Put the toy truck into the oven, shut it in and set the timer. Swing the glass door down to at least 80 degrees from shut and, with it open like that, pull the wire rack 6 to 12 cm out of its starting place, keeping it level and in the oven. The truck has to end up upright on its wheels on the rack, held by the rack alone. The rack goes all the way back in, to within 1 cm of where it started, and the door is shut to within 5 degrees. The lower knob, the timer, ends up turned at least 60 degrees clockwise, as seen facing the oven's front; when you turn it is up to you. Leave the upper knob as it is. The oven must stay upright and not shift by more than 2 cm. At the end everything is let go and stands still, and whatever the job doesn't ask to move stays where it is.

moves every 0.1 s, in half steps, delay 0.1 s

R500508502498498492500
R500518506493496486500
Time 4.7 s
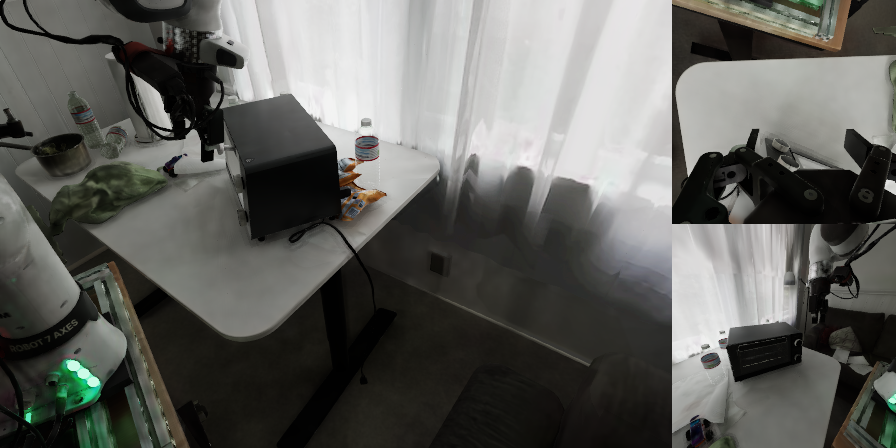C539 R424592417473596494429484569088e370483336

R503540512484492467500
R505558518477488449500
R505574524472484438493
R504582528472482432493
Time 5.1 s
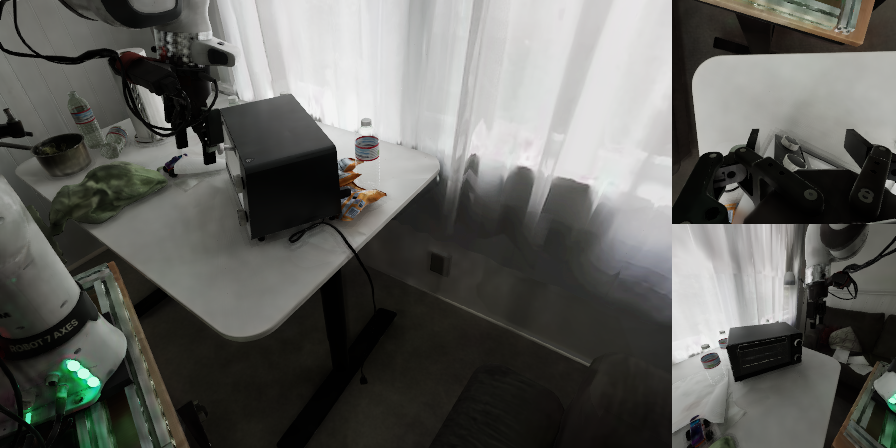C539 R424597419488598485425501566087e369483339

R504584530472482430492
R506584532472482428500
R508586536472482430494
R510586539472482432500
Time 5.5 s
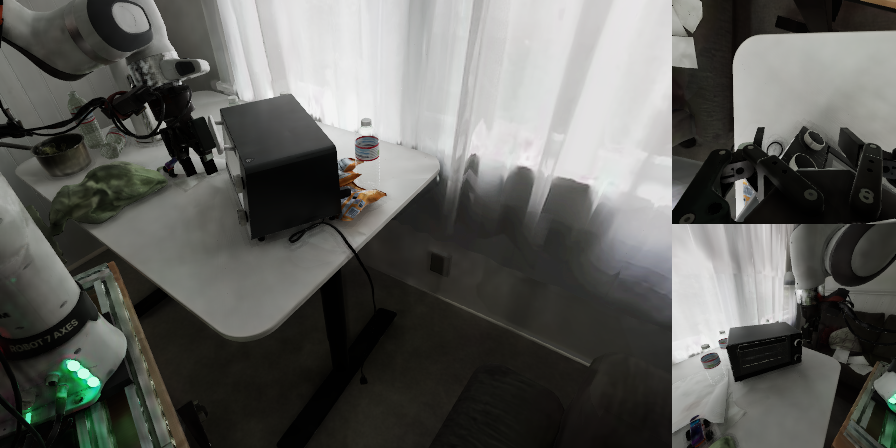C539 R424609421528591469426541554079e371482349

R507588546474484433493
R505588550472486436500
R501592556472488438494
R498598560472488438500
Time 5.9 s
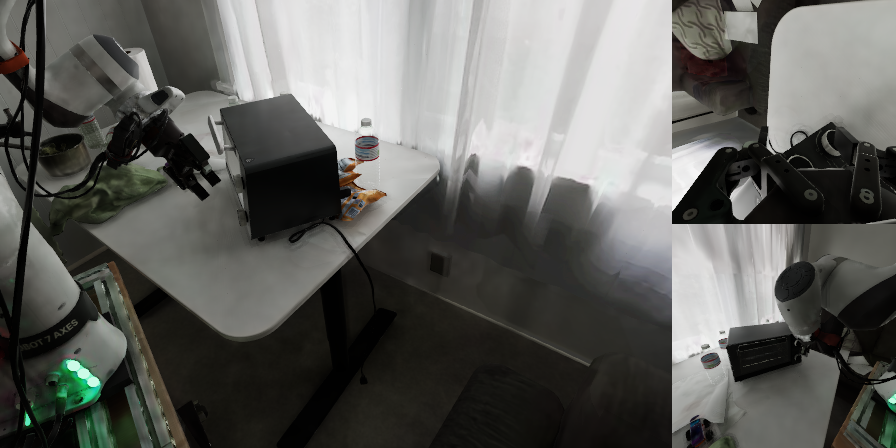C539 R426619423563567462444574537071e385486369

R496602558472488438495
R495602552472488438500
R497586542477492447500
R500566534481494457500
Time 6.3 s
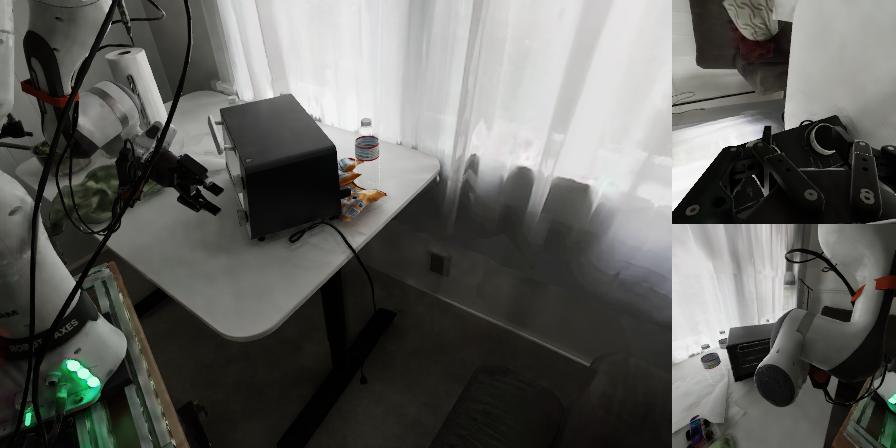C539 R426631429583539460467592521066e402503398

R504538528488498473500
R507514524495500482500
R509498519499500490500
R509490515502500494500
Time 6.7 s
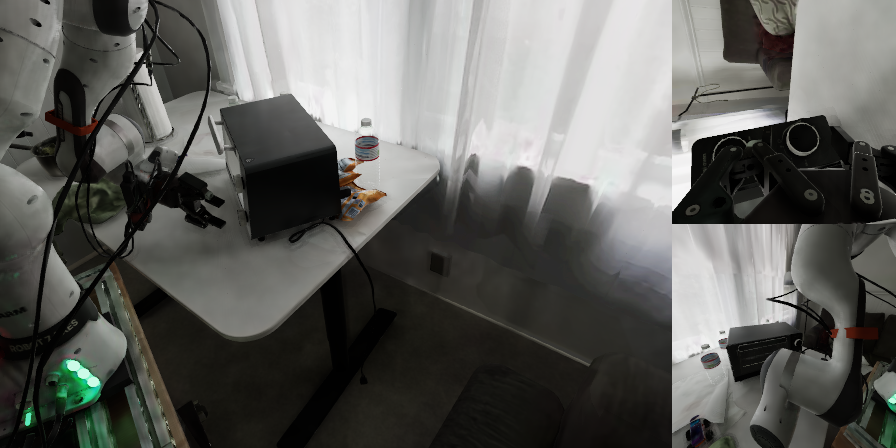C539 R425639431588526460478597514066e402518412

R507488512
R507488510
R504490508
R504494506
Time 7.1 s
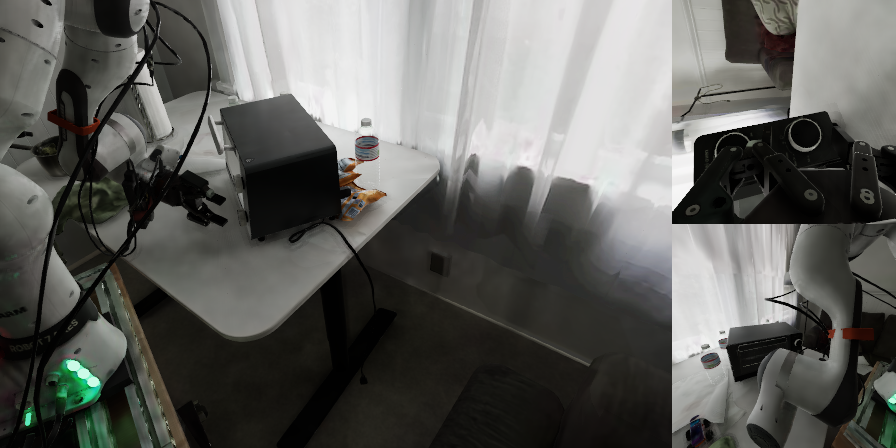C539 R426638432588525459480597515066e402519412

R502496504
hold
hold
hold
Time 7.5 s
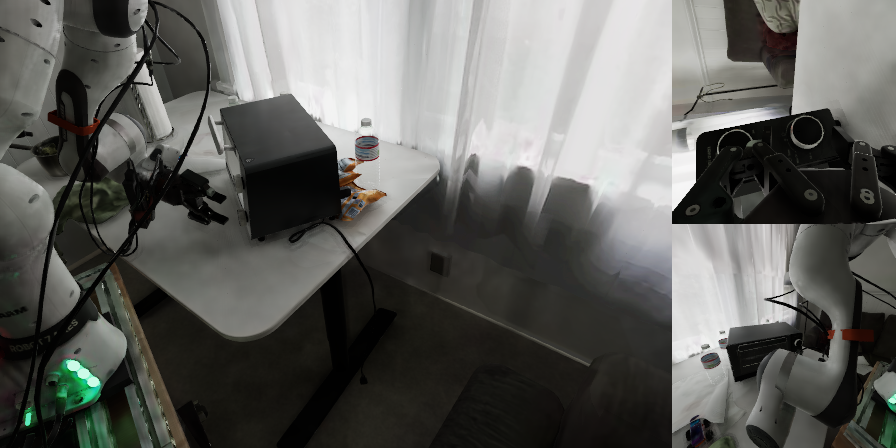C539 R426637433589524460481597515066e402519412

hold
R508504498
R514508497
R528520494
R540530494
R542536491
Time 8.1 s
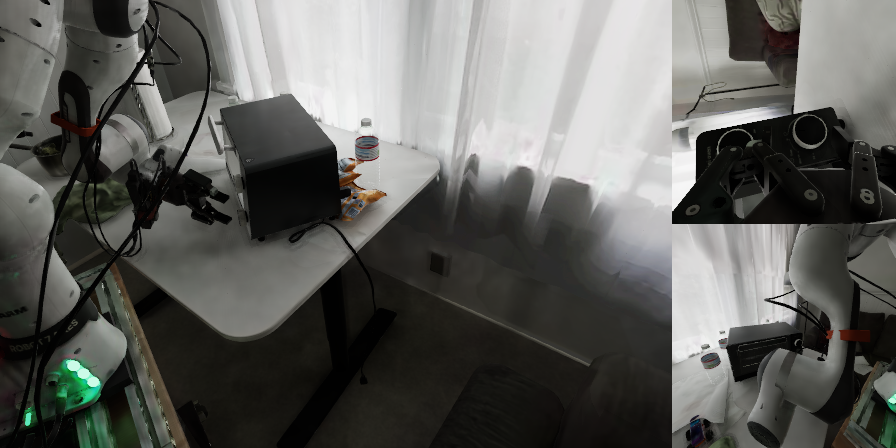C539 R429637433589522460482597515066e402519412

R537540490
R523536491500500506500
R515530491500500506500
R507526492500500506500
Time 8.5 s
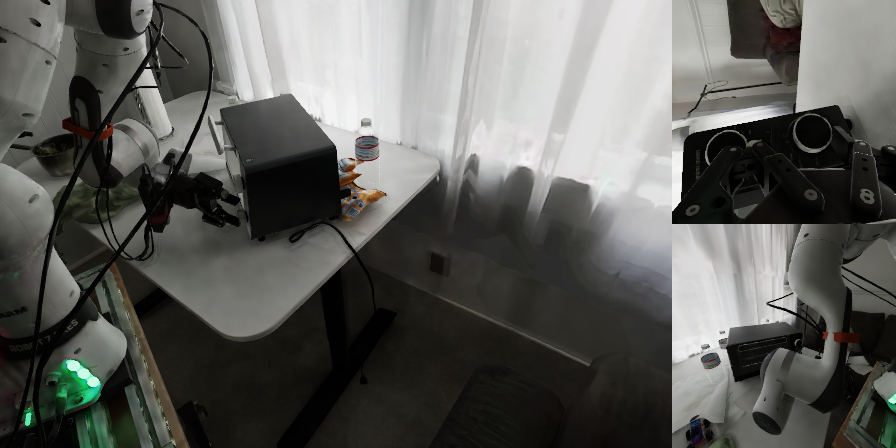C539 R434639433590521461484598515066e403520413

R502526494500500508500
R500524492500502508460
R498524492500502508460
R500522492500502506460
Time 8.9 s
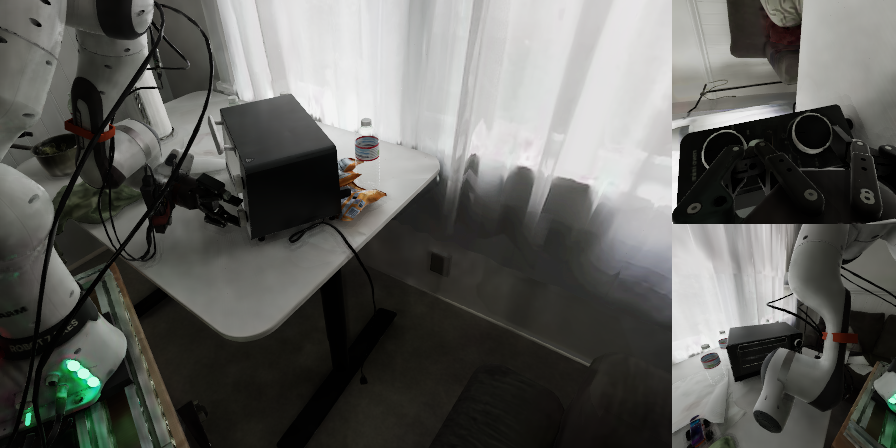C539 R434640433590522461483597515058e403520413

R503512488498502504460
R507502486498502500460
R509500485498504500460
R509500485498502500460
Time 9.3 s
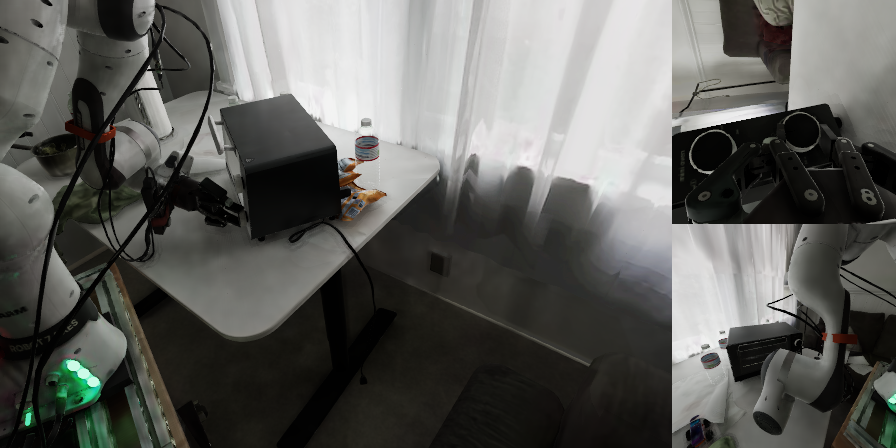C539 R434642434589524462481597516041e404521413

R507500486496502500460
R507500486
R509500485
R507500486
R507500486
R507502486504504502490
R507502486510504505490
R507502486527506512490
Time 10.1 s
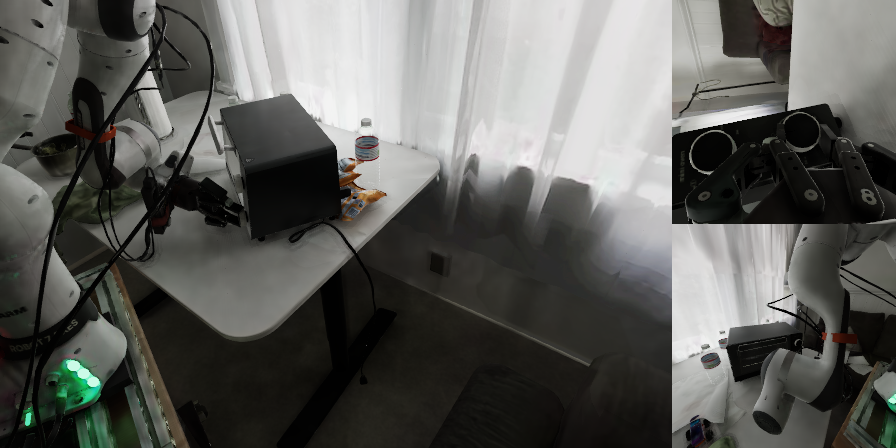C539 R434642434589524462480597516041e404520412

R507504488543508517490
R507506488560510524490
R507506488570510528490
R505508490576510529490
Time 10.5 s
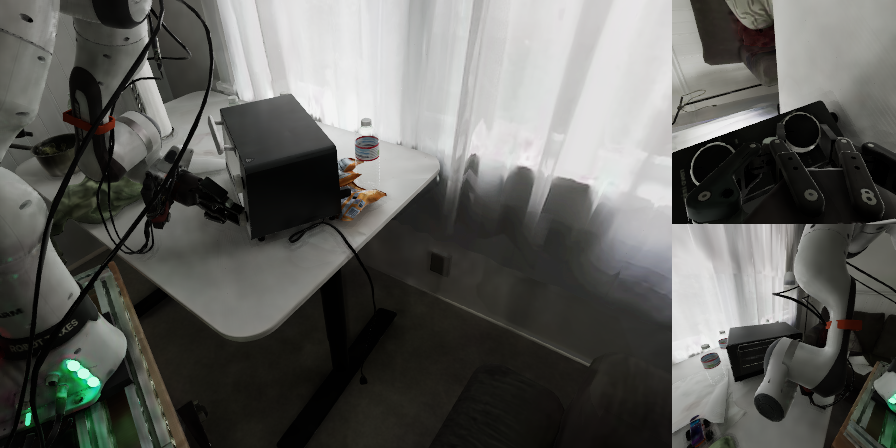C539 R434642434585537464475591533041e406514407

R505508490578510531490
R505508492578510531490
R505510492578510531490
R504510494578510531490
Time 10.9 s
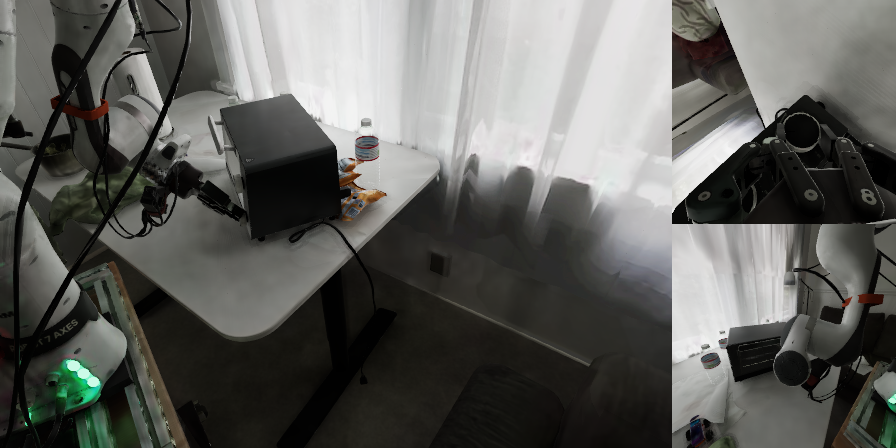C539 R434642434578559477466569564041e406500392

R504510494576510531490
R504510496574510534490
R504510496570510534490
R502510498560508530490
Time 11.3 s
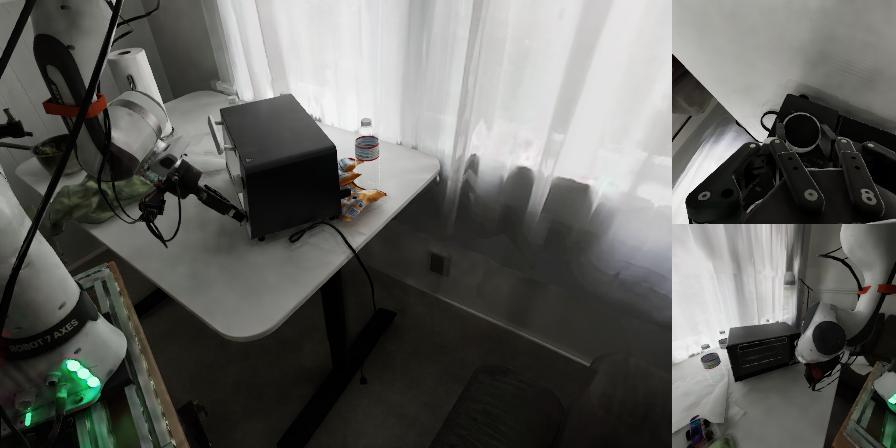C539 R434642434569573501463534586041e402491379

R502510498548506527490
R502510498529502520490
R502510498515502513490
R502510498505500510490
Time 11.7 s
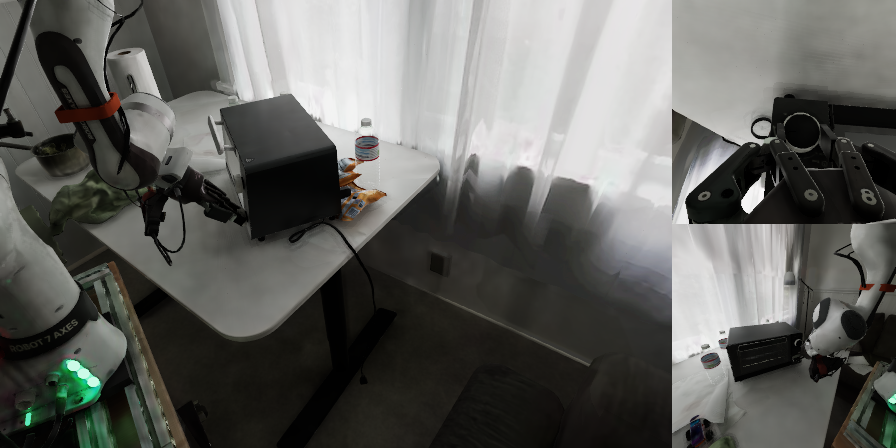C539 R433642434561577518463508593041e400488373

R502510498500500506490
R502510498500500506530
R502510498500500506530
R502510498500500506530
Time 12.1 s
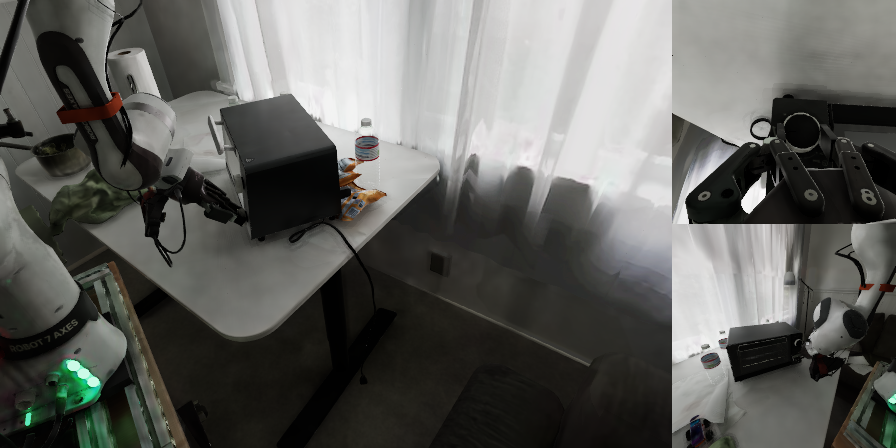C539 R434642433561577518464507593045e401488373

R496510502500498506522
R487506509502496508512
R485502513502496506500
R491498513
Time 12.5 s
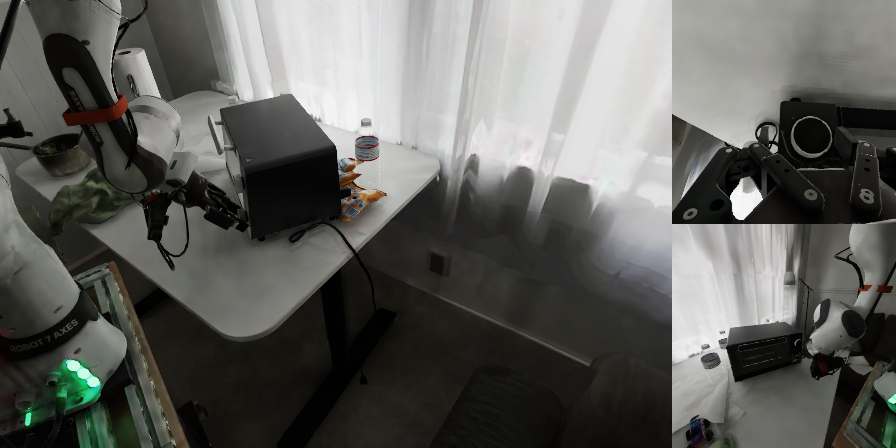C539 R435644432559579518463507593071e402488373

R497496510
R498498508
R498498504
hold
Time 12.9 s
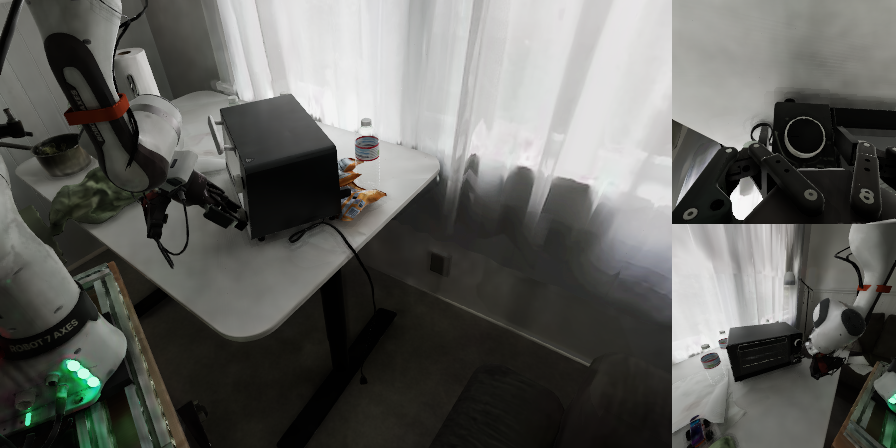C539 R434644433558579519463505593071e402488373

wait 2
R490494499
R482488495
R461468490498498500517
R445446483496498502517
R439406488490490505515
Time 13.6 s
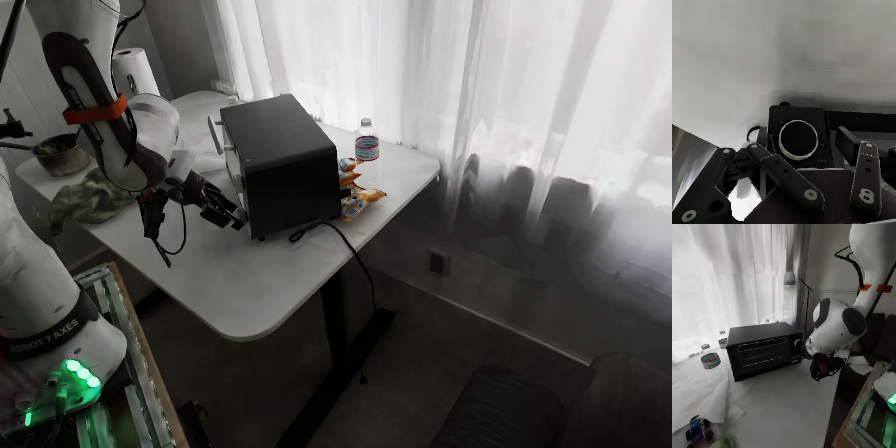C539 R431644434556581519462504592079e399487372

R443372493486482507505
R458342505483472509500
R469326510481466509500
R479326515477456509500e380496301
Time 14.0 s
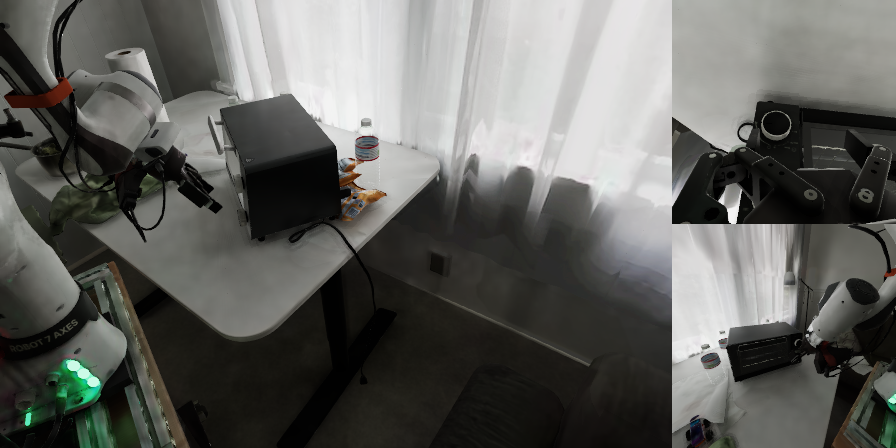C539 R421631436548586516456507589088e385483361

R481324521471446512500e432504310
R486336529467436512500e474508335
R490348529461428512500e504508366
R491376521463434510500e518508401
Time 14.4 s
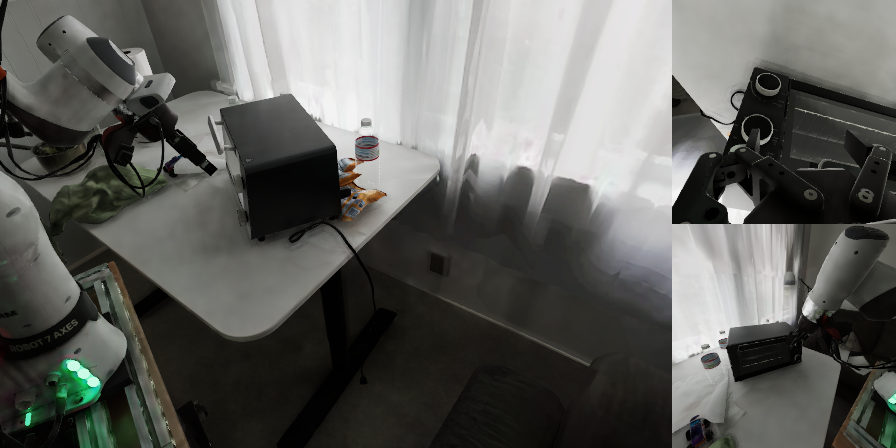C539 R421612442544588517441513580088e374482344

R491406515467442510500e524506432
R492444502474462508500
R493482488482480505500
R493504480484492503500
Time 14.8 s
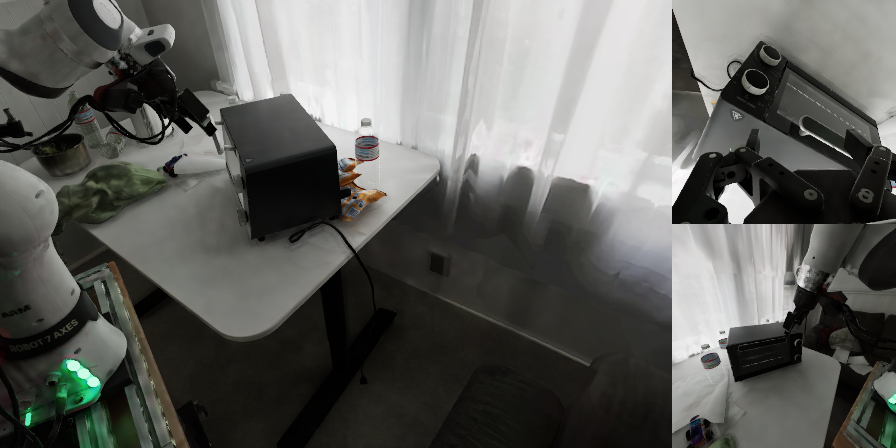C539 R421597447537591518423519560088e376483333

R493510478486496503500
R493508480488498505500
R495508480490500505500
R495506486492500502500
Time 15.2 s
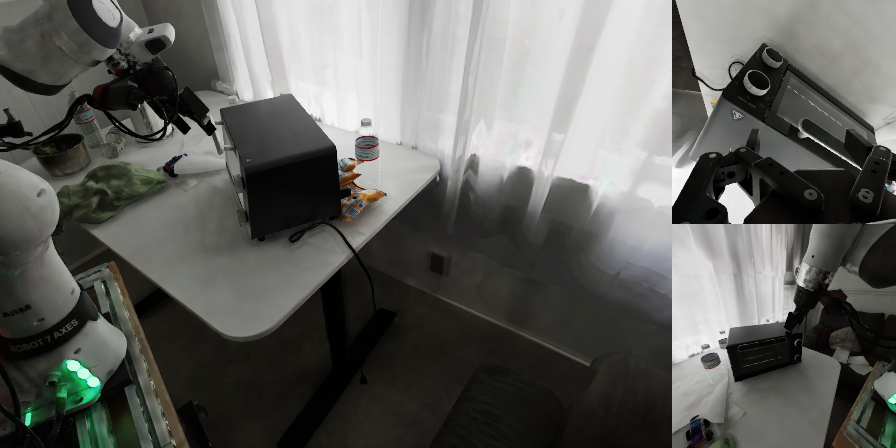C539 R420597446536592516421521557088e376483333

R497502490
R500500496
hold
hold
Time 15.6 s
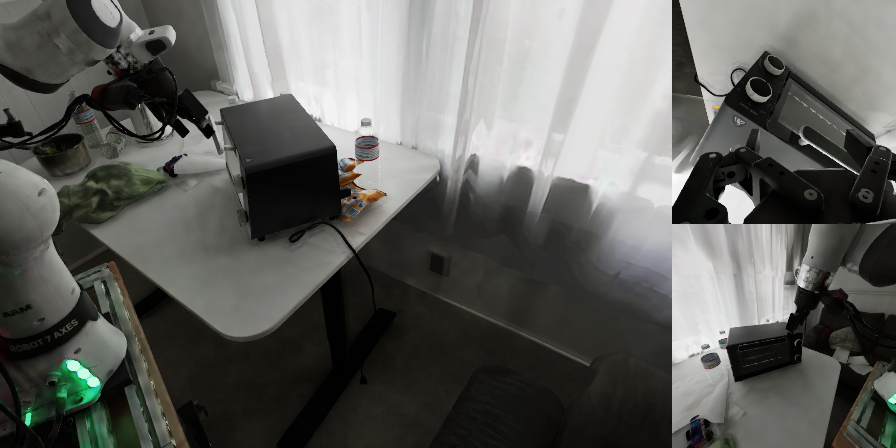C539 R420598444535593513421522557088e376483333

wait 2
R502498502500498500500e498500502
R508498507496494498500e497498512
R517498515492486496500e496496526
R528498524486478493500e493494545
R536504536479470491500e494492566
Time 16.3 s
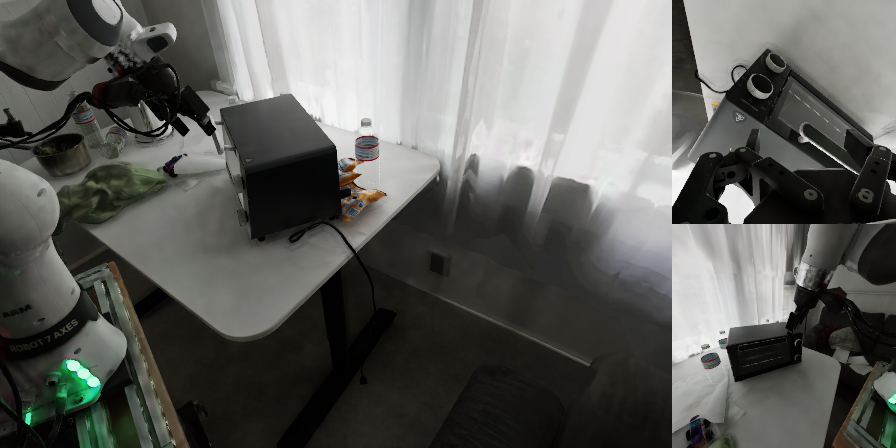C539 R421597445535593513418524553088e376483334

R539510548475464491500e499492586
R542516558472458494500e508494602
R540522568470452496500e521496609
R539526574468448500500e533500612
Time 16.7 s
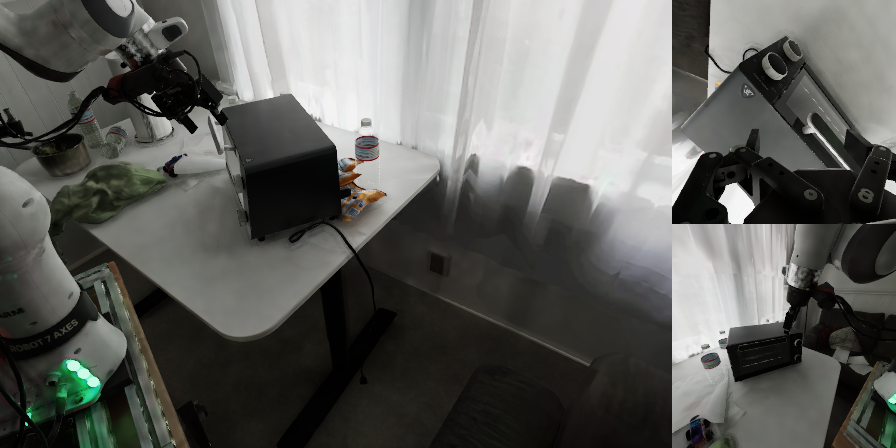C539 R426596450538592510412533533088e375482342

R535530580470444504500e547502609
R531532584473444510500e558506603
R527530584477444511500e568510594
R525528583481446513500e573514582
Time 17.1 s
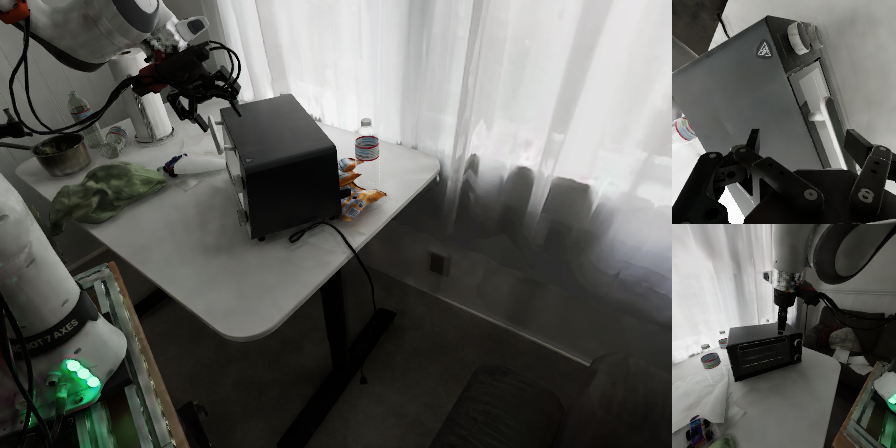C539 R431599460535593506406535502088e379482355

R521522581485450515500e572514570
R519518575489456515500e570516558
R516512565493462514500e563516546
R515508553497470512500e552514535
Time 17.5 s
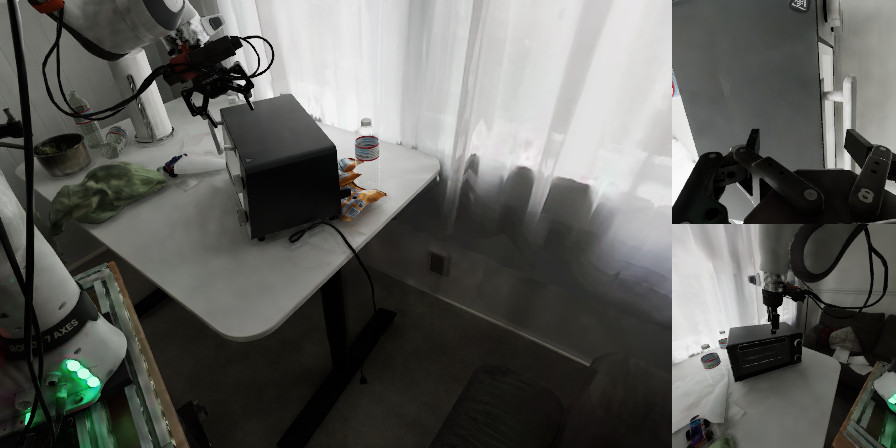C539 R434601470528596507407529475088e387483364

R512506539498480508500e542510524
R508506526500488506500e531508514
R503506516500494504500
R501504510
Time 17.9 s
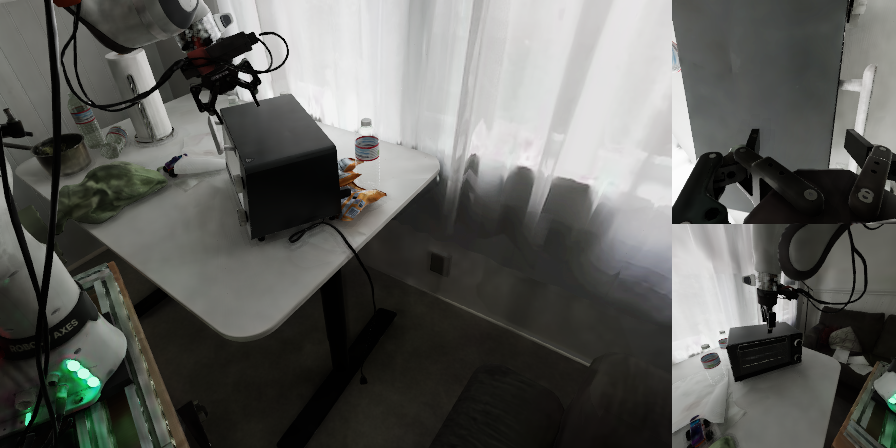C539 R435601475523597508410525465088e392485367

R500504508
R500502506
R502502506
R504502504
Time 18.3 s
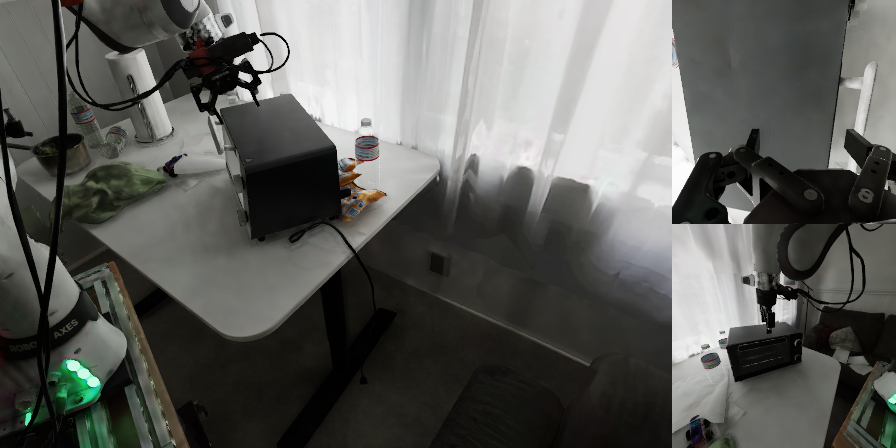C539 R435601476522597508410524464088e393485368

R504502502
hold
hold
hold
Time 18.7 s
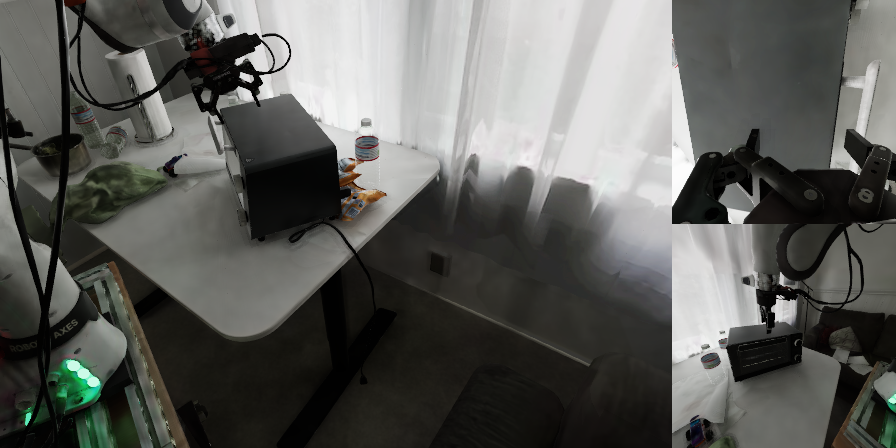C539 R435602476522597508409523465088e394485368

hold
R502508500
R502518502
R502538502
R502556502
R500558504
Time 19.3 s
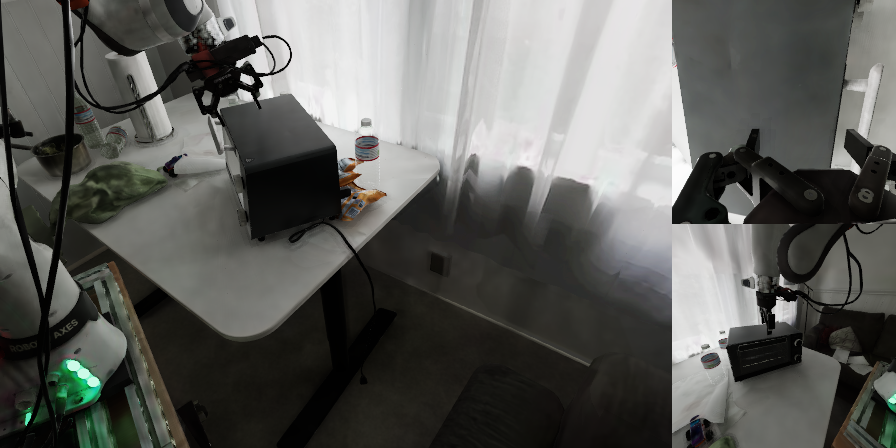C539 R436604476523597507410524463088e396486369

R496554504506504500500
R484538499512504495500
R472524494515502491500
R445516479523500485500
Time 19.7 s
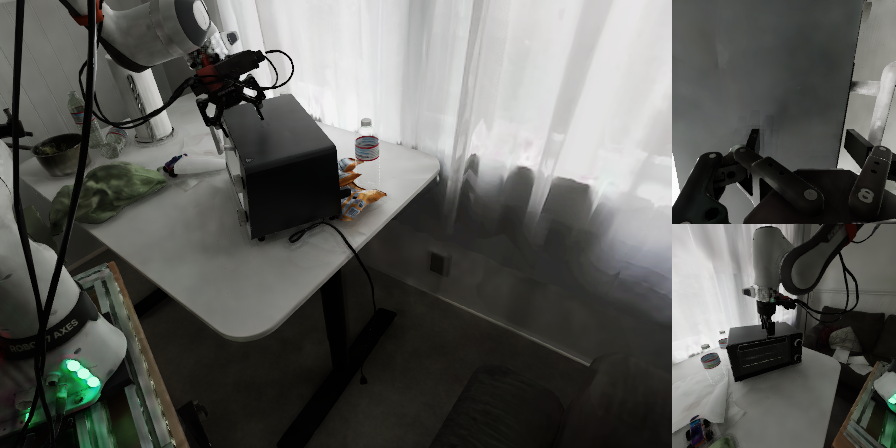C539 R435611476523597509411525463088e400487371

R422510467529498478500
R397516450534496474500
R382522437536494472500
R402520440529496480500
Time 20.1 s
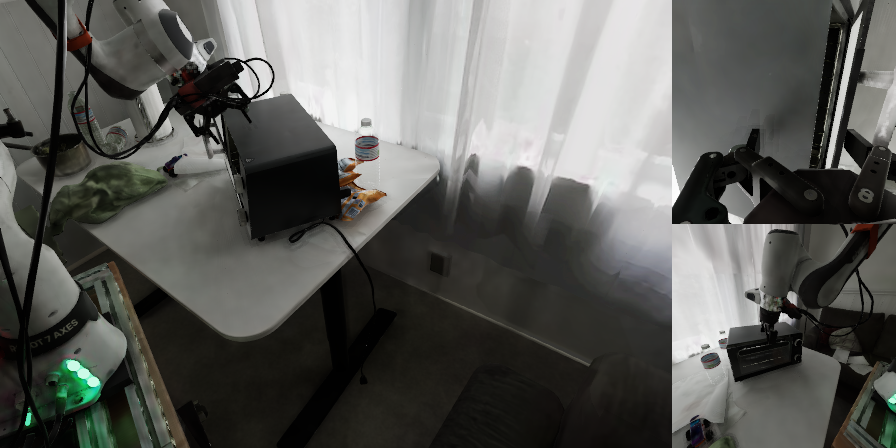C539 R427613476533592523415539464088e395486369

R416522443525498484500
R445512457521500491500
R437524458523498491500
R448520465520498493500
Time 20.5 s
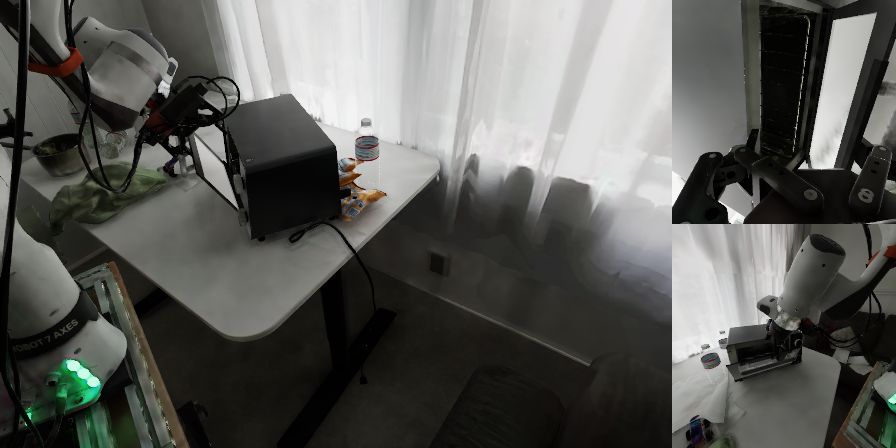C539 R415617470540585534421551466088e389484367

R438538464521496491500
R432554462523494487500
R428576462525494482500
R426596464523496483500
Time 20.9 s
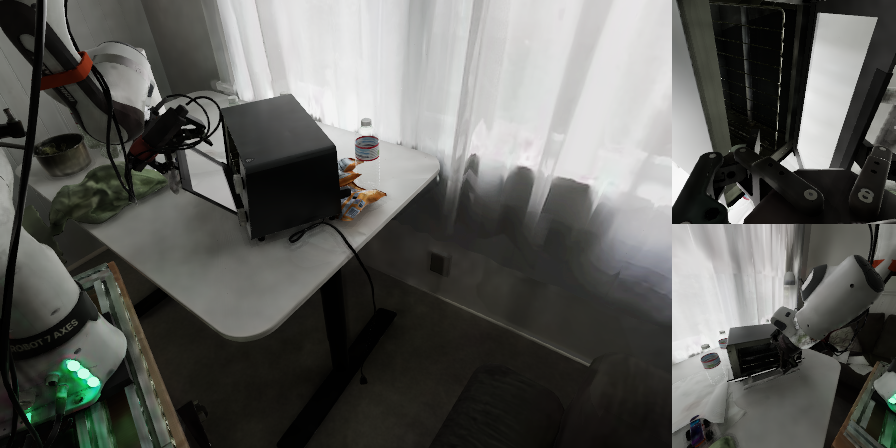C539 R406623466544578545426560468088e389485369

R438604470519498485500
R450610475515498487500
R465604480511498489500
R477596485508500494500
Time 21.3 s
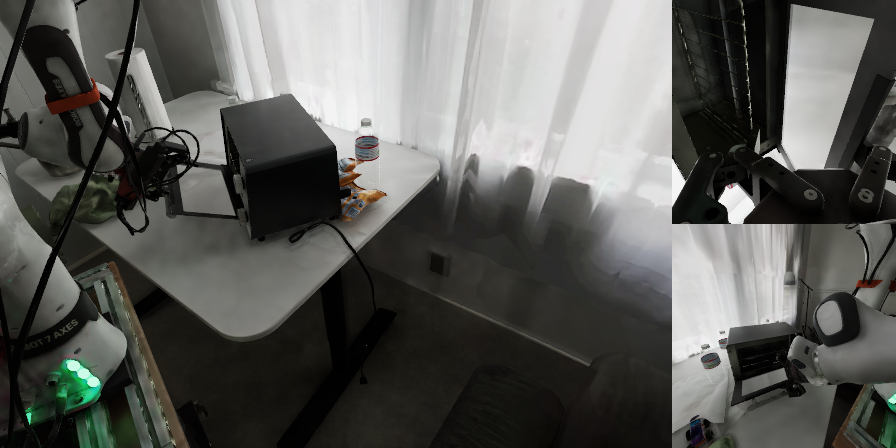C539 R397635463550567555435571473088e398490379

R485580487506500496500
R491564491504500496500
R487538489
R479516487
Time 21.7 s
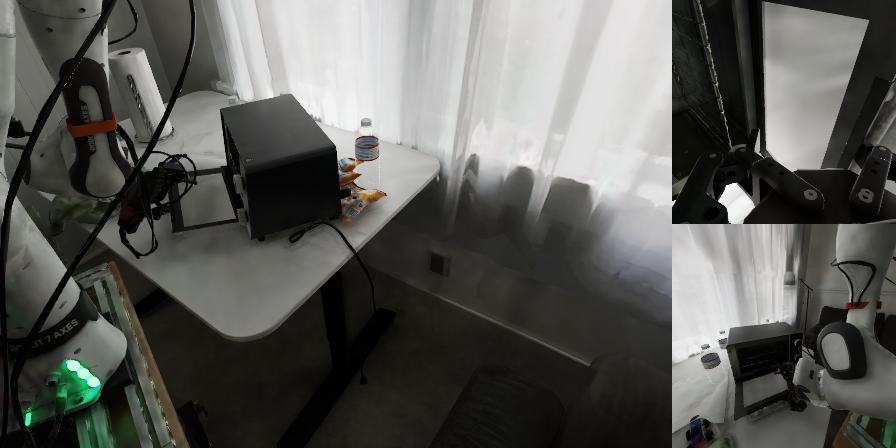C539 R395646462552564557438574474088e407499391

R463490480
R446470473
R446446467502502500488
R454424463502502498488
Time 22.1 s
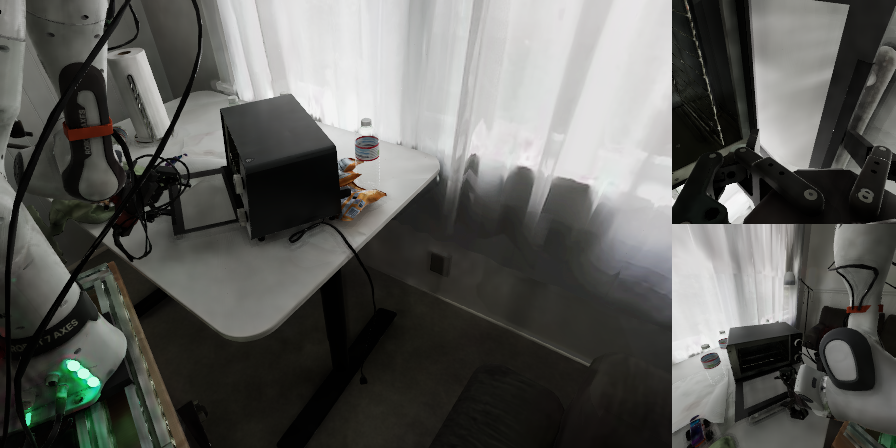C539 R389646462551564557437573474087e406500393

R486408467502504492474
R512402471501504486484
R561422484504508470470
R596448494505512458481
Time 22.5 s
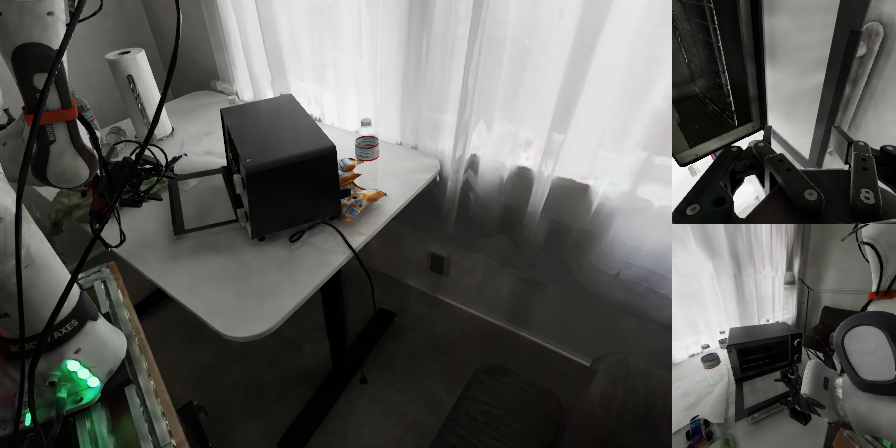C539 R384635462554561558439576478062e399494387

R622482503505516448471
R631512510503518446478
R622538525499514458486
R611558541498510470500
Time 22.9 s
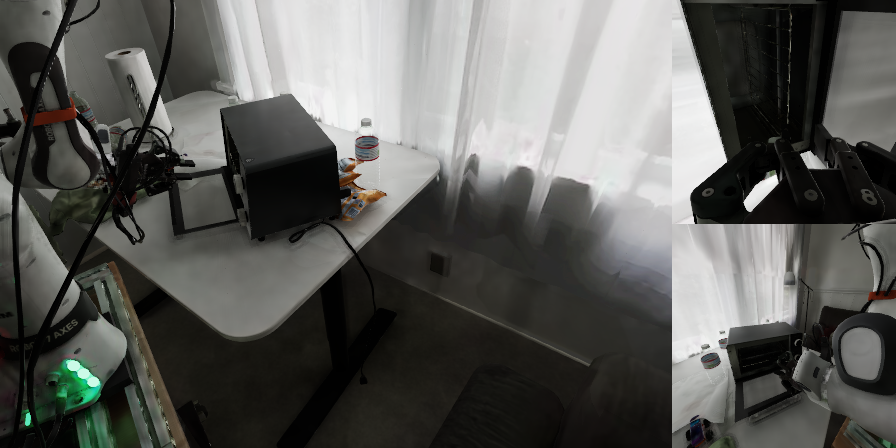C539 R403627464572540556459590488032e398495388

R587560539495506482500
R564554532495504490500
R531538518494500496500
R508522507
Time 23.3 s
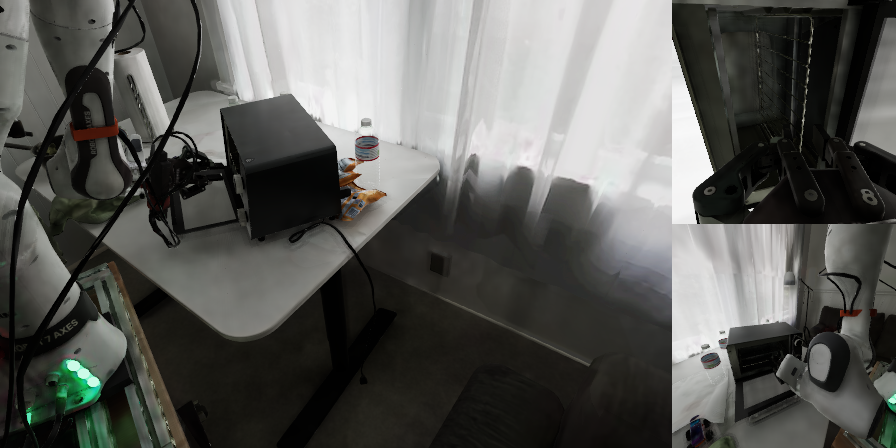C539 R417633470578533553467594489029e406504398

R498510500
R496506496
R496506494
R496506494
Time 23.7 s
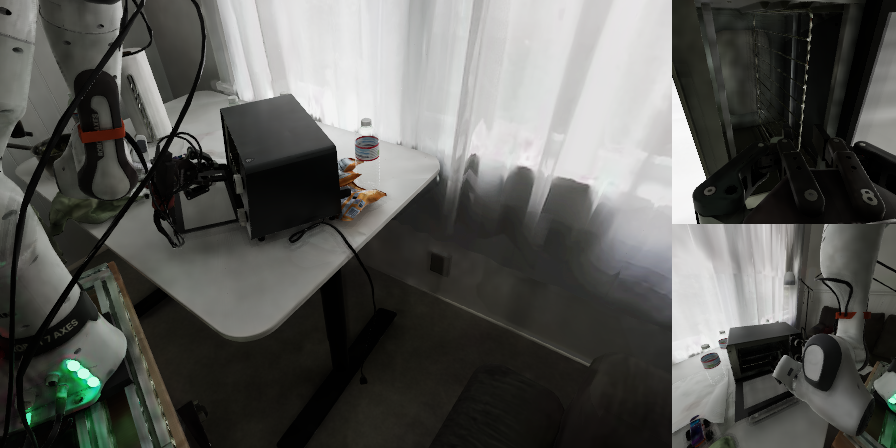C539 R418635472578533552468594489029e407506399

R498506494
R498504494
R500504494
R500502496
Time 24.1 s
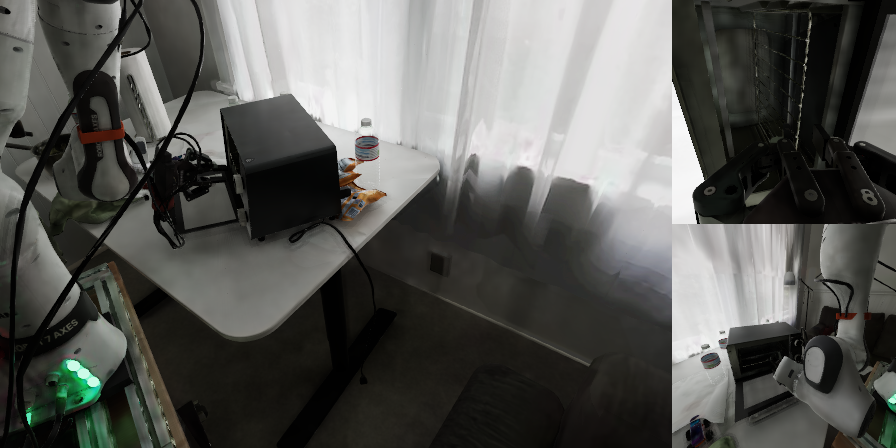C539 R417635471578533553469594487029e406506400

hold
hold
hold
hold
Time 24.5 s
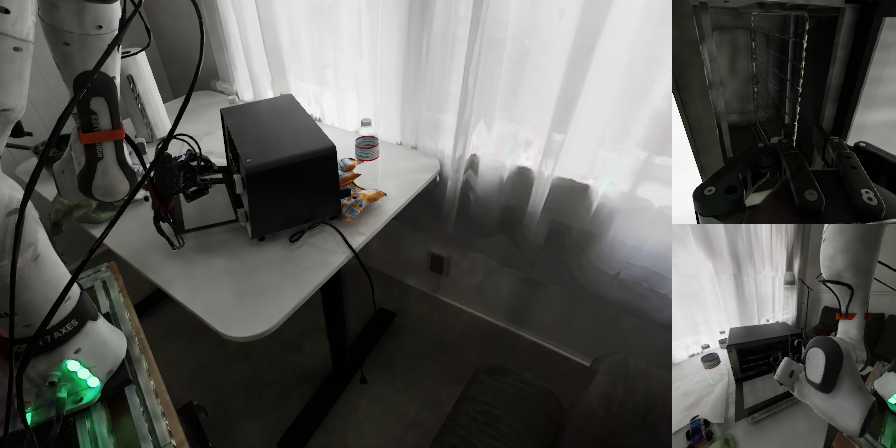C539 R417636471578534553468594487029e406506400

hold
R502496500
R502496500
R502496500
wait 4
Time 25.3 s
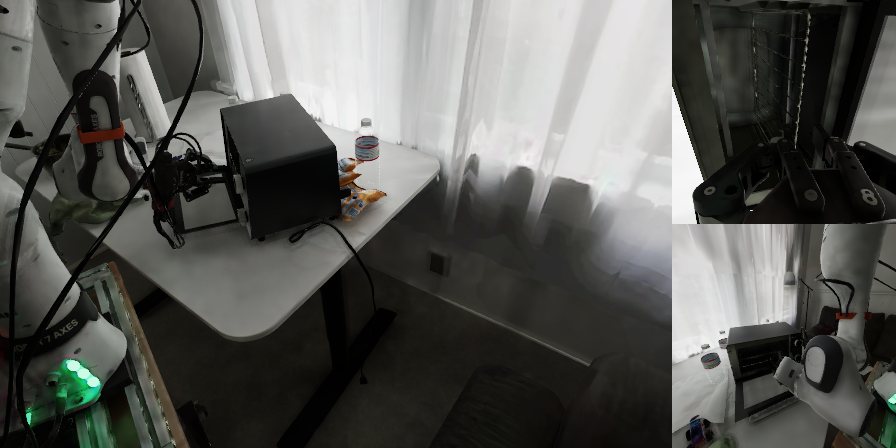C539 R417635471578534553468594487029e406506399

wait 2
R506504504
R510506505
R521512515
R530516524
R536520530
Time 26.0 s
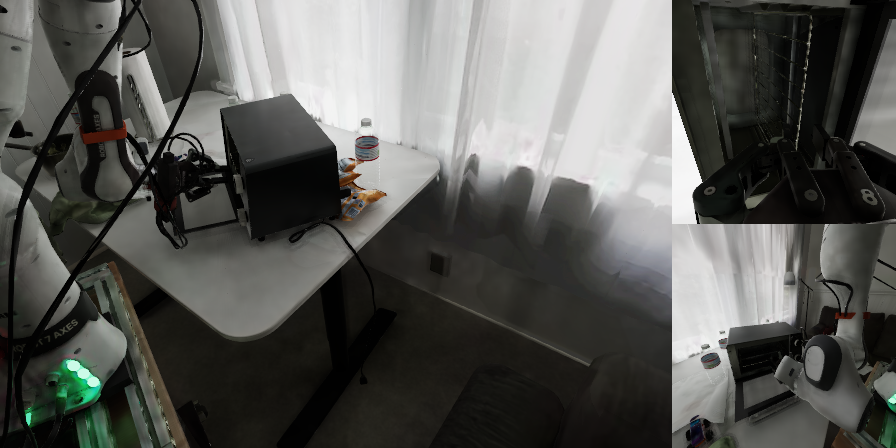C539 R419636471578533553469594487029e407506399

R536524532
R528526528
R522528525
R511528521
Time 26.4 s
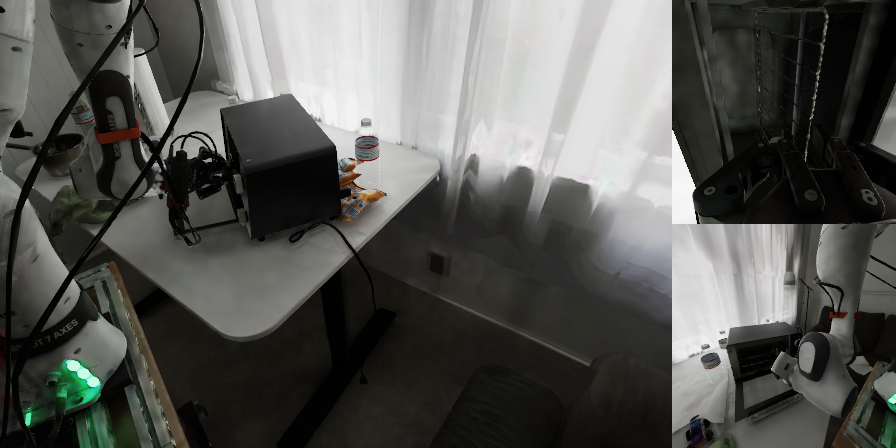C539 R425636474578533554469594488029e408506399

R507526520
R503524516
R501522514
R499520510
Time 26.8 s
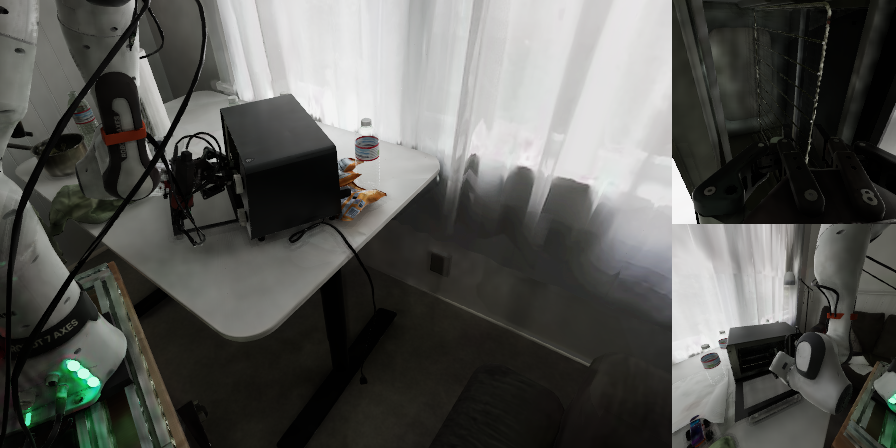C539 R426637475578533554468594488029e409507400

R499520510
R498518508
R500512506
R500506504
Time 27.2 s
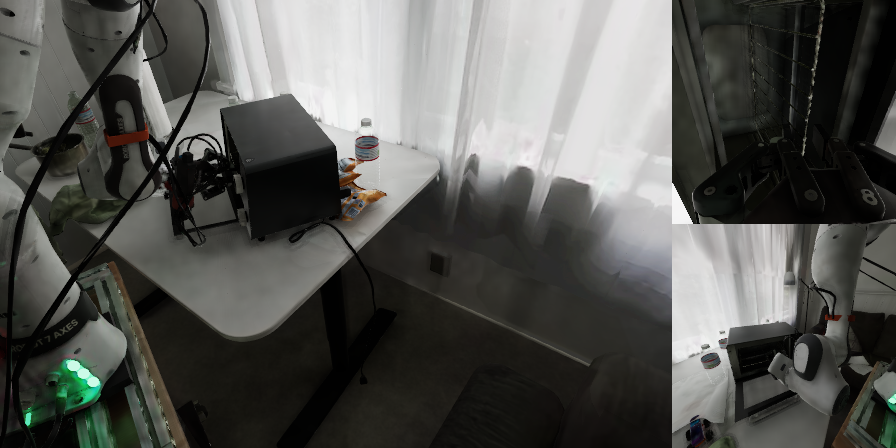C539 R426639476577534553467594487029e410509401

hold
R500496500
R500494498
R500492498
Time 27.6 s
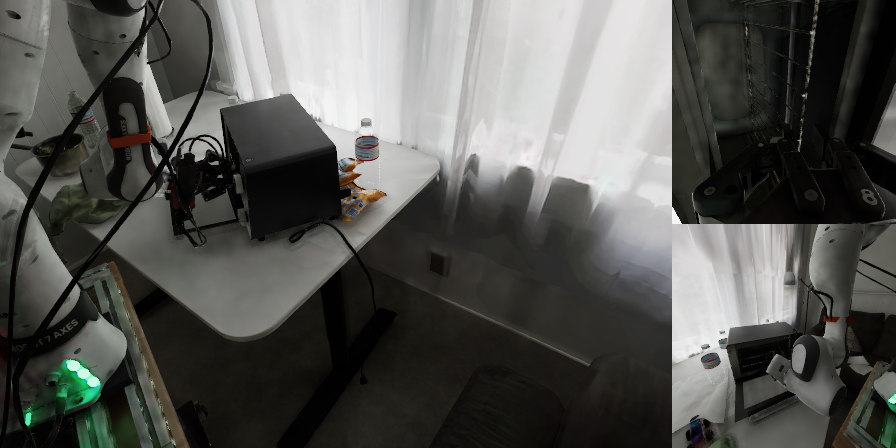C539 R426640477578535553467594487029e411510401

R500492498
R500492498
R500494498
R498494498
R498496498
R498496498
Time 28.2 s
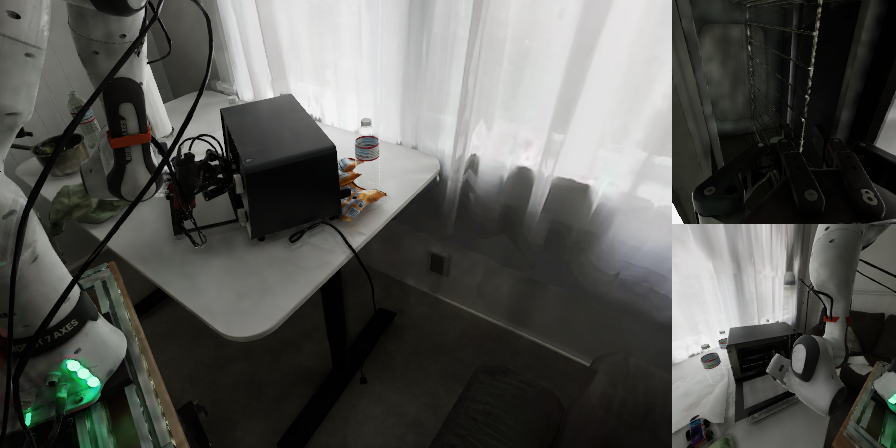C539 R426640477578534553468594487029e411510401

R498496498502500500472
R498496498502500500472
R498498498502500500475
R498498498502500500486
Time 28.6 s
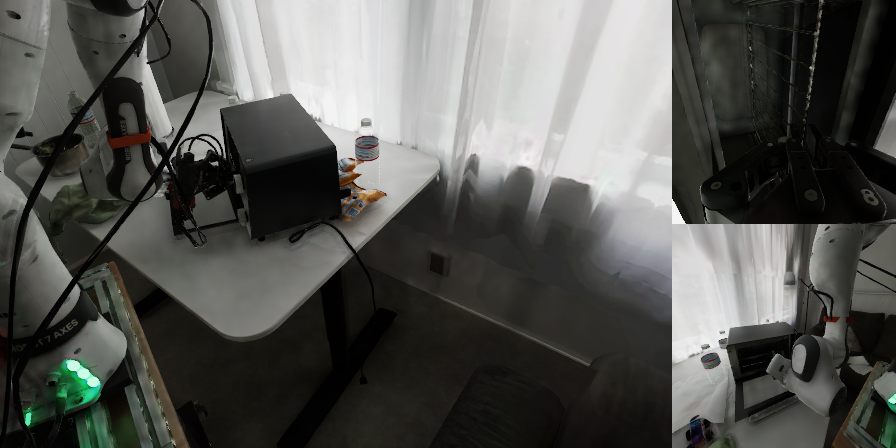C539 R426639477578533553469594487012e411510401

R496504496500500502491
R496504496500500502491
R496504496500500502491
R496504496
R498504498
R498504498
R498504498
R496504498
R492504496
R484504495
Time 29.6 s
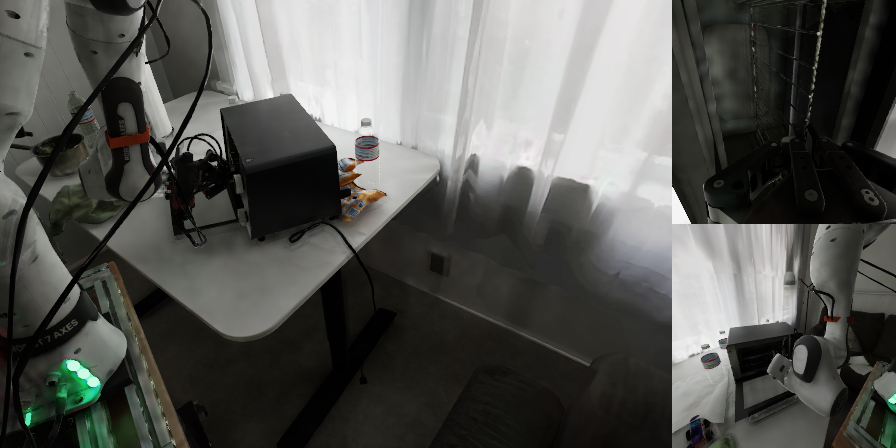C539 R426639477578533553469594487010e411510401

R473502492
R461502486
R453502481
R447504477
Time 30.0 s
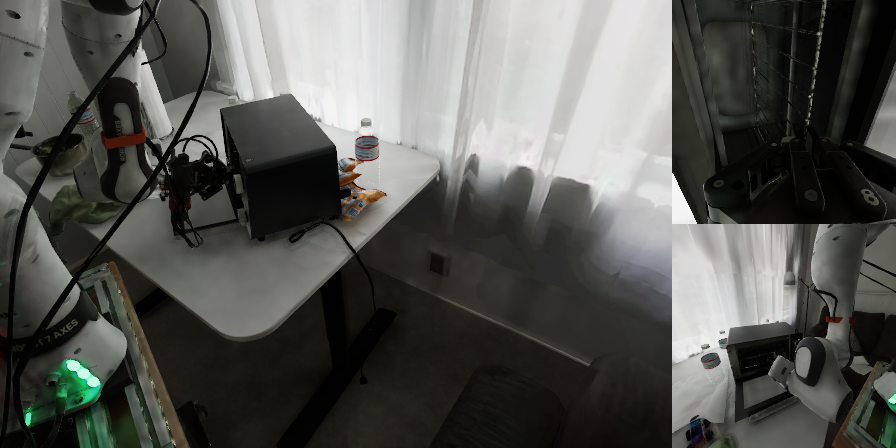C539 R423639476577533554469594488009e410510402

R444504475
R447504477
R453506479
R463506482
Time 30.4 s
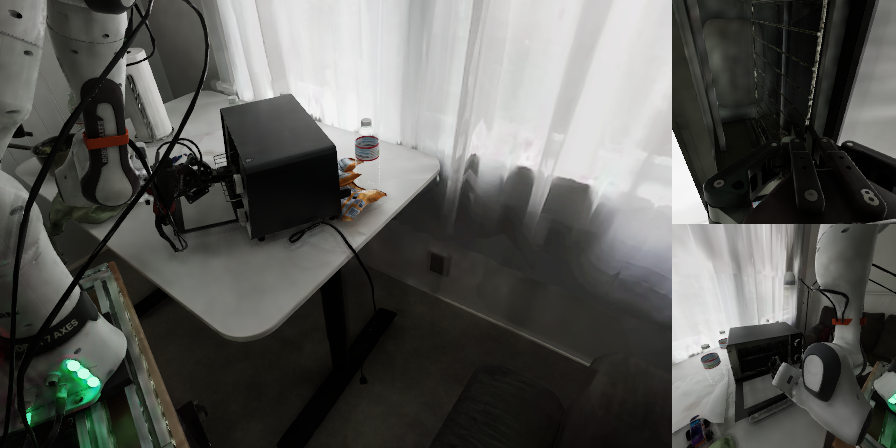C539 R415639473577533555469594487009e406509403

R471508486
R475508487498506500491
R477508487498506500491
R477508487498506500491
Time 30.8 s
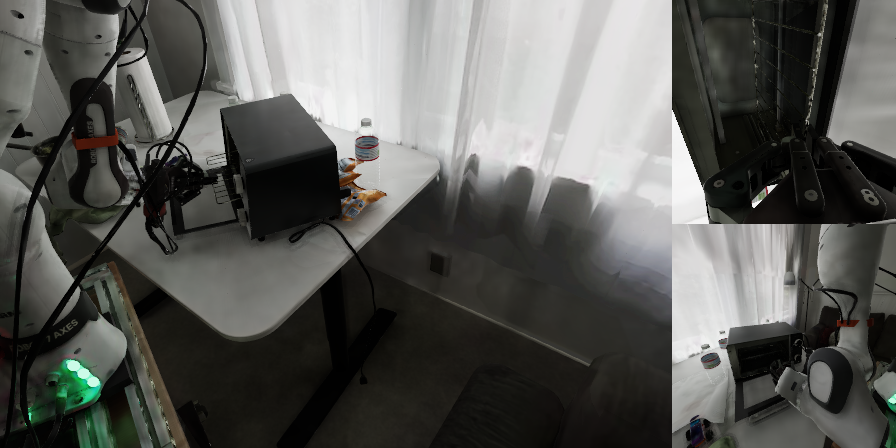C539 R410639471577533555469594487009e404509404

R481508487498506500492
R483508487498506500492
R483508487498506500492
R487508489498506500492
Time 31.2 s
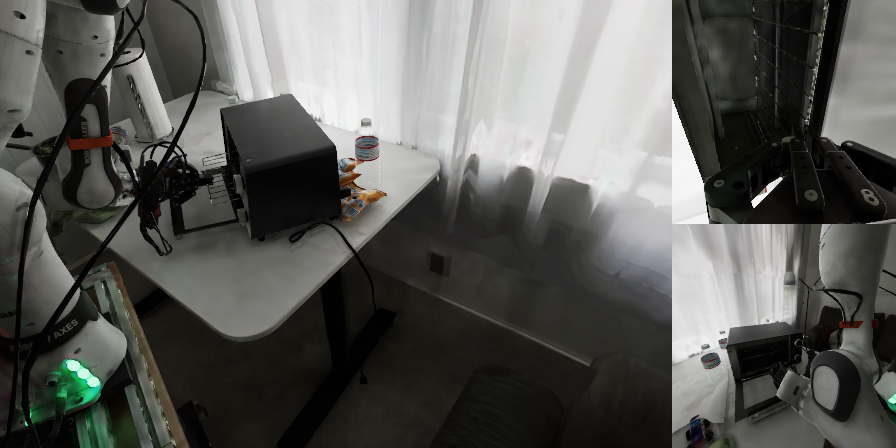C539 R408638470577533555469594487009e403510405

R491508491498506500492
R494508492498506500492
R498508492498506500492
R500508494498506500492
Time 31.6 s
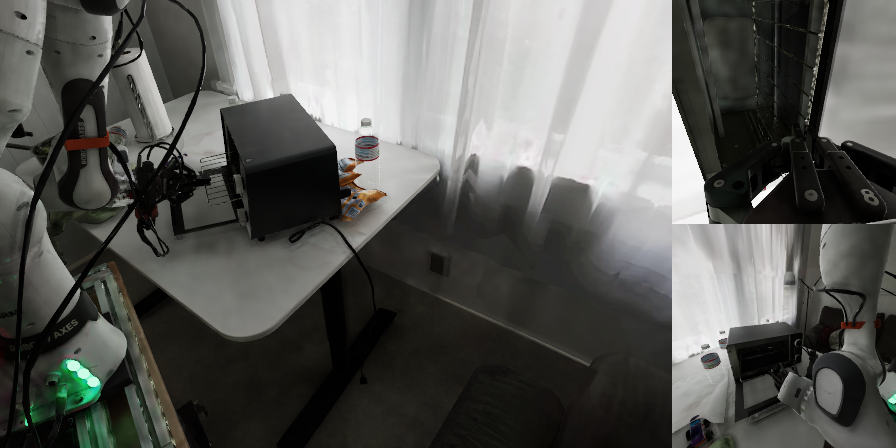C539 R406638470577533555469594487009e403510405

R502508496498506500492
R504508498
R504508500
R504508500
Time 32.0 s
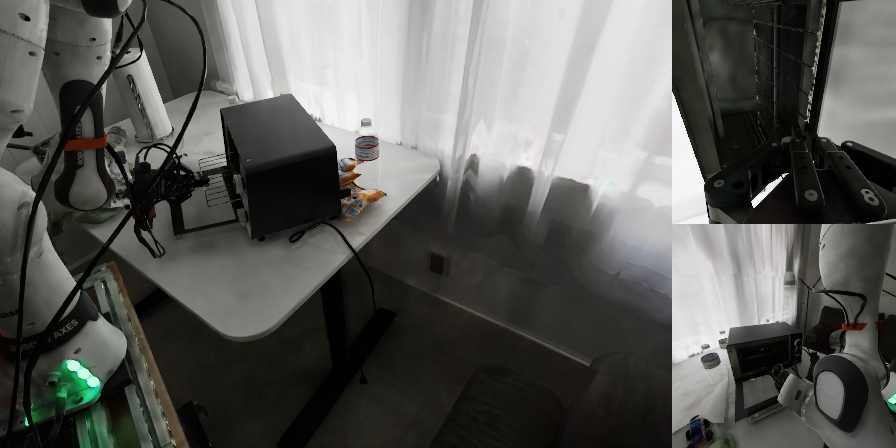C539 R406639469578533554469594488009e403511406

R504506500
R504504500
R504504500
R504504500
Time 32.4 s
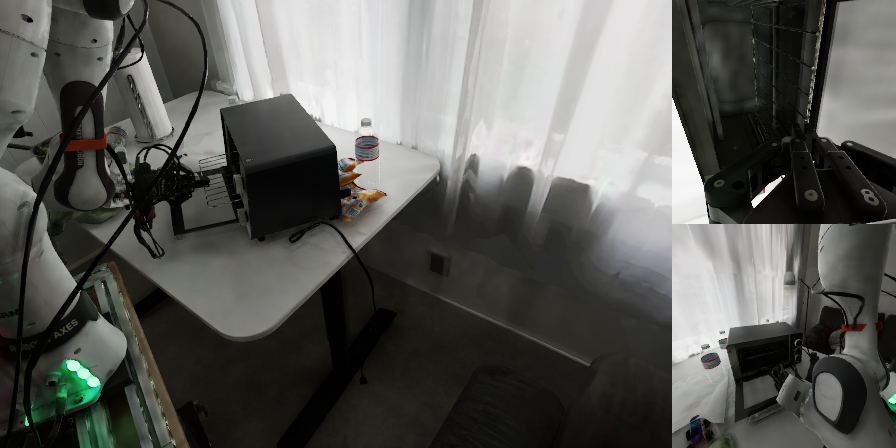C539 R406639469578533553469594488009e403511406

R504504500
R504504500
R504502500
R504502500
R504502500
R504502500
R504502500
R504502500
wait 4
R500500500500500502520
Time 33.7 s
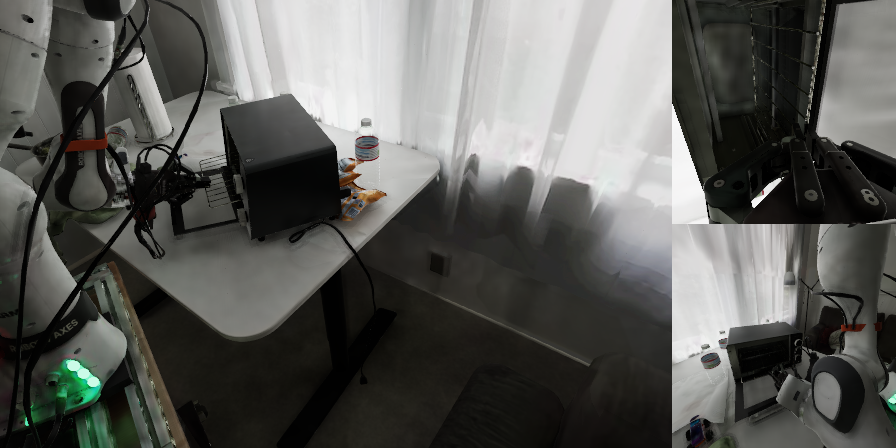C539 R406640469578533553469594488009e403511406

R500500500500498502520
R498500500500498500519
R496488506504498498509
R490490505
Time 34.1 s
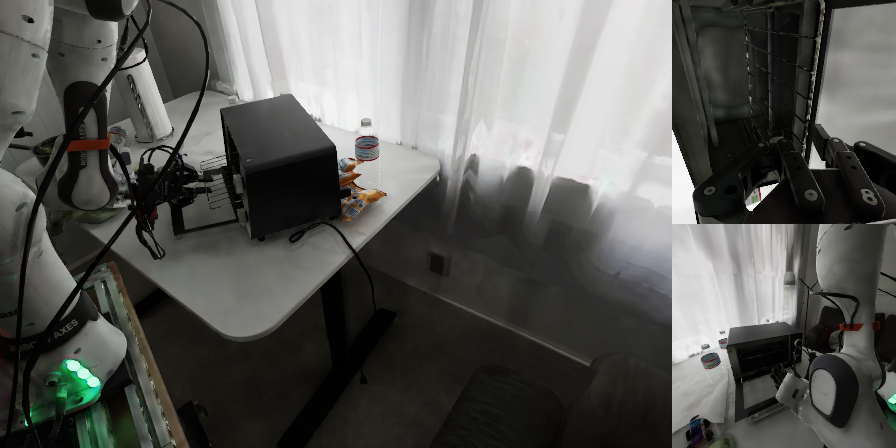C539 R407641468579535551467593487029e404511406

R488490505502496498500
R490490505502496498500
R490490505502496498500
R490490505502496498500
R490490505502496498500
R490490505
R488486499
R486484493
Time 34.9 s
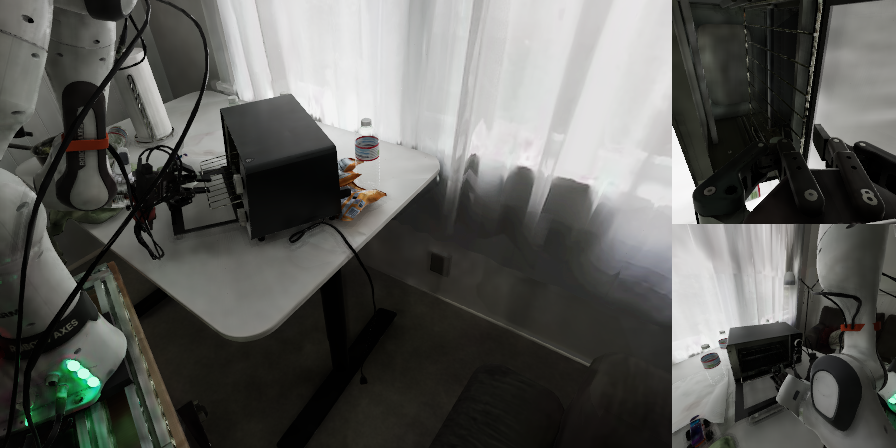C539 R406641469578535552467593487029e404511406

R477474481502498502500
R468464472502500506500
R476450471502498526504
R486440475501494544500
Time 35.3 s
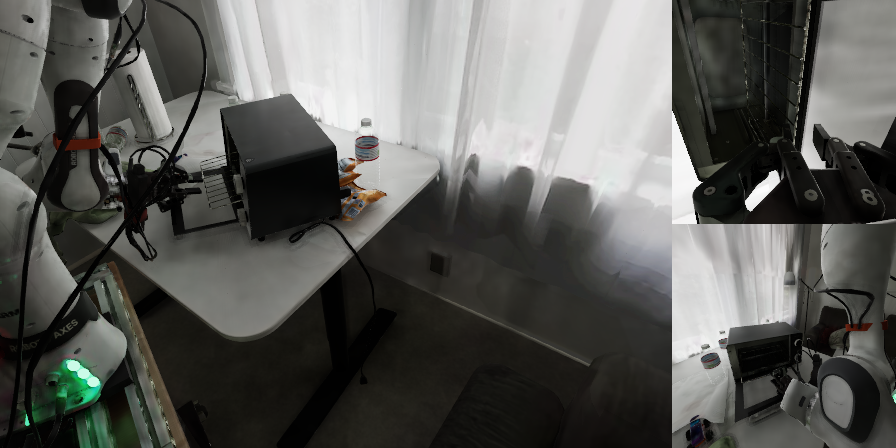C539 R400640467575538554464592485029e403509404

R511430481500492564508
R533418482500492572505
R539420488500502572512e410380313
R538428494496510570508e409416357
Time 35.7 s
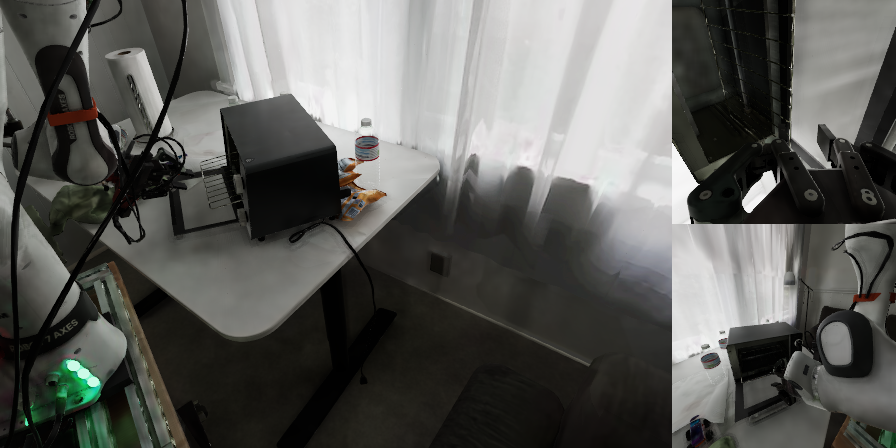C539 R396635467556562556436575481039e402495386

R529444510492532567518
R520458529486550561511
R511472549480562559521
R506484562476566560512
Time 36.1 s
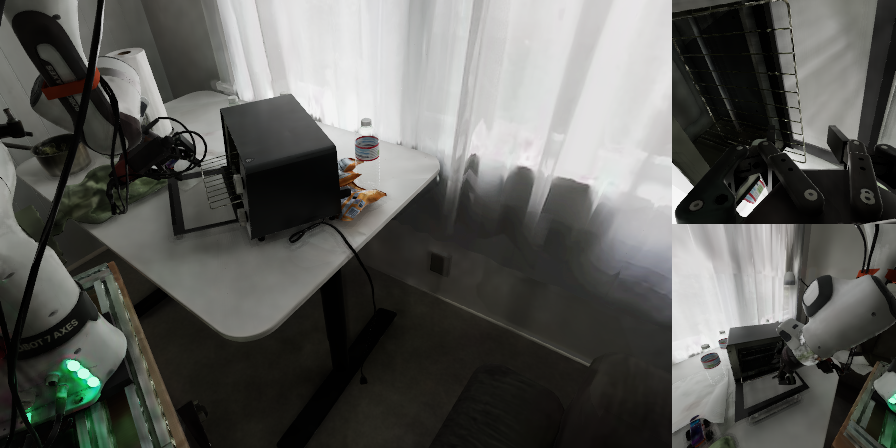C539 R399628466539581543412547490059e395487372

R508494566474568562522
R506504566472568566512
R493514577474568562518
R475522586473566556509
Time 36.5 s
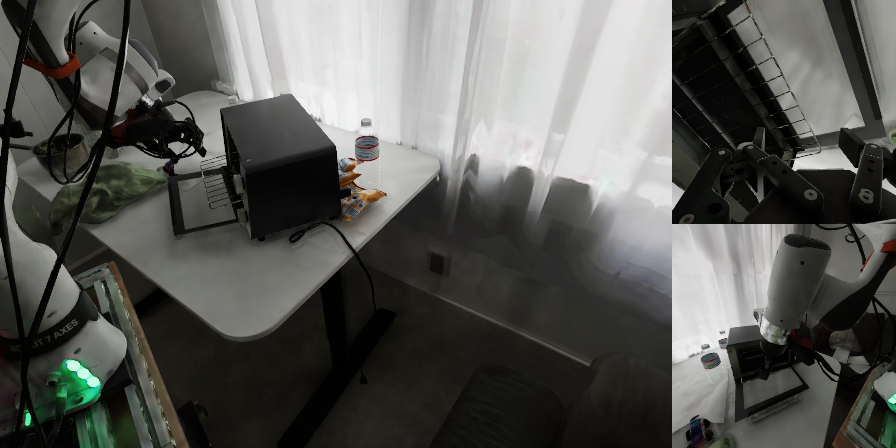C539 R399625474526594522404522519080e401489375

R442532608479566545507
R416540625482566537500
R396548639484568531500
R391552643485570525500
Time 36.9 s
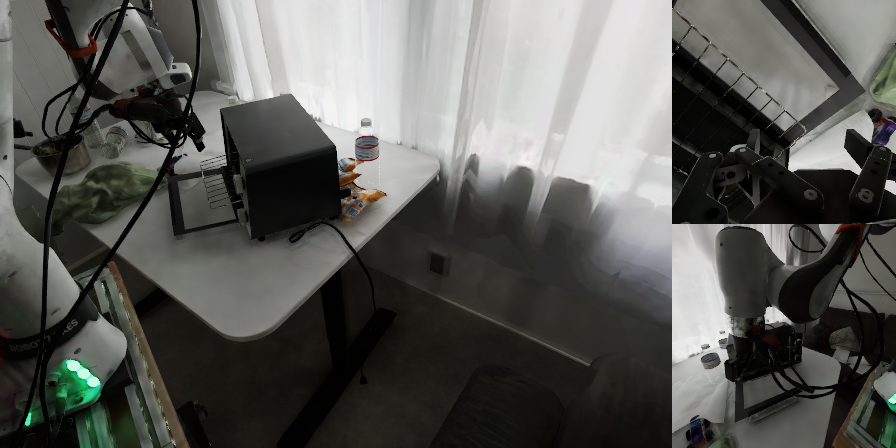C539 R391627489510599510412505547088e413499386

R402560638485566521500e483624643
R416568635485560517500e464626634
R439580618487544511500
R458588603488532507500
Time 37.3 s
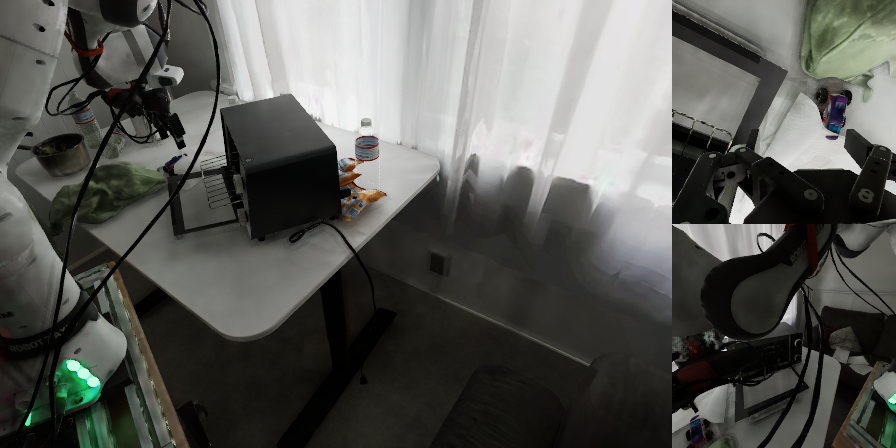C539 R373633507502600505428498570088e411514404

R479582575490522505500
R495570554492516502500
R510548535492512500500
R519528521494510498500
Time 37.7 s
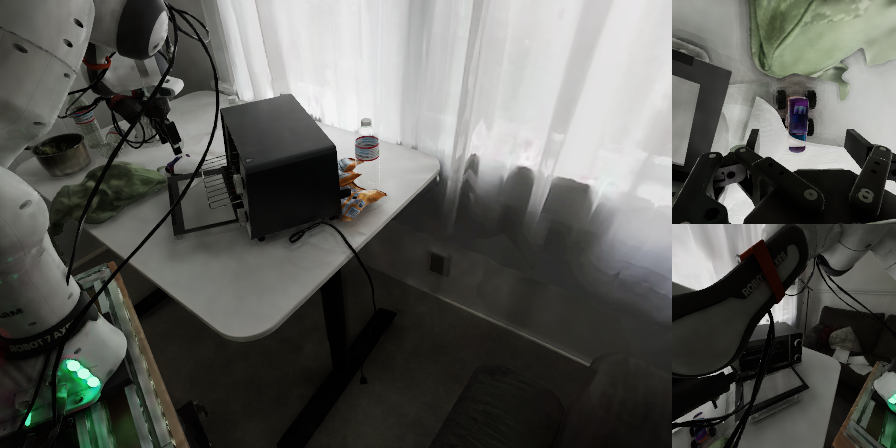C539 R366643518499600503434498575088e406526415

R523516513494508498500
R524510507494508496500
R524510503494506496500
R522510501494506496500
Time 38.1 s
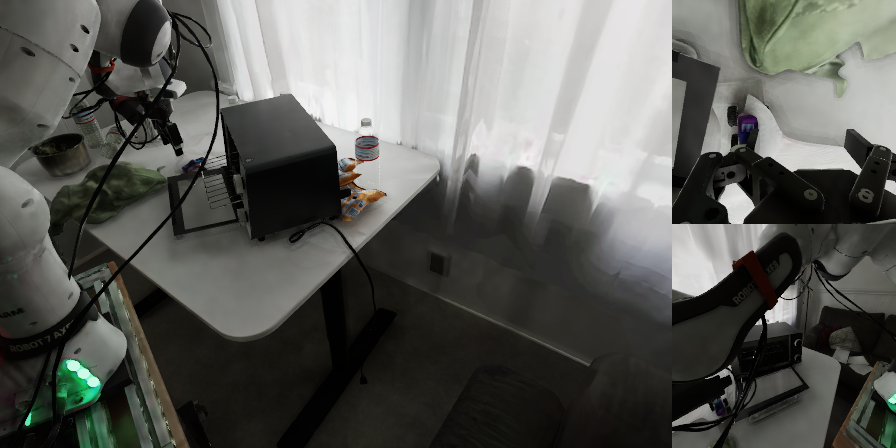C539 R366644520499600502435498576088e406529417

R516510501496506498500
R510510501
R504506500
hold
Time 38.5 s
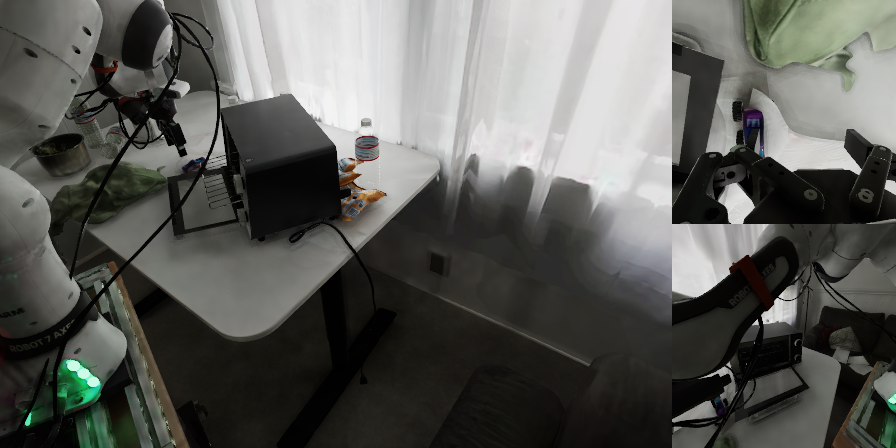C539 R369646520500600500437500578088e406530417

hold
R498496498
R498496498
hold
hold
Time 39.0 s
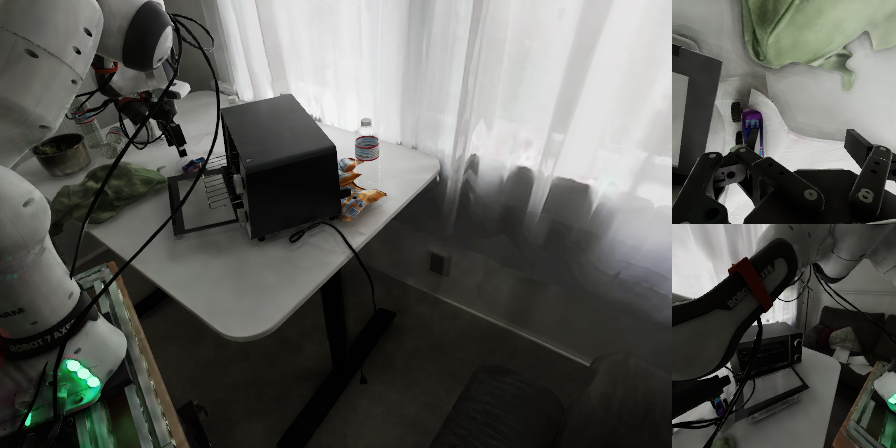C539 R369646520500600500437500578088e406530417

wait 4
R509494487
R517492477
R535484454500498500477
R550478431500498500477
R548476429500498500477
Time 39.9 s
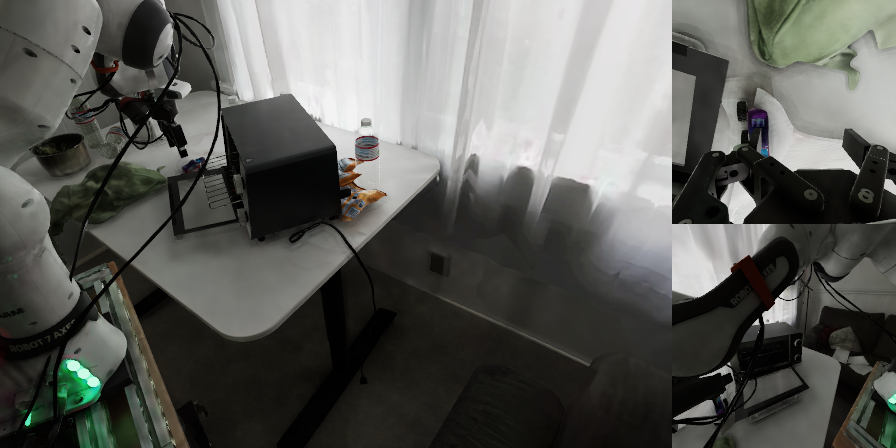C539 R371645518501600499438501578080e407529416

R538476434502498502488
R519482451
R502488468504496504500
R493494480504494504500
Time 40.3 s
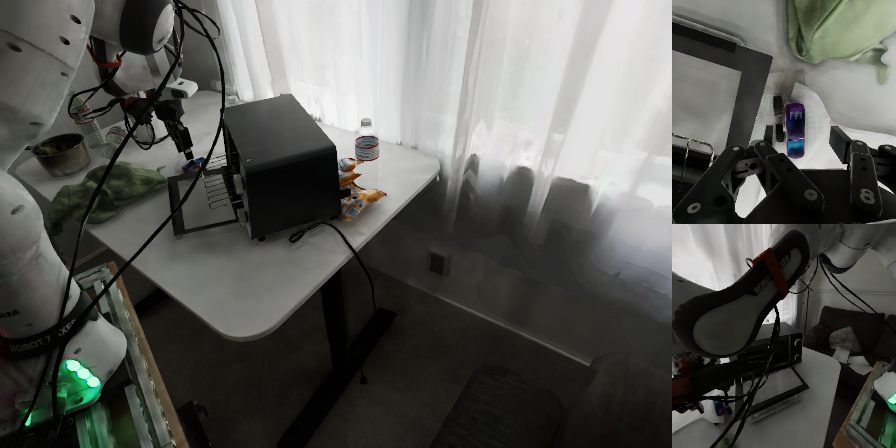C539 R378643511502600498439503579062e411523412

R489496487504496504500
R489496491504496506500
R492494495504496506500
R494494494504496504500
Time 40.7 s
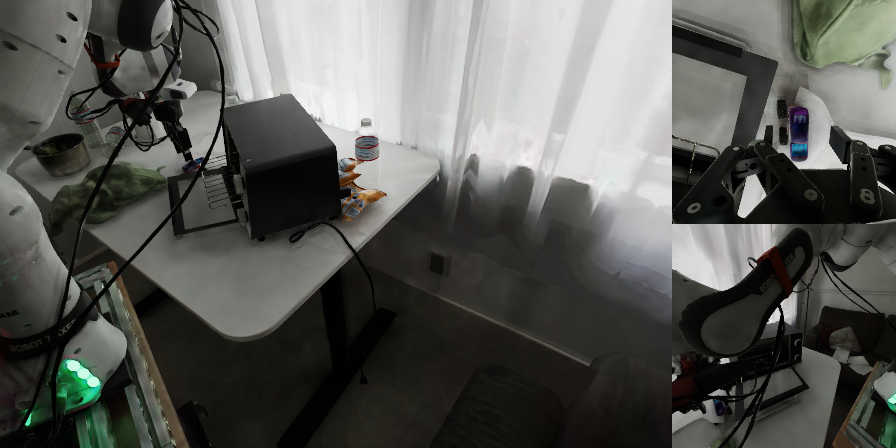C539 R377643509501600498438502579062e411521411

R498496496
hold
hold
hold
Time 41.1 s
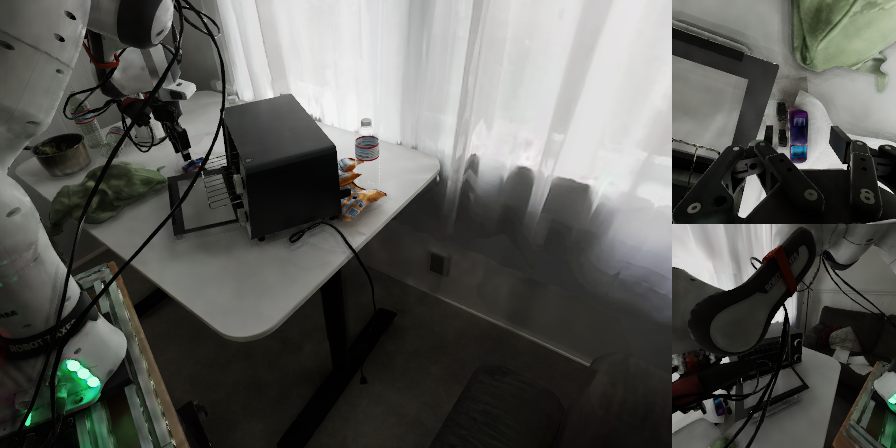C539 R377642508500600500437500578062e412520409

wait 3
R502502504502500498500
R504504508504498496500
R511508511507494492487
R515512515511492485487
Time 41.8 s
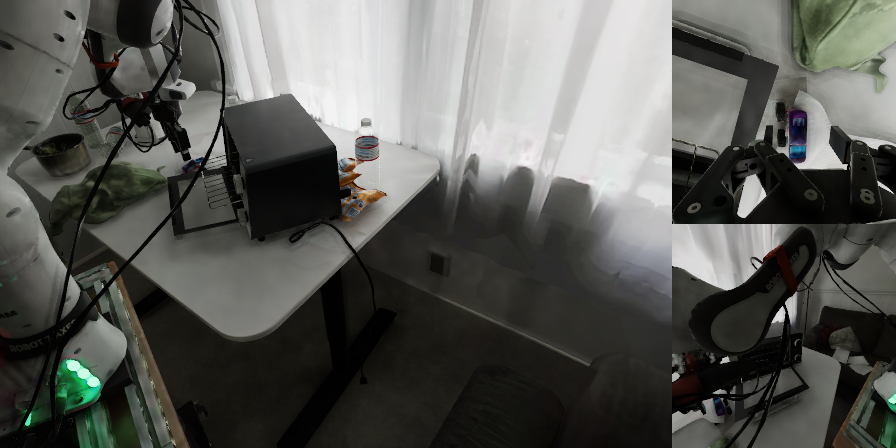C539 R377642509500600501437500577061e412520409

R519516515513490481481
R519518515515492479491
R515520513511496483492
R513522509509500487500
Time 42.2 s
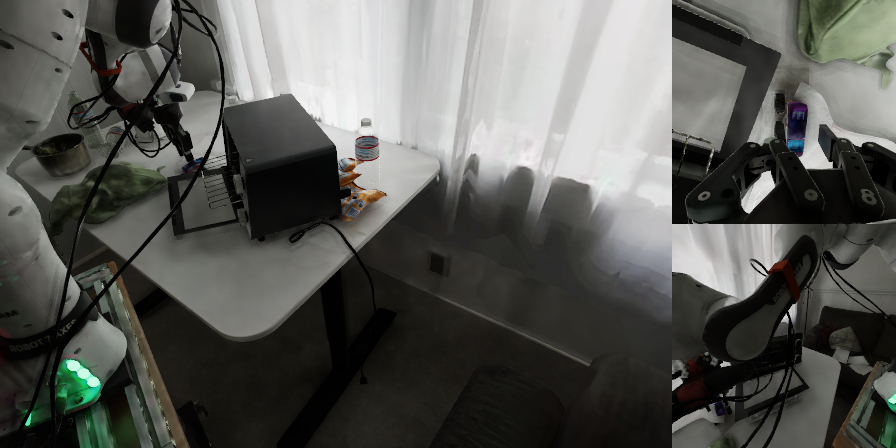C539 R378644511505600506432499573041e411520410

R510516507505502490500
R510516505504502492500
R506518506504502494500
R504522506504502494500
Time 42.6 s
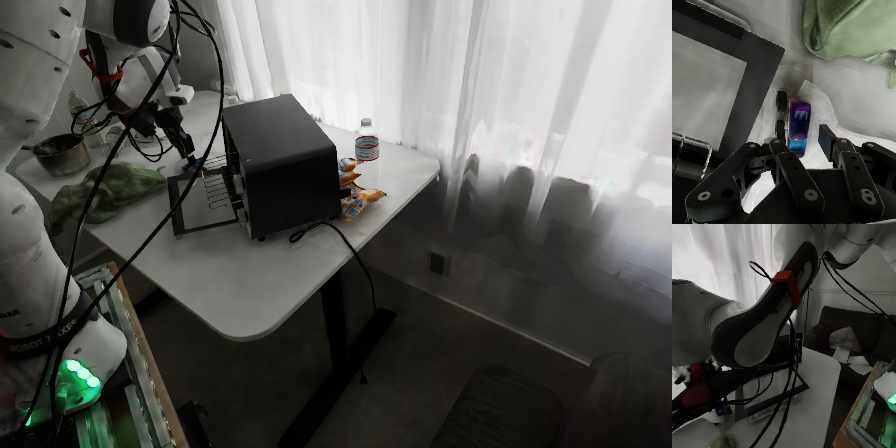C539 R379646511508599508431500572041e410520410

R504524506504504494500
R502524506504504494500
R500526506502504496500
R500522508
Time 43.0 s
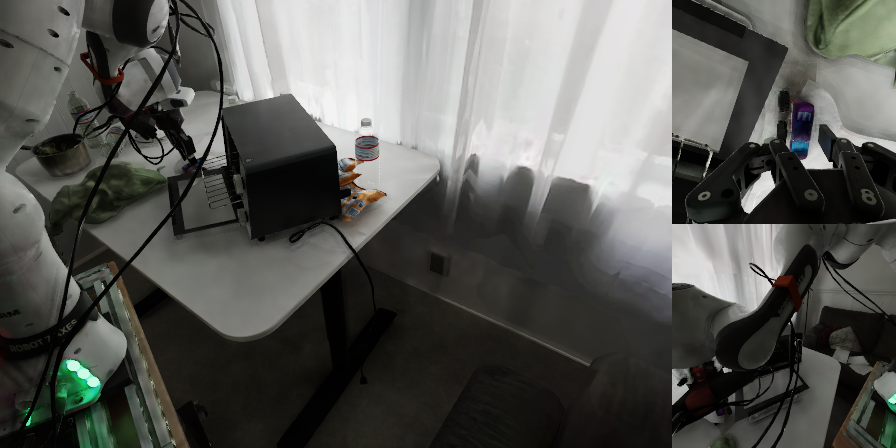C539 R380647511509599508431500572041e410521411

R500520508
R501518510
R501516510
R499516510
R499516510
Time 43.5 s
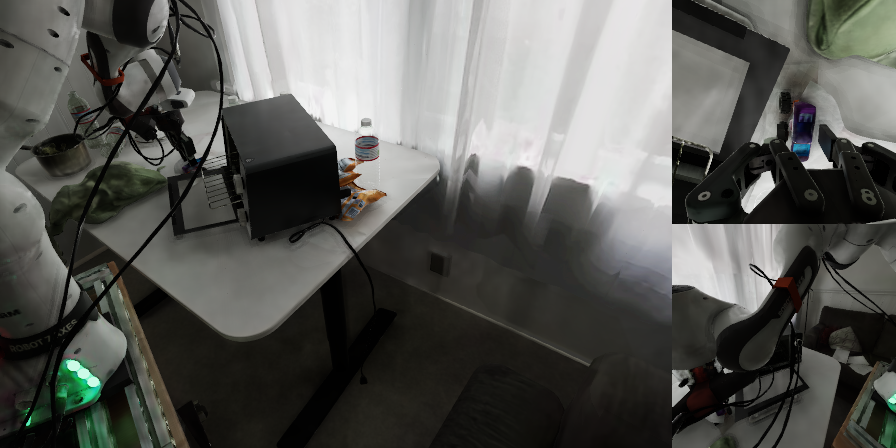C539 R380648510509599508431500573041e410521411

R499516510
R499512510
R501506510
R500502508
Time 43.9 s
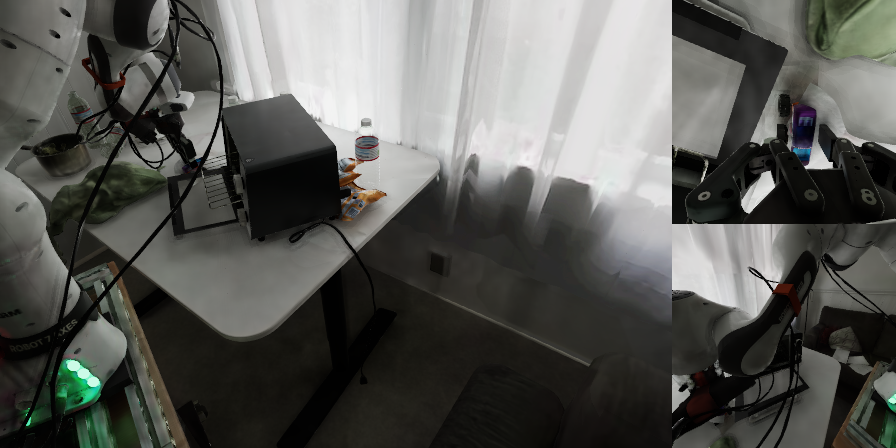C539 R379650511510599509432501573041e409522412

R502498506
hold
hold
hold
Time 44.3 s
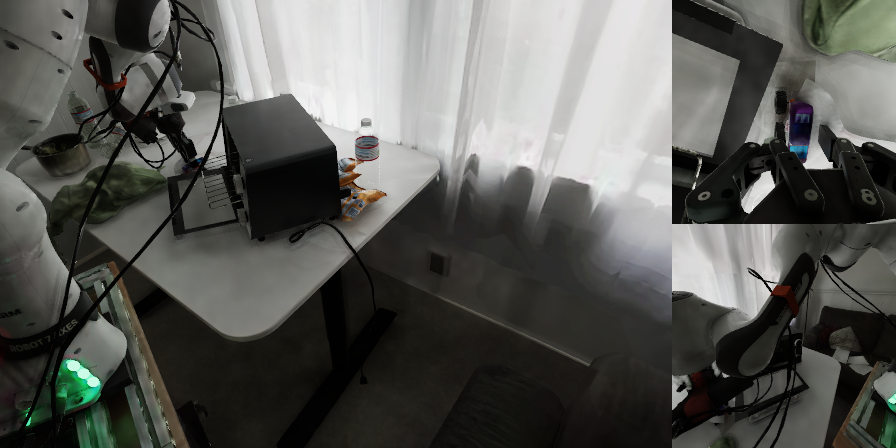C539 R380650512510599509432500574041e409523412

R500500496
R500500496
R500500496
R500500496
R500500496
R500500496
R500500496500500500460
R500500496500500500460
R500500496500500500464
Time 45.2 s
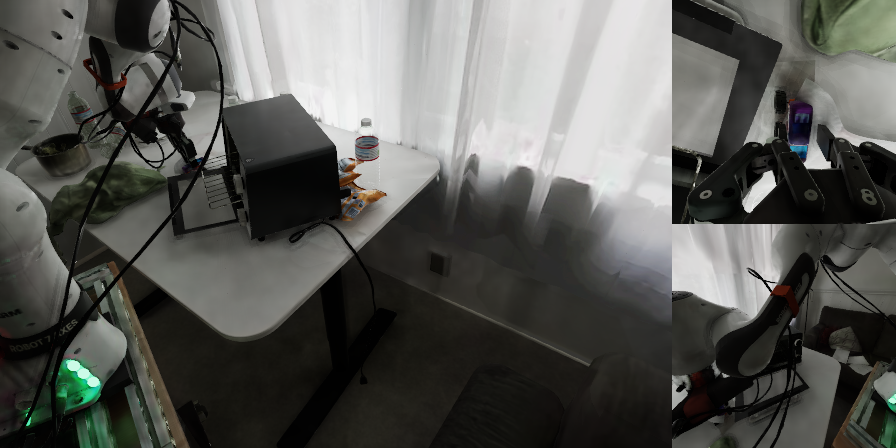C539 R379650512510599509432500574032e409523412

R502500496500500500474
R502500496500500500477
R502500496500500500478
R502500496500500500478
R500500496
R500500496
R500500496
R500500496
R502490496
R502480498
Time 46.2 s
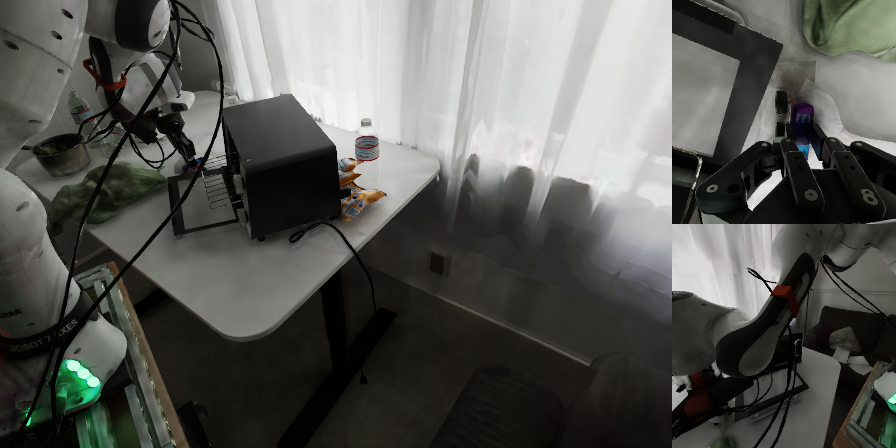C539 R379650512510599509432500573024e409523412

R508452502
R514422505
R525394511
R535376508
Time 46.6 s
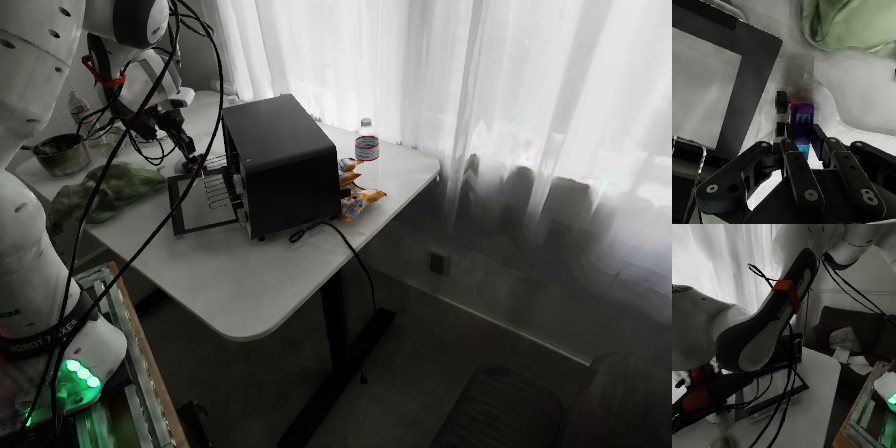C539 R381646513510599510433499574024e409521411

R530390504
R524410501
R512444495
R502468492494496502490
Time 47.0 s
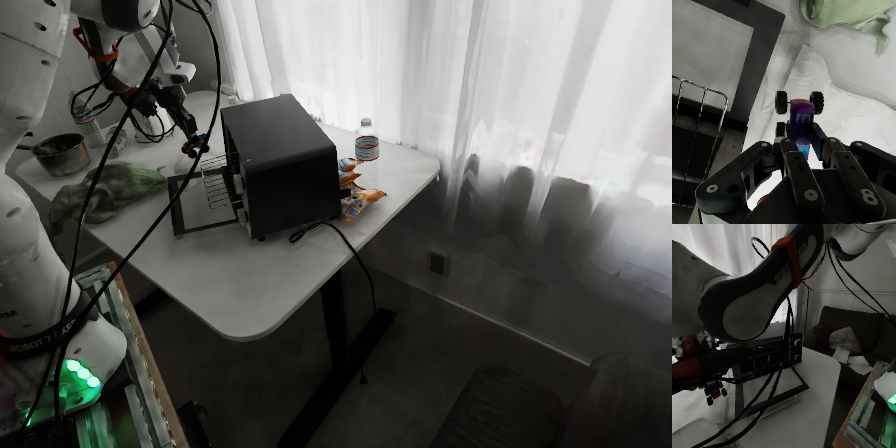C539 R386632515512599511433499574024e410515406

R496482492494496502490
R496486492494498504490
R496486494496498504490
R496484496
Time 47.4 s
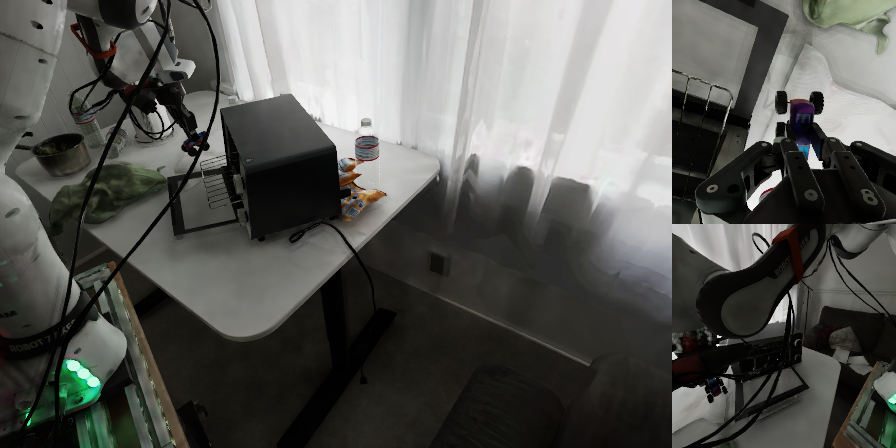C539 R386631514512599511433500574024e410514405

R498484498
R500486498
R500492500
hold
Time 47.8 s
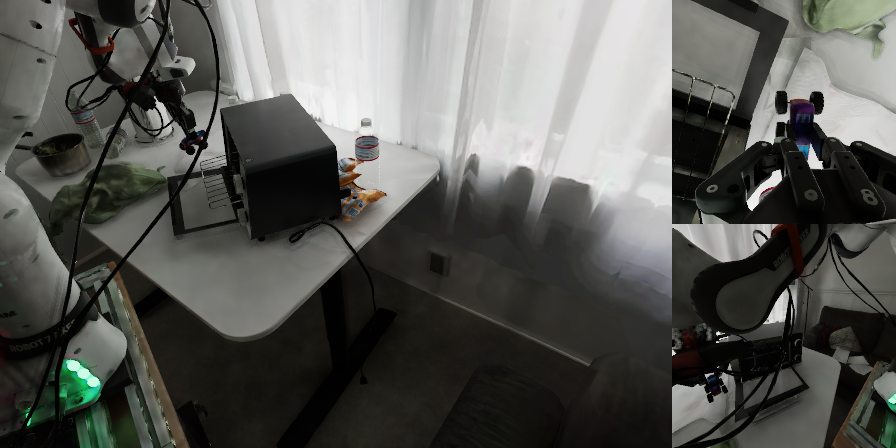C539 R385629514510599510432500573024e410513405

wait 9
R511494487500508500490
R520488473500516500490
R548470437500532500490
R570452406500546498490
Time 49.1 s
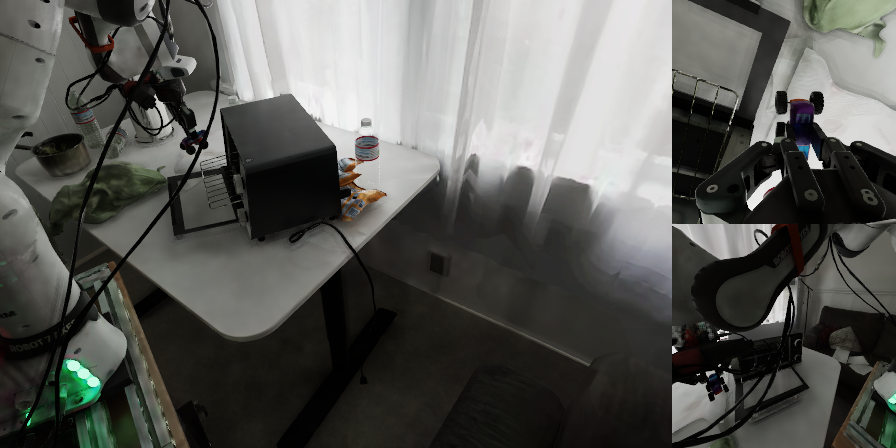C539 R387629512510599508435500576024e411511403

R591450376502548496490
R599456358504544496490
R601472348504534496490
R599486344504528496490
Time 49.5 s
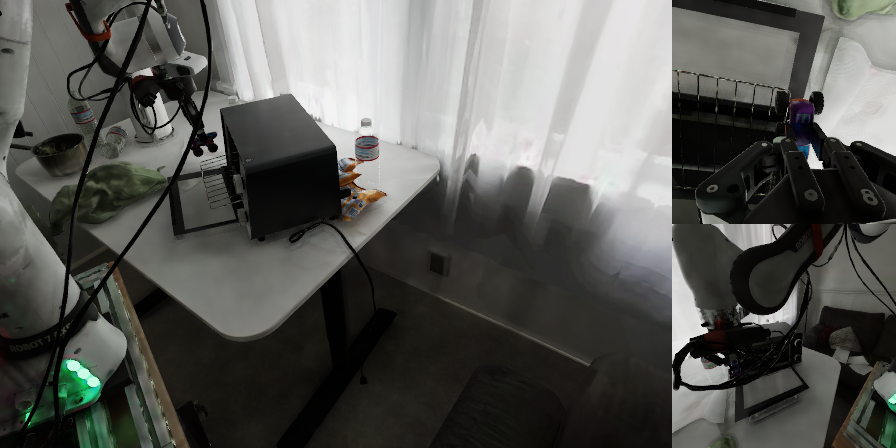C539 R400624498510599504452501588024e411502392

R587500358506520496490
R575506375506514496490
R549514411506508496490
R529516442506504496490
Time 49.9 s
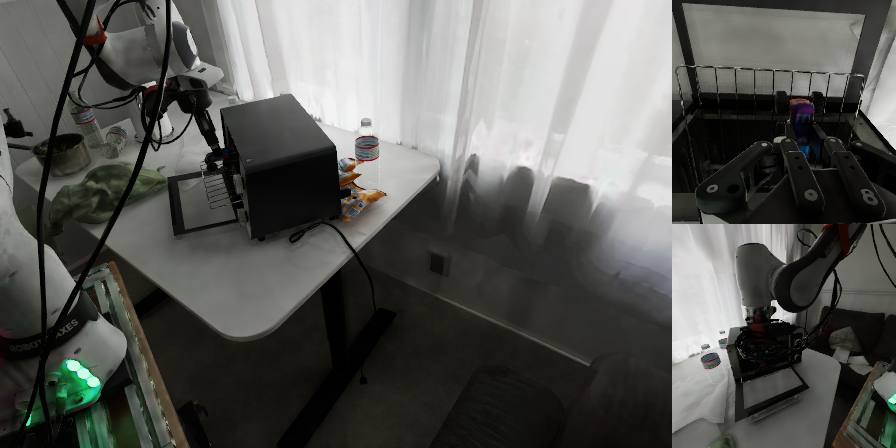C539 R414626478511599503462502593024e409493380

R510516471506500498490
R504514492506498498490
R504506502506498498490
R504502508508498496490
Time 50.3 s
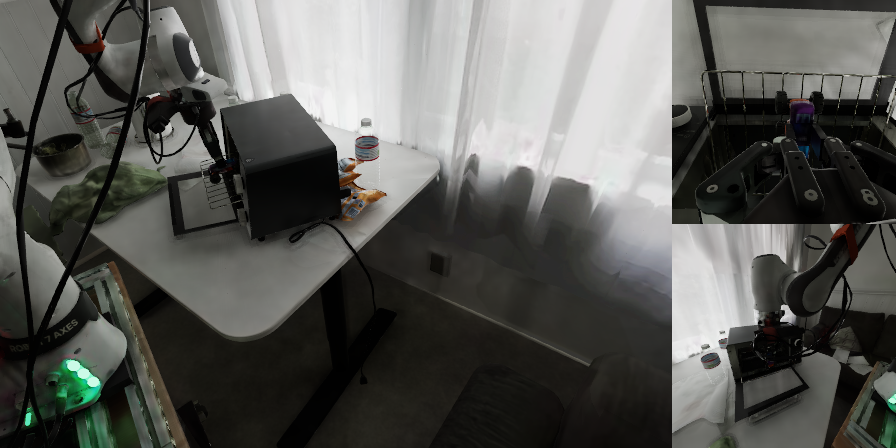C539 R416629471511599502464502593024e408492377

R502500508508498496490
R502500508508498496490
R502500508506498496540
R502500508506498496540
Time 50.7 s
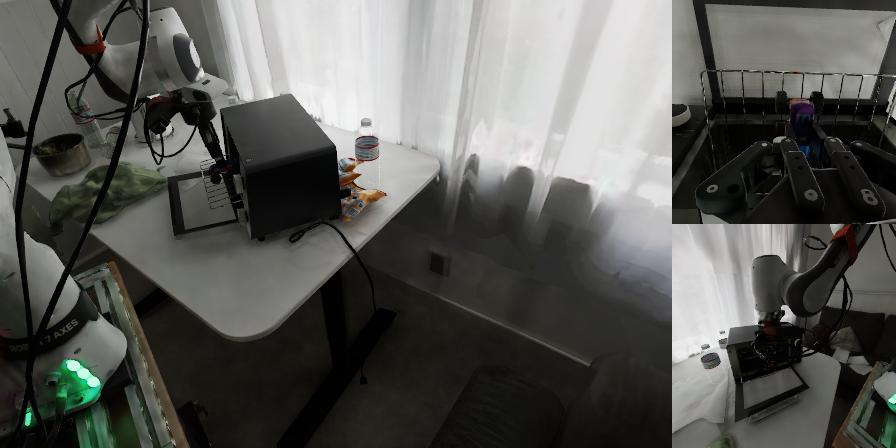C539 R416629472512599503463502593024e408492377

R500500506506500498540
R498500504504500498540
R498498504502502498537
R500496502500500498527
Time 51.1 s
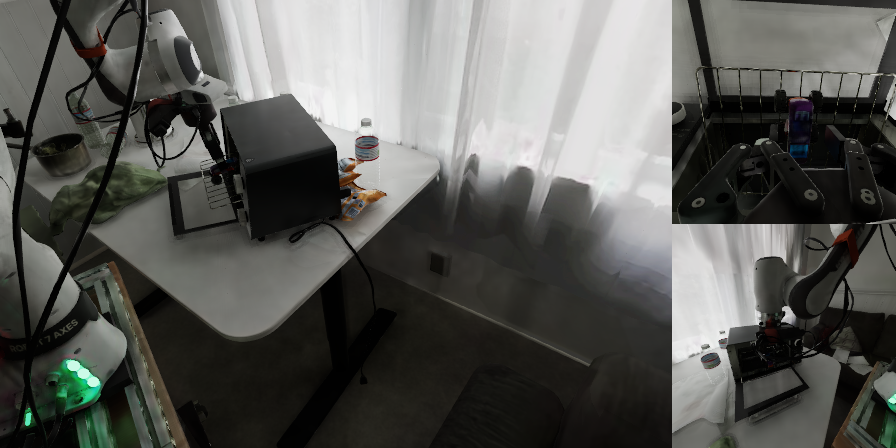C539 R417629472512599505463500593058e408492377

R500496502500500498517
R502496502500500500508
R504498500
hold
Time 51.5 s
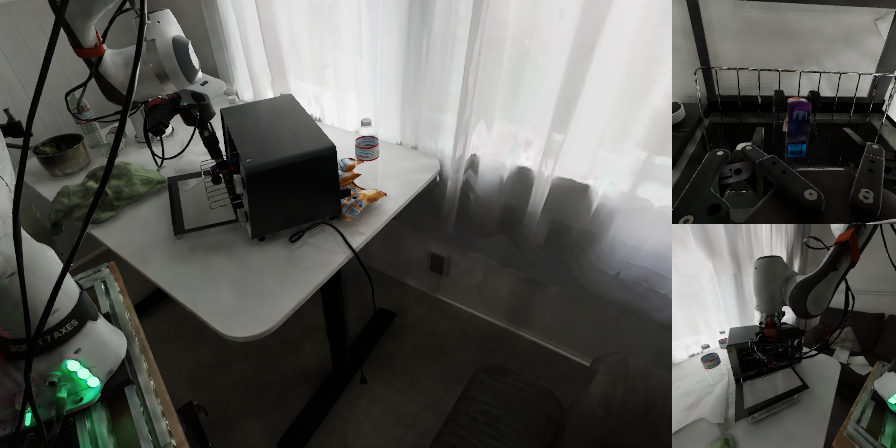C539 R416629472513599505463500593081e407492377

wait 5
R492496496
R486494495
R469486488500500500507
R455480481500500500507
R453478479500500500506
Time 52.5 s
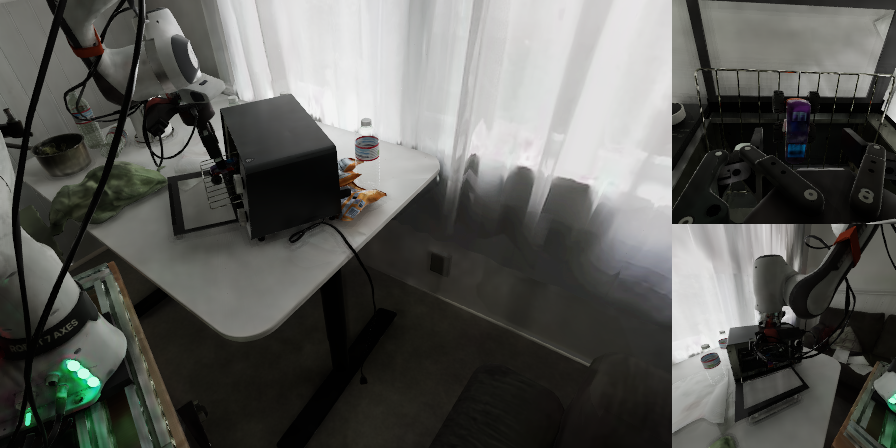C539 R415628472513599505463500593085e406491377

R461478478
R477484483
R487490487
R493494490
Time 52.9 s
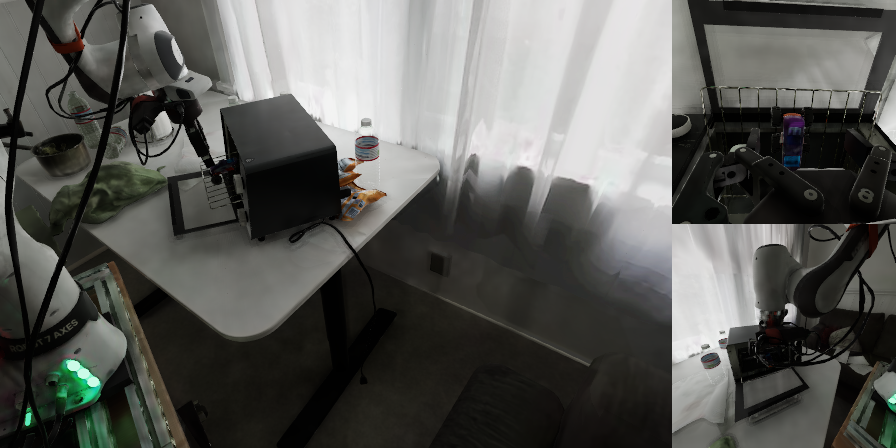C539 R410626470514599505463500593088e402489375

R494498492
R494498494
R494498496
R494498498
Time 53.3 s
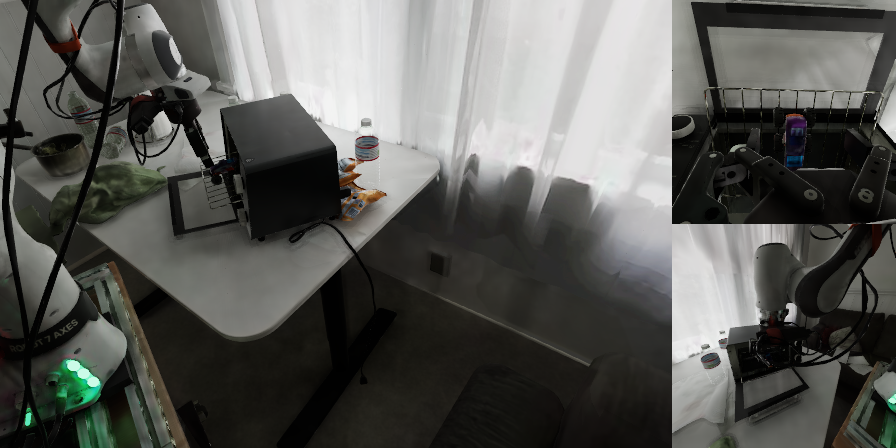C539 R410626470514599505464500593088e401488374

R496498498
hold
hold
hold
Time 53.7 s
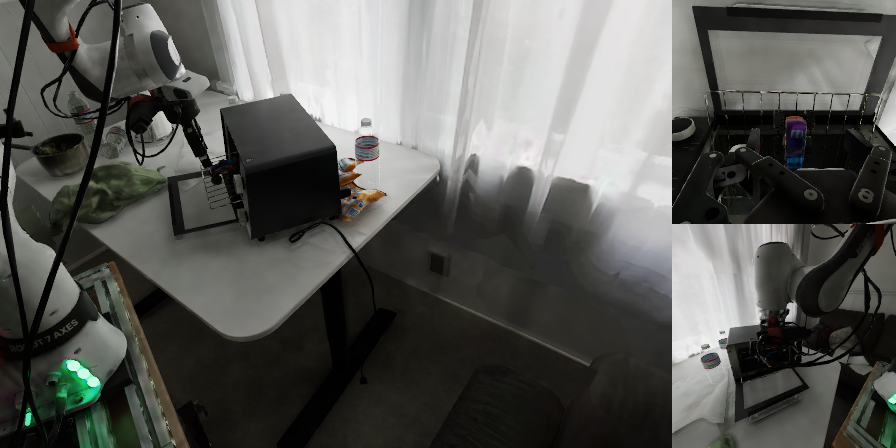C539 R409625469513599505463500593088e401488374

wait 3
R492508498502500496500
R486516495504500492500
R467536488507500480500
R453554483510502469500
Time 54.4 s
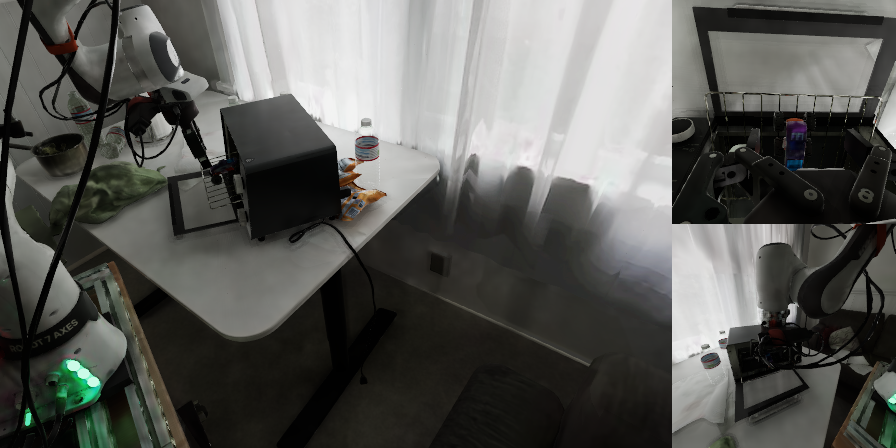C539 R408626469515599506462500593088e400488374

R445574481512502467500
R441586484514502469500
R462592494511504479500
R484596501507504488500
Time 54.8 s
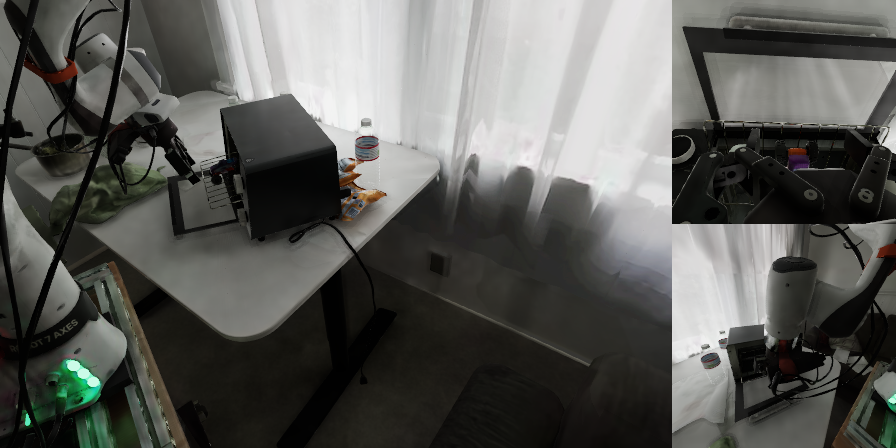C539 R400635465531594512461501592088e399490378

R502582508504506492500
R513568515502504496500
R517548523
R522532527
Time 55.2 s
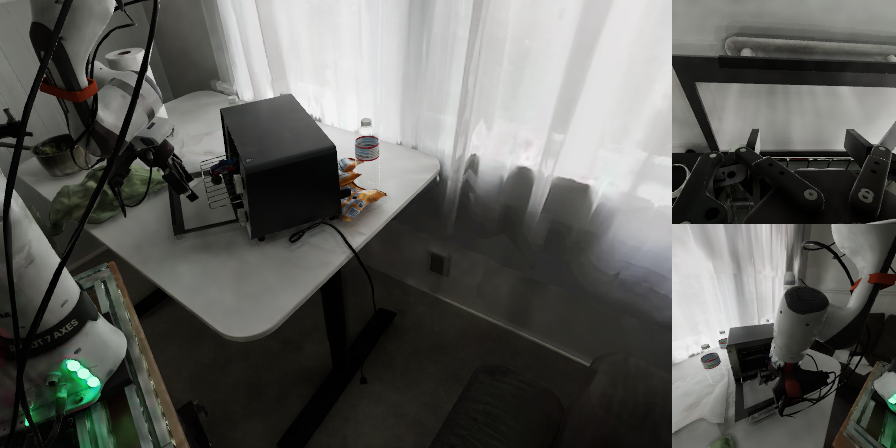C539 R398644463533594513462500593088e403494385

R530520530502502494500
R540516532502502494500
R550514535502502494500
R560514534
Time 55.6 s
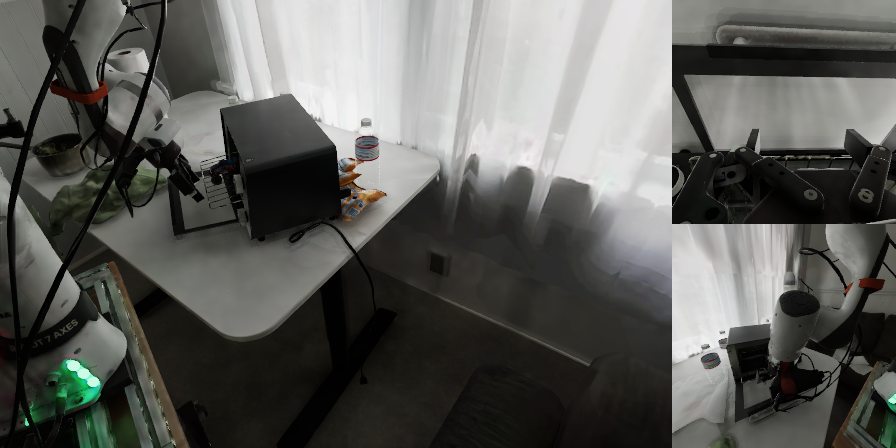C539 R401645465533593513463499593088e405495386

R566514536
R570516536
R572516538
R572518538
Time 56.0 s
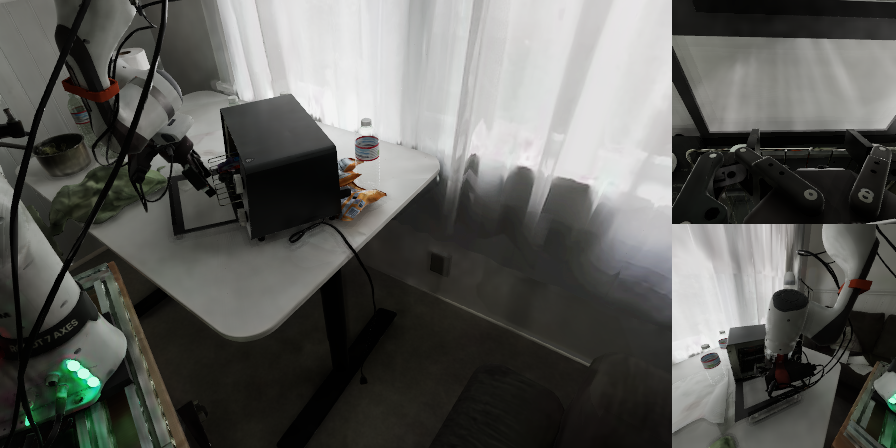C539 R409644468534593514464500593088e407496386

R568518536
R564518536
R552520531
R542520527
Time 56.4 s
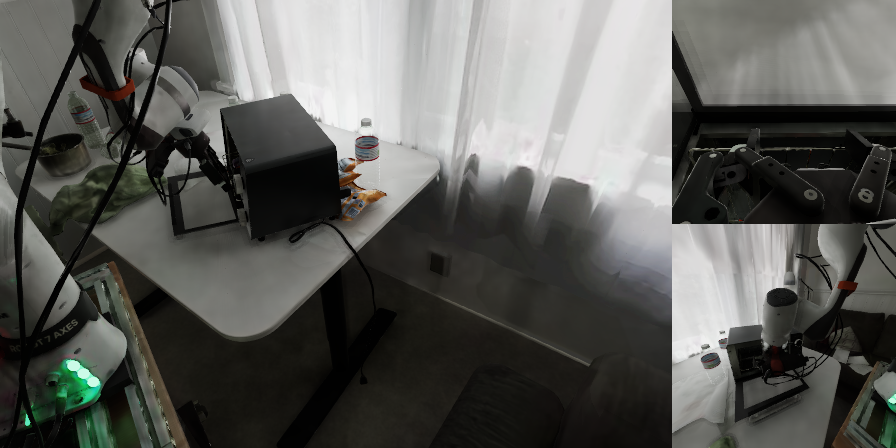C539 R419643472535593513464500593088e410497387

R527522522
R517522519
R511522515
R509522513
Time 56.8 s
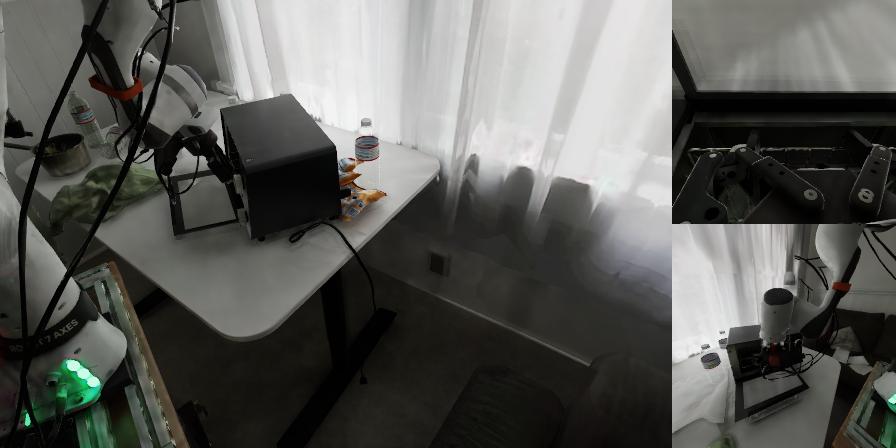C539 R422643473535593513464500593088e412498387

R498518508
R486514503
R459502490500492498500
R437490480502486494500
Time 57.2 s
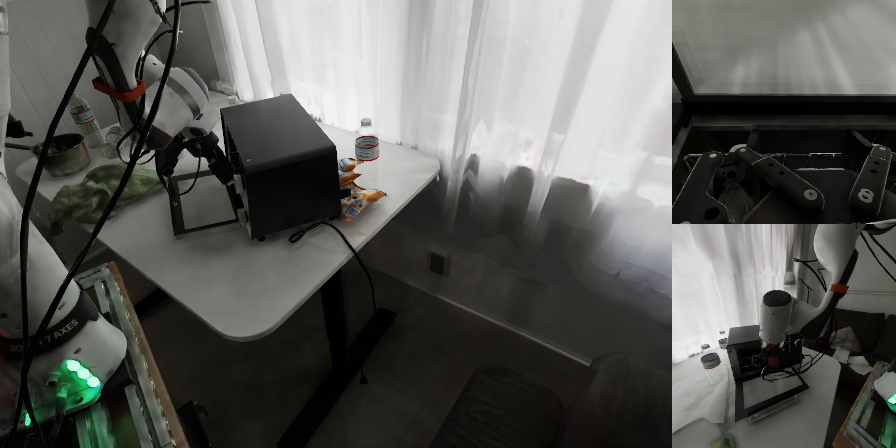C539 R421645474534593513464500593088e412499388

R424476469503468486500
R423464459505454480500
R435452452508440473500
R445446449508432469500
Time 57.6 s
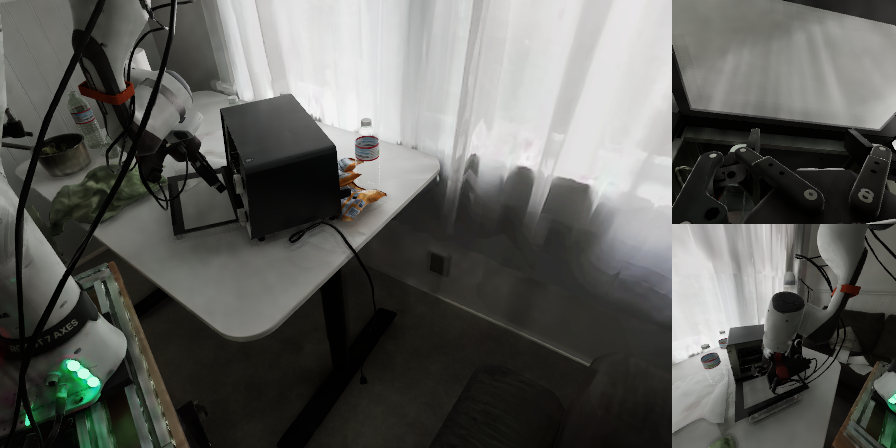C539 R410644472535592520447502585088e408497387

R451444447510426467500
R451442447510424465500
R451446449508424463500
R453448453506426462500
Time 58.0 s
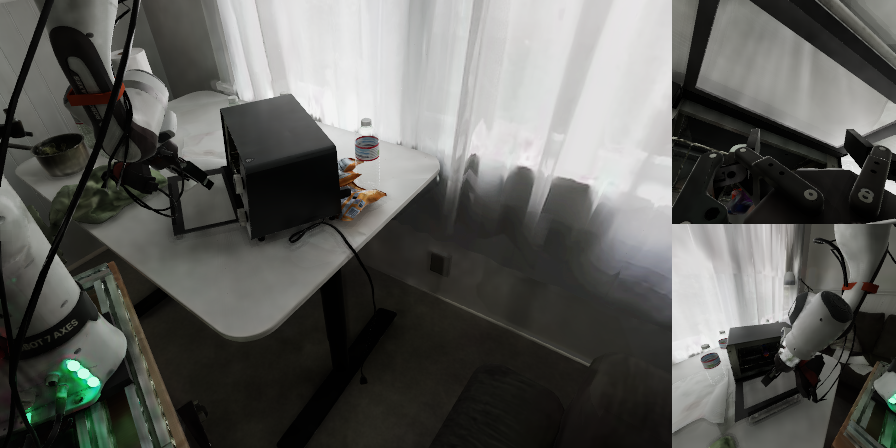C539 R402640466536586537419509558088e401492381

R459458458499432454500
R464466464493436446500
R470476468488440439500
R476482473486440433500
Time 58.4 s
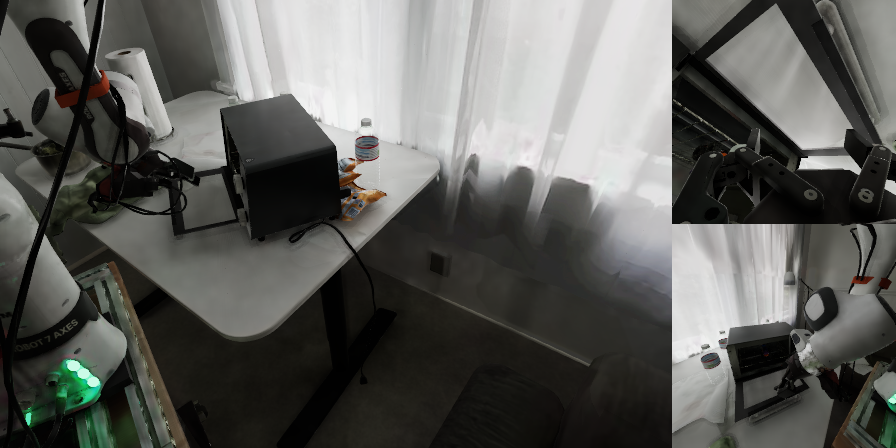C539 R395636460537580547407527525088e393488376

R478486475484442429500
R480490475482444429500
R485498479484450435500
R485508483484454441500
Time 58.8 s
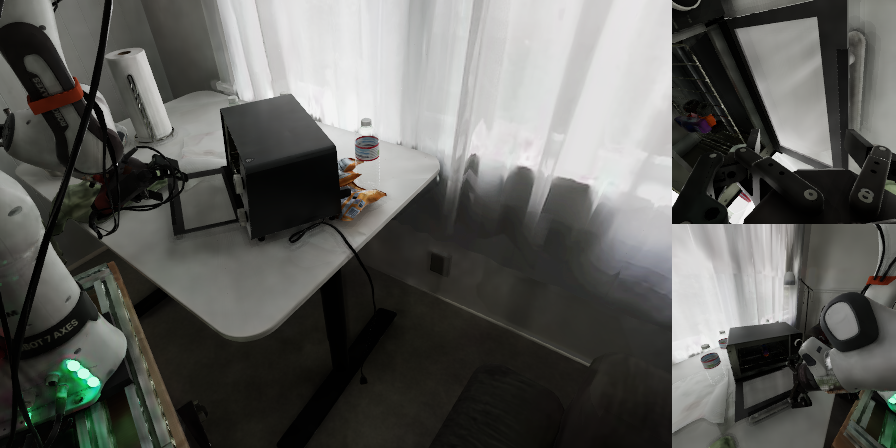C539 R391636457546571552418557494088e389487377

R496528494489466455500
R502544506492478468500
R507546514497486482500
R507544520500492492500
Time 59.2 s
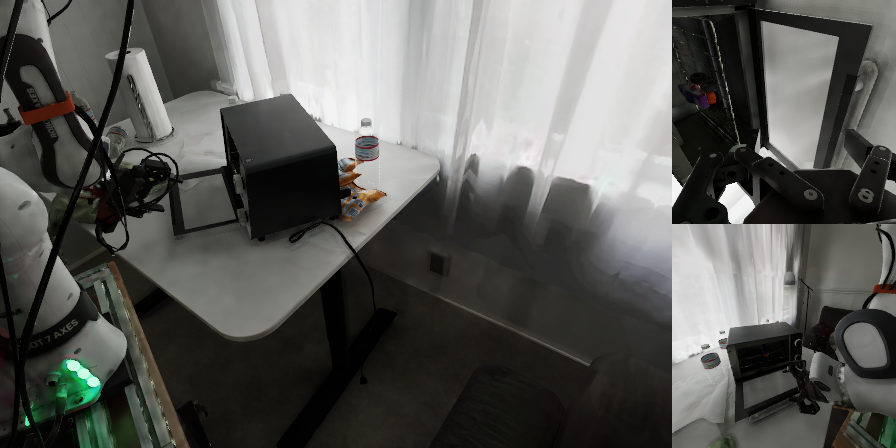C539 R390639454552564556435572477088e389490382

R505530522502496496500
R501516522
R499504520504498496500
R497498518506496496500
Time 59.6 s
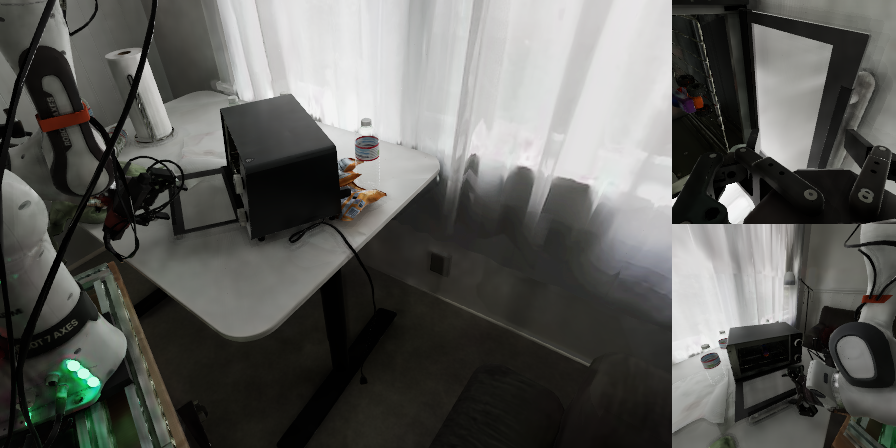C539 R391644455552565555436573474088e393493388

R499494516506496496500
R499494514506498498500
R499496512
R498498508
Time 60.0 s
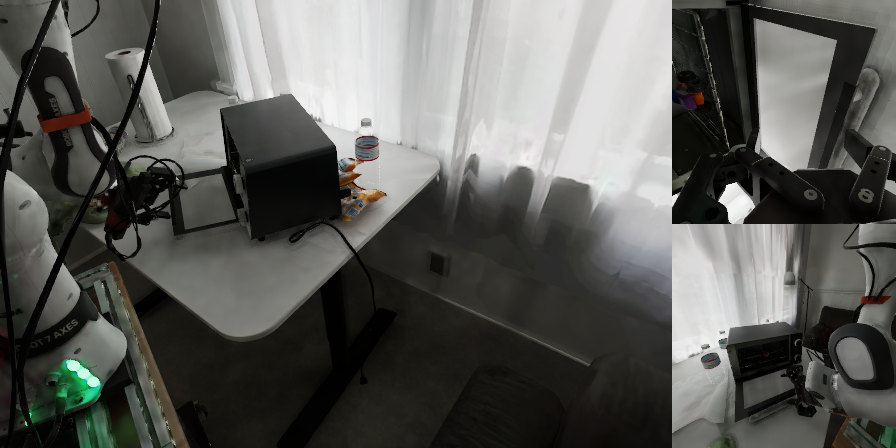C539 R391644456553564556438574474088e393494389

R498498504
hold
hold
hold
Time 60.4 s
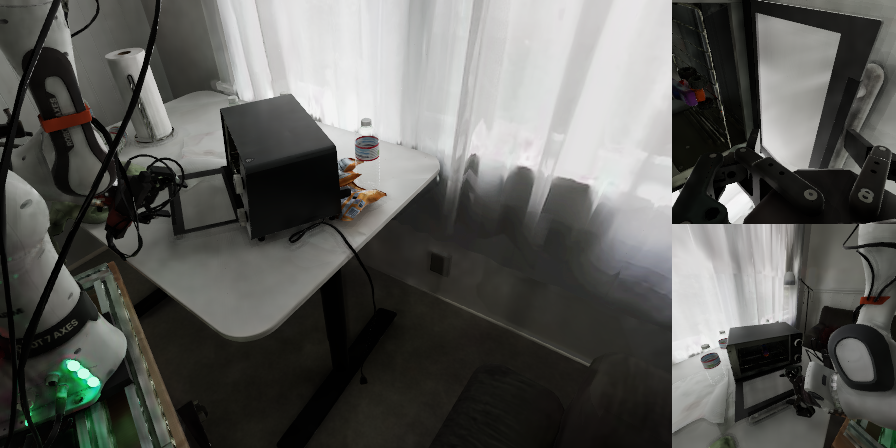C539 R391644457553563557438574475088e393494389

hold
hold
R504504502
R506508508
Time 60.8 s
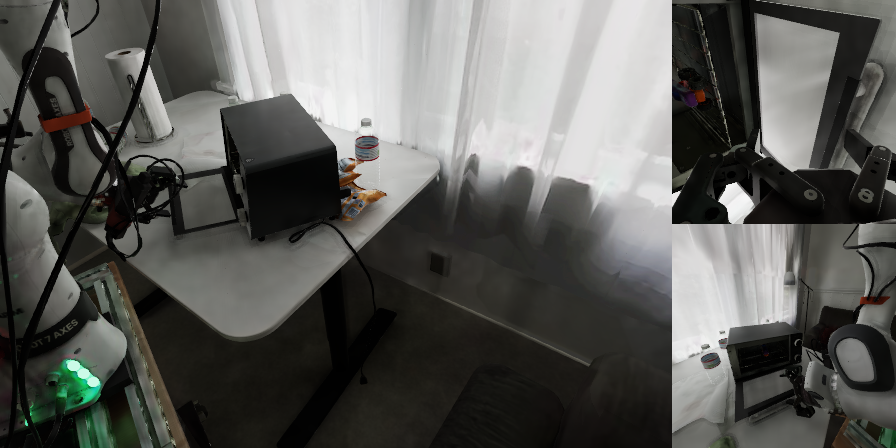C539 R391644457553563557437574476088e393494389

R513518515
R517526523
R518528525
R515528521
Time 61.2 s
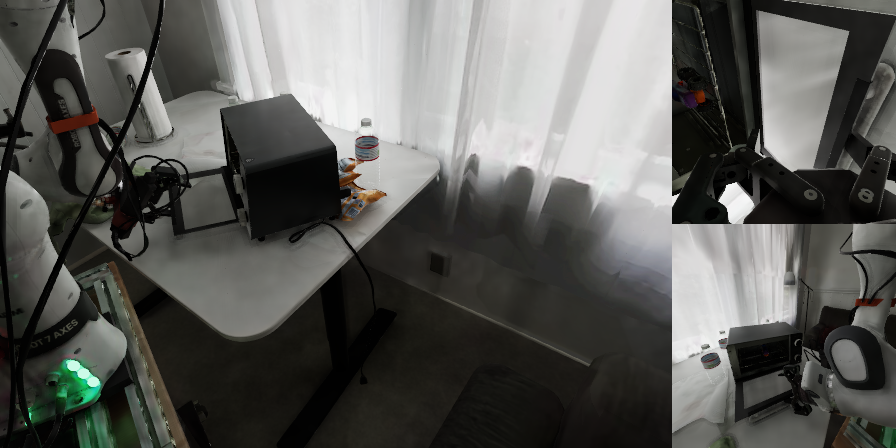C539 R393645459553562558438575476088e394496391

R509518515
R505506510
R502482506496500504500
R504460504494502506500
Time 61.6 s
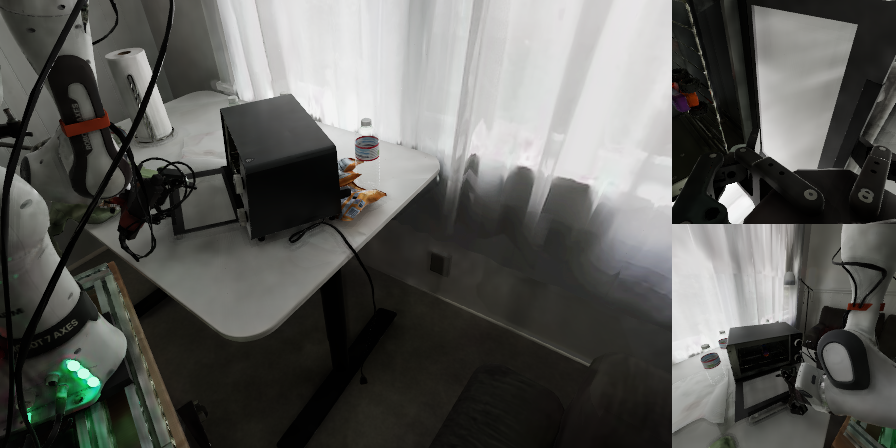C539 R394648461553563557437574476088e397498393

R514428505491502513500
R526398504485504517500
R545370511483506517500
R561350516483506517500
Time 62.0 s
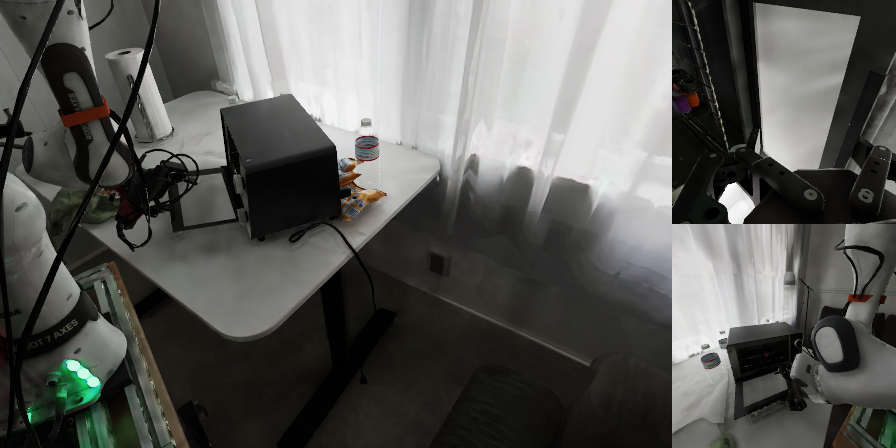C539 R394644462548570553431567473088e395493387

R582348525483508515500
R600352532481510513500
R610372535479510511500
R594404530484506507500
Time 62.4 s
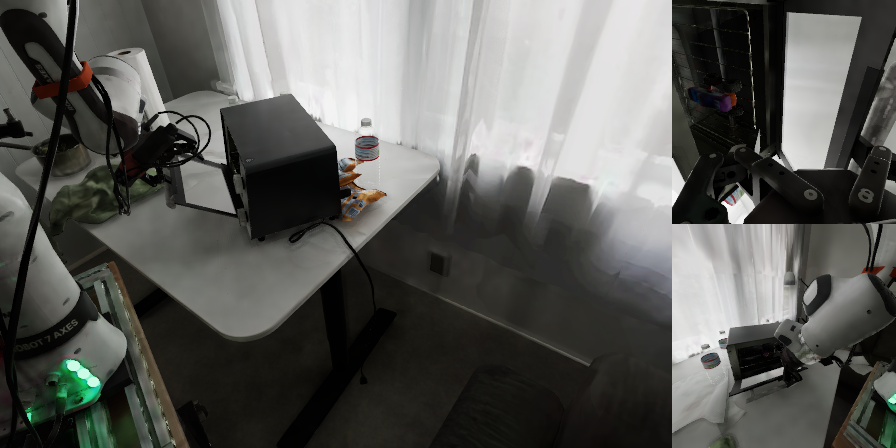C539 R402627464542581541422555470088e389485371

R590422531485506509500
R569446522487504509500
R576454527481504513500
R563462522487500511500
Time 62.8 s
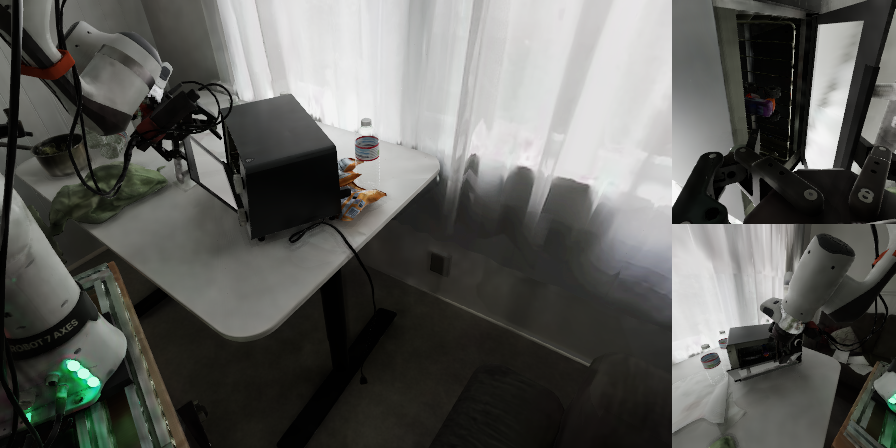C539 R414618468539587531418548469088e388484366

R582460531481502515500
R590466535477504517500
R599470538473504522500
R589480539475502520500
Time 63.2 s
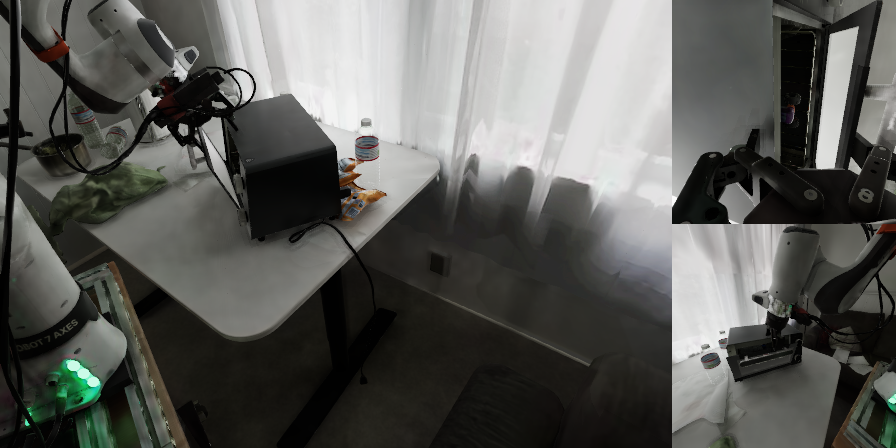C539 R423614471532592520413538468088e390484367

R587484539481500517500
R570486534487498513500
R552488527491498511500
R527472518495498508500
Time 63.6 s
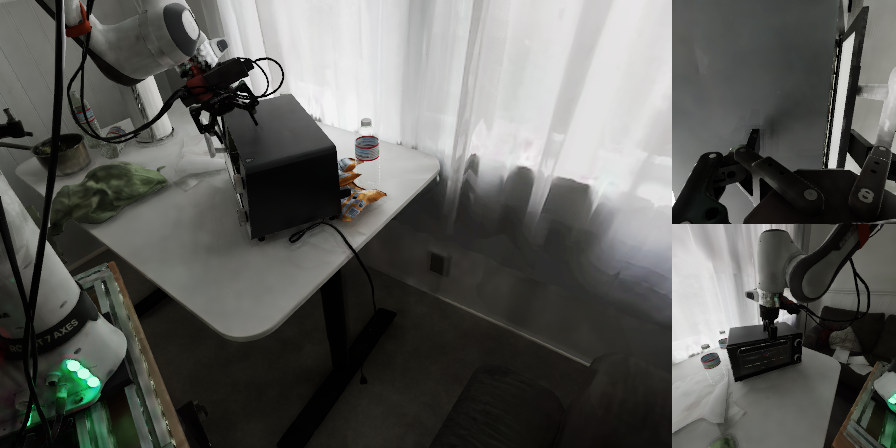C539 R434612474526596510410528466088e395486371

R509456511496498508500
R486430503498498506500
R472406496
R449394481
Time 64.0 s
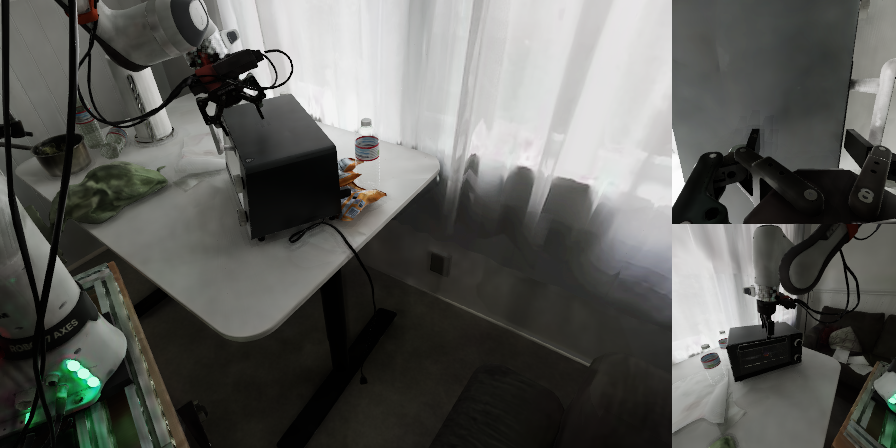C539 R436608476523597508409525466088e395486371

R430388468
R432408464
R440430462
R462458466
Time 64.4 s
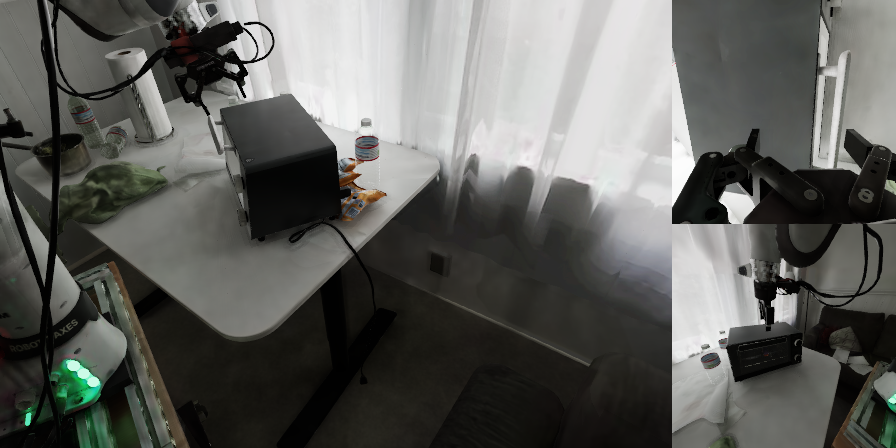C539 R427594475523597509409524466088e387483364

R480478473
R491490481
R493496486
R493496488
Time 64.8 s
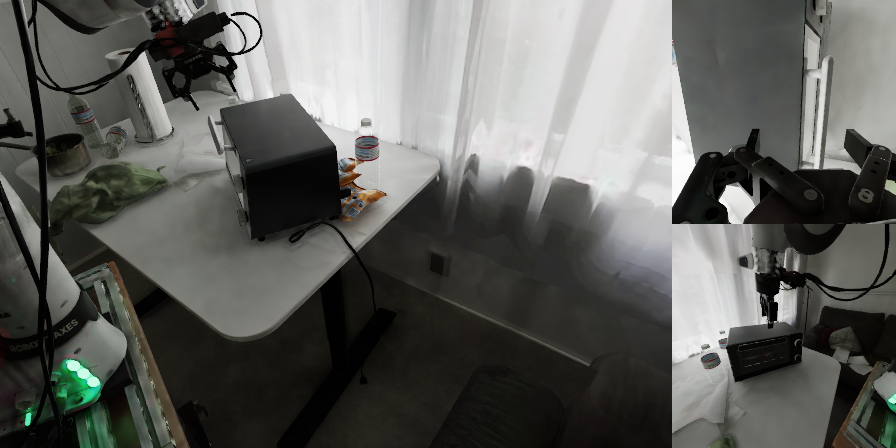C539 R424591473524597508409525466088e382482360

R497494490
R500492492
R502494496
hold
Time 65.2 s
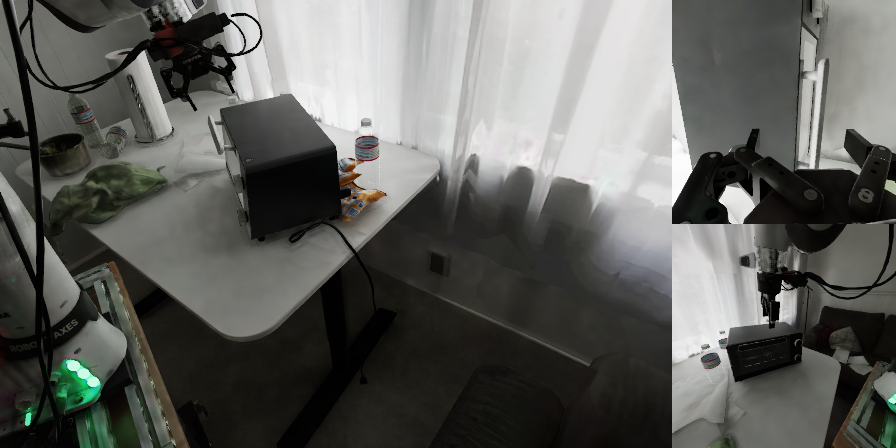C539 R424591472522597509410524465088e381482359

hold
hold
hold
hold
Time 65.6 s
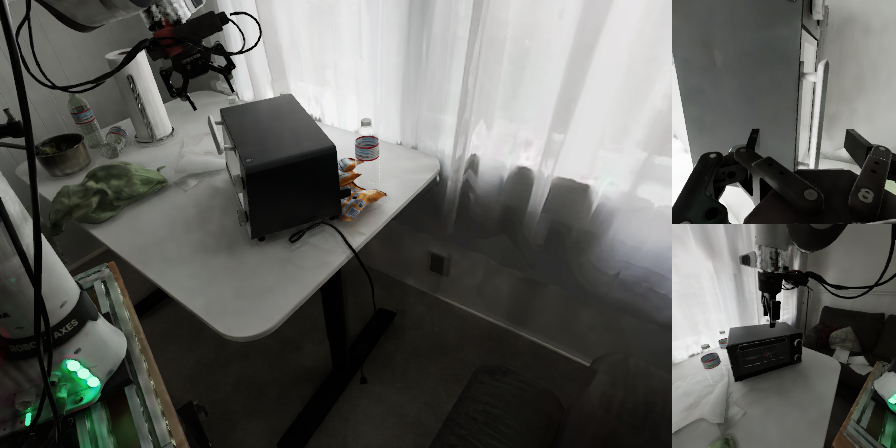C539 R424590471523597509410524465088e380482358

hold
hold
hold
hold
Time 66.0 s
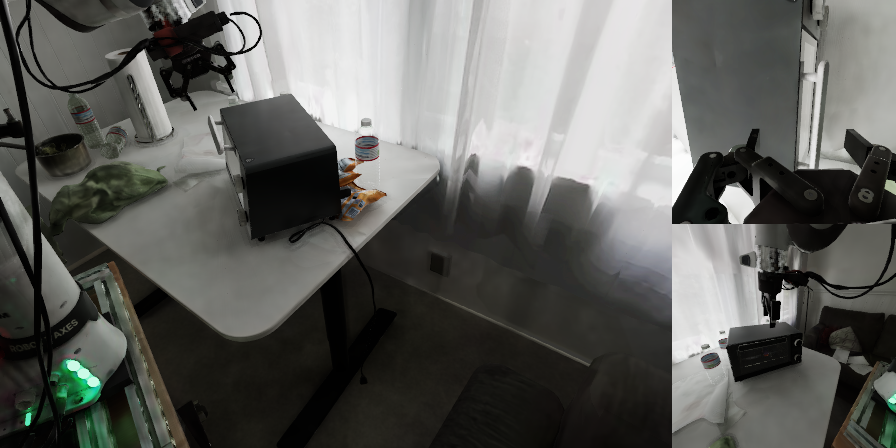C539 R424590471523597509410524465088e380482358

hold
hold
hold
hold
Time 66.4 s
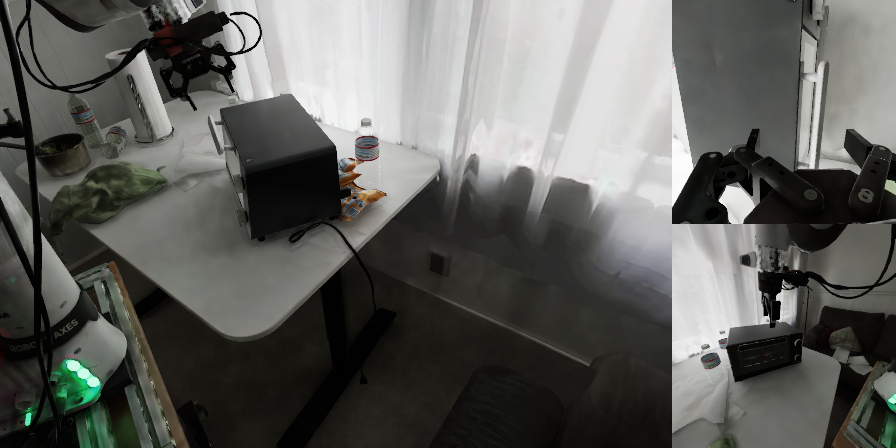C539 R424590471523597509410524465088e380482358

hold
hold
hold
hold
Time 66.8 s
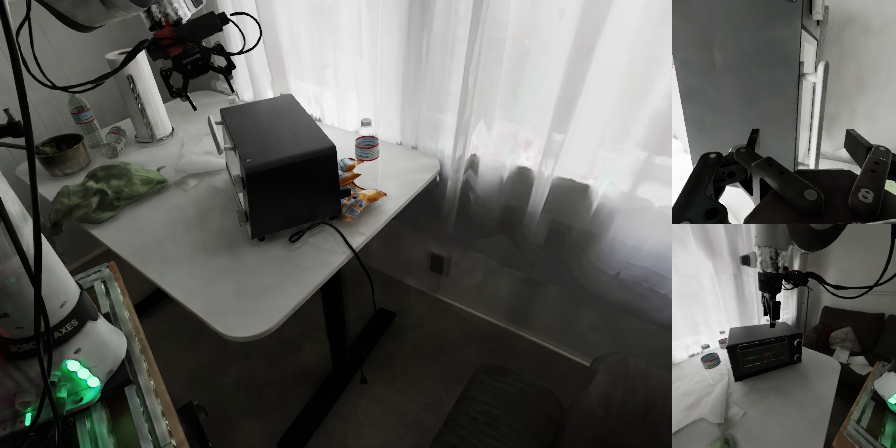C539 R424590471523597509410524465088e380482358

done
